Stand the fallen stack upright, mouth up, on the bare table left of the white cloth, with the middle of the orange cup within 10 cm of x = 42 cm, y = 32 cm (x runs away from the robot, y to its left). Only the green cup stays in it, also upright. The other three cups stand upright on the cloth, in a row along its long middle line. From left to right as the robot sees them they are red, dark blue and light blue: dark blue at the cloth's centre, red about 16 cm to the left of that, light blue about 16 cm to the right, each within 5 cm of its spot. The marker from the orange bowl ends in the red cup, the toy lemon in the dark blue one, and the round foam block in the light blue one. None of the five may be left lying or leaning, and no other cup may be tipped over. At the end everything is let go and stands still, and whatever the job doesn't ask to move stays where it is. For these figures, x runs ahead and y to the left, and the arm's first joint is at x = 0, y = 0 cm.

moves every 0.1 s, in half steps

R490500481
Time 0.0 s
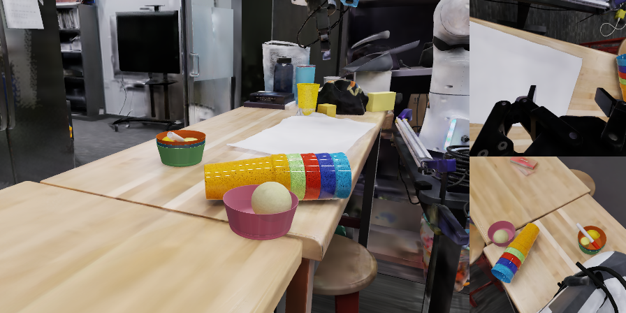C516 R563516520511595471474474407088e661407503

R479500460
R471500445
R463502436
R457510431500500506500
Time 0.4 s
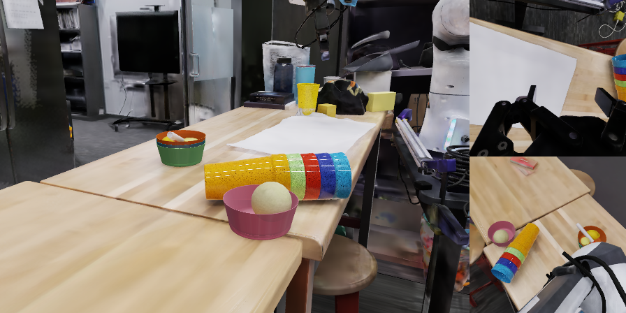C516 R560516513511595471475474407088e660407503

R453520427498500509500
R440536405498498514500
R433548383497496519500
R426560363496494520500
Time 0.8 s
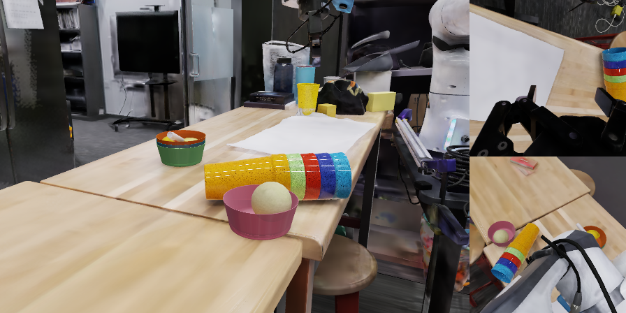C516 R551520498505595470481471406088e655406504

R422564352496492520500
R419566352497492521500
R416566352496492523500
R415568354496492523500
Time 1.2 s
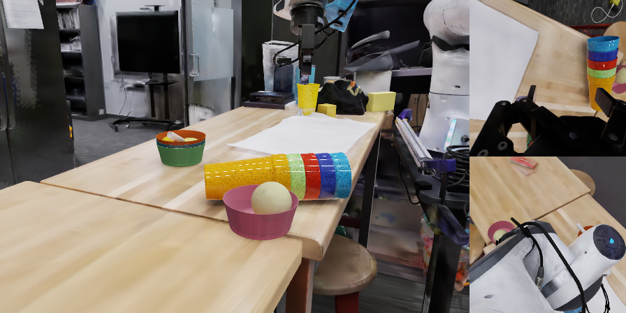C516 R542528478496595468487468406088e645404504

R412566354496490523500
R408566353496488523500
R402566351494488522500
R404564358494488522500
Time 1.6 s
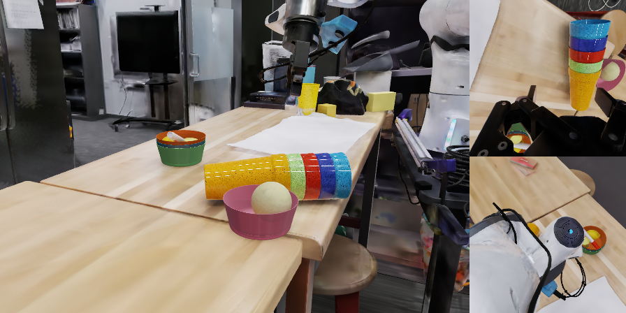C516 R530538454486593466498465406088e626406498

R406562367494490522500
R416554387495490517500
R426546403497492516500
R440532429497494513500
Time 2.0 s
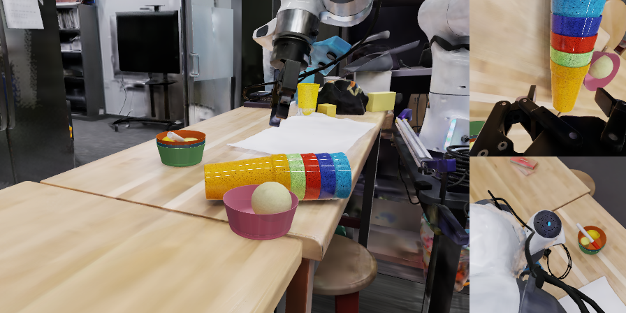C516 R521546437481591463505463407088e611410491

R450522448496496510500
R464512468498498509500
R473502482498500506500
R481498489
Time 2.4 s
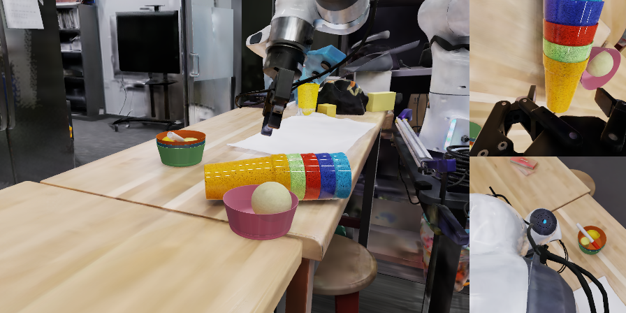C516 R518548433479590462507463407088e606413488

R485496492
R487494494
R487496494
R490496494
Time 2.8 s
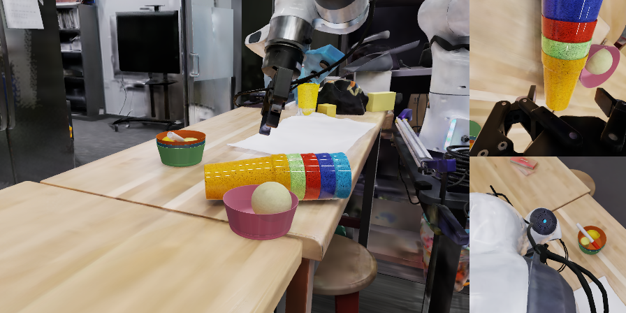C516 R517548432478590462507462408088e605413488

R493500496
hold
hold
hold
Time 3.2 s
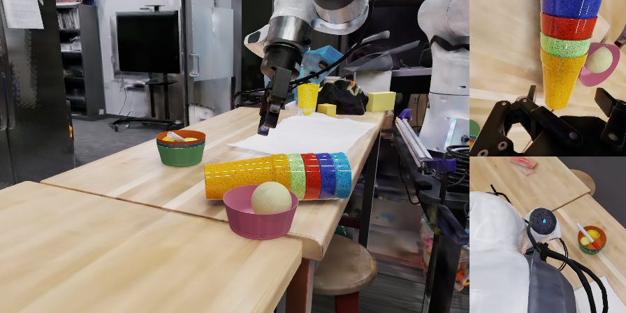C516 R516548432477590462507462408088e605414488

hold
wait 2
R496522489
R493544475
R488566465
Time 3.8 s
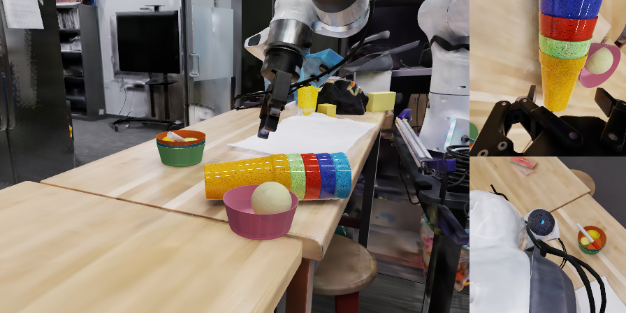C516 R516550430477589462508462408088e602415487

R483578461
R478582462
R474578466
R473570471
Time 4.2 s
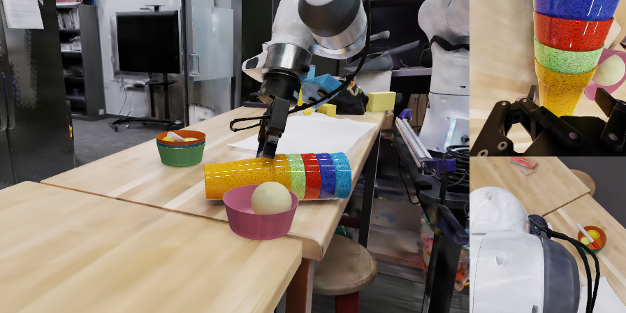C516 R515561425478590462508463407088e593422483

R473562473
R476548479
R479538482
R488522489
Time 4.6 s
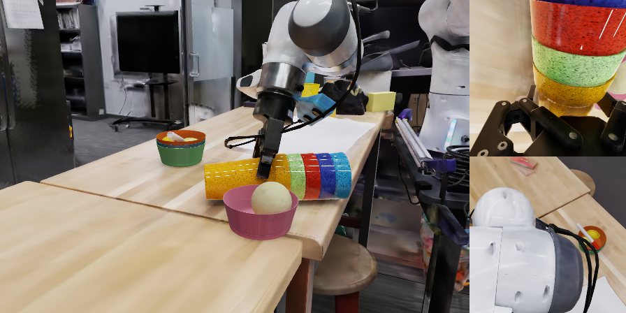C516 R512568422478590462507463408088e586428482

R497512497
R503502503
R506494505
R506494505500498500460
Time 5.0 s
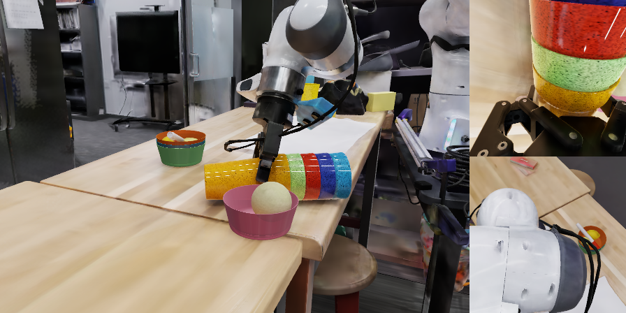C516 R512570422478590462507462408086e585429482

R506494505502498501460
R506494505502498501460
R506496505502498501460
R506496505500498500460
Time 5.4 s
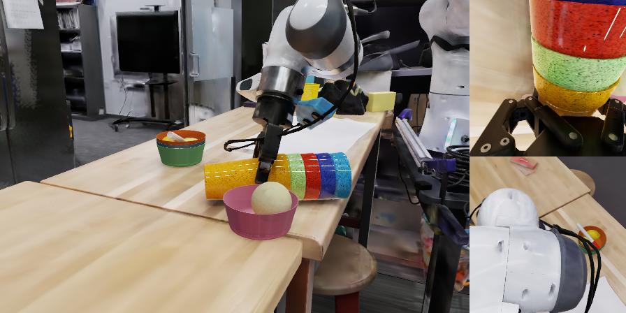C516 R512570422477589461508462408077e585429483

R506496505500498500460
R506496505
R506496505
R507496504
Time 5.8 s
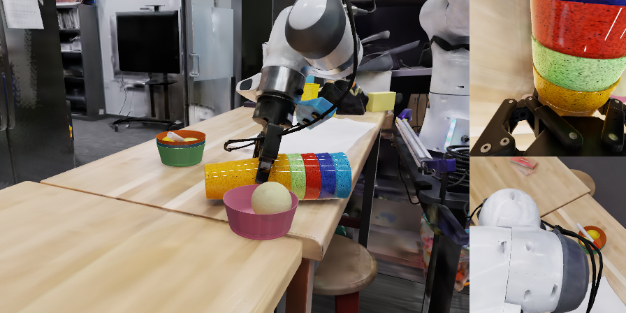C516 R512570422478589461508462408077e584429483

R506496502
R506496502
R505496504
R503496503
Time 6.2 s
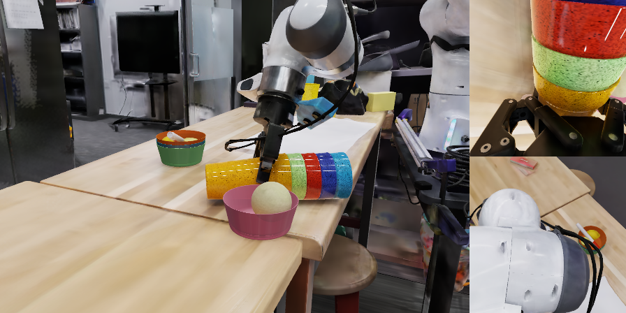C516 R513570422478590461508462408077e585429483

R502496501
R500496500
R498496499
R497496497
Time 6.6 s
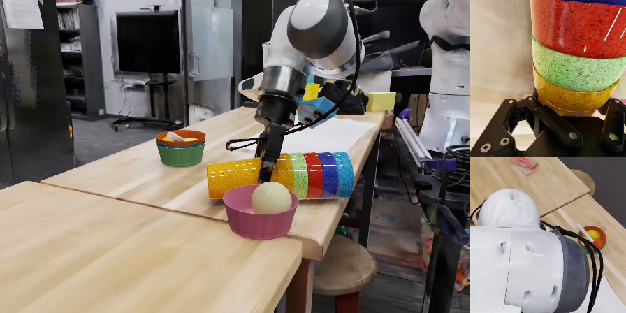C516 R513570423478590462508463408077e585429483

R497496497
R497496497
hold
hold
hold
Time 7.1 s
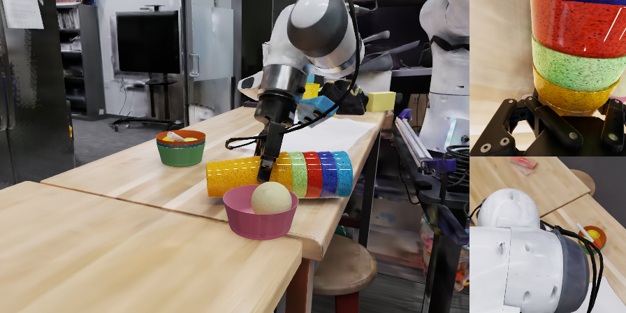C516 R513569423478590462509462408077e586428483

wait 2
R500488500505496494490
R500474500512490489490
R503446505524480481490
R511422509532472475490
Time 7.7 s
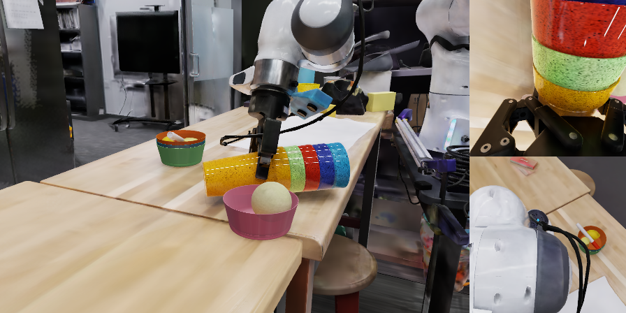C516 R512566423486593466514468406077e591426479

R517418520540466469490
R513424530545464467490
R507444538549462466490
R497462540550460464490
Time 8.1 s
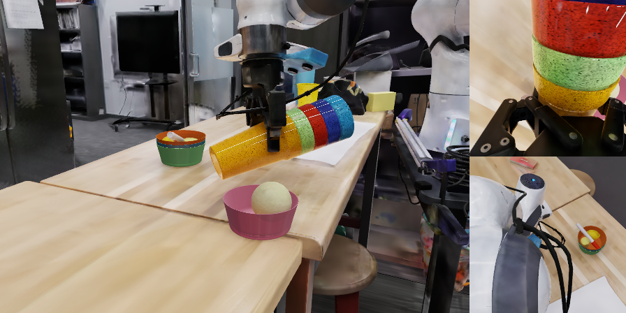C516 R517553427508599485529483406077e599421476

R493476539552460465490
R486486538552458465490
R481494540553458467490
R479498540554456465490
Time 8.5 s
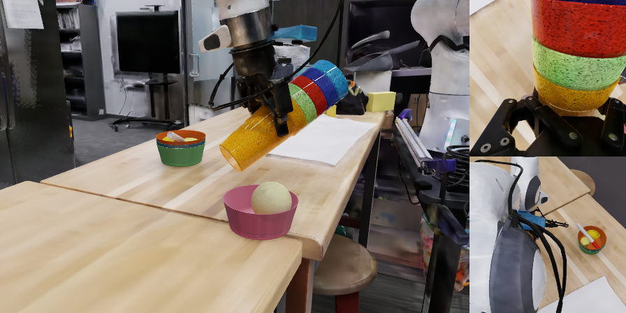C516 R520547433528595511546497412077e596424473

R477500541554452465490
R474500541554452465490
R474500539554450465490
R473500537553450464490
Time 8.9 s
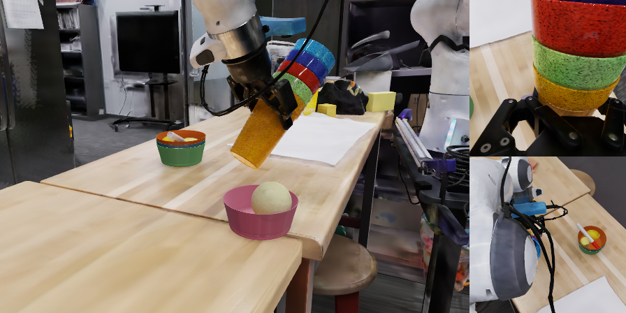C516 R522543440539582541566506425077e590434465

R474502533553450464490
R475502531553452464490
R476502540553452464490
R479500548553452464490
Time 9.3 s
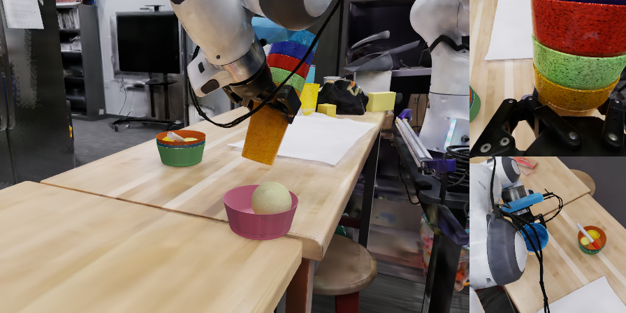C516 R522541447540561568583507445077e585447457

R479506548550454467490
R482510545546456469490
R482516532541462472490
R483516525537468476490
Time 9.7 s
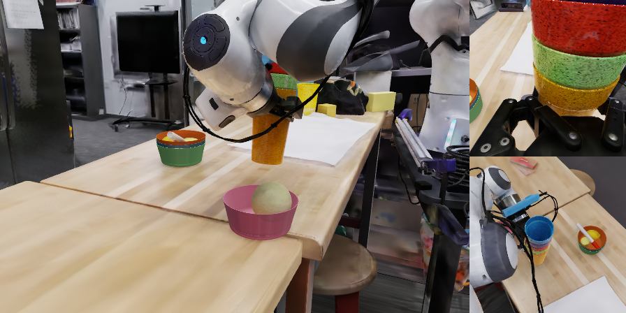C516 R522541453534542584592502462077e585455451

R483522517527476484490
R481526515519482490490
R481534510514488496490
R481538507510492498490
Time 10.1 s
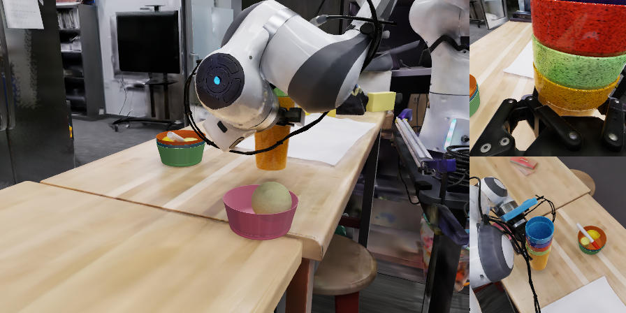C516 R523544455529532590595499469077e585460448

R480540504508494499490
R479538503507494501490
R477538502506494502490
R479536500506494502490
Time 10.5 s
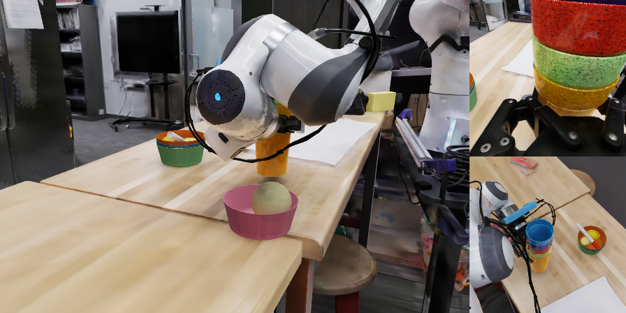C516 R523548456529530591595498470077e584463448

R477536499503494503490
R477536499503494503490
R477532499503494503490
R477528499503494503490
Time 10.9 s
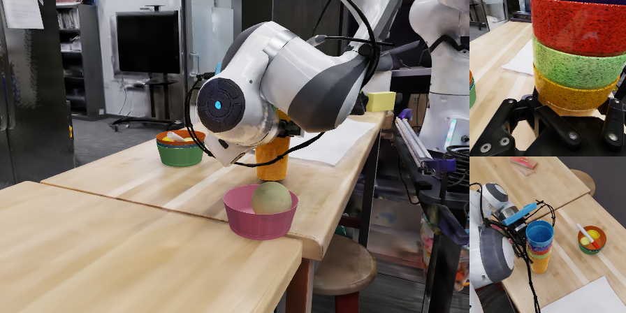C516 R523550456529530591595498470077e584465447

R479524500503494503490
R479522500503494503490
R479520500503494503490
R479520500503494503490
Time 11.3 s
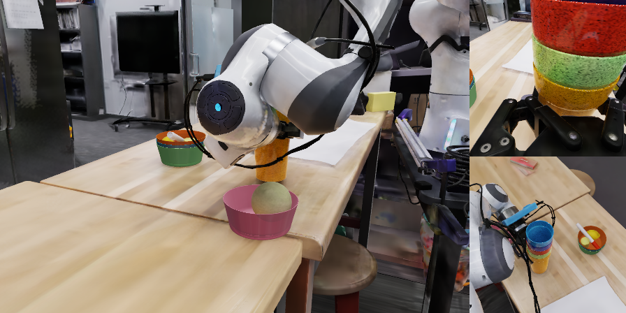C516 R523551456529530591596498470077e584466447

R480518501503496503490
R486514501
R490508502
R494506500
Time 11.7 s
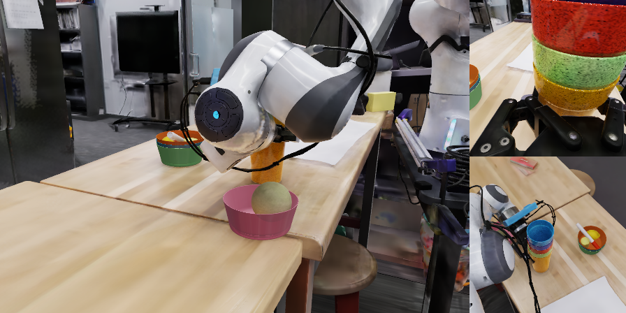C516 R521552456527529592596500472077e584468447

R497506500
R500506500
R502506501
R503506500
R503506500
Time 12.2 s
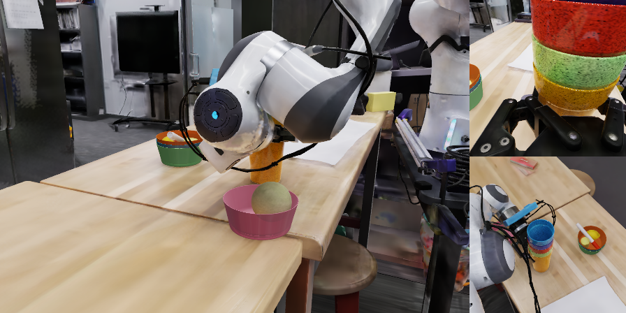C516 R520552456527529592596500472077e583469447

R503506500500500500514
R503506500500500500511
R503506500500500500511
R503504500500500500505
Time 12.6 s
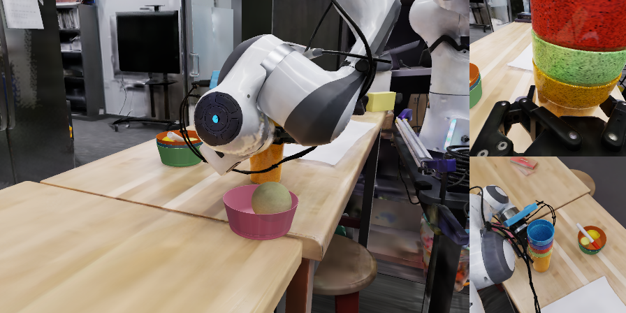C516 R520553456527528592596499472088e583470447

hold
R501496498
R500494497
R501494498
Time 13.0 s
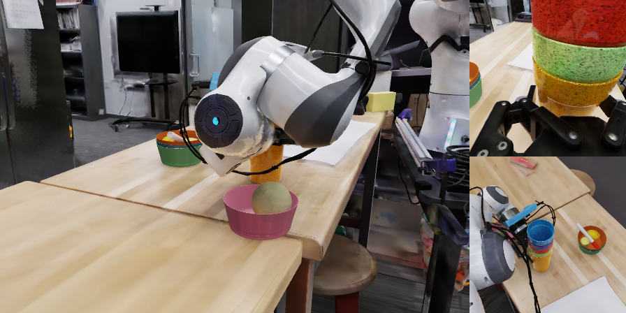C516 R520553456527528592596500472088e583470446

R503494500
R503496500
R503496500
R497490479497500500500
R492482458496500502500
R484470433493500502500
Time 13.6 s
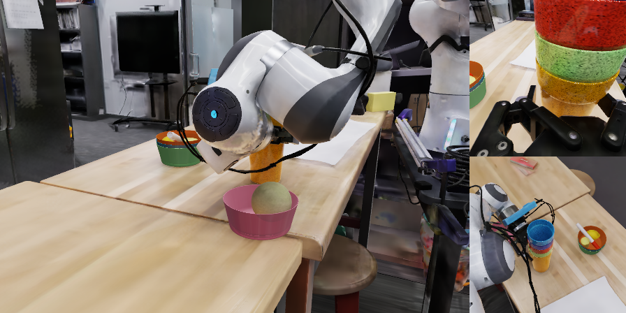C516 R518552453526531592596501473088e583470446

R483464413494502500500
R486450419480502501500
R489444427468502504500
R496416444449504506500
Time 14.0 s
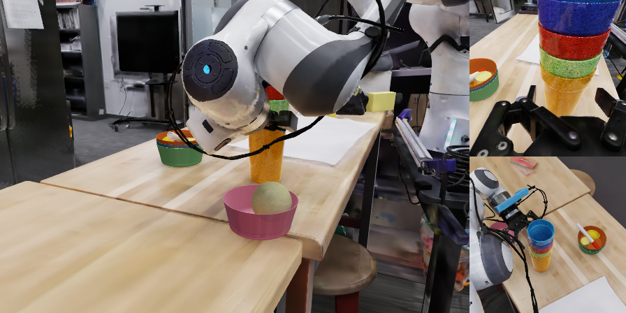C516 R515544442523540589596503474088e584469446

R498386453434504509500
R505364464424504511500
R517354475420504510500
R528362490420504510500
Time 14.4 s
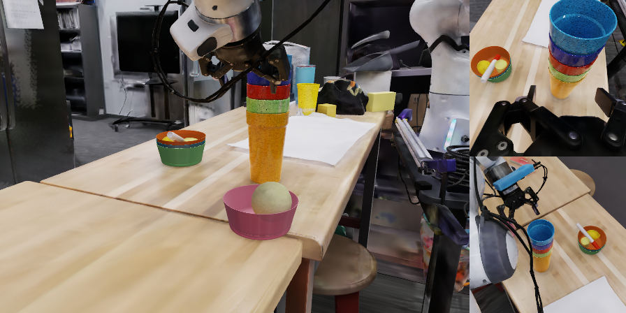C516 R509523434518571568596502472088e588446456

R534376501423502509500
R532404528424500511485
R529428549424498511485
R528456575427498511468
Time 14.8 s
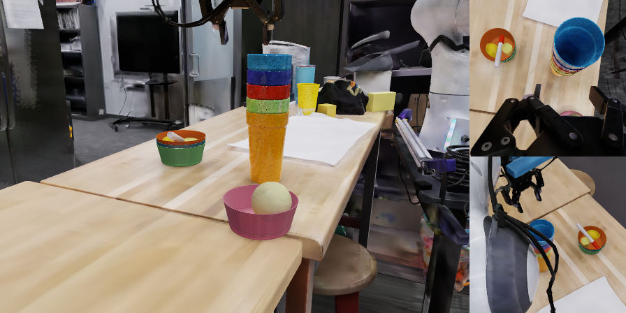C516 R506505436511592536596500470074e598423474

R527476593431498509478
R529492592441498510467
R530502584450498509476
R530508560462496507481
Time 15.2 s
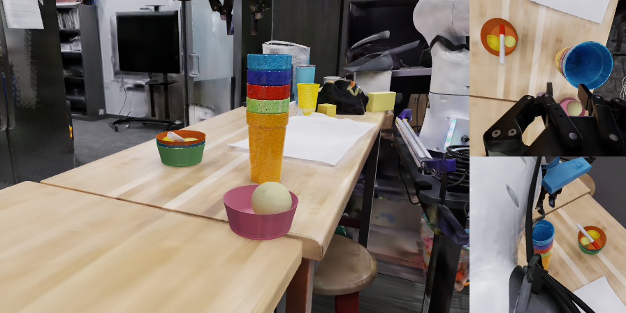C516 R505501450506599509595497470041e610411489

R528510538472496505492
R524510515482496503500
R520510502489496501500
R517510496493496499500
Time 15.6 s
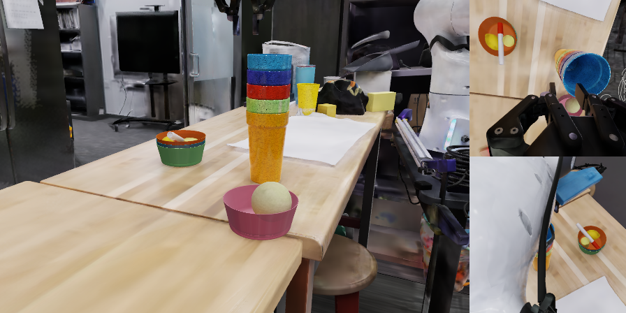C516 R507501454504600501595497470036e614409494

R512510495493496499500
R510510495496496499500
R510508495496496499500
R510506498
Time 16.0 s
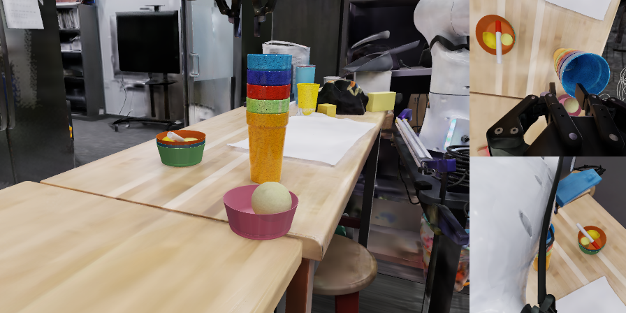C516 R508502454504600500596496472036e615409494

R507502498
R504500501
hold
hold
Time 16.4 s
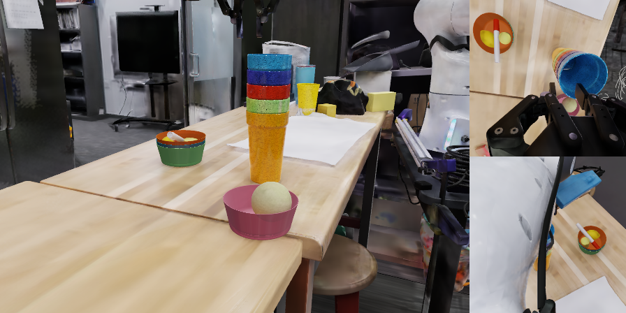C516 R509503453505600499596495472036e616408495

hold
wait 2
R492522503
R488542508
R486560507
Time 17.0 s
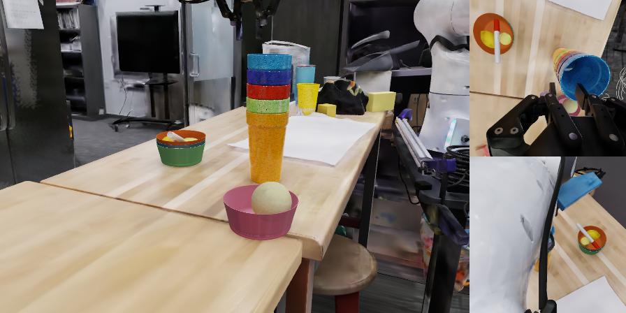C516 R508505454504600499596496472036e615408494

R486572504
R487564499
R489552498
R494532500
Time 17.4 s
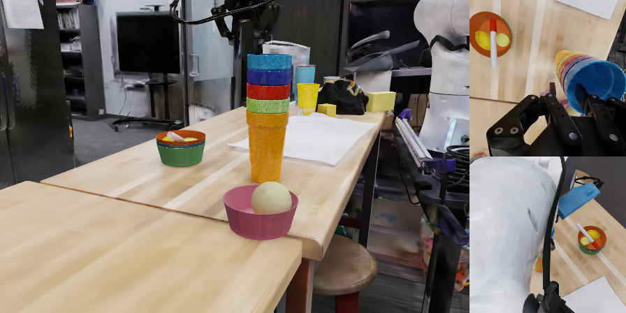C516 R508513455504600499596496472036e613409493

R499516502
R503506503
R506500502
R506498502500500500464
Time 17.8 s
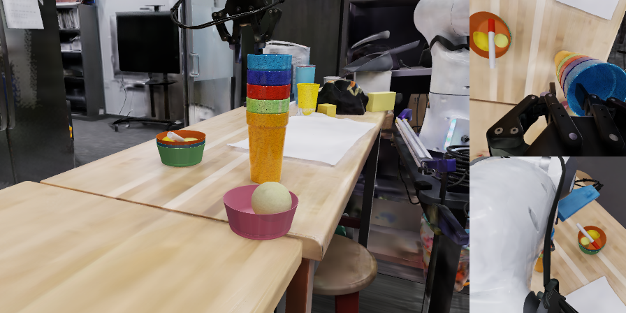C516 R508515455505600499596495472034e612410493

R503498503500500500464
R503498503500500500468
R502498501500500500477
R502498501500500500488
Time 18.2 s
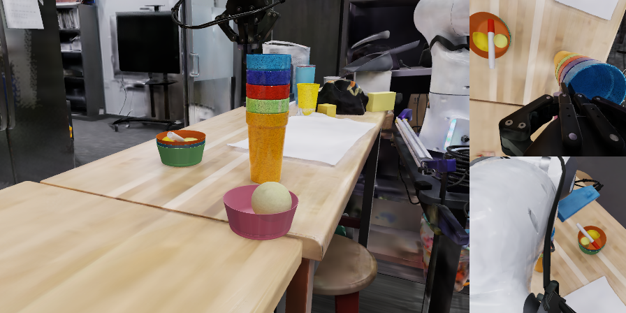C516 R509515455505600499596495472005e613409493

R502498501500500500495
R502498501500500500495
R500498500500500500495
hold
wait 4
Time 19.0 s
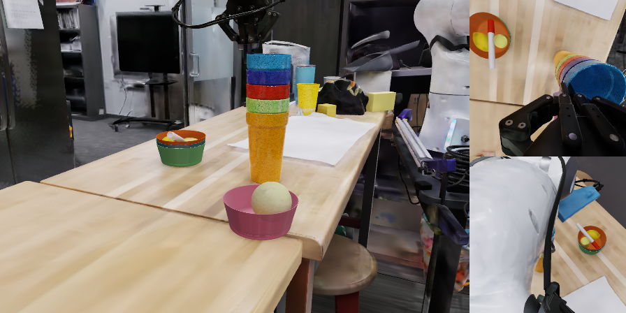C516 R509514455505600499596495472004e613409494

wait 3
R503478503
R507458504
R507440504
R510430506
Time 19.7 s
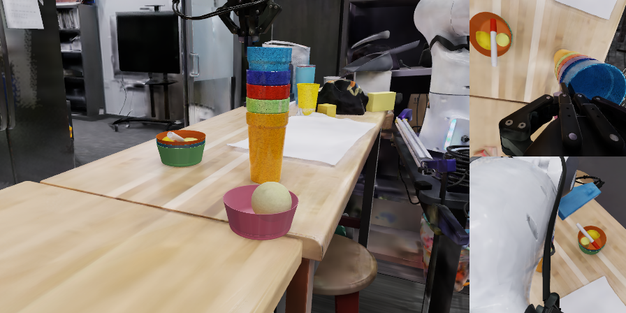C516 R509510455503600498596496472004e615408495

R509412505
R505398504
R502384504
R499378504
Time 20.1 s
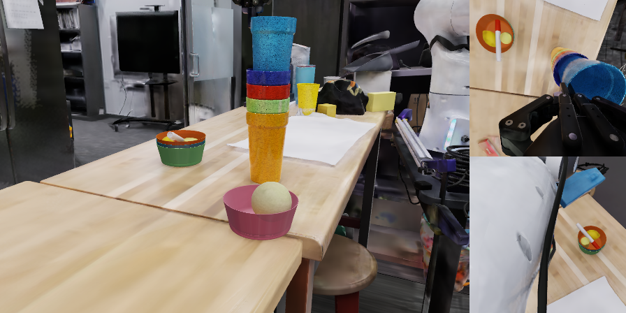C516 R510495455503600497596496473004e620407497

R499372510
R500370516505502497495
R509392548505502497495
R521416577505502497495
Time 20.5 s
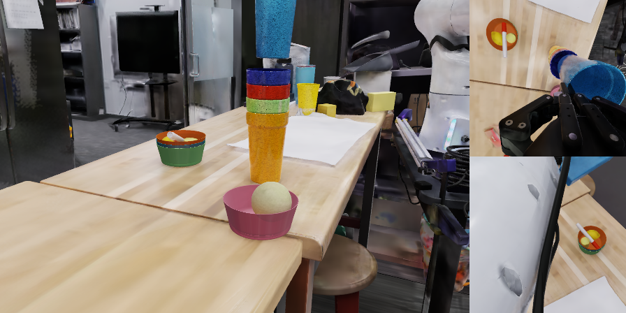C516 R512477457503600496596496473004e623406499

R541456621505502497495
R555486652505500497495
R569516670505500497495
R583536676504500495495
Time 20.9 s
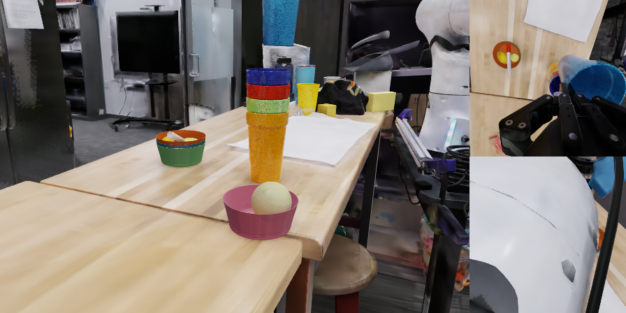C516 R516473475503600497596496472004e631405504

R588550670
R587560664
R581564659
R580566658
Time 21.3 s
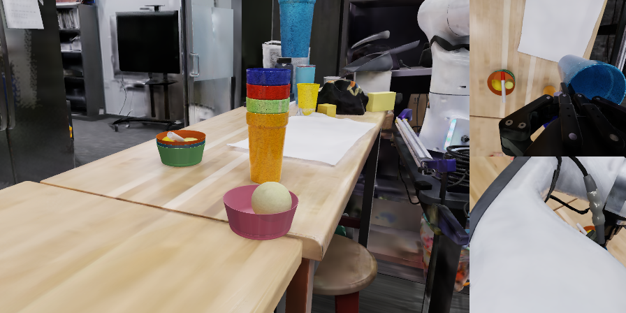C516 R529481504506600498596494472004e645405511

R578564656
R576564657
R574562655
R571562655
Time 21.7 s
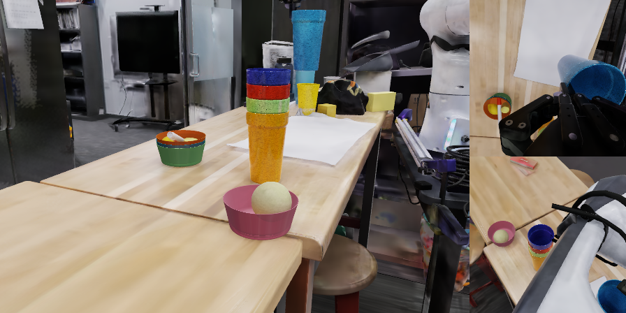C516 R539489526506600498596494472004e654406515

R571562655
R570560657
R570560657
R567560657
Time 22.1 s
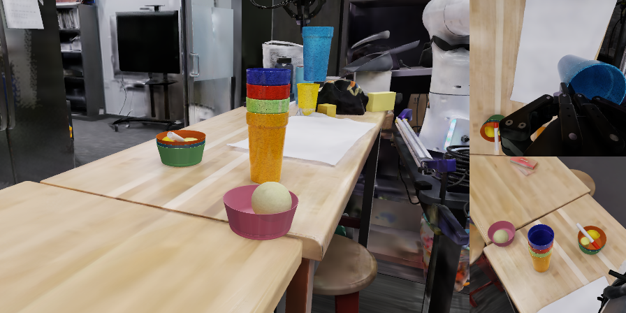C516 R552500552505600498596494472004e660408517

R566560659
R566560661
R562570660
R559582660
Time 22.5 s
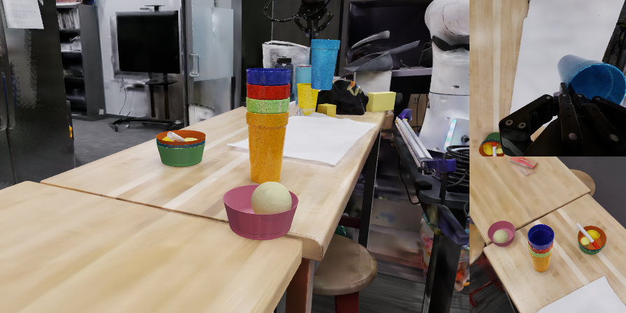C516 R563508575502600496596497472004e660408518

R547600634505500497495
R537614615505500494495
R522614578507500492495
R508608552504500493495
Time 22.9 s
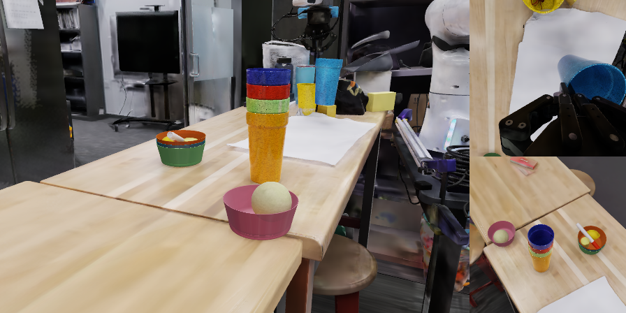C516 R570524589502600497596498472004e651407521

R496592531504500493495
R493576523505500494495
R494562522505500494495
R496552520
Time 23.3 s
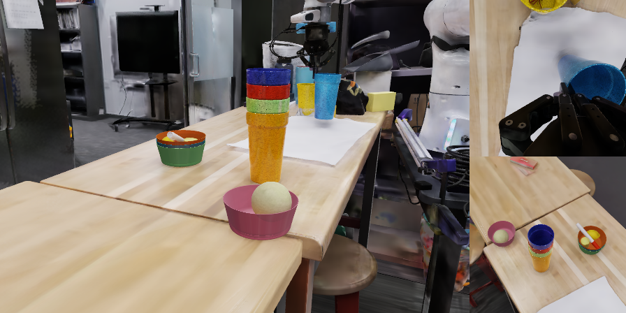C516 R570534590503600497596496472004e640406521

R497542521
R497534521
R497528521
R497526519
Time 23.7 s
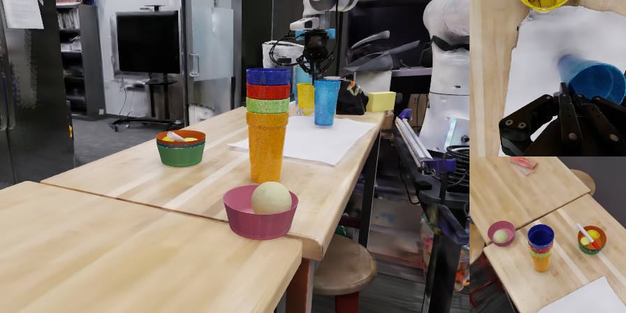C516 R570540590504600497596496472004e633406521

R497518519
R495510517
R498508517
R498508517
R498508517
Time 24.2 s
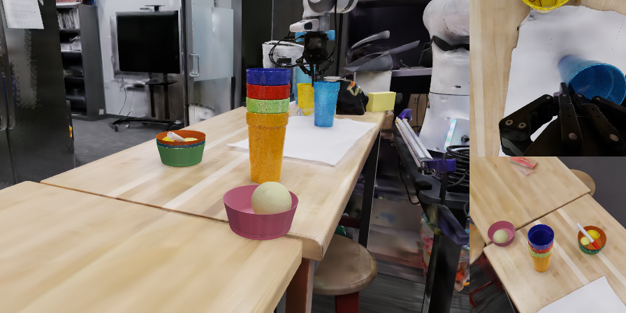C516 R569541590503600497596496472004e631407521

R498508517
R498508517
R498508517
R498506517
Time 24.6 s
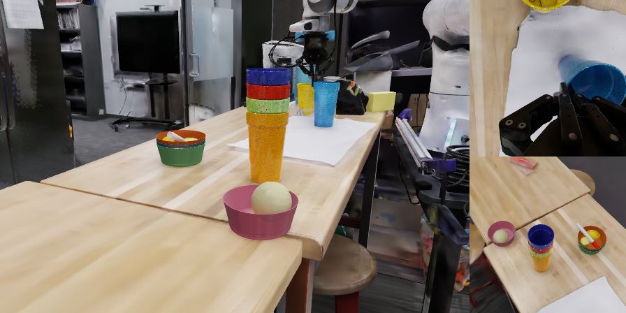C516 R569541590503600497596496472004e631407521

R498506517
R500506516
R499504507
R500500500
R500500500504500498531
R500500500504500498531
R502500501504502498529
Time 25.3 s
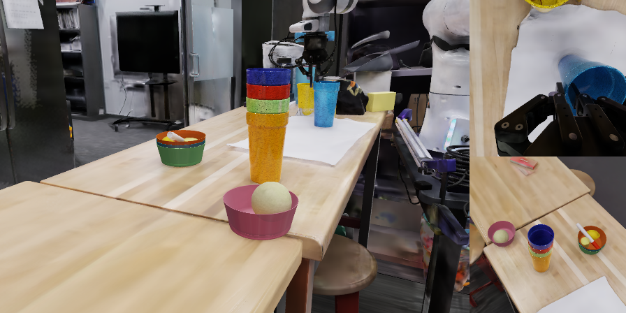C516 R569542590504600497596496473021e631407521

R500496503504502498520
R499494504504502498510
R497494503
R499494502
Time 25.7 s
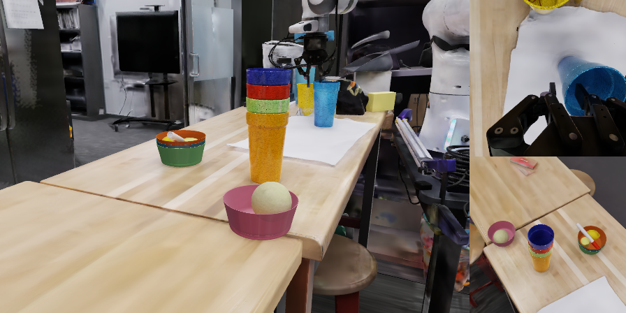C516 R569542590505600499596495473036e631407521

R499496502
R502496501
hold
hold
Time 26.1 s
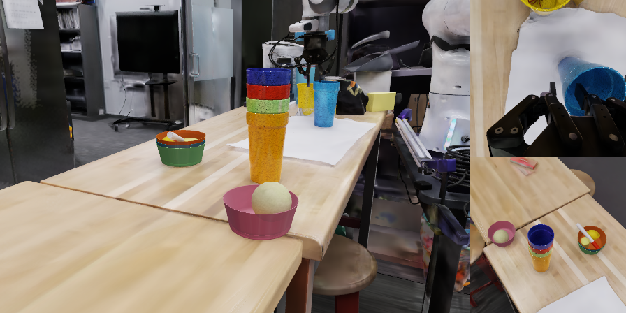C516 R569541590504600499596496472036e632407521

hold
hold
R500478497
R500452497
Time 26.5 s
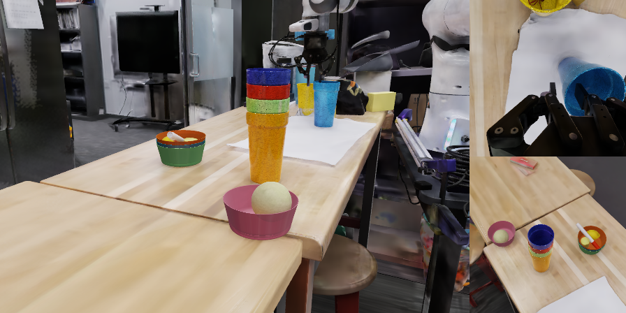C516 R569540591505600500596496472036e634406521

R495418485
R490388472
R472392435
R458408402
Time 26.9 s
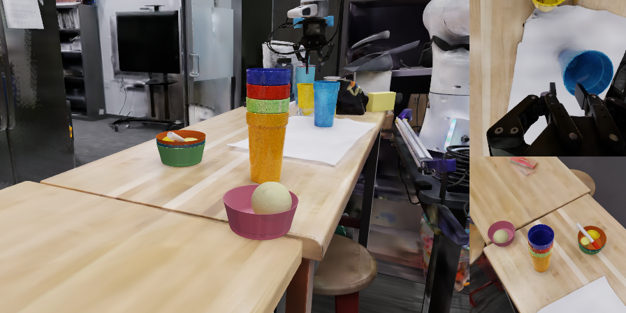C516 R567530587505600500596496473036e644406521

R447432366
R443454344
R442468332
R442474330
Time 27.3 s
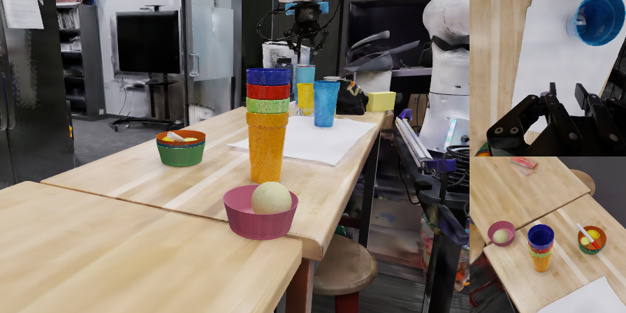C516 R555520563503600500596498473036e653407519

R442474330
R440474328
R438474328495502496500
R438474328495502496500
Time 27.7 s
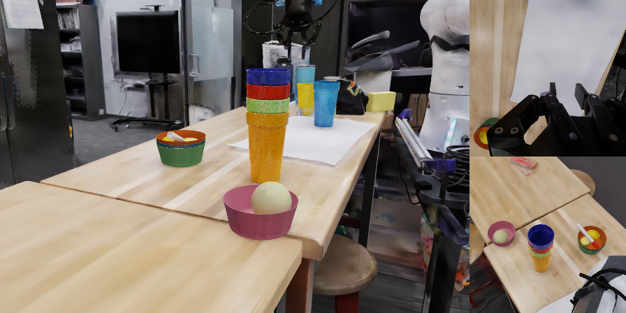C516 R544516537501600500596499473036e653406518

R436474330495502493500
R434474333497502492500
R427474335498502490500
R421478335499502489500
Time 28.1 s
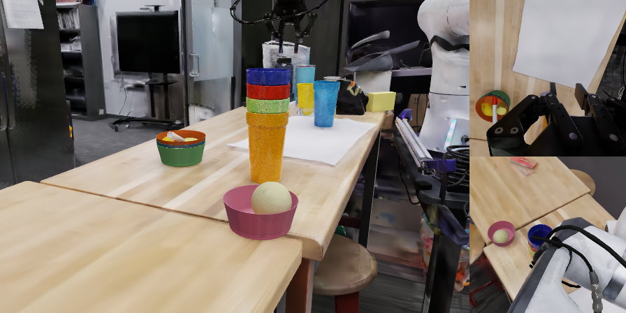C516 R535511512500600499596500473036e648406515

R418484333499502489500
R416486331499502489500
R415496330501502487500
R415502327501500487500
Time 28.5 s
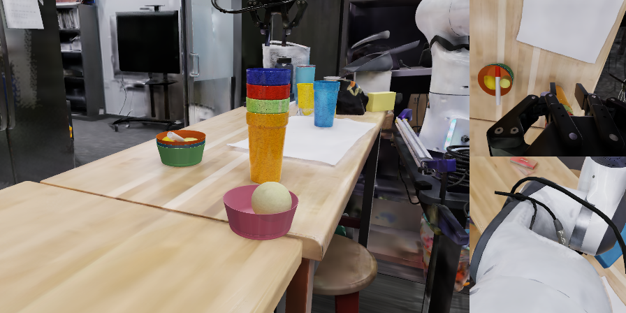C516 R524507487499600499596501472036e637405509

R419512334501500487500
R421522341501500487500
R431526363501502487500
R441526382501502487500
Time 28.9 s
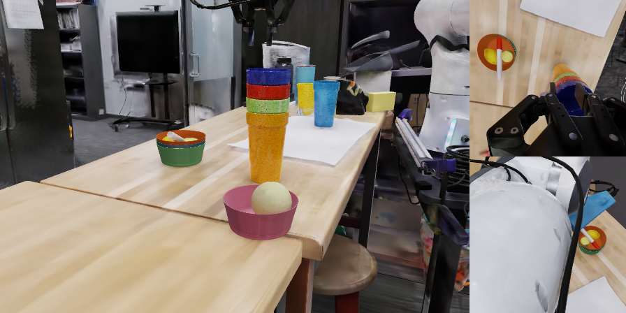C516 R514507466499600499596501472036e624406501

R456524411499500489500
R469522433498500487500
R481518454498500487500
R491516471498500487500
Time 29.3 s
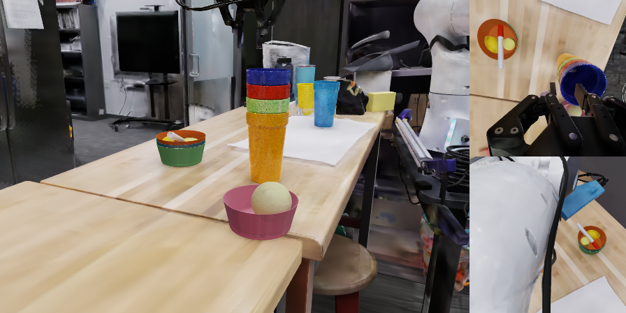C516 R509508458500600500596500472036e618408496

R497516476498500490500
R501516477498500490500
R503518479496500489500
R504518480496500489500
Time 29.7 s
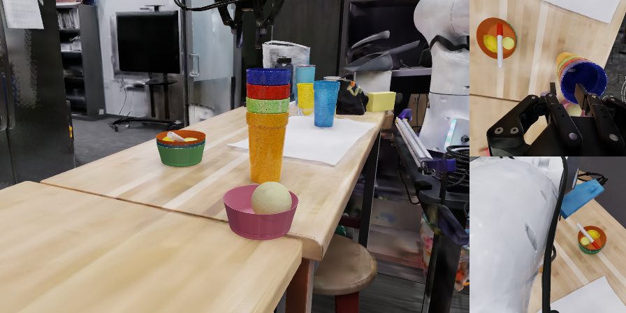C516 R509508457501600499596499472036e617408496

R502516483498500490500
R498512490
R495506496
hold
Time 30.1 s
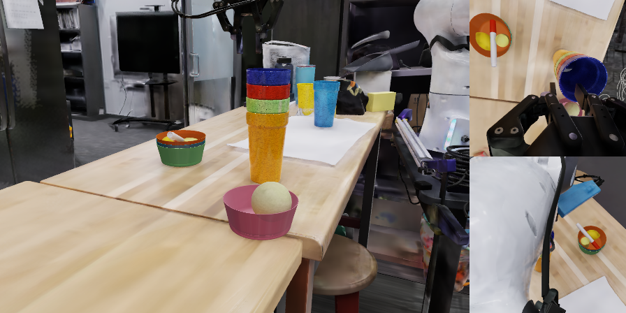C516 R509510455505600499596495472036e614409494

R499498504
R502496504
R503496503
R504498501
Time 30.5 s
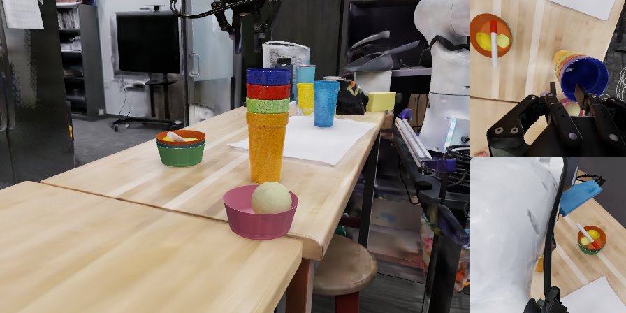C516 R508510455505600499596495472036e613409494

R504498501
R504498501
R504498501
R504498501
R504498501
R504498501
R504498501
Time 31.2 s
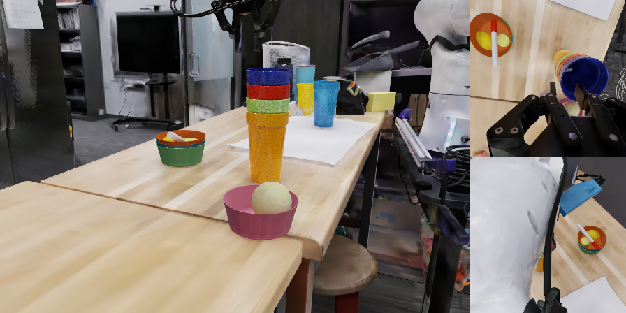C516 R508510455505600499596495472036e614409494

R504500501
R504502501
R504502501
R504504501
hold
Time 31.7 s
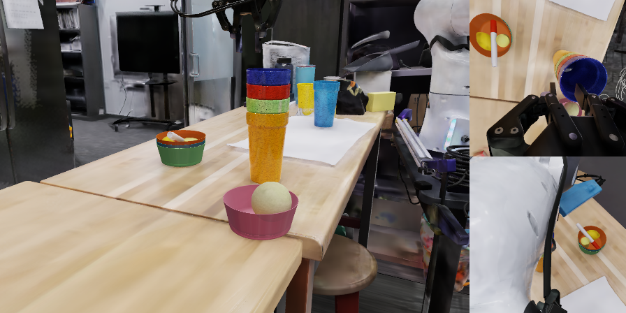C516 R508510455505600499596495472036e614409494

hold
hold
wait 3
R491522495
R485544492
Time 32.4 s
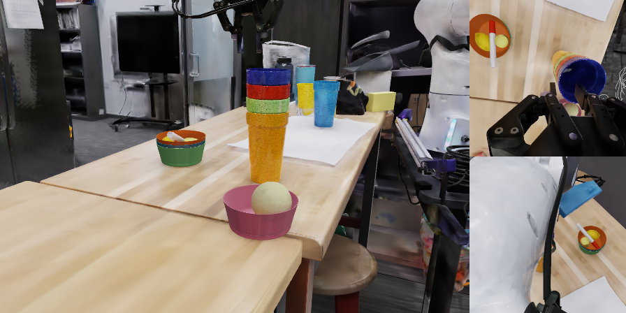C516 R509510455505600499596494472036e614409494

R481564491
R478576492
R478570492
R481558494
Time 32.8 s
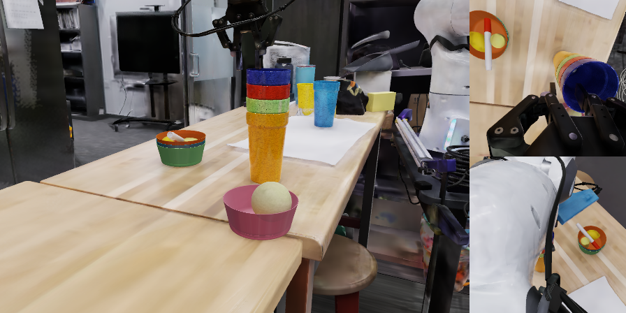C516 R509519455506600499596494472036e611410493

R487536497
R493520499
R494508500
R499502502
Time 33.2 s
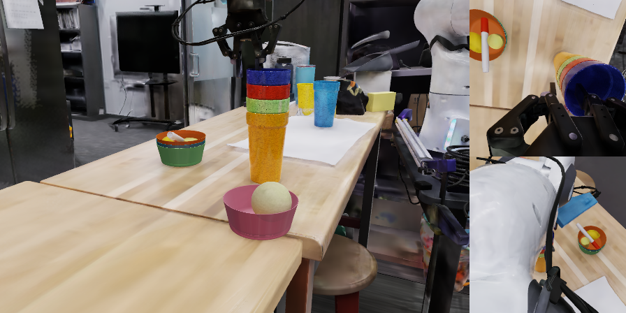C516 R509522455506600499596494472036e610411492

R497502500499500504464
R497500500499500504464
R494500500499500504468
R494500500499500504478
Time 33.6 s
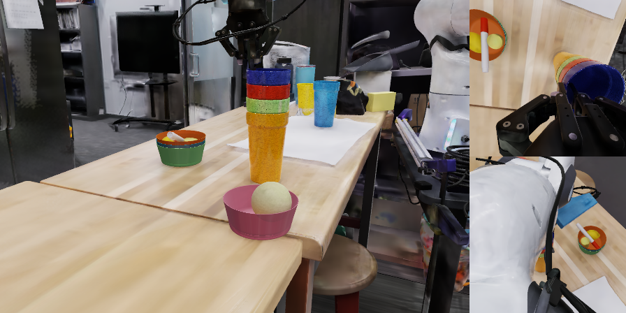C516 R509522455506600499596494472012e610411492

R494502500500500503488
R494502500500500503495
R494502500499500502495
R496502502499500502495
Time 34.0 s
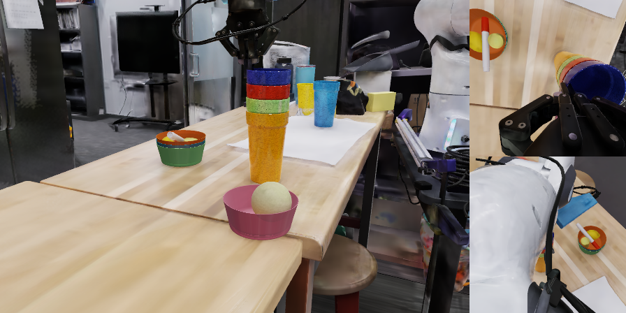C516 R509522455505600499596495472005e610410492

R496502502
hold
hold
hold
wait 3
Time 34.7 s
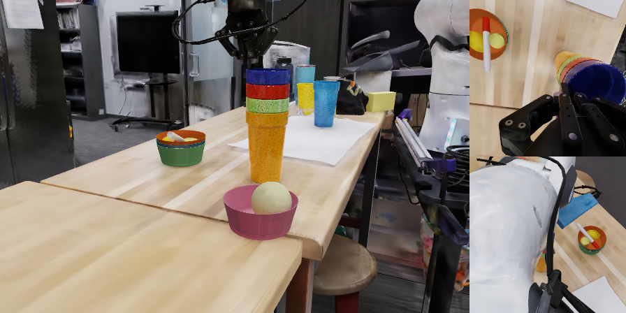C516 R509522455505600499596495472005e611410493

hold
R503482500
R506460502
R509444502
R510430504
R513408503
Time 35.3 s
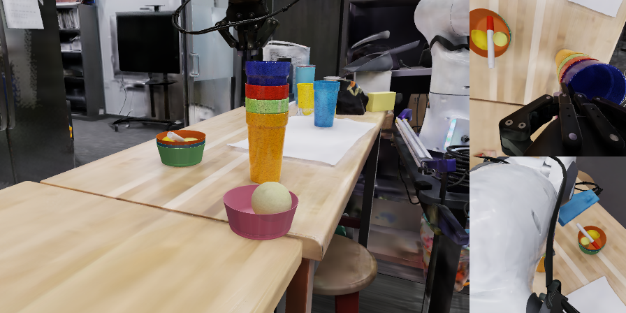C516 R508517455503600497596497472005e613409494

R512392505
R507378504504500495495
R506370505505500497495
R505366507507500495495
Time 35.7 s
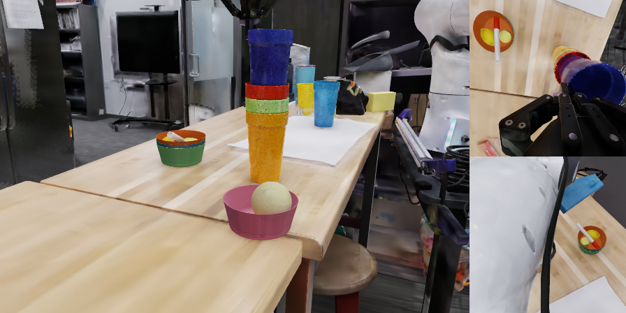C516 R509501454502600496596496473005e618407496

R505362510507502495495
R512376537507502495495
R520392562508502497495
R537432607510502495495
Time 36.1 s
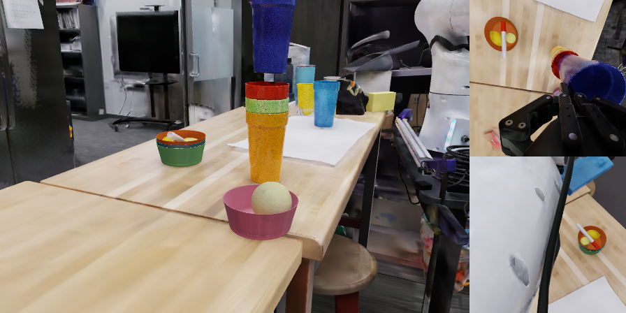C516 R510484458502600496596497473005e623406499

R552462638508502494495
R563496662507500495495
R575518672507500495495
R585538670505500497495
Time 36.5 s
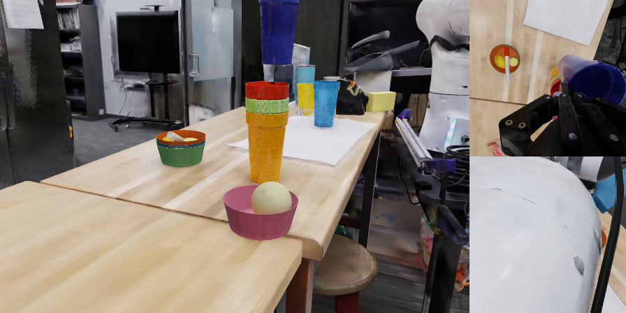C516 R517484481504600498596495472005e631405505

R584548662
R581556656
R578560654
R577560652
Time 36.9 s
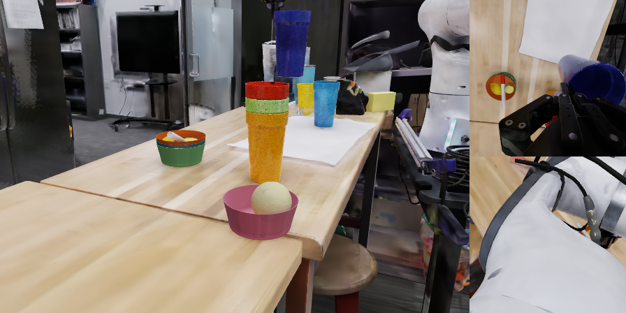C516 R527493505505600498596495472005e642405510

R574560652
R572558651
R572558651
R570558651
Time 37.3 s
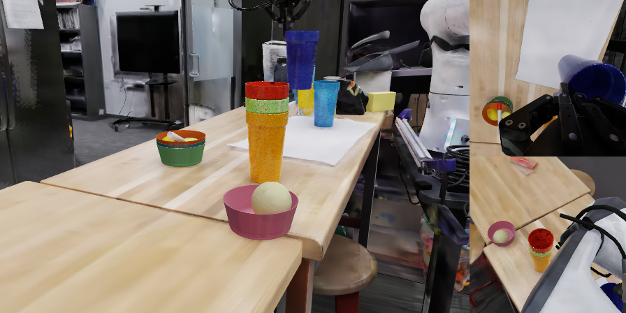C516 R537503528505600498596495472005e649405514

R568560650
R562572639
R555584628
R542596601
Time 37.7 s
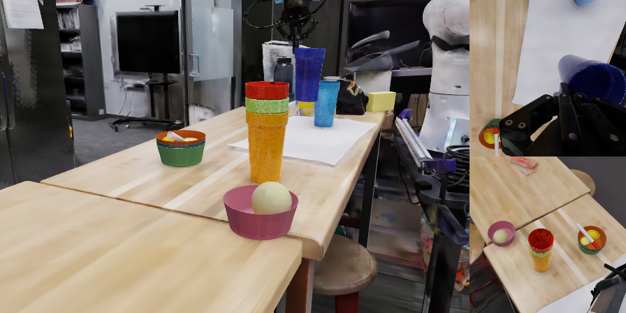C516 R545513547503600497596496472005e651406515

R531608577
R516602551504498495495
R507592535505498494495
R500576524504500495495
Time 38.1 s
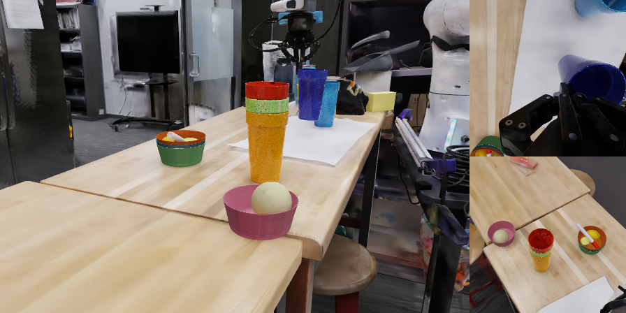C516 R550528555502600498596497472005e645405516

R495564517
R494552513
R494544510
R492534509
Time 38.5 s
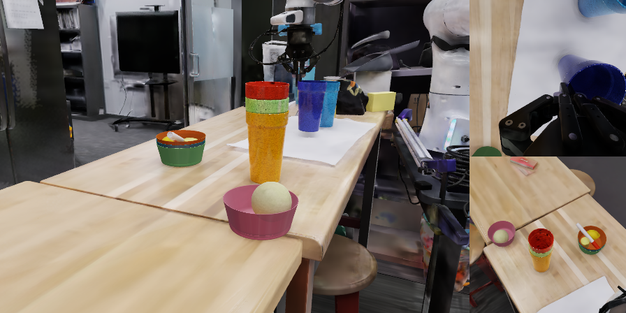C516 R550538556503600499596497472005e637405516

R492530509
R492524509
R493522508
R493514508
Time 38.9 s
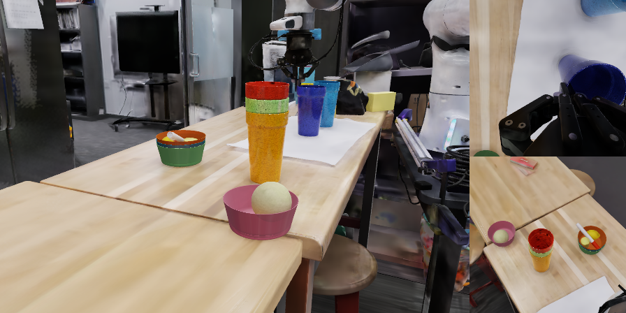C516 R550541556503600499596497472005e634405516

R495512506
R495510506
R495510506
R495510506
R495510506
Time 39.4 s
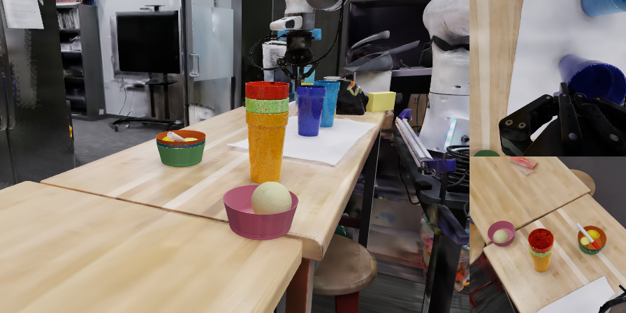C516 R550541556503600498596497472005e634405516

R495510506
R495510506
R497506503
R500500500
R500500500501500496531
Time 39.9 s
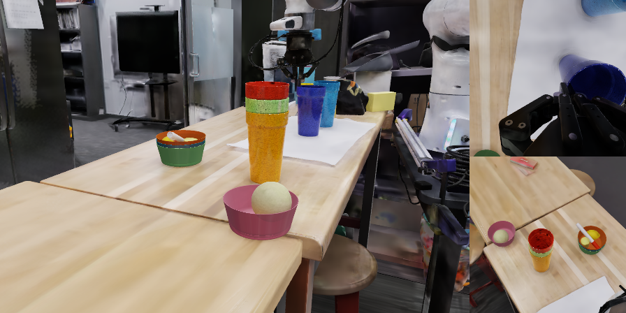C516 R550541556503600498596497472005e634405516

R500500500501500496531
R500500500501500496529
R500498503501500496519
R500496503501500496510
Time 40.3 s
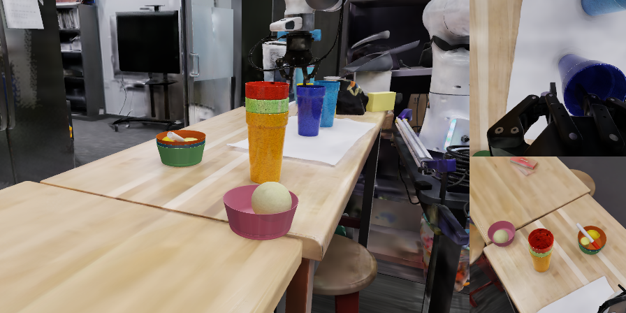C516 R550542556503600498596496473035e633405516

R499496504
R500494506
R500494506
R500494506
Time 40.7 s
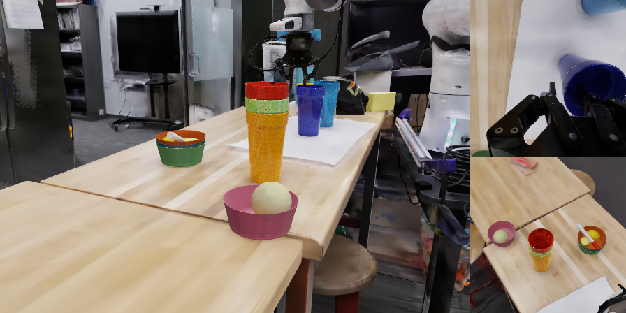C516 R550542556504600498596496473036e633405516

R500496506
R500498503
hold
R500478500
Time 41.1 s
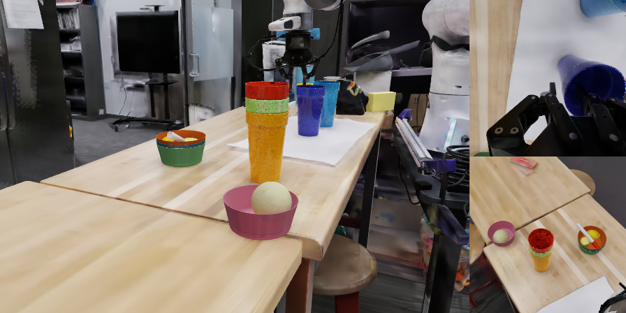C516 R550541556505600499596495473036e633405516

R500456500
R495422490
R493394478
R477398438498500506500
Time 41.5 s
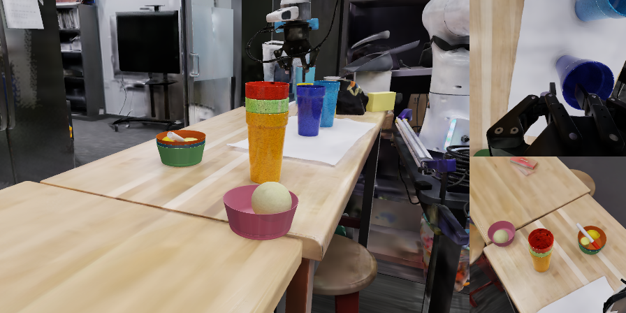C516 R549532556507600500596493472036e638405516

R468414406499500507500
R457440370498500506500
R450460347
R442472335
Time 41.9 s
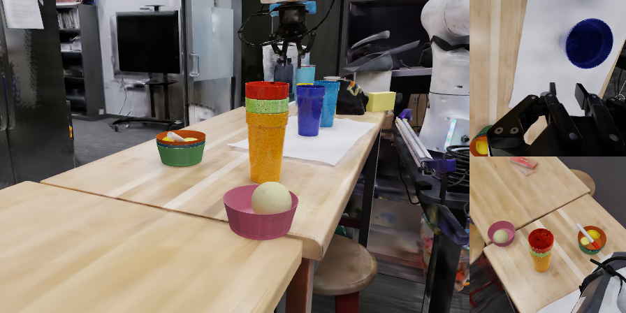C516 R542523539505600500596495472036e643405515

R441478331
R438478334
R435480337
R434482339
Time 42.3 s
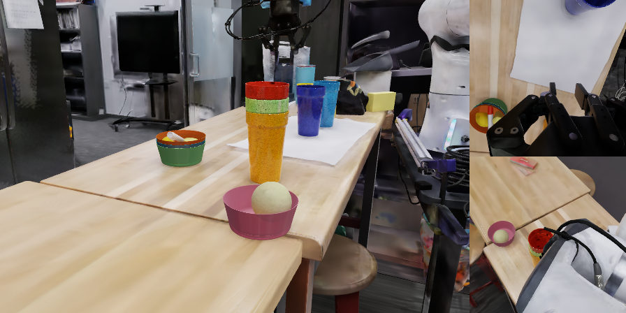C516 R533519514504600500596496473036e640405512

R431484339
R431484339
R428486339
R428490339
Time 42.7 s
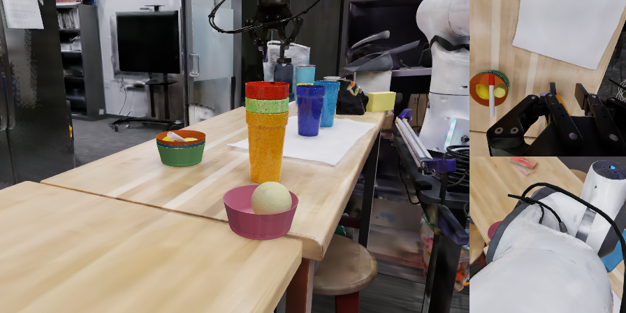C516 R523516489503600500596497473036e631405506

R427494338
R430502349
R434508357
R442512381
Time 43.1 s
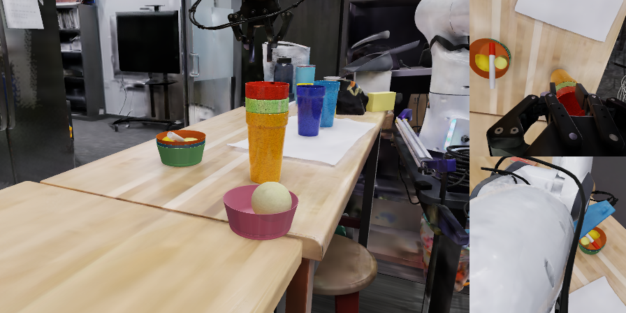C516 R515515470503600500596497473036e621406500

R451514398
R464512426
R474508445
R484504467
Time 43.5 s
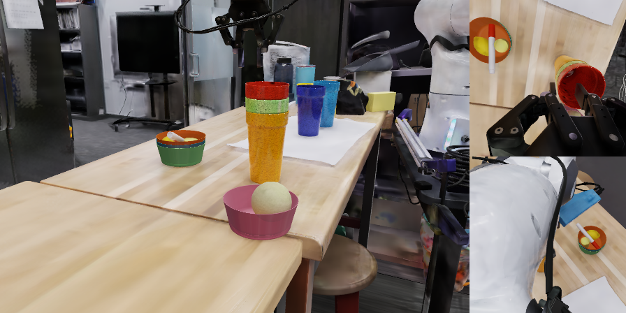C516 R509517457504600501596497473036e613409494

R492500479
R498498485
R499498486
R501500487
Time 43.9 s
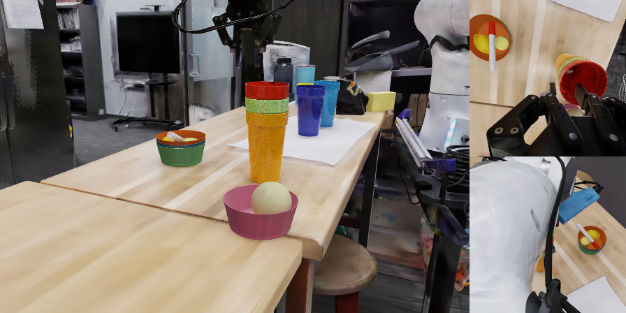C516 R508517456504600500596496472036e612410493

R501500490
R500502494
hold
hold
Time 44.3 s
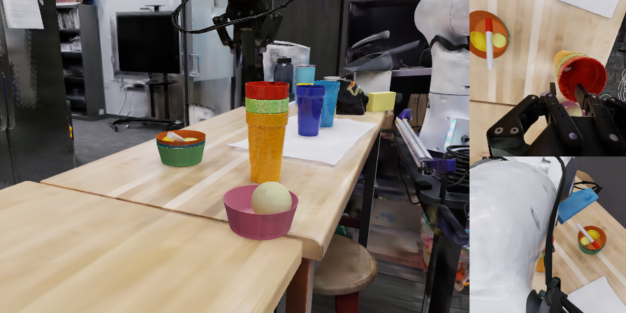C516 R509517455505600499596495471036e612410493

hold
hold
hold
hold
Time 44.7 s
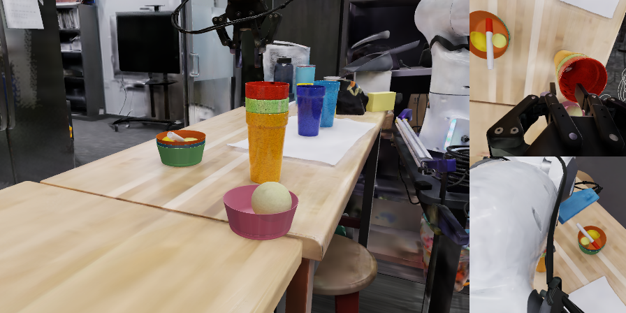C516 R508517455505600499596495472036e611410493

R494522498
R488544495
R484560494
R478570492
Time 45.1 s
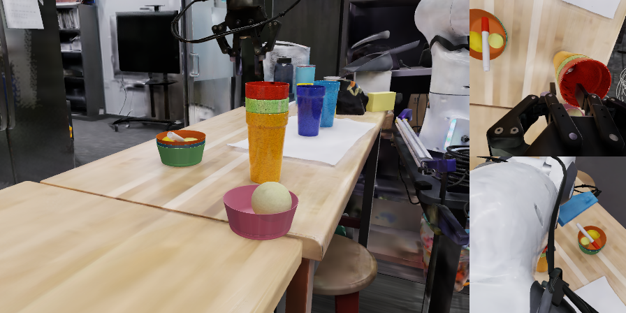C516 R508522454507600499596493472036e609411492

R480562493
R483548495
R491528498
R497512500499500507500
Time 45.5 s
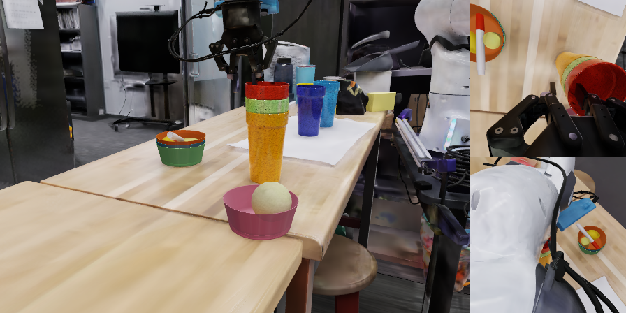C516 R507529454507600499596493472036e605413490

R502500501499500507500
R506496502499500507500
R507496504498500506464
R507496504499500507464
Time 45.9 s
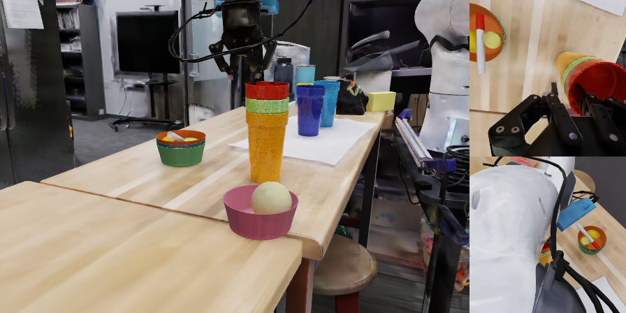C516 R507529454507600499596493472027e605413490

R507496504499500507468
R507496504499500507478
R507496504499500507488
R507496504499500507495
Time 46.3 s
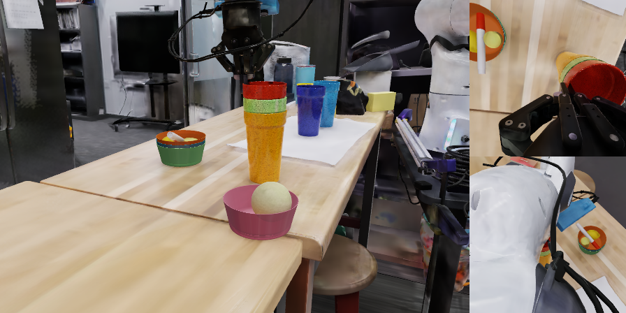C516 R507529454506600499596494472005e606413490

R507496504499500504495
R507498504500500503495
R506498502
hold
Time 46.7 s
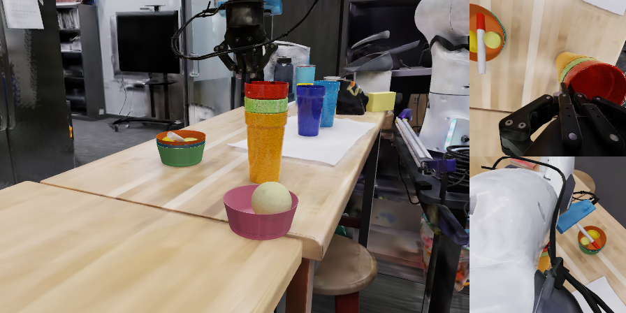C516 R508529454505600498596495472005e607412491

hold
hold
hold
hold
hold
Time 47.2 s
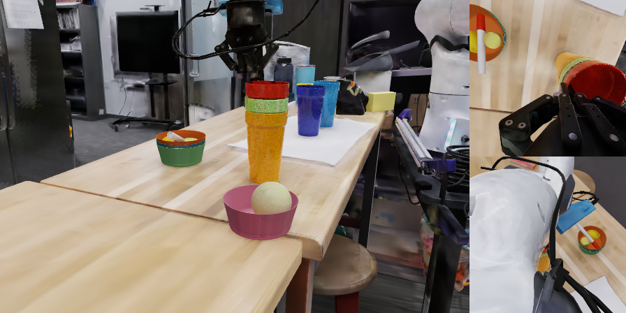C516 R508529454505600499596495472005e608412491

hold
R500480500
R504460501
R506444502
R509432502
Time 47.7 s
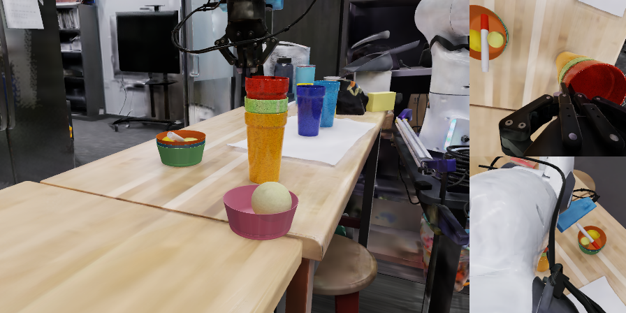C516 R508525455503600499596496473005e609411492

R509414502
R507398501
R503386500
R503380500
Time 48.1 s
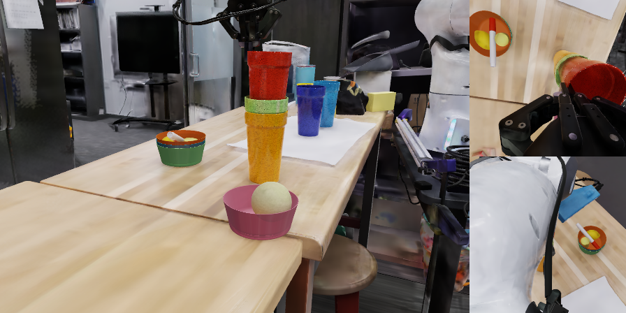C516 R509511455503600498596497473005e615409495

R502374501
R503370503
R509384526
R516400551
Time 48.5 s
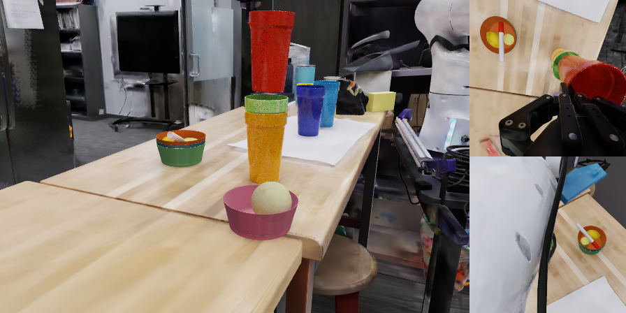C516 R510493456503600499596497473005e620407497

R529438594
R539468632
R552498657
R565518669
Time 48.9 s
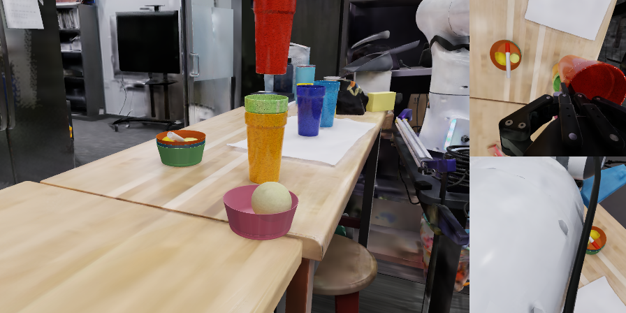C516 R513488475503600500596497471005e627405502

R574532668
R574540661
R570550654
R565556650495496503495
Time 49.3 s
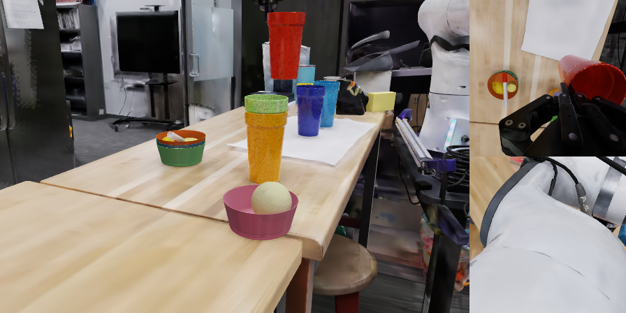C516 R523494501506600501595494470005e636404508

R558574634495496503495
R552588617496496505495
R540608582
R528622556
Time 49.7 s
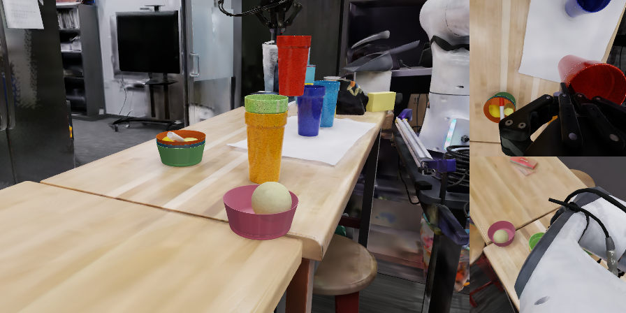C516 R530508518505600500595495471005e640405511

R515628529
R505632515
R496616510
R492600509
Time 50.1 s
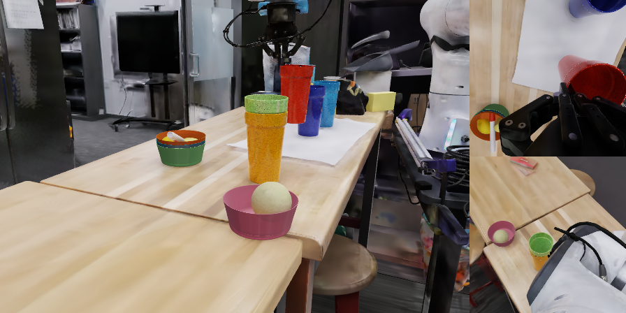C516 R533526520504600500596496472005e635405511

R489580509
R488566508
R489554506
R490548505
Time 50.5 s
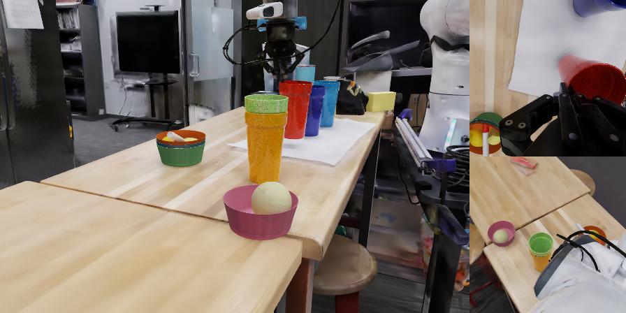C516 R533536520504600501596496472005e629405509

R490540505
R490534505
R489530506
R491526508
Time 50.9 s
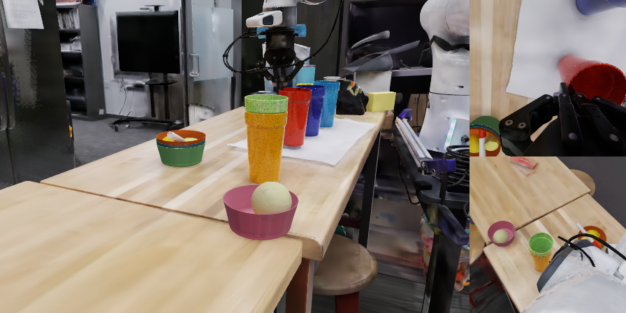C516 R532540520504600501596496473005e625406509

R492520506
R492514506
R492508506
R492506506
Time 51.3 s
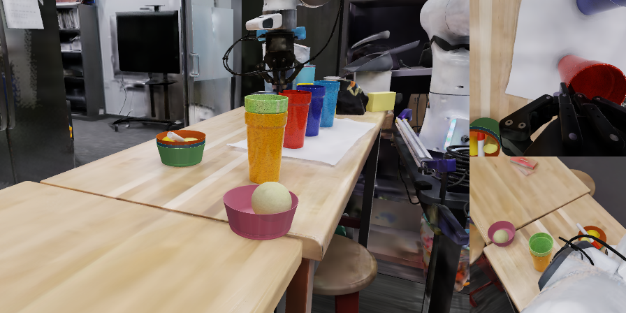C516 R532541520504600500596496473005e624406509

R492506506
R492506506
R492506503
R493504502
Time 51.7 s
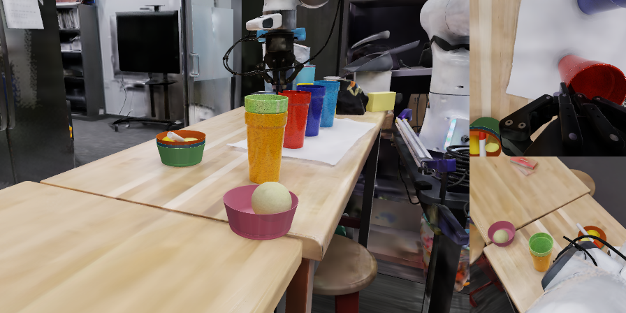C516 R532542521504600498596496472005e624406509

R492504501
R493504499
R493504499
R493504499501500498531
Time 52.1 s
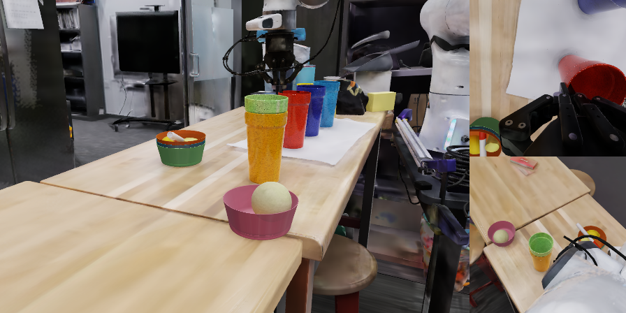C516 R532542521504600498596496472006e623406509

R493504499501500498531
R494504500501500498529
R496500499501500498519
R497494497500500500510
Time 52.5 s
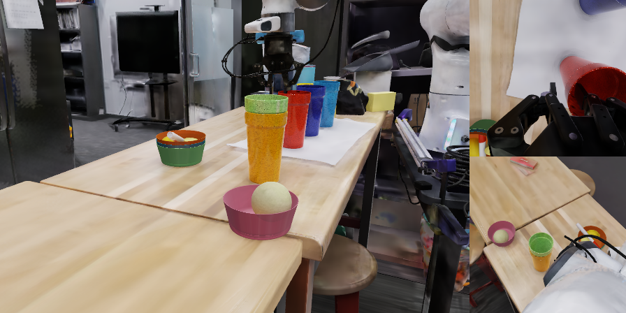C516 R532543521504600499596496472035e622406508

R497492497
R501492498
R504494498
R505496497
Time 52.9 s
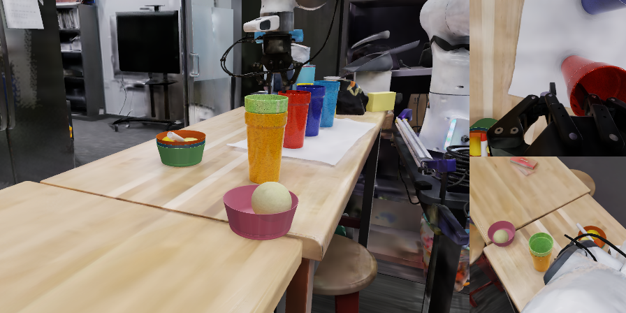C516 R531543521504600499596496472036e622406508

R507496498
R507496498
R507496498
R507474498
R507452498
R495428488
R483410480506500500500
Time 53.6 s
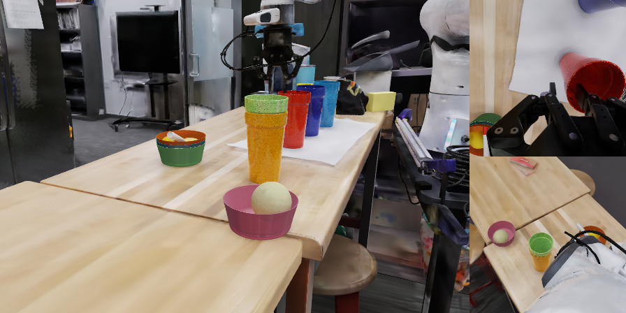C516 R531537520504600498596496472036e625406509

R453430454514502502500
R430456431523504501500
R407488406531504501500
R391512394535506499500
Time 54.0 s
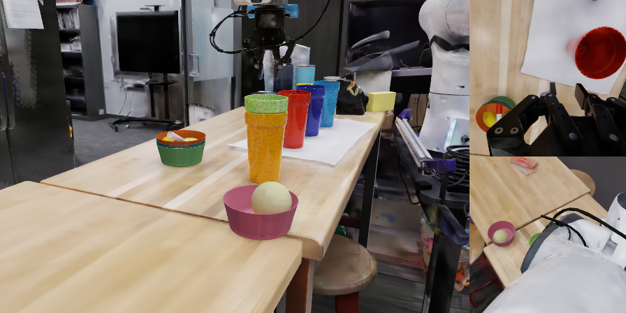C516 R522528508501600505596501471036e625406506

R375526391538506499500
R367534391540506500500
R360536393540506500500
R355534392538508502500
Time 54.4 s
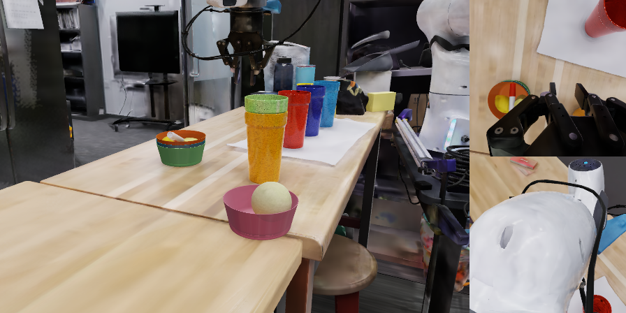C516 R506529490500598522595507470036e610411497

R353534392538508502500
R351532391540508503500
R349534390540508503500
R349536387541508504500
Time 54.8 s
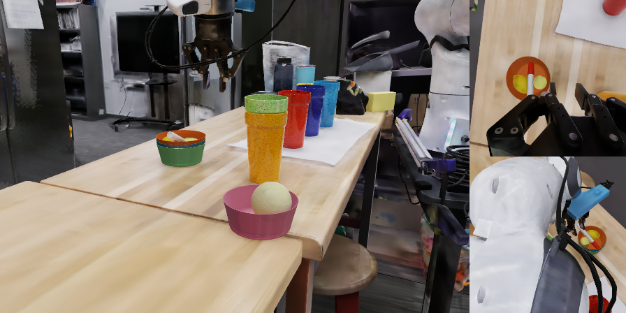C516 R488531472499593537594513469036e593422484

R356550400540508506500
R364564413542508507500
R389582448537508506500
R411592478534506506500
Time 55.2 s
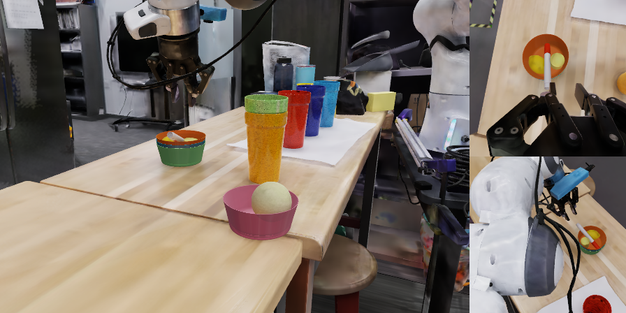C516 R475536459499586550593519469036e580440471

R435580501526506507500
R453562514520504507500
R467536514514504505500
R477516511512502505500
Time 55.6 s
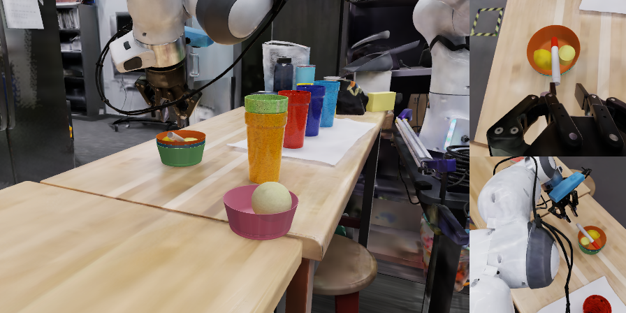C516 R469546458499582558593522470036e574454467

R482506508509502505500
R486506509507502504500
R488508511507502504500
R489512512507502504500
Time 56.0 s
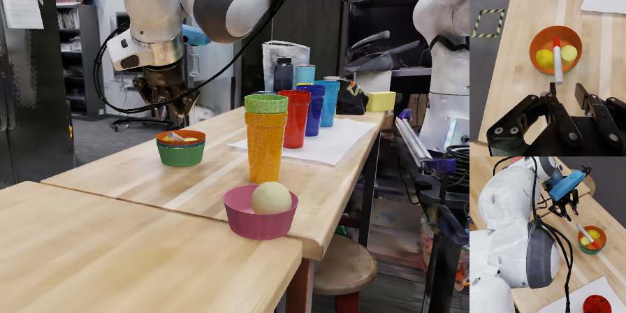C516 R468545458499581558592523469036e574456466

R491514511506502502500
R495512506
R496506502
hold
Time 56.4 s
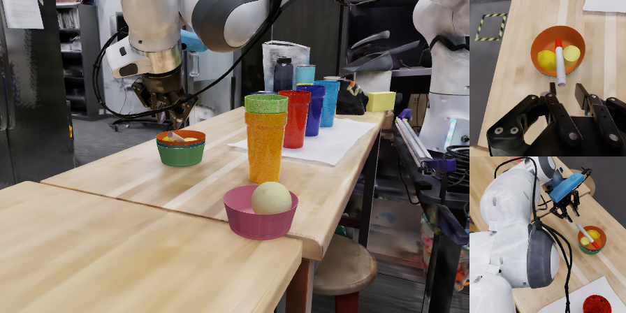C516 R467547459499580560592525469036e573458466

R500496500
R502496501
hold
hold
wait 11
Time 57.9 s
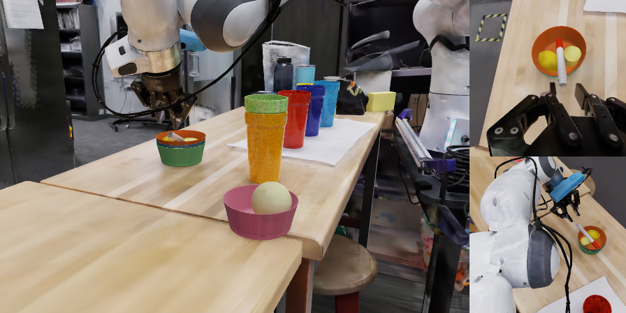C516 R467547460498580561592525469036e573458466

hold
hold
hold
hold
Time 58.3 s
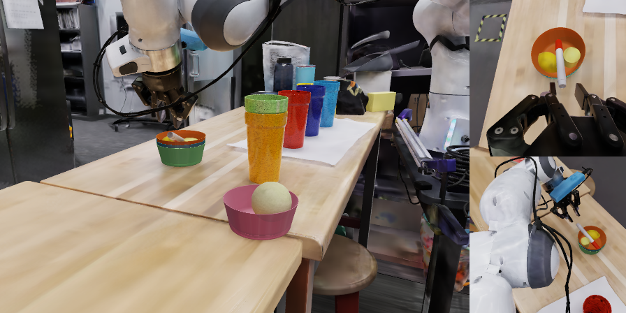C516 R467547460499580561592525469036e573458466

R498502496
R498502496
R493516505
R487532515
R485546527
R480558535
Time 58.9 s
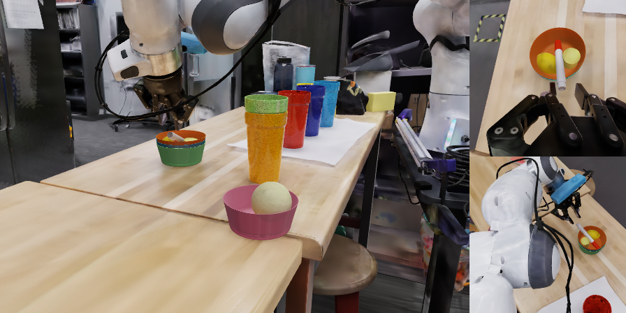C516 R467548461500580561592524469036e572458467

R478558534
R479554530
R482544521
R481534515
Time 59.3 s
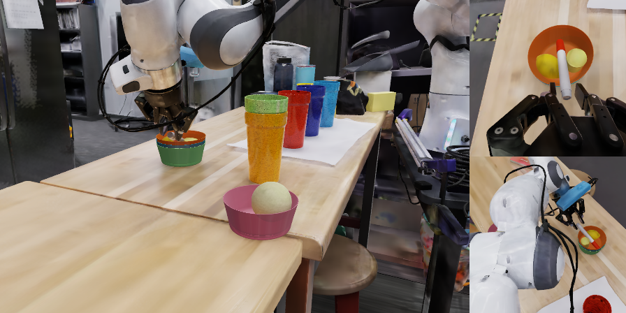C516 R467556466500580560592523468036e571460468

R486524509
R491516508
R495510506
R499504507
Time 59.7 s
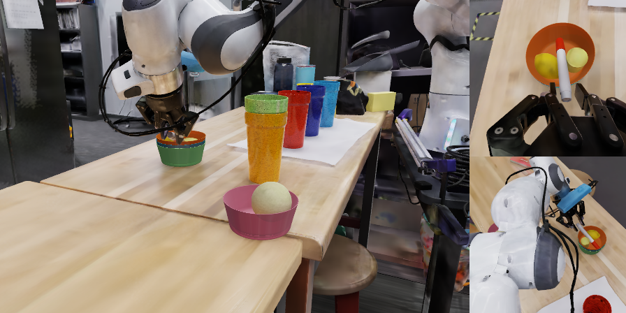C516 R467558467500580560592523469036e571460469

R498500506
R496498505
R493496505
R492498503503498505500
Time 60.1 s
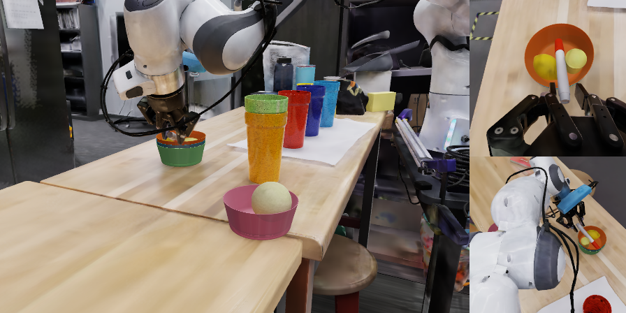C516 R468558467501580559592523469036e571459469

R492498503503498505500
R492500503
R494500500
R496498502
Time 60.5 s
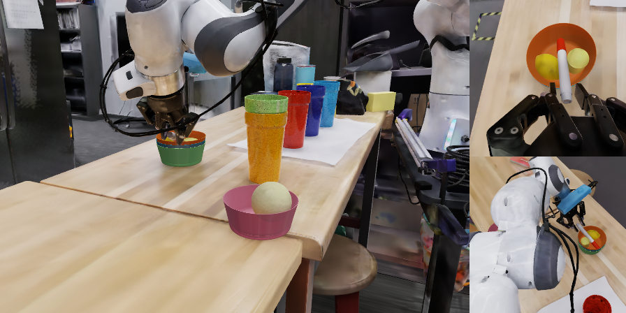C516 R467558468499580560592524469036e571459469

hold
R497498503
hold
hold
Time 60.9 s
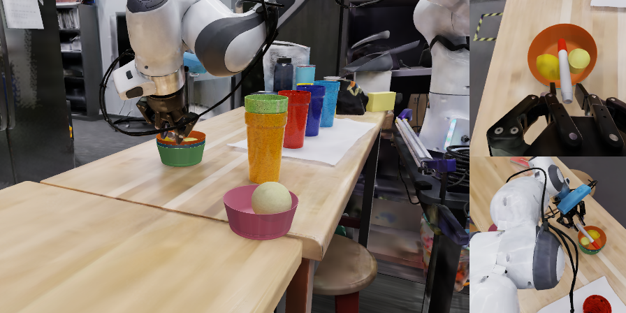C516 R467558468498580560592525470036e571459468

hold
hold
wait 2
R501500498500500500464
R501500498500500500464
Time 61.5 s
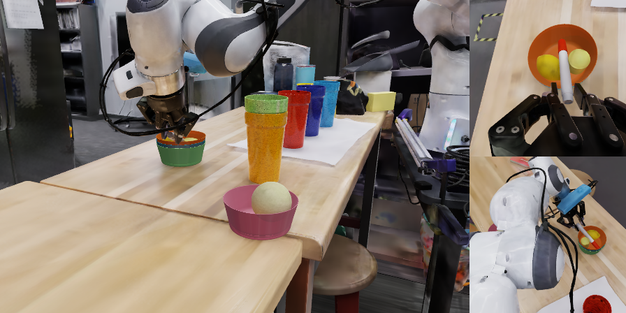C516 R467558468498579561592525470027e571459468

R500500500498500499468
R500500500498500499478
R500500500498500499483
R500500500498500499483
R500500500498500499483
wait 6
R501478498
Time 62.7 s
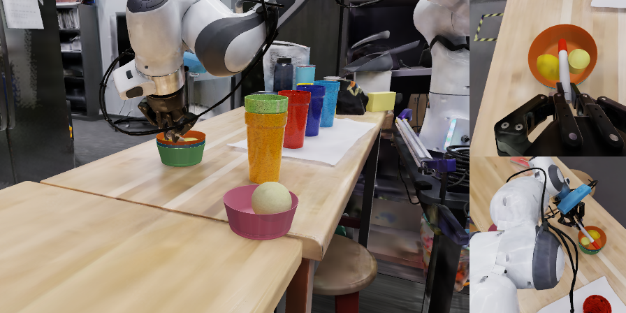C516 R466557468498579561592525470017e571458469

R501454498
R504420501
R512396505
R540386519491498495490
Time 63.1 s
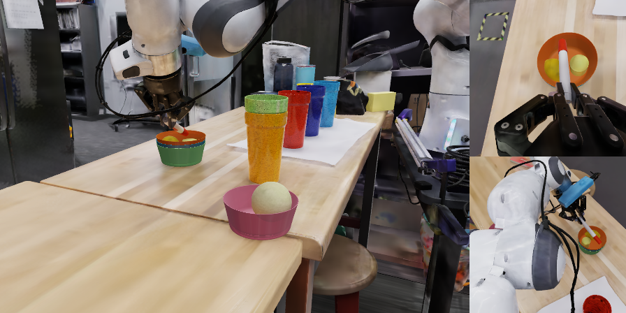C516 R465547468496580559592526470017e574452470

R565386533481492494490
R607396557467486492490
R637406572456480493490
R666414584447476491490
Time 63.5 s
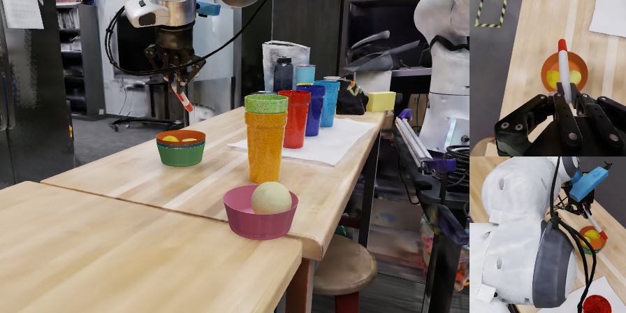C516 R470528474492588546593523473017e584432480

R697428590445474487490
R727458595448472481490
R739482592449470479490
R731484585449470482490
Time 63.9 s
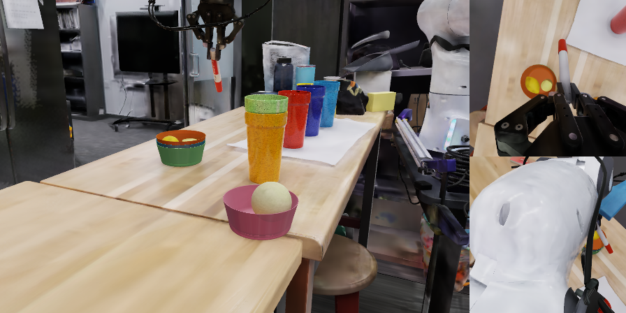C516 R489514487493597522597512478016e605412496

R702460576447470491490
R676432575446470498490
R660418576445472502490
R654434573448474499490
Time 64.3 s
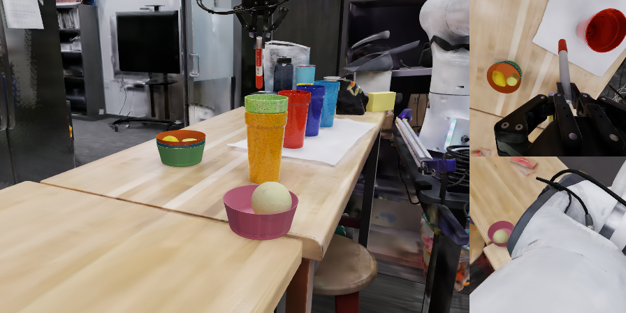C516 R516508501497600494599502490016e632405507

R648450568450474499490
R625472554457476497490
R605486544464480498490
R573494529474484499490
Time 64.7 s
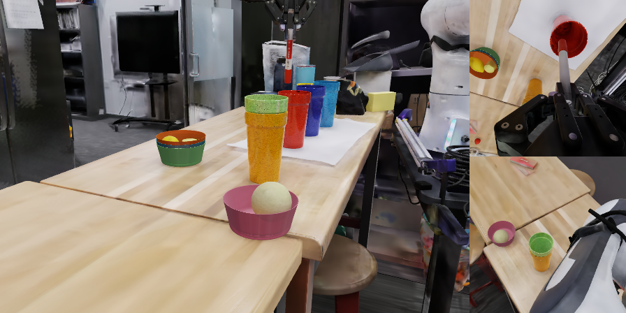C516 R538503512500595469600500501016e651406514

R549496519482488500490
R527494508490492499490
R513490503494494498490
R504488501
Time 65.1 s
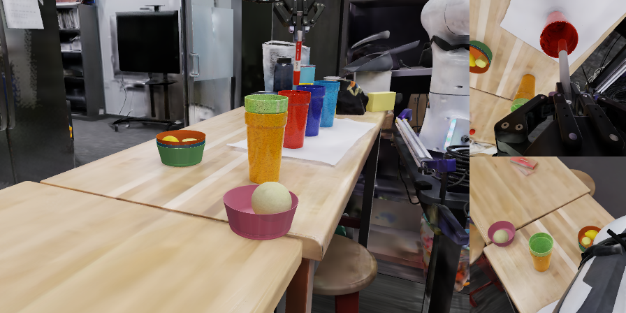C516 R543504514501593464600500504016e654406516

R500488503
R499488504
R499488504
R496488505
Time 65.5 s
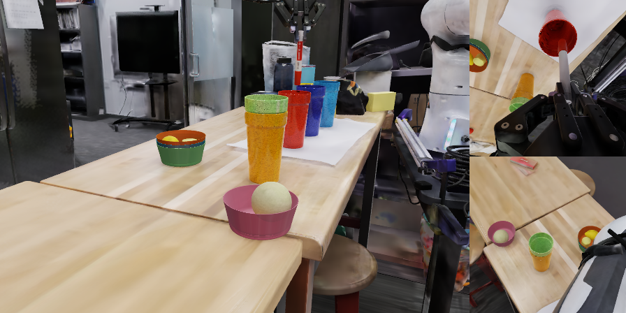C516 R543504513502593463600500505016e654406516

R495488506
R495492506
R496496505
R497502503
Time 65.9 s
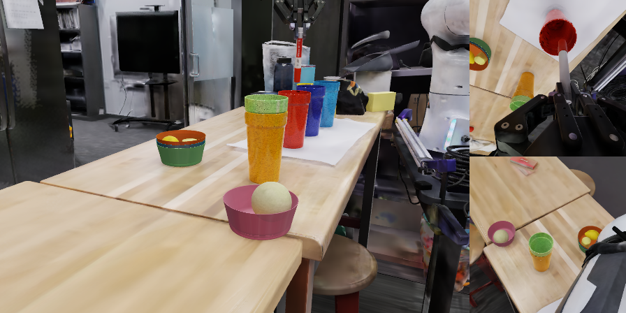C516 R543502514502593463600500505016e654406516

R496504502
R497504500
R497504500
R499504502
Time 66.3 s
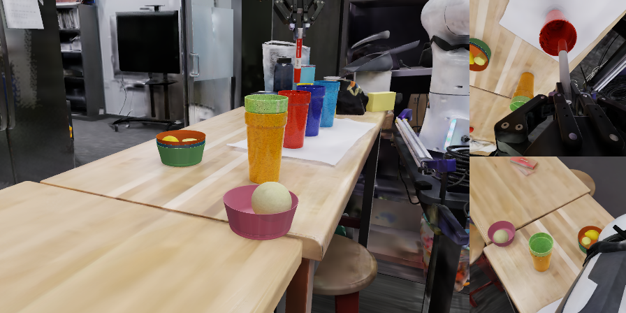C516 R543502514503593463600499505016e654406516

hold
hold
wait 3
R498520499
R498542499
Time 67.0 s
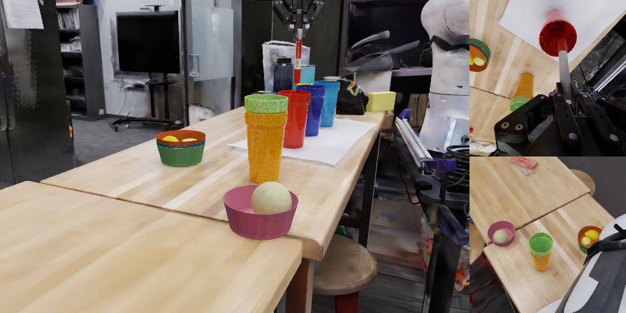C516 R543503514503593463600499506016e653406515

R497576500
R496604499
R497622497
R498628496
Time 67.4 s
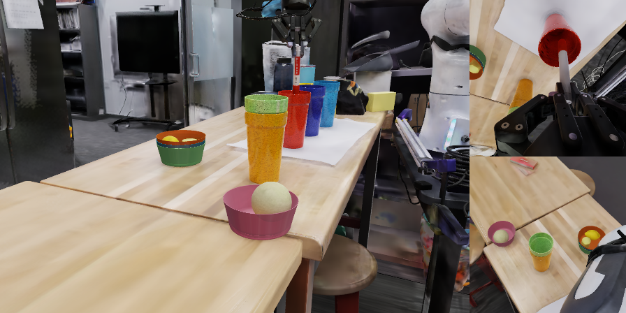C516 R542516515504593462600498506017e646405515

R497622495
R497614495
R497596495
R497582495
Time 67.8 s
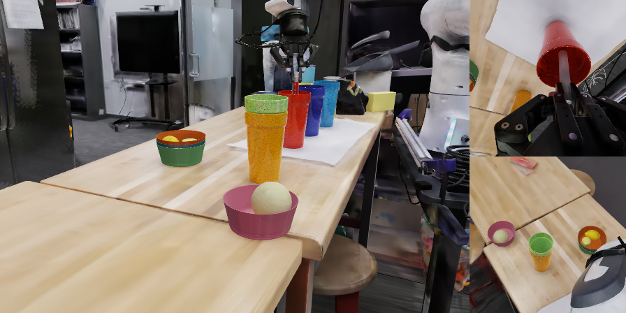C516 R542531515504592462600498505017e636405514

R498570493
R500566494
R500556494
R501550496
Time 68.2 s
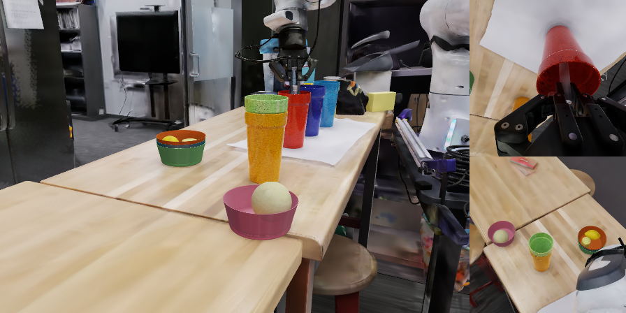C516 R542539515504592462600498505017e629405512

R501540496
R502534494
R502524494
R502516494
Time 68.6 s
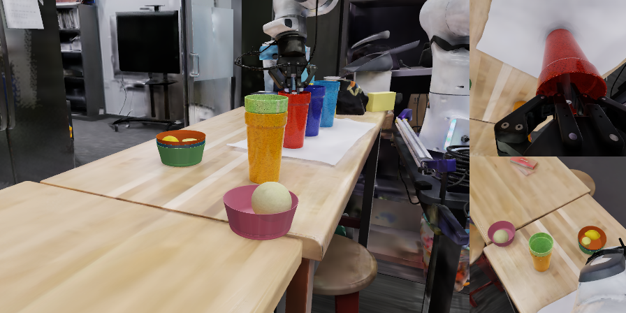C516 R541543515504592462600498505017e625406511

R504510495
R502508494
R502506494
R504506493
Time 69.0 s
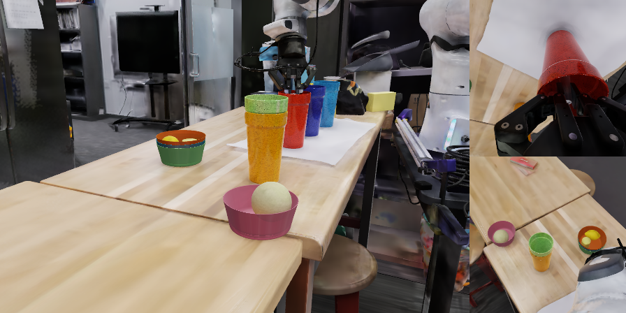C516 R541544515503593463600499506017e625406511

R505502494
R504500495
R503496497
R501494498
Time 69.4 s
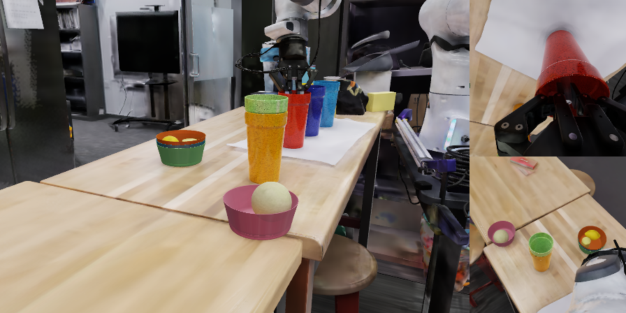C516 R542545514503593463600499506017e625406511

R501494498
R501496498
hold
hold
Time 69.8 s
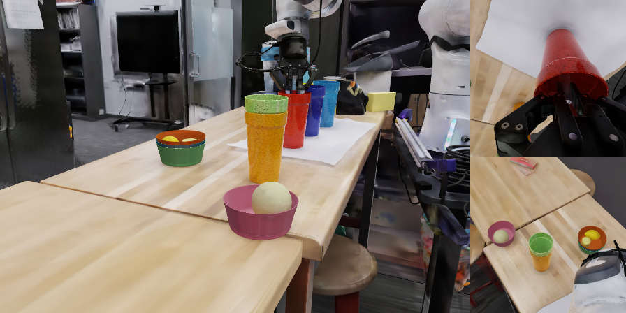C516 R542545514502593463600500506017e626406512

hold
hold
hold
R499500502500500500514
R499500502500500500510
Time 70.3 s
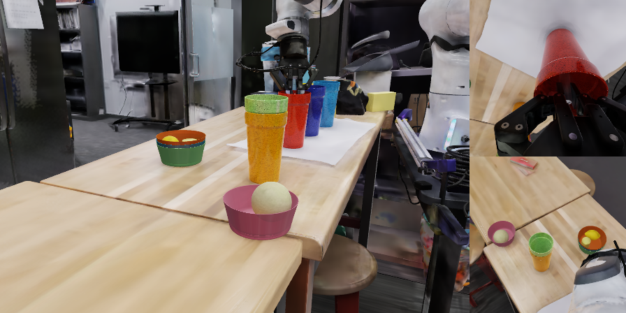C516 R542545514502593463600500506020e626406512

R499500502500500500510
hold
hold
hold
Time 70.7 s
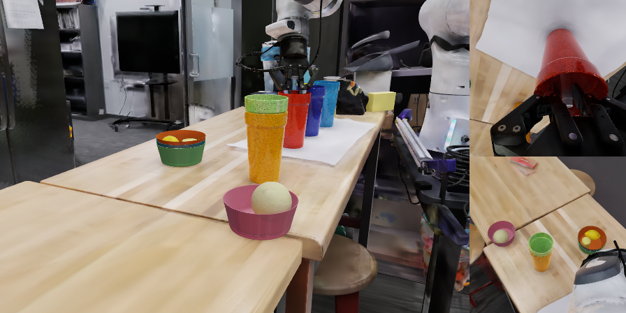C516 R542545514502593463600500506026e626406512

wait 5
R500476503
R502452501
R503414500
R504384495
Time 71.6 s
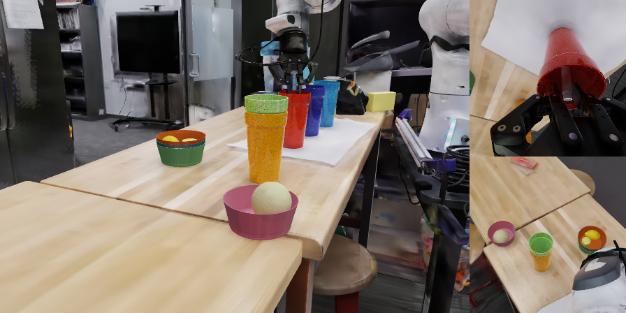C516 R541539514501593463600501506026e630405513

R494390489501512496500
R483410483501524493500
R467450474506542487500
R452482466509556481500
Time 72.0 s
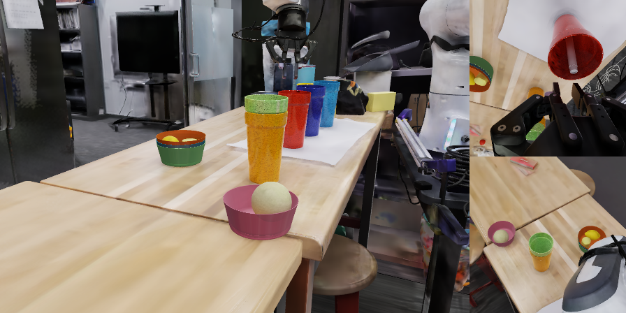C516 R537526511496593462600501492026e639405514

R435506462510566477500
R416518459510572479500
R405528457510576479500
R401534456510576479500
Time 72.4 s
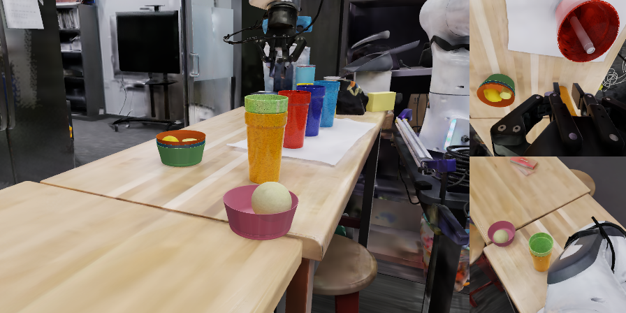C516 R527527505491594468590494457026e634405511

R398536453510576479500
R395536450510578479500
R393534449510578479500
R394534447510578479500
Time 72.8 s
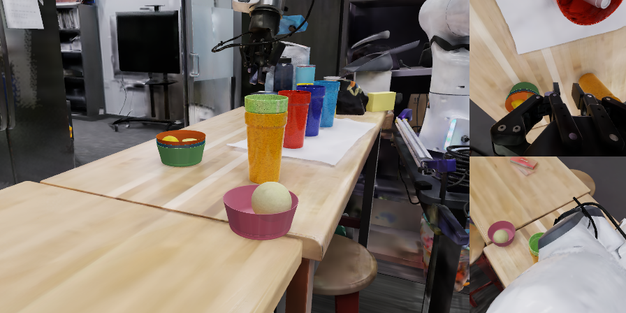C516 R515529500488596474570490429026e624406507

R393536449510576479500
R393538452511576481500
R392538453511576481500
R393540452511576481500
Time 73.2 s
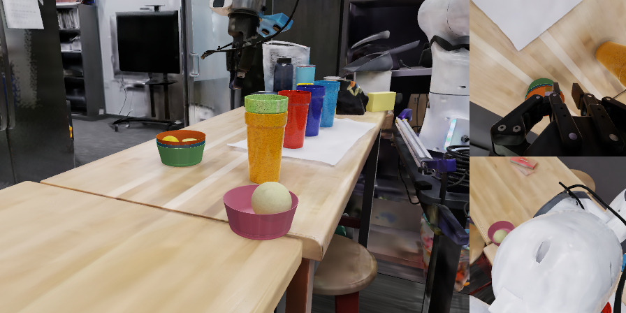C516 R500532492488598482531487406026e611410501

R395542453513576482500
R399544454513576479500
R411550459513576479500
R420554464513576476500
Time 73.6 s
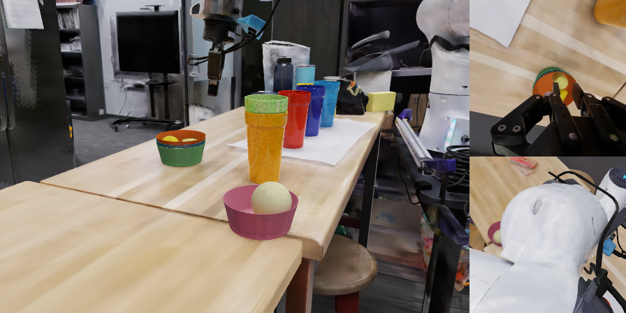C516 R487536484489599489492488401026e599416494

R427562471514574478510
R430570473514572478510
R442574478514564478514
R454574483514556481507
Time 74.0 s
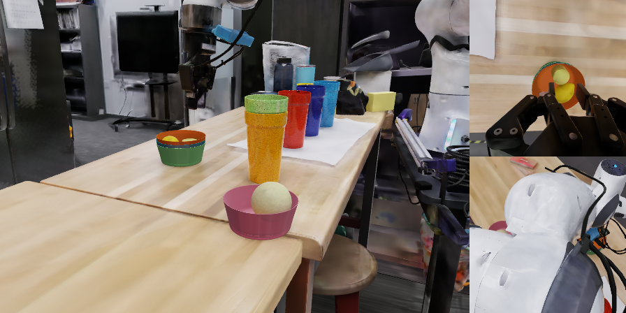C516 R478544481494600495458493410041e589424488

R468570488512542484508
R478566492509532487500
R490558494508520488500
R497550495505512491500
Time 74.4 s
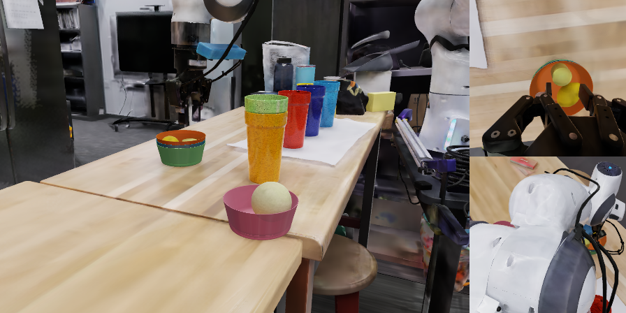C516 R475552480497600498445497416047e583431484

R501536493504506493500
R501524493504504493500
R499516492502504494500
R499514492502504494500
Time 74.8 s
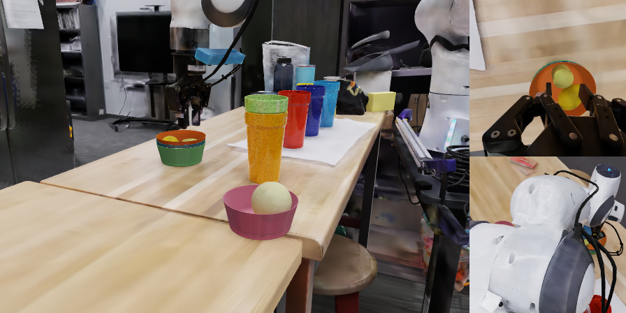C516 R475554480498600499445498417047e581432484

R502514491502504494500
R504516493502504494500
R504514493502504494500
R502510494
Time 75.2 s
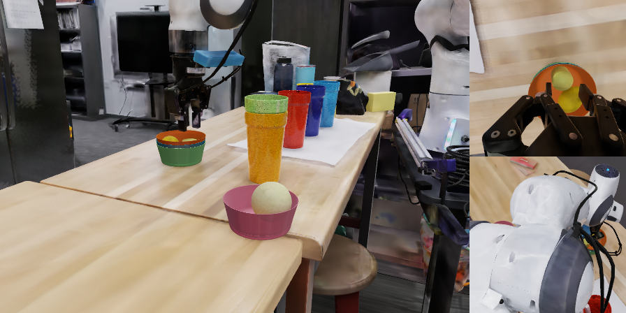C516 R475555479499600499443499418047e581433483

R500504497
hold
hold
R503498503
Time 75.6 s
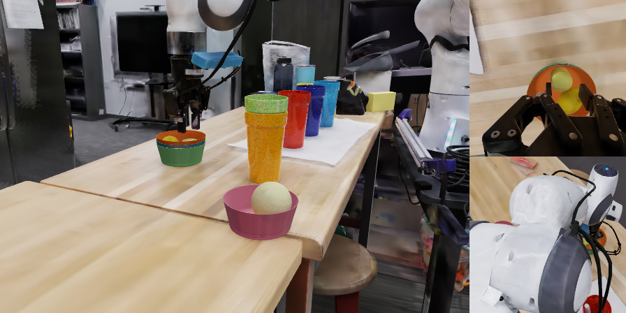C516 R475556479500600500443500418047e580434482

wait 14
R500496500
R493504502
R485512502
R485522502
R483528504
R482536503
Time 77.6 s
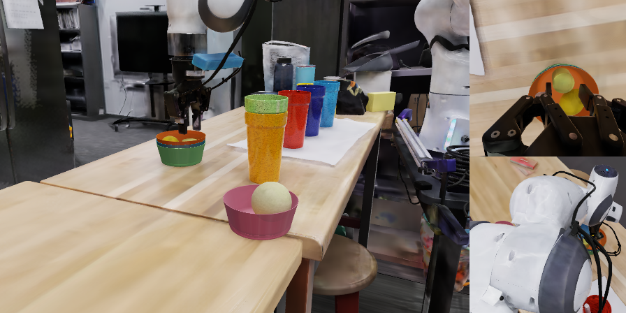C516 R475557479501600500443501418047e580435482

R479540503
R476542500
R474544499
R474542496
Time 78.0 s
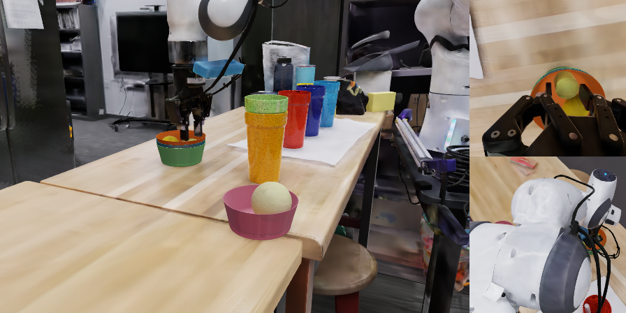C516 R476561480502600501442502418047e579436482

R473540495
R477530496
R479522497
R483514498
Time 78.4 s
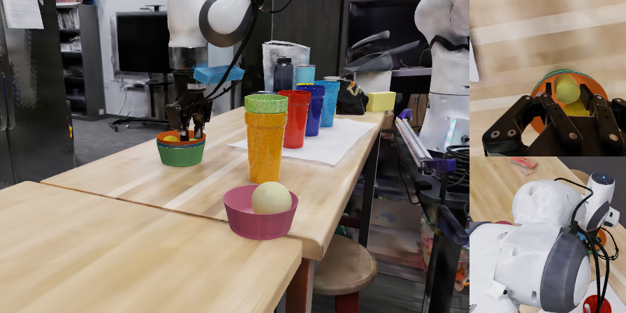C516 R476564480502600501442502418047e578438481

R487510499
R487510499
R487510499
R487510499
R487510499
R489510501
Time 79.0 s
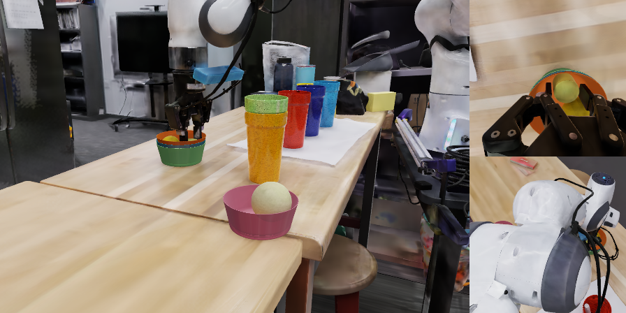C516 R476564479501600501442501418047e578438482

R492510501
R494508500
R496506499
R496502499
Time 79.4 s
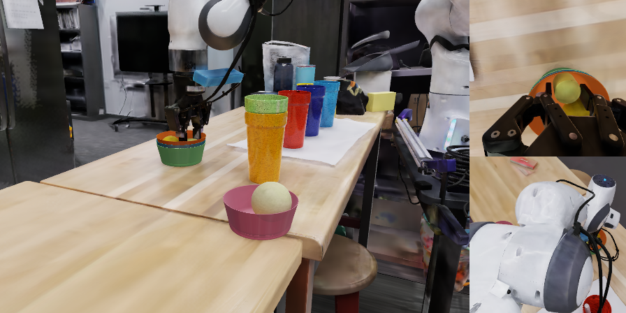C516 R475565480500600500443500418047e577438482

R496500499
R496498499
R496498499
R496498499
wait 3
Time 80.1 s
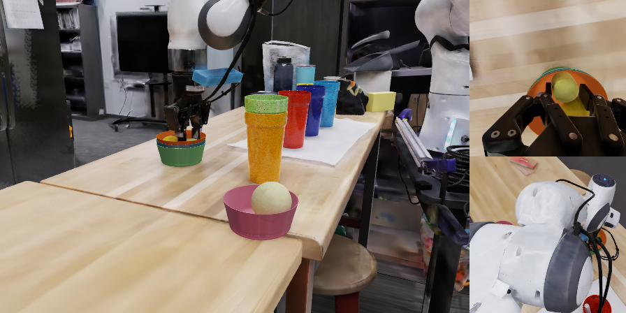C516 R475565479500600500443500418047e577439482

hold
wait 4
R502498501501500498460
R502498501501500498460
R502498501501500498460
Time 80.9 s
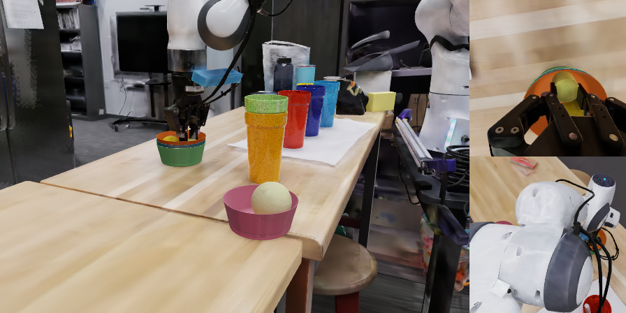C516 R474565479500600500443500418033e577439482

R504500501501500498466
R504500501501500498467
R503500503501500498467
hold
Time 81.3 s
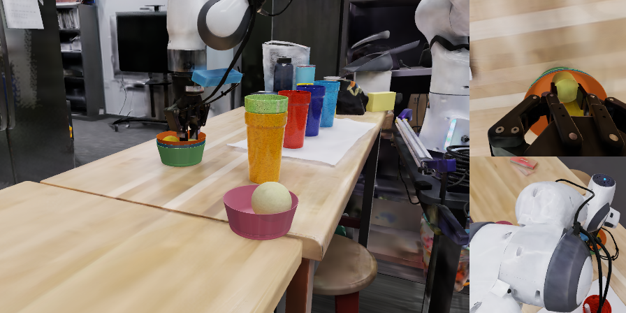C516 R475565479500600500443500418033e577439482

hold
hold
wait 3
R500476500
R500452500
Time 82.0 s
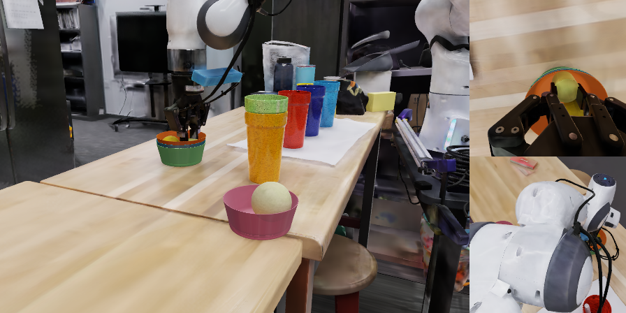C516 R475564480501600500443500418033e577438482

R502418501
R509390502
R528378517499504502490
R549378532499506502490
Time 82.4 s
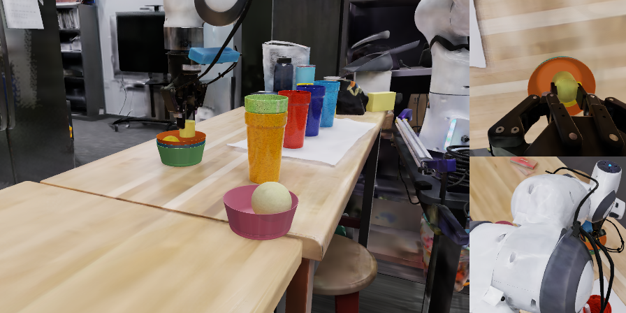C516 R473551481500600501443501418033e581433484

R588400566498512499490
R622424594498516499490
R649442612498520499490
R662452615497520500490
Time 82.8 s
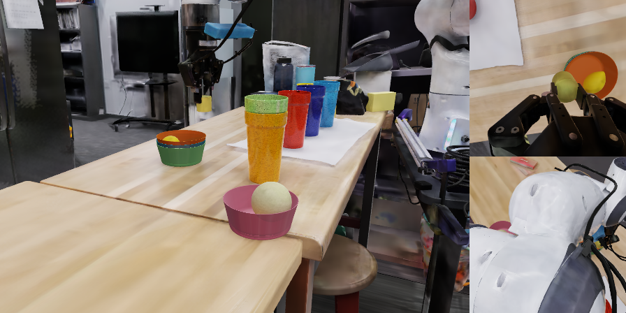C516 R485540497502600502437503422033e591422490

R665454612497520503490
R663456608495518506490
R661458604493518508490
R657460603493518508490
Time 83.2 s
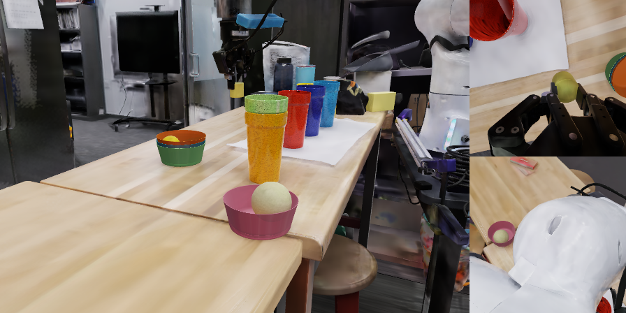C516 R505534518504600503430505429033e606412500

R654462603495520509490
R650466599494520510490
R647468597494518510490
R645472595495518512490
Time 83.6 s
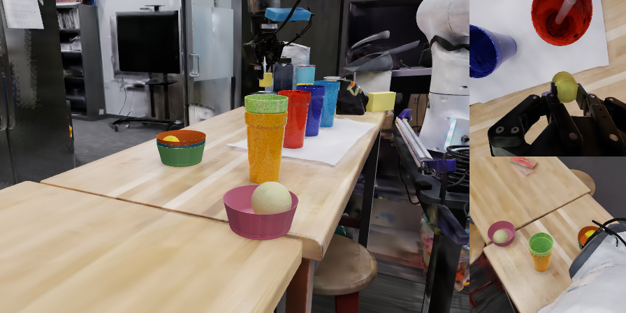C516 R526529538505600503423506437033e624406511

R642474595495518512490
R641476594495518512490
R639476593494518510490
R639476593495516509490
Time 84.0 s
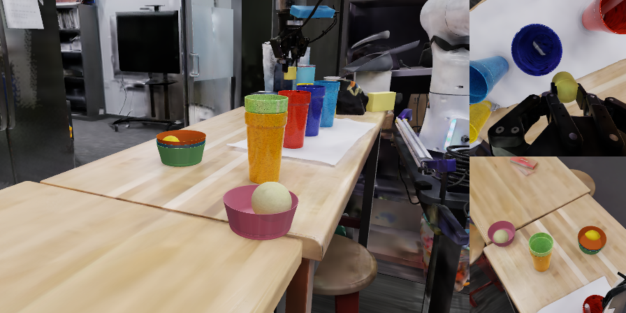C516 R543526556504600502417504445033e640405517

R637480593495514509490
R634486593496514507490
R623496587496512507490
R613504580496510507490
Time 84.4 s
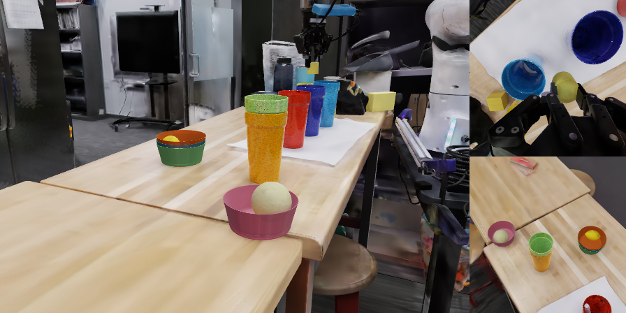C516 R566524577503600501410503456033e655407518

R592510565498506506490
R576512550499504507490
R550510531
R531508516500498506490
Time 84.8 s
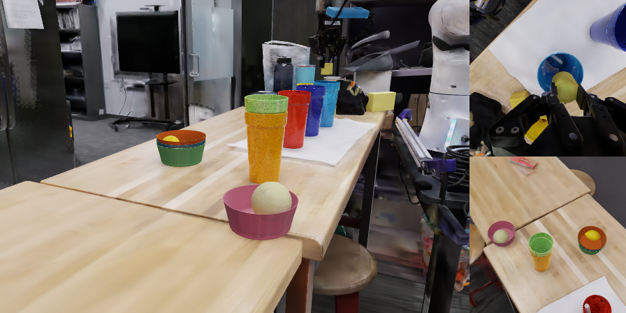C516 R579525588503600499408502461033e659408518

R511506502500496506490
R500504494500496506490
R495502490502494507490
R495502490502494507490
R495502490502494507490
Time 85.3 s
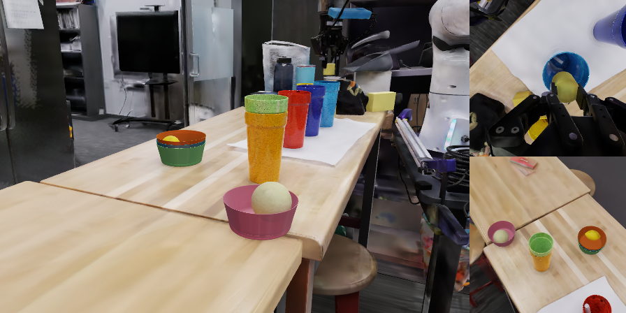C516 R580525589503600499408502461033e660408518

R495502490502494507490
R494502489502496507490
R495502490500498506490
R495500493
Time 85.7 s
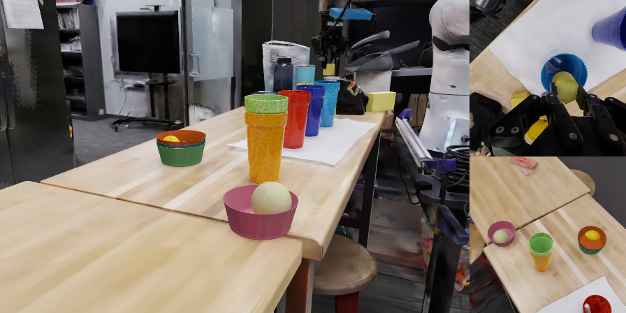C516 R580526587501600499409500460033e661408518

R497500497
hold
hold
hold
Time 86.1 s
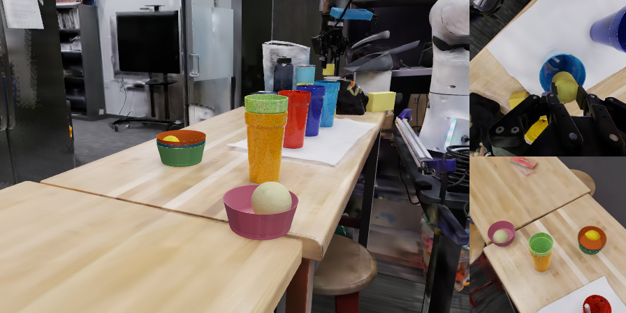C516 R579526587500600499409499459033e662408518

hold
R496522505
R492542509
R492562509
R493576508
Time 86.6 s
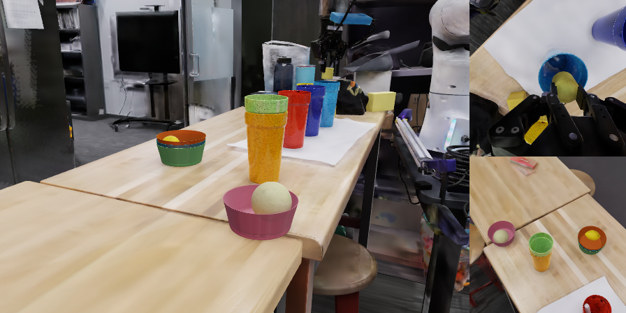C516 R579529588499600501409499459033e660408518

R492578503
R492576503
R493564505
R495556506
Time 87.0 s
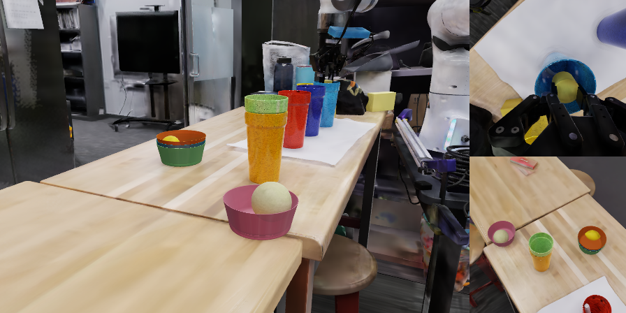C516 R578539587499600500409499459033e650407520

R495546509
R496540507
R499526504
R501516498
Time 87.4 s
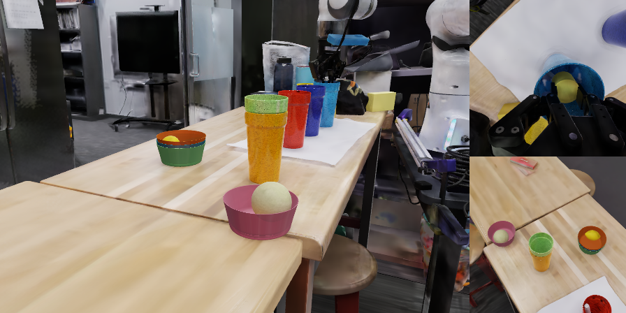C516 R579545587500600500409500459033e643406521

R501508496
R502502494
R501500496
hold
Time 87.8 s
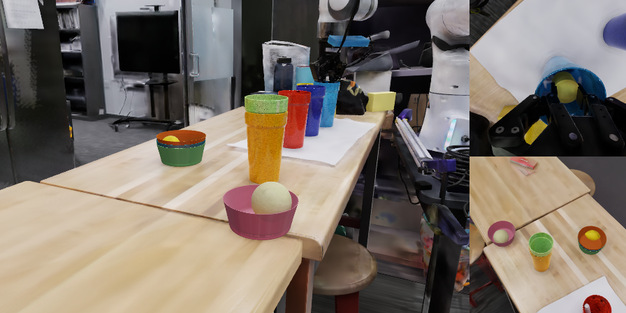C516 R579546586501600500409500459033e642406521

hold
R499496502
R499496502
R499496502
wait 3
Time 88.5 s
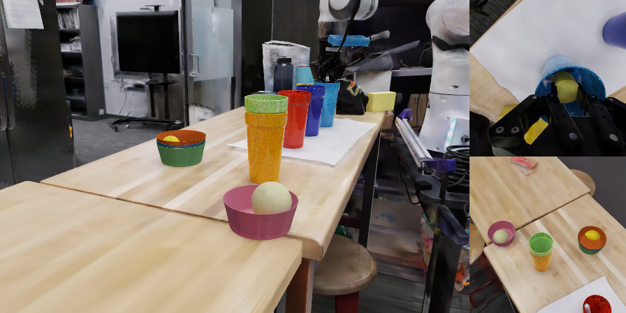C516 R579545587500600500409500459033e643406521

hold
hold
hold
hold
hold
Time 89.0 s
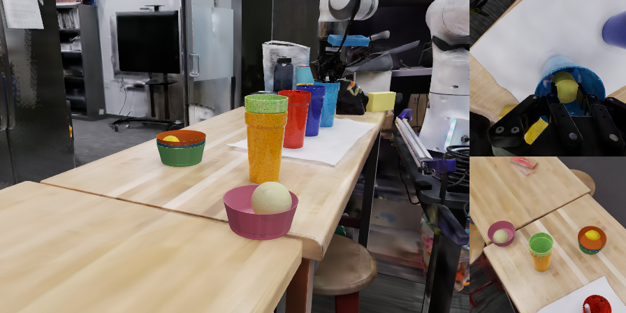C516 R579545586500600500409500460033e643406521

hold
hold
hold
R501500498501500498514
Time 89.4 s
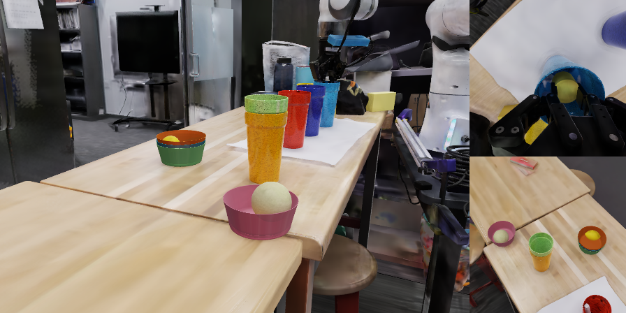C516 R579545586500600500409500460033e643406521

R501500498501500498510
R501500498500500500510
hold
hold
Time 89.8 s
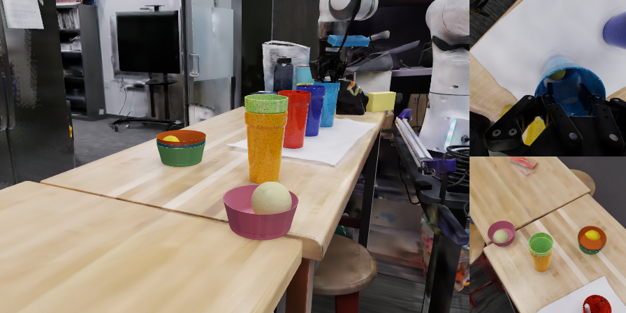C516 R579545586500600500409500460043e644406521

hold
hold
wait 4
R501476498
R501452498
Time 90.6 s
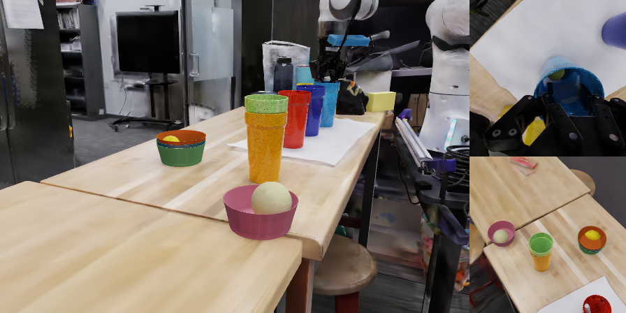C516 R579545586500600500409500459043e644406521

R501414496
R500384494
R477388477
R456408459
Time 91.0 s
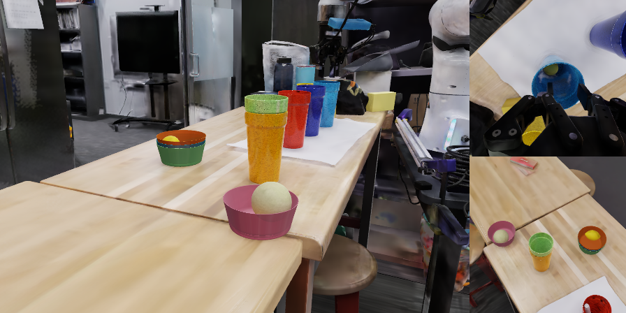C516 R577531583499600499409499459043e656407518

R424450428
R400486407
R379512389501500493500
R369526377498500493500
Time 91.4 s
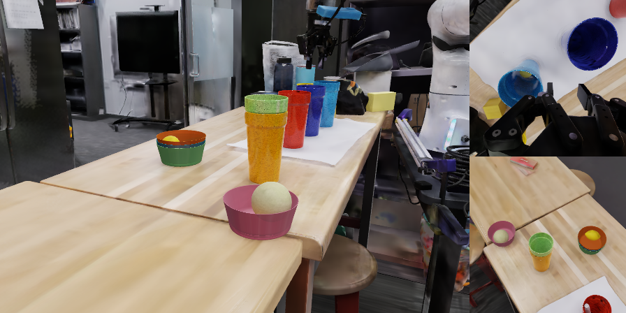C516 R563526569498600499409498458043e657407517

R362534379500502494500
R356534388502502494500
R353534395504504495500
R347534395504504495500
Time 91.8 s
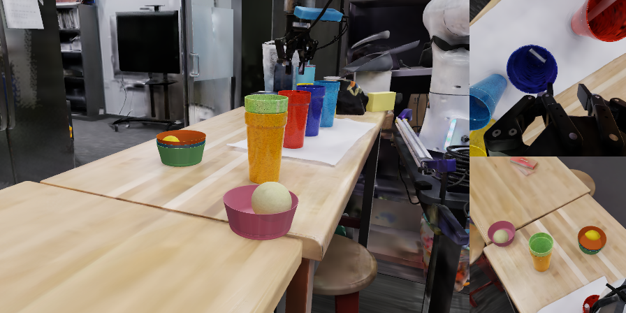C516 R544528549498600498409498458043e643405516

R344536396504504495500
R343538394504502495500
R341538393504502495500
R340540392
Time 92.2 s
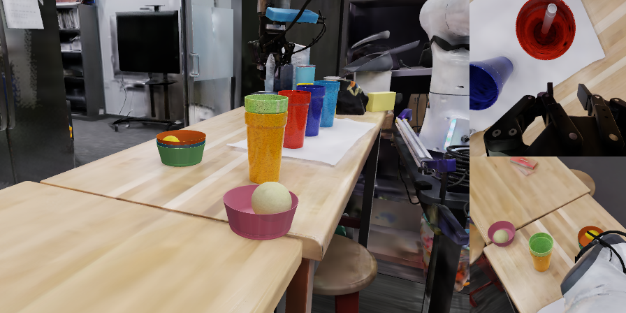C516 R524531531499600498409498458043e626406510

R338542390
R338542387
R338544385
R340544382502502494500
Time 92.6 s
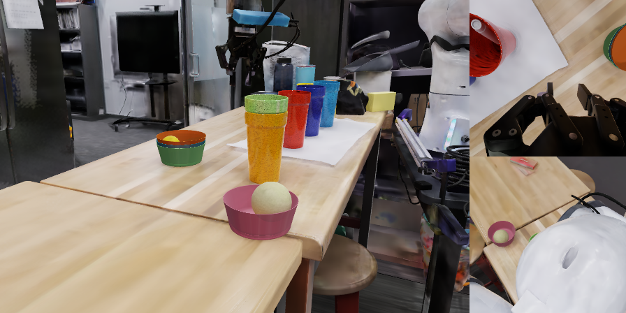C516 R503533513498600499409497458043e608411503

R342546380502502494500
R342548377502502494500
R349560381501502493500
R356574385501502493500
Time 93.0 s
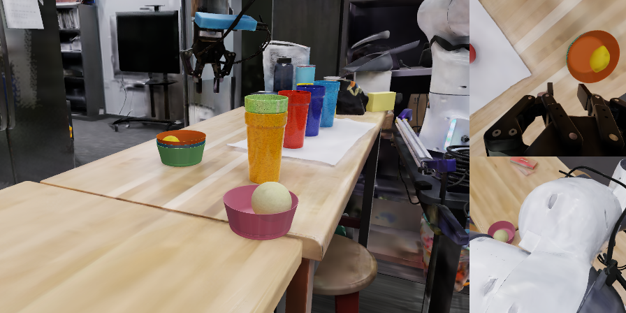C516 R482536496498600500409498458043e593420495

R377592403501502493510
R397602420501502493510
R426602445500502494510
R448594462
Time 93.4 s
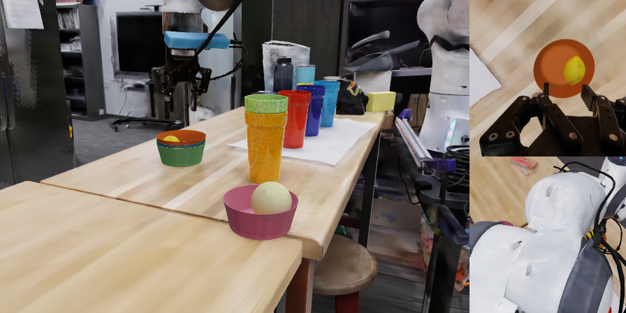C516 R470547485499600500409499459055e580432489

R466580475
R477566480
R482548484
R486534485
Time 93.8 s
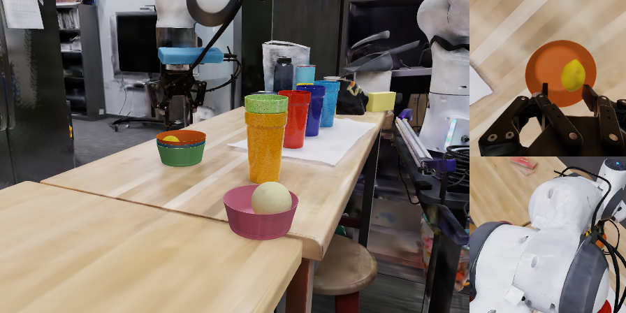C516 R468554484500600501409500459056e576437488

R488526487
R488524487
R491526486
R491526486
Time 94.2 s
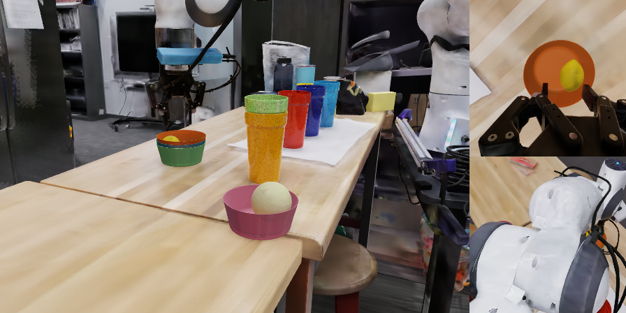C516 R467554484500600501409500459056e576438488

R492524488
R492518493
R493510496
R496502499
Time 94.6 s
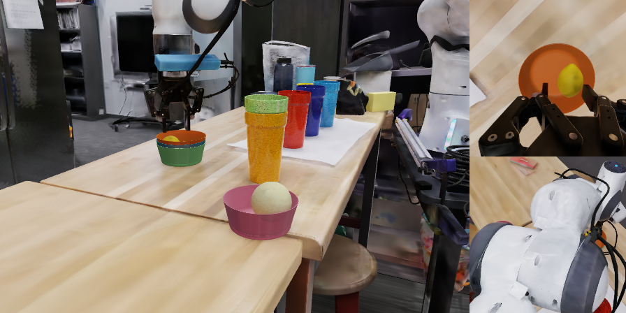C516 R466558483501600500409500459056e574440487

hold
R500496500
R503496500
R503498500
R503498500
R503498500
R503498500
R503498500
R504498501
R504498501
R504498501
R504498501
R504498501
R504498501
R504498501
R503506497
R501516493
R498524493
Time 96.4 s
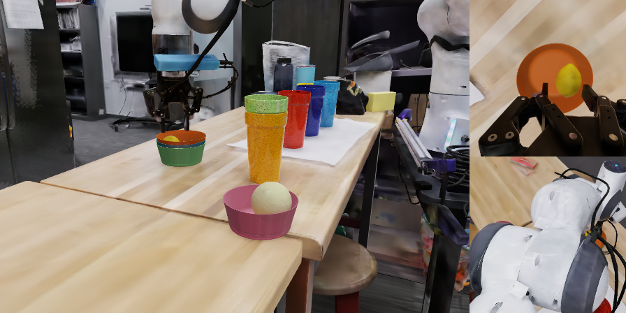C516 R466558482500600499409500459056e574441487

R497532495
R494536498
R492540501
R493544502
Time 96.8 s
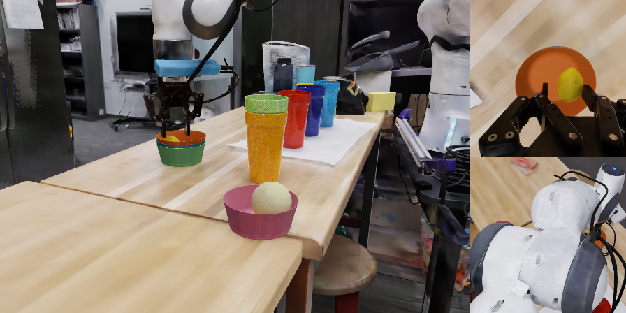C516 R466561482500600499409500459056e573442487

R493544505
R495542506
R498540506
R502530504
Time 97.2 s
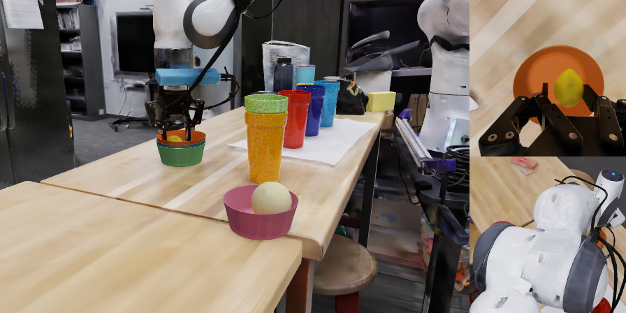C516 R467565483500600500408500460056e572444487

R503522503
R507512501
R507506501
R507504501
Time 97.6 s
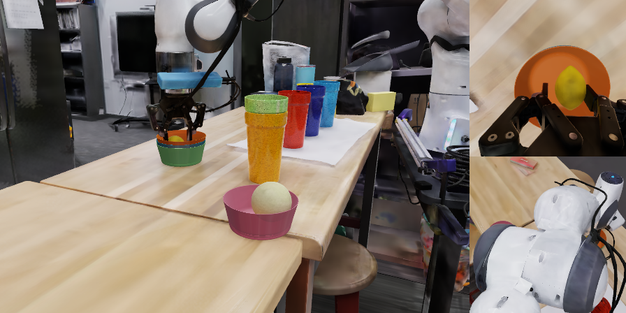C516 R467567483500600500408500460056e572444487

R506502500
R504500498
R504500498
R504500498
R504500498
R504500498
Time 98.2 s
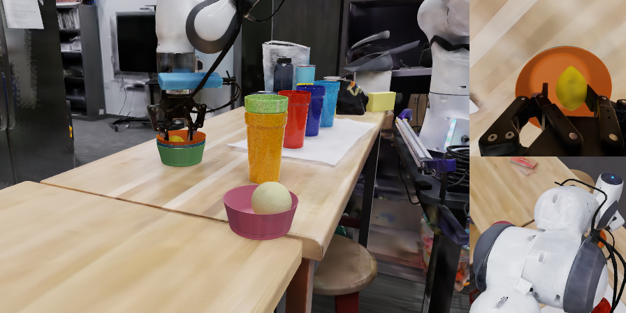C516 R468567483500600500408500460056e572444487

hold
hold
hold
hold
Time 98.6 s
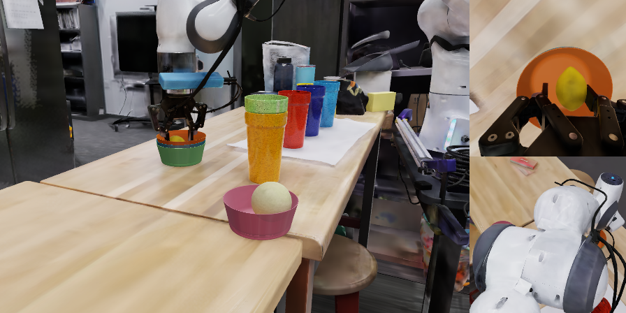C516 R468567483500600499409500460056e572443487

hold
hold
R500500500503500500460
R499500502503500500460
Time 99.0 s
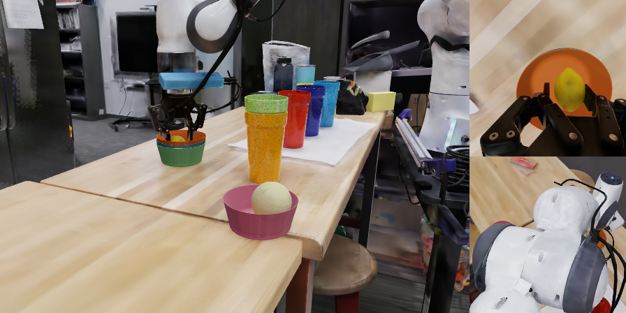C516 R468567483500600499409500459047e572443487

R499500502503500500460
R499500504503500500460
R498500506503500500462
R499500507503500500463
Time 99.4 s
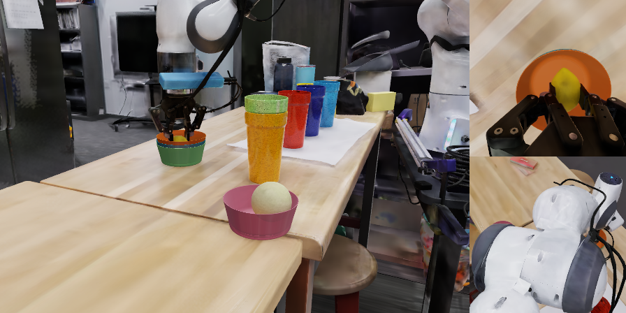C516 R468567483500600500409500459037e572443487

R499502504501500498463
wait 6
R499480502
R499458502
R500422503
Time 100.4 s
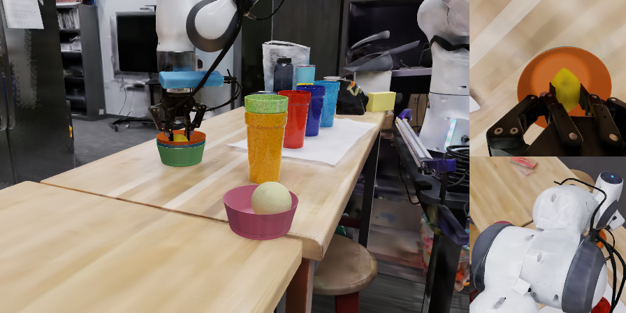C516 R468565483501600500409501459037e573442487

R502394501
R519380511
R538380523500498500490
R578400550500494500490
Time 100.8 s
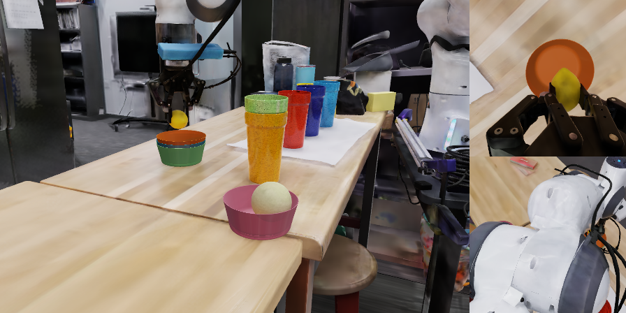C516 R468550486500600501409500458037e578435488

R617422573498490499490
R648442589498486499490
R662450597497484500490
R665452597495484503490
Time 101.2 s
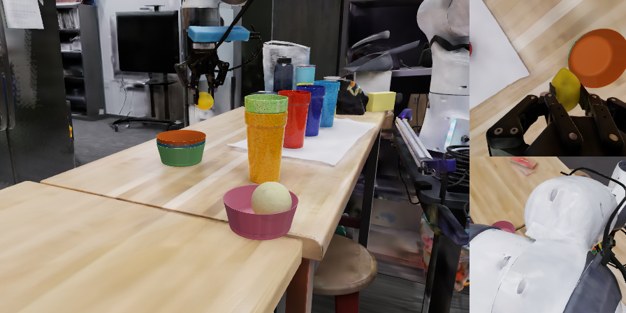C516 R485542500503600502411504454037e590422494

R666452595495484506490
R665452594495482506490
R662450591496482507490
R658450590496482507490
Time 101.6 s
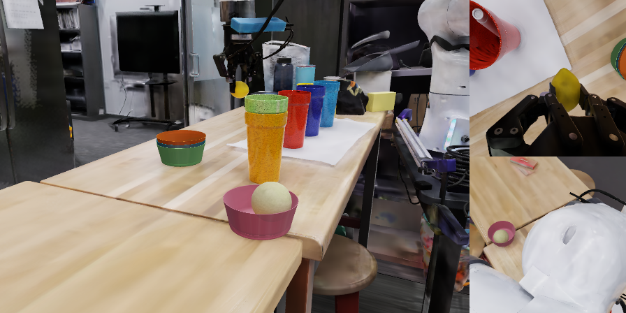C516 R508536517504600502415505448037e607411503

R655450588495482509490
R652450588495482509490
R649450588494482510490
R648454589496482510490
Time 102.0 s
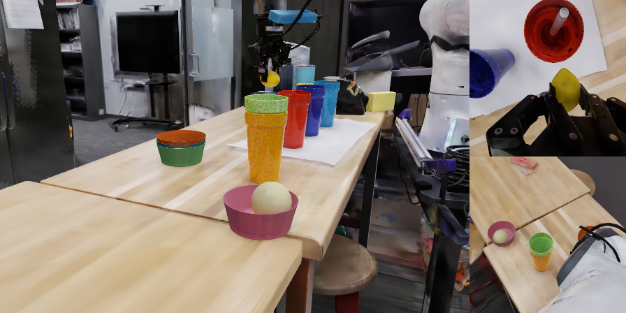C516 R529531533504600502419504441037e627406511

R649458588495482509490
R641468581496482507490
R631478575496482507490
R607486559496486507490
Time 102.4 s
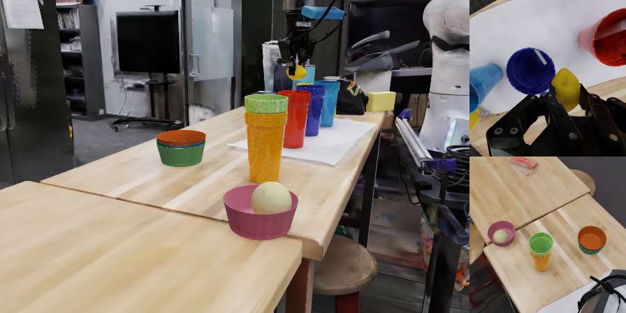C516 R547528546503600501423503436037e645405515

R591494548498488506490
R565496533499490507490
R544496523500492506490
R524492513500494506490
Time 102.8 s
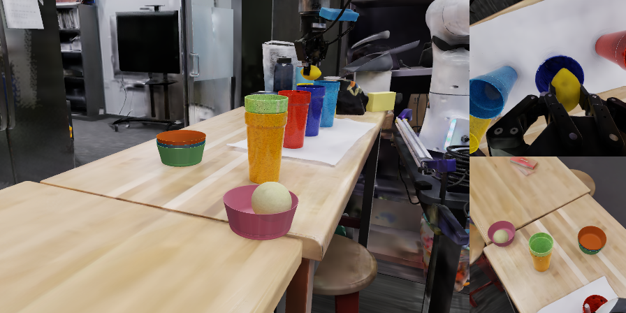C516 R559528552502600500426501433037e656407515

R512492508502496504490
R506490505
R503492505
R503492505
R502490507
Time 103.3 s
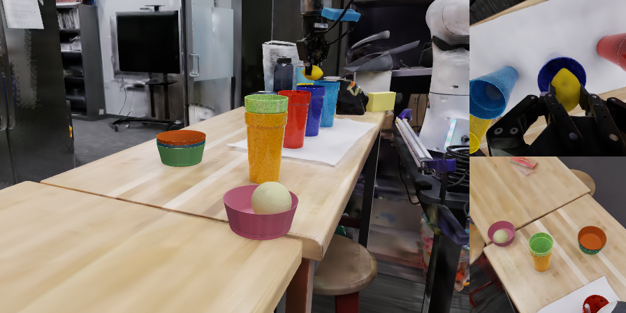C516 R560528553502600500427501432037e657407515

R502492504
R500494503
hold
hold
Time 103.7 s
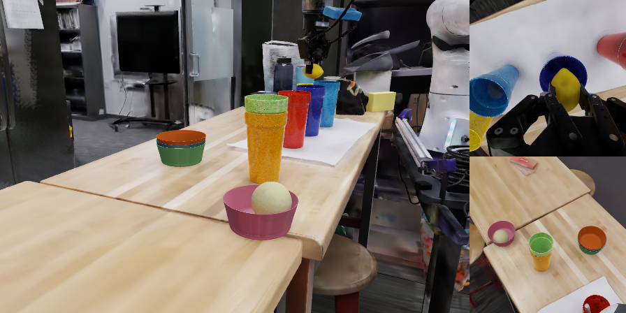C516 R560527553500600500427500432037e659407515

hold
hold
hold
hold
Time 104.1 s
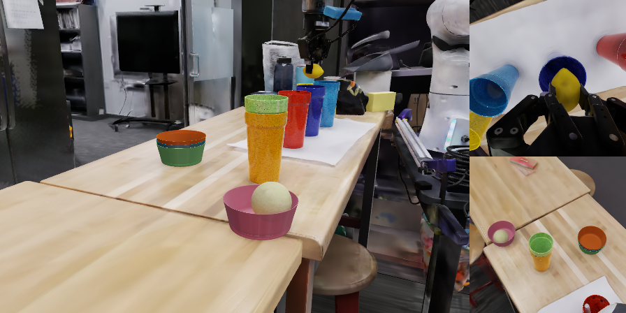C516 R560527553500600500427500431037e659407515

hold
R493520505
R489540506
R486558507
R486570507
R488572508
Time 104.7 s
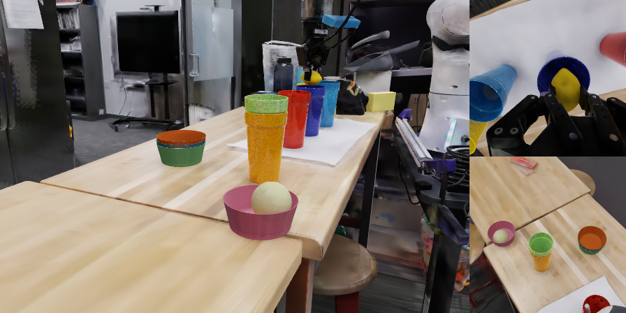C516 R560534553500600501427501431037e654406515

R488568505
R487558502
R489550501
R489542501
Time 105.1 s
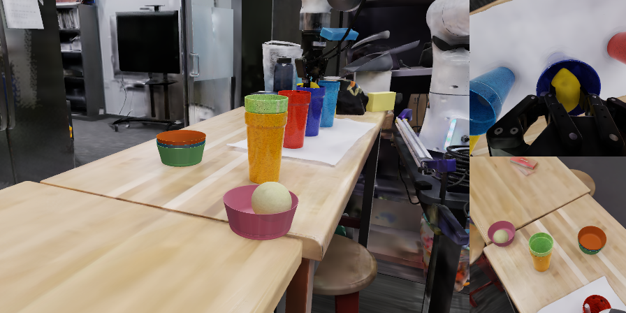C516 R559541554501600502427502431037e646405515

R490536499
R493526496
R497518495
R499508492
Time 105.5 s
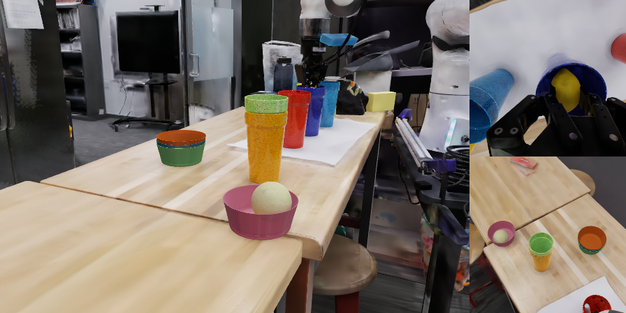C516 R560544554501600502427502431037e642405516

R501502490
R499500492
R498498493
R497498495
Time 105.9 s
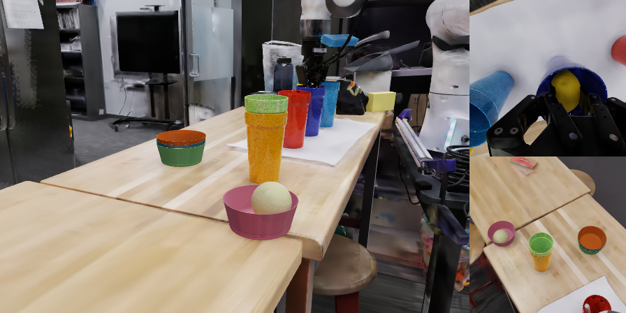C516 R560545553502600501428502431037e642405516

R495498496
R495498496
R495498496
R495498496
R497498495
R497498495
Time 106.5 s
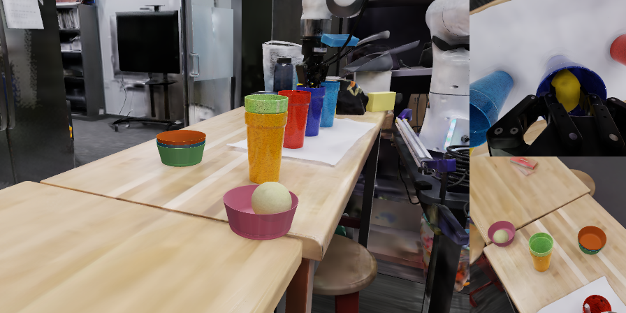C516 R560545553501600501427501431037e643405516

R497500495
hold
hold
hold
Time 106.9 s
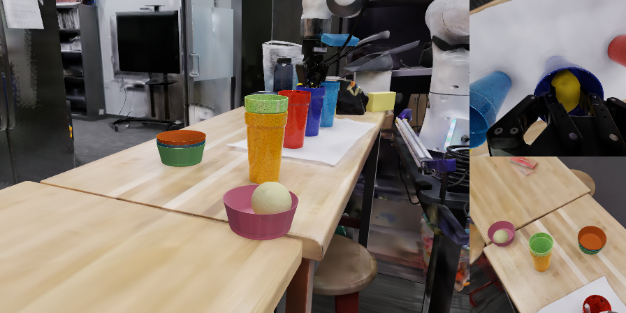C516 R560545553500600500427500432037e643405516

hold
hold
R500500503500500500514
R500500503500500500513
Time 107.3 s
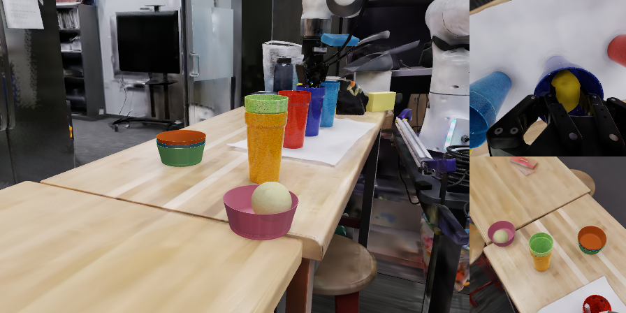C516 R560545553500600500427500432037e643405516

R500500503500500500513
R500500503500500500507
hold
hold
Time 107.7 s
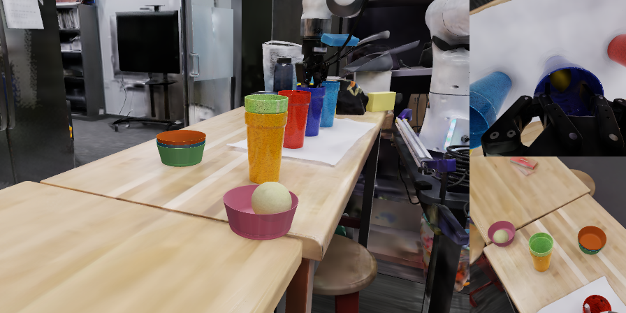C516 R560545553500600500427500432050e644405516

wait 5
R503480500
R505460497
R508442497
R511430496
R511404499
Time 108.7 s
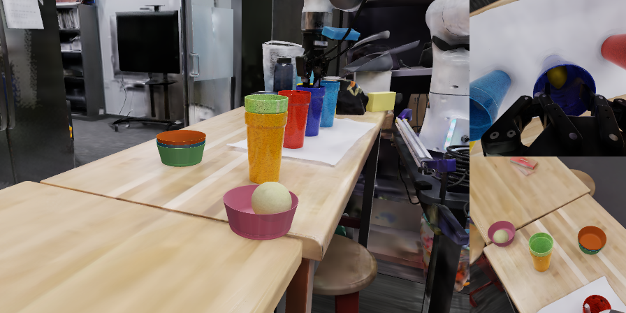C516 R559539552499600498427498432050e650406516

R511384502
R512368505
R513358506505502497500
R515374508505502497500
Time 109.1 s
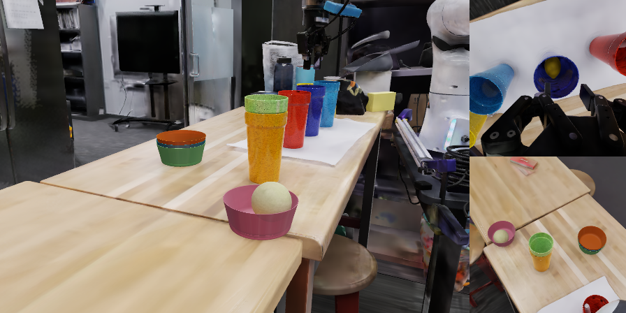C516 R559525551498600498428497430049e661408514

R516392506505504494500
R513408509505504494527
R508418509504506493527
R506432508504506493535
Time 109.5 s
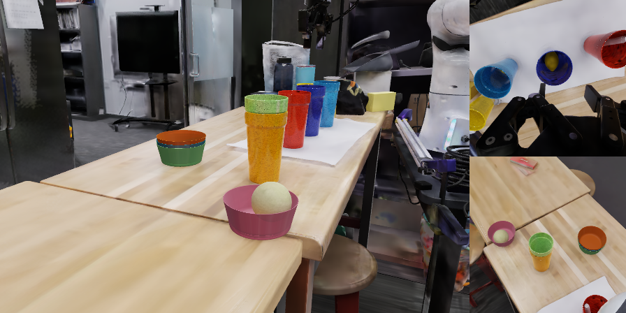C516 R559509552497600498429497430067e669410513

R506444508504506493526
R507464504504506493516
R509478502504506493507
R510486501504506493500
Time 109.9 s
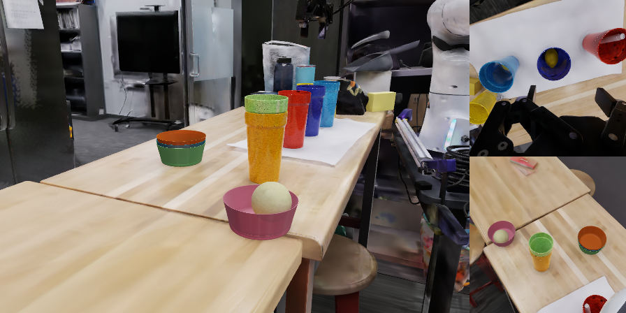C516 R558505553497600499429497430088e670410512

R511488502502506491500
R511488502502506491500
R511488502504506493500
R507490504502506494500
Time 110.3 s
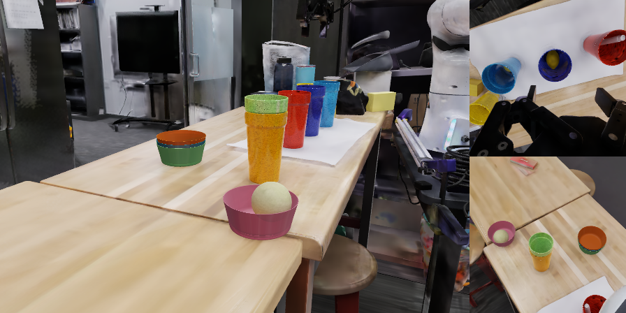C516 R559504552499600499428499430088e670410512

R505494504503504497500
R503498503
hold
hold
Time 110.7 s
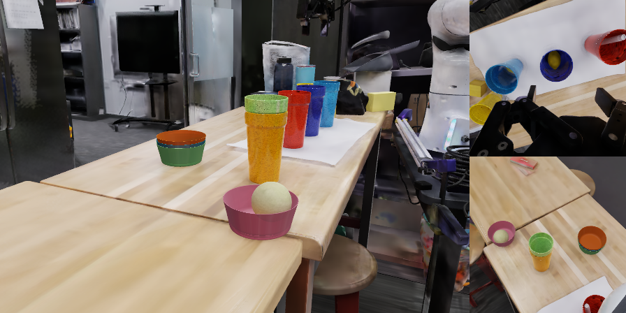C516 R560503553500600500427500431088e670410511

hold
hold
hold
hold
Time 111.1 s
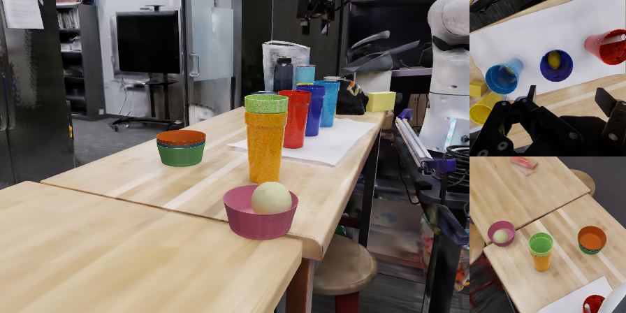C516 R560503553500600500427500432088e670410511

hold
hold
hold
hold
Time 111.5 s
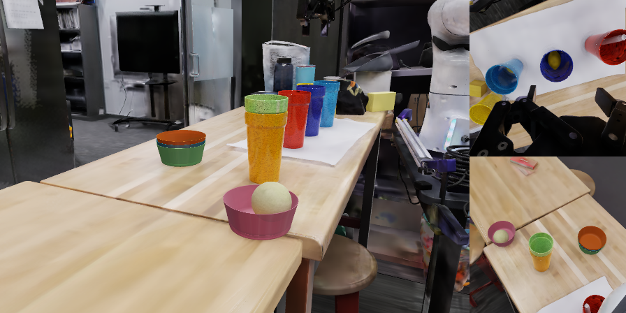C516 R560503553500600500427500432088e670410511

hold
hold
hold
hold
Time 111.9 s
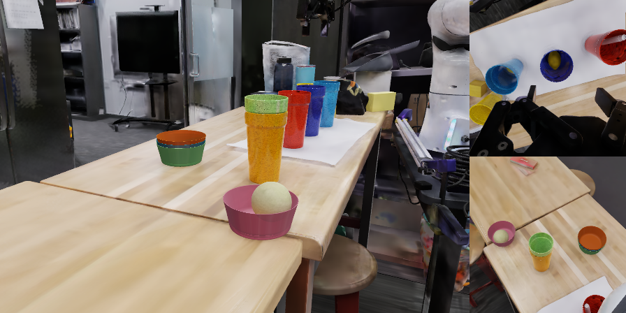C516 R560504553500600500427500432088e670410511

done
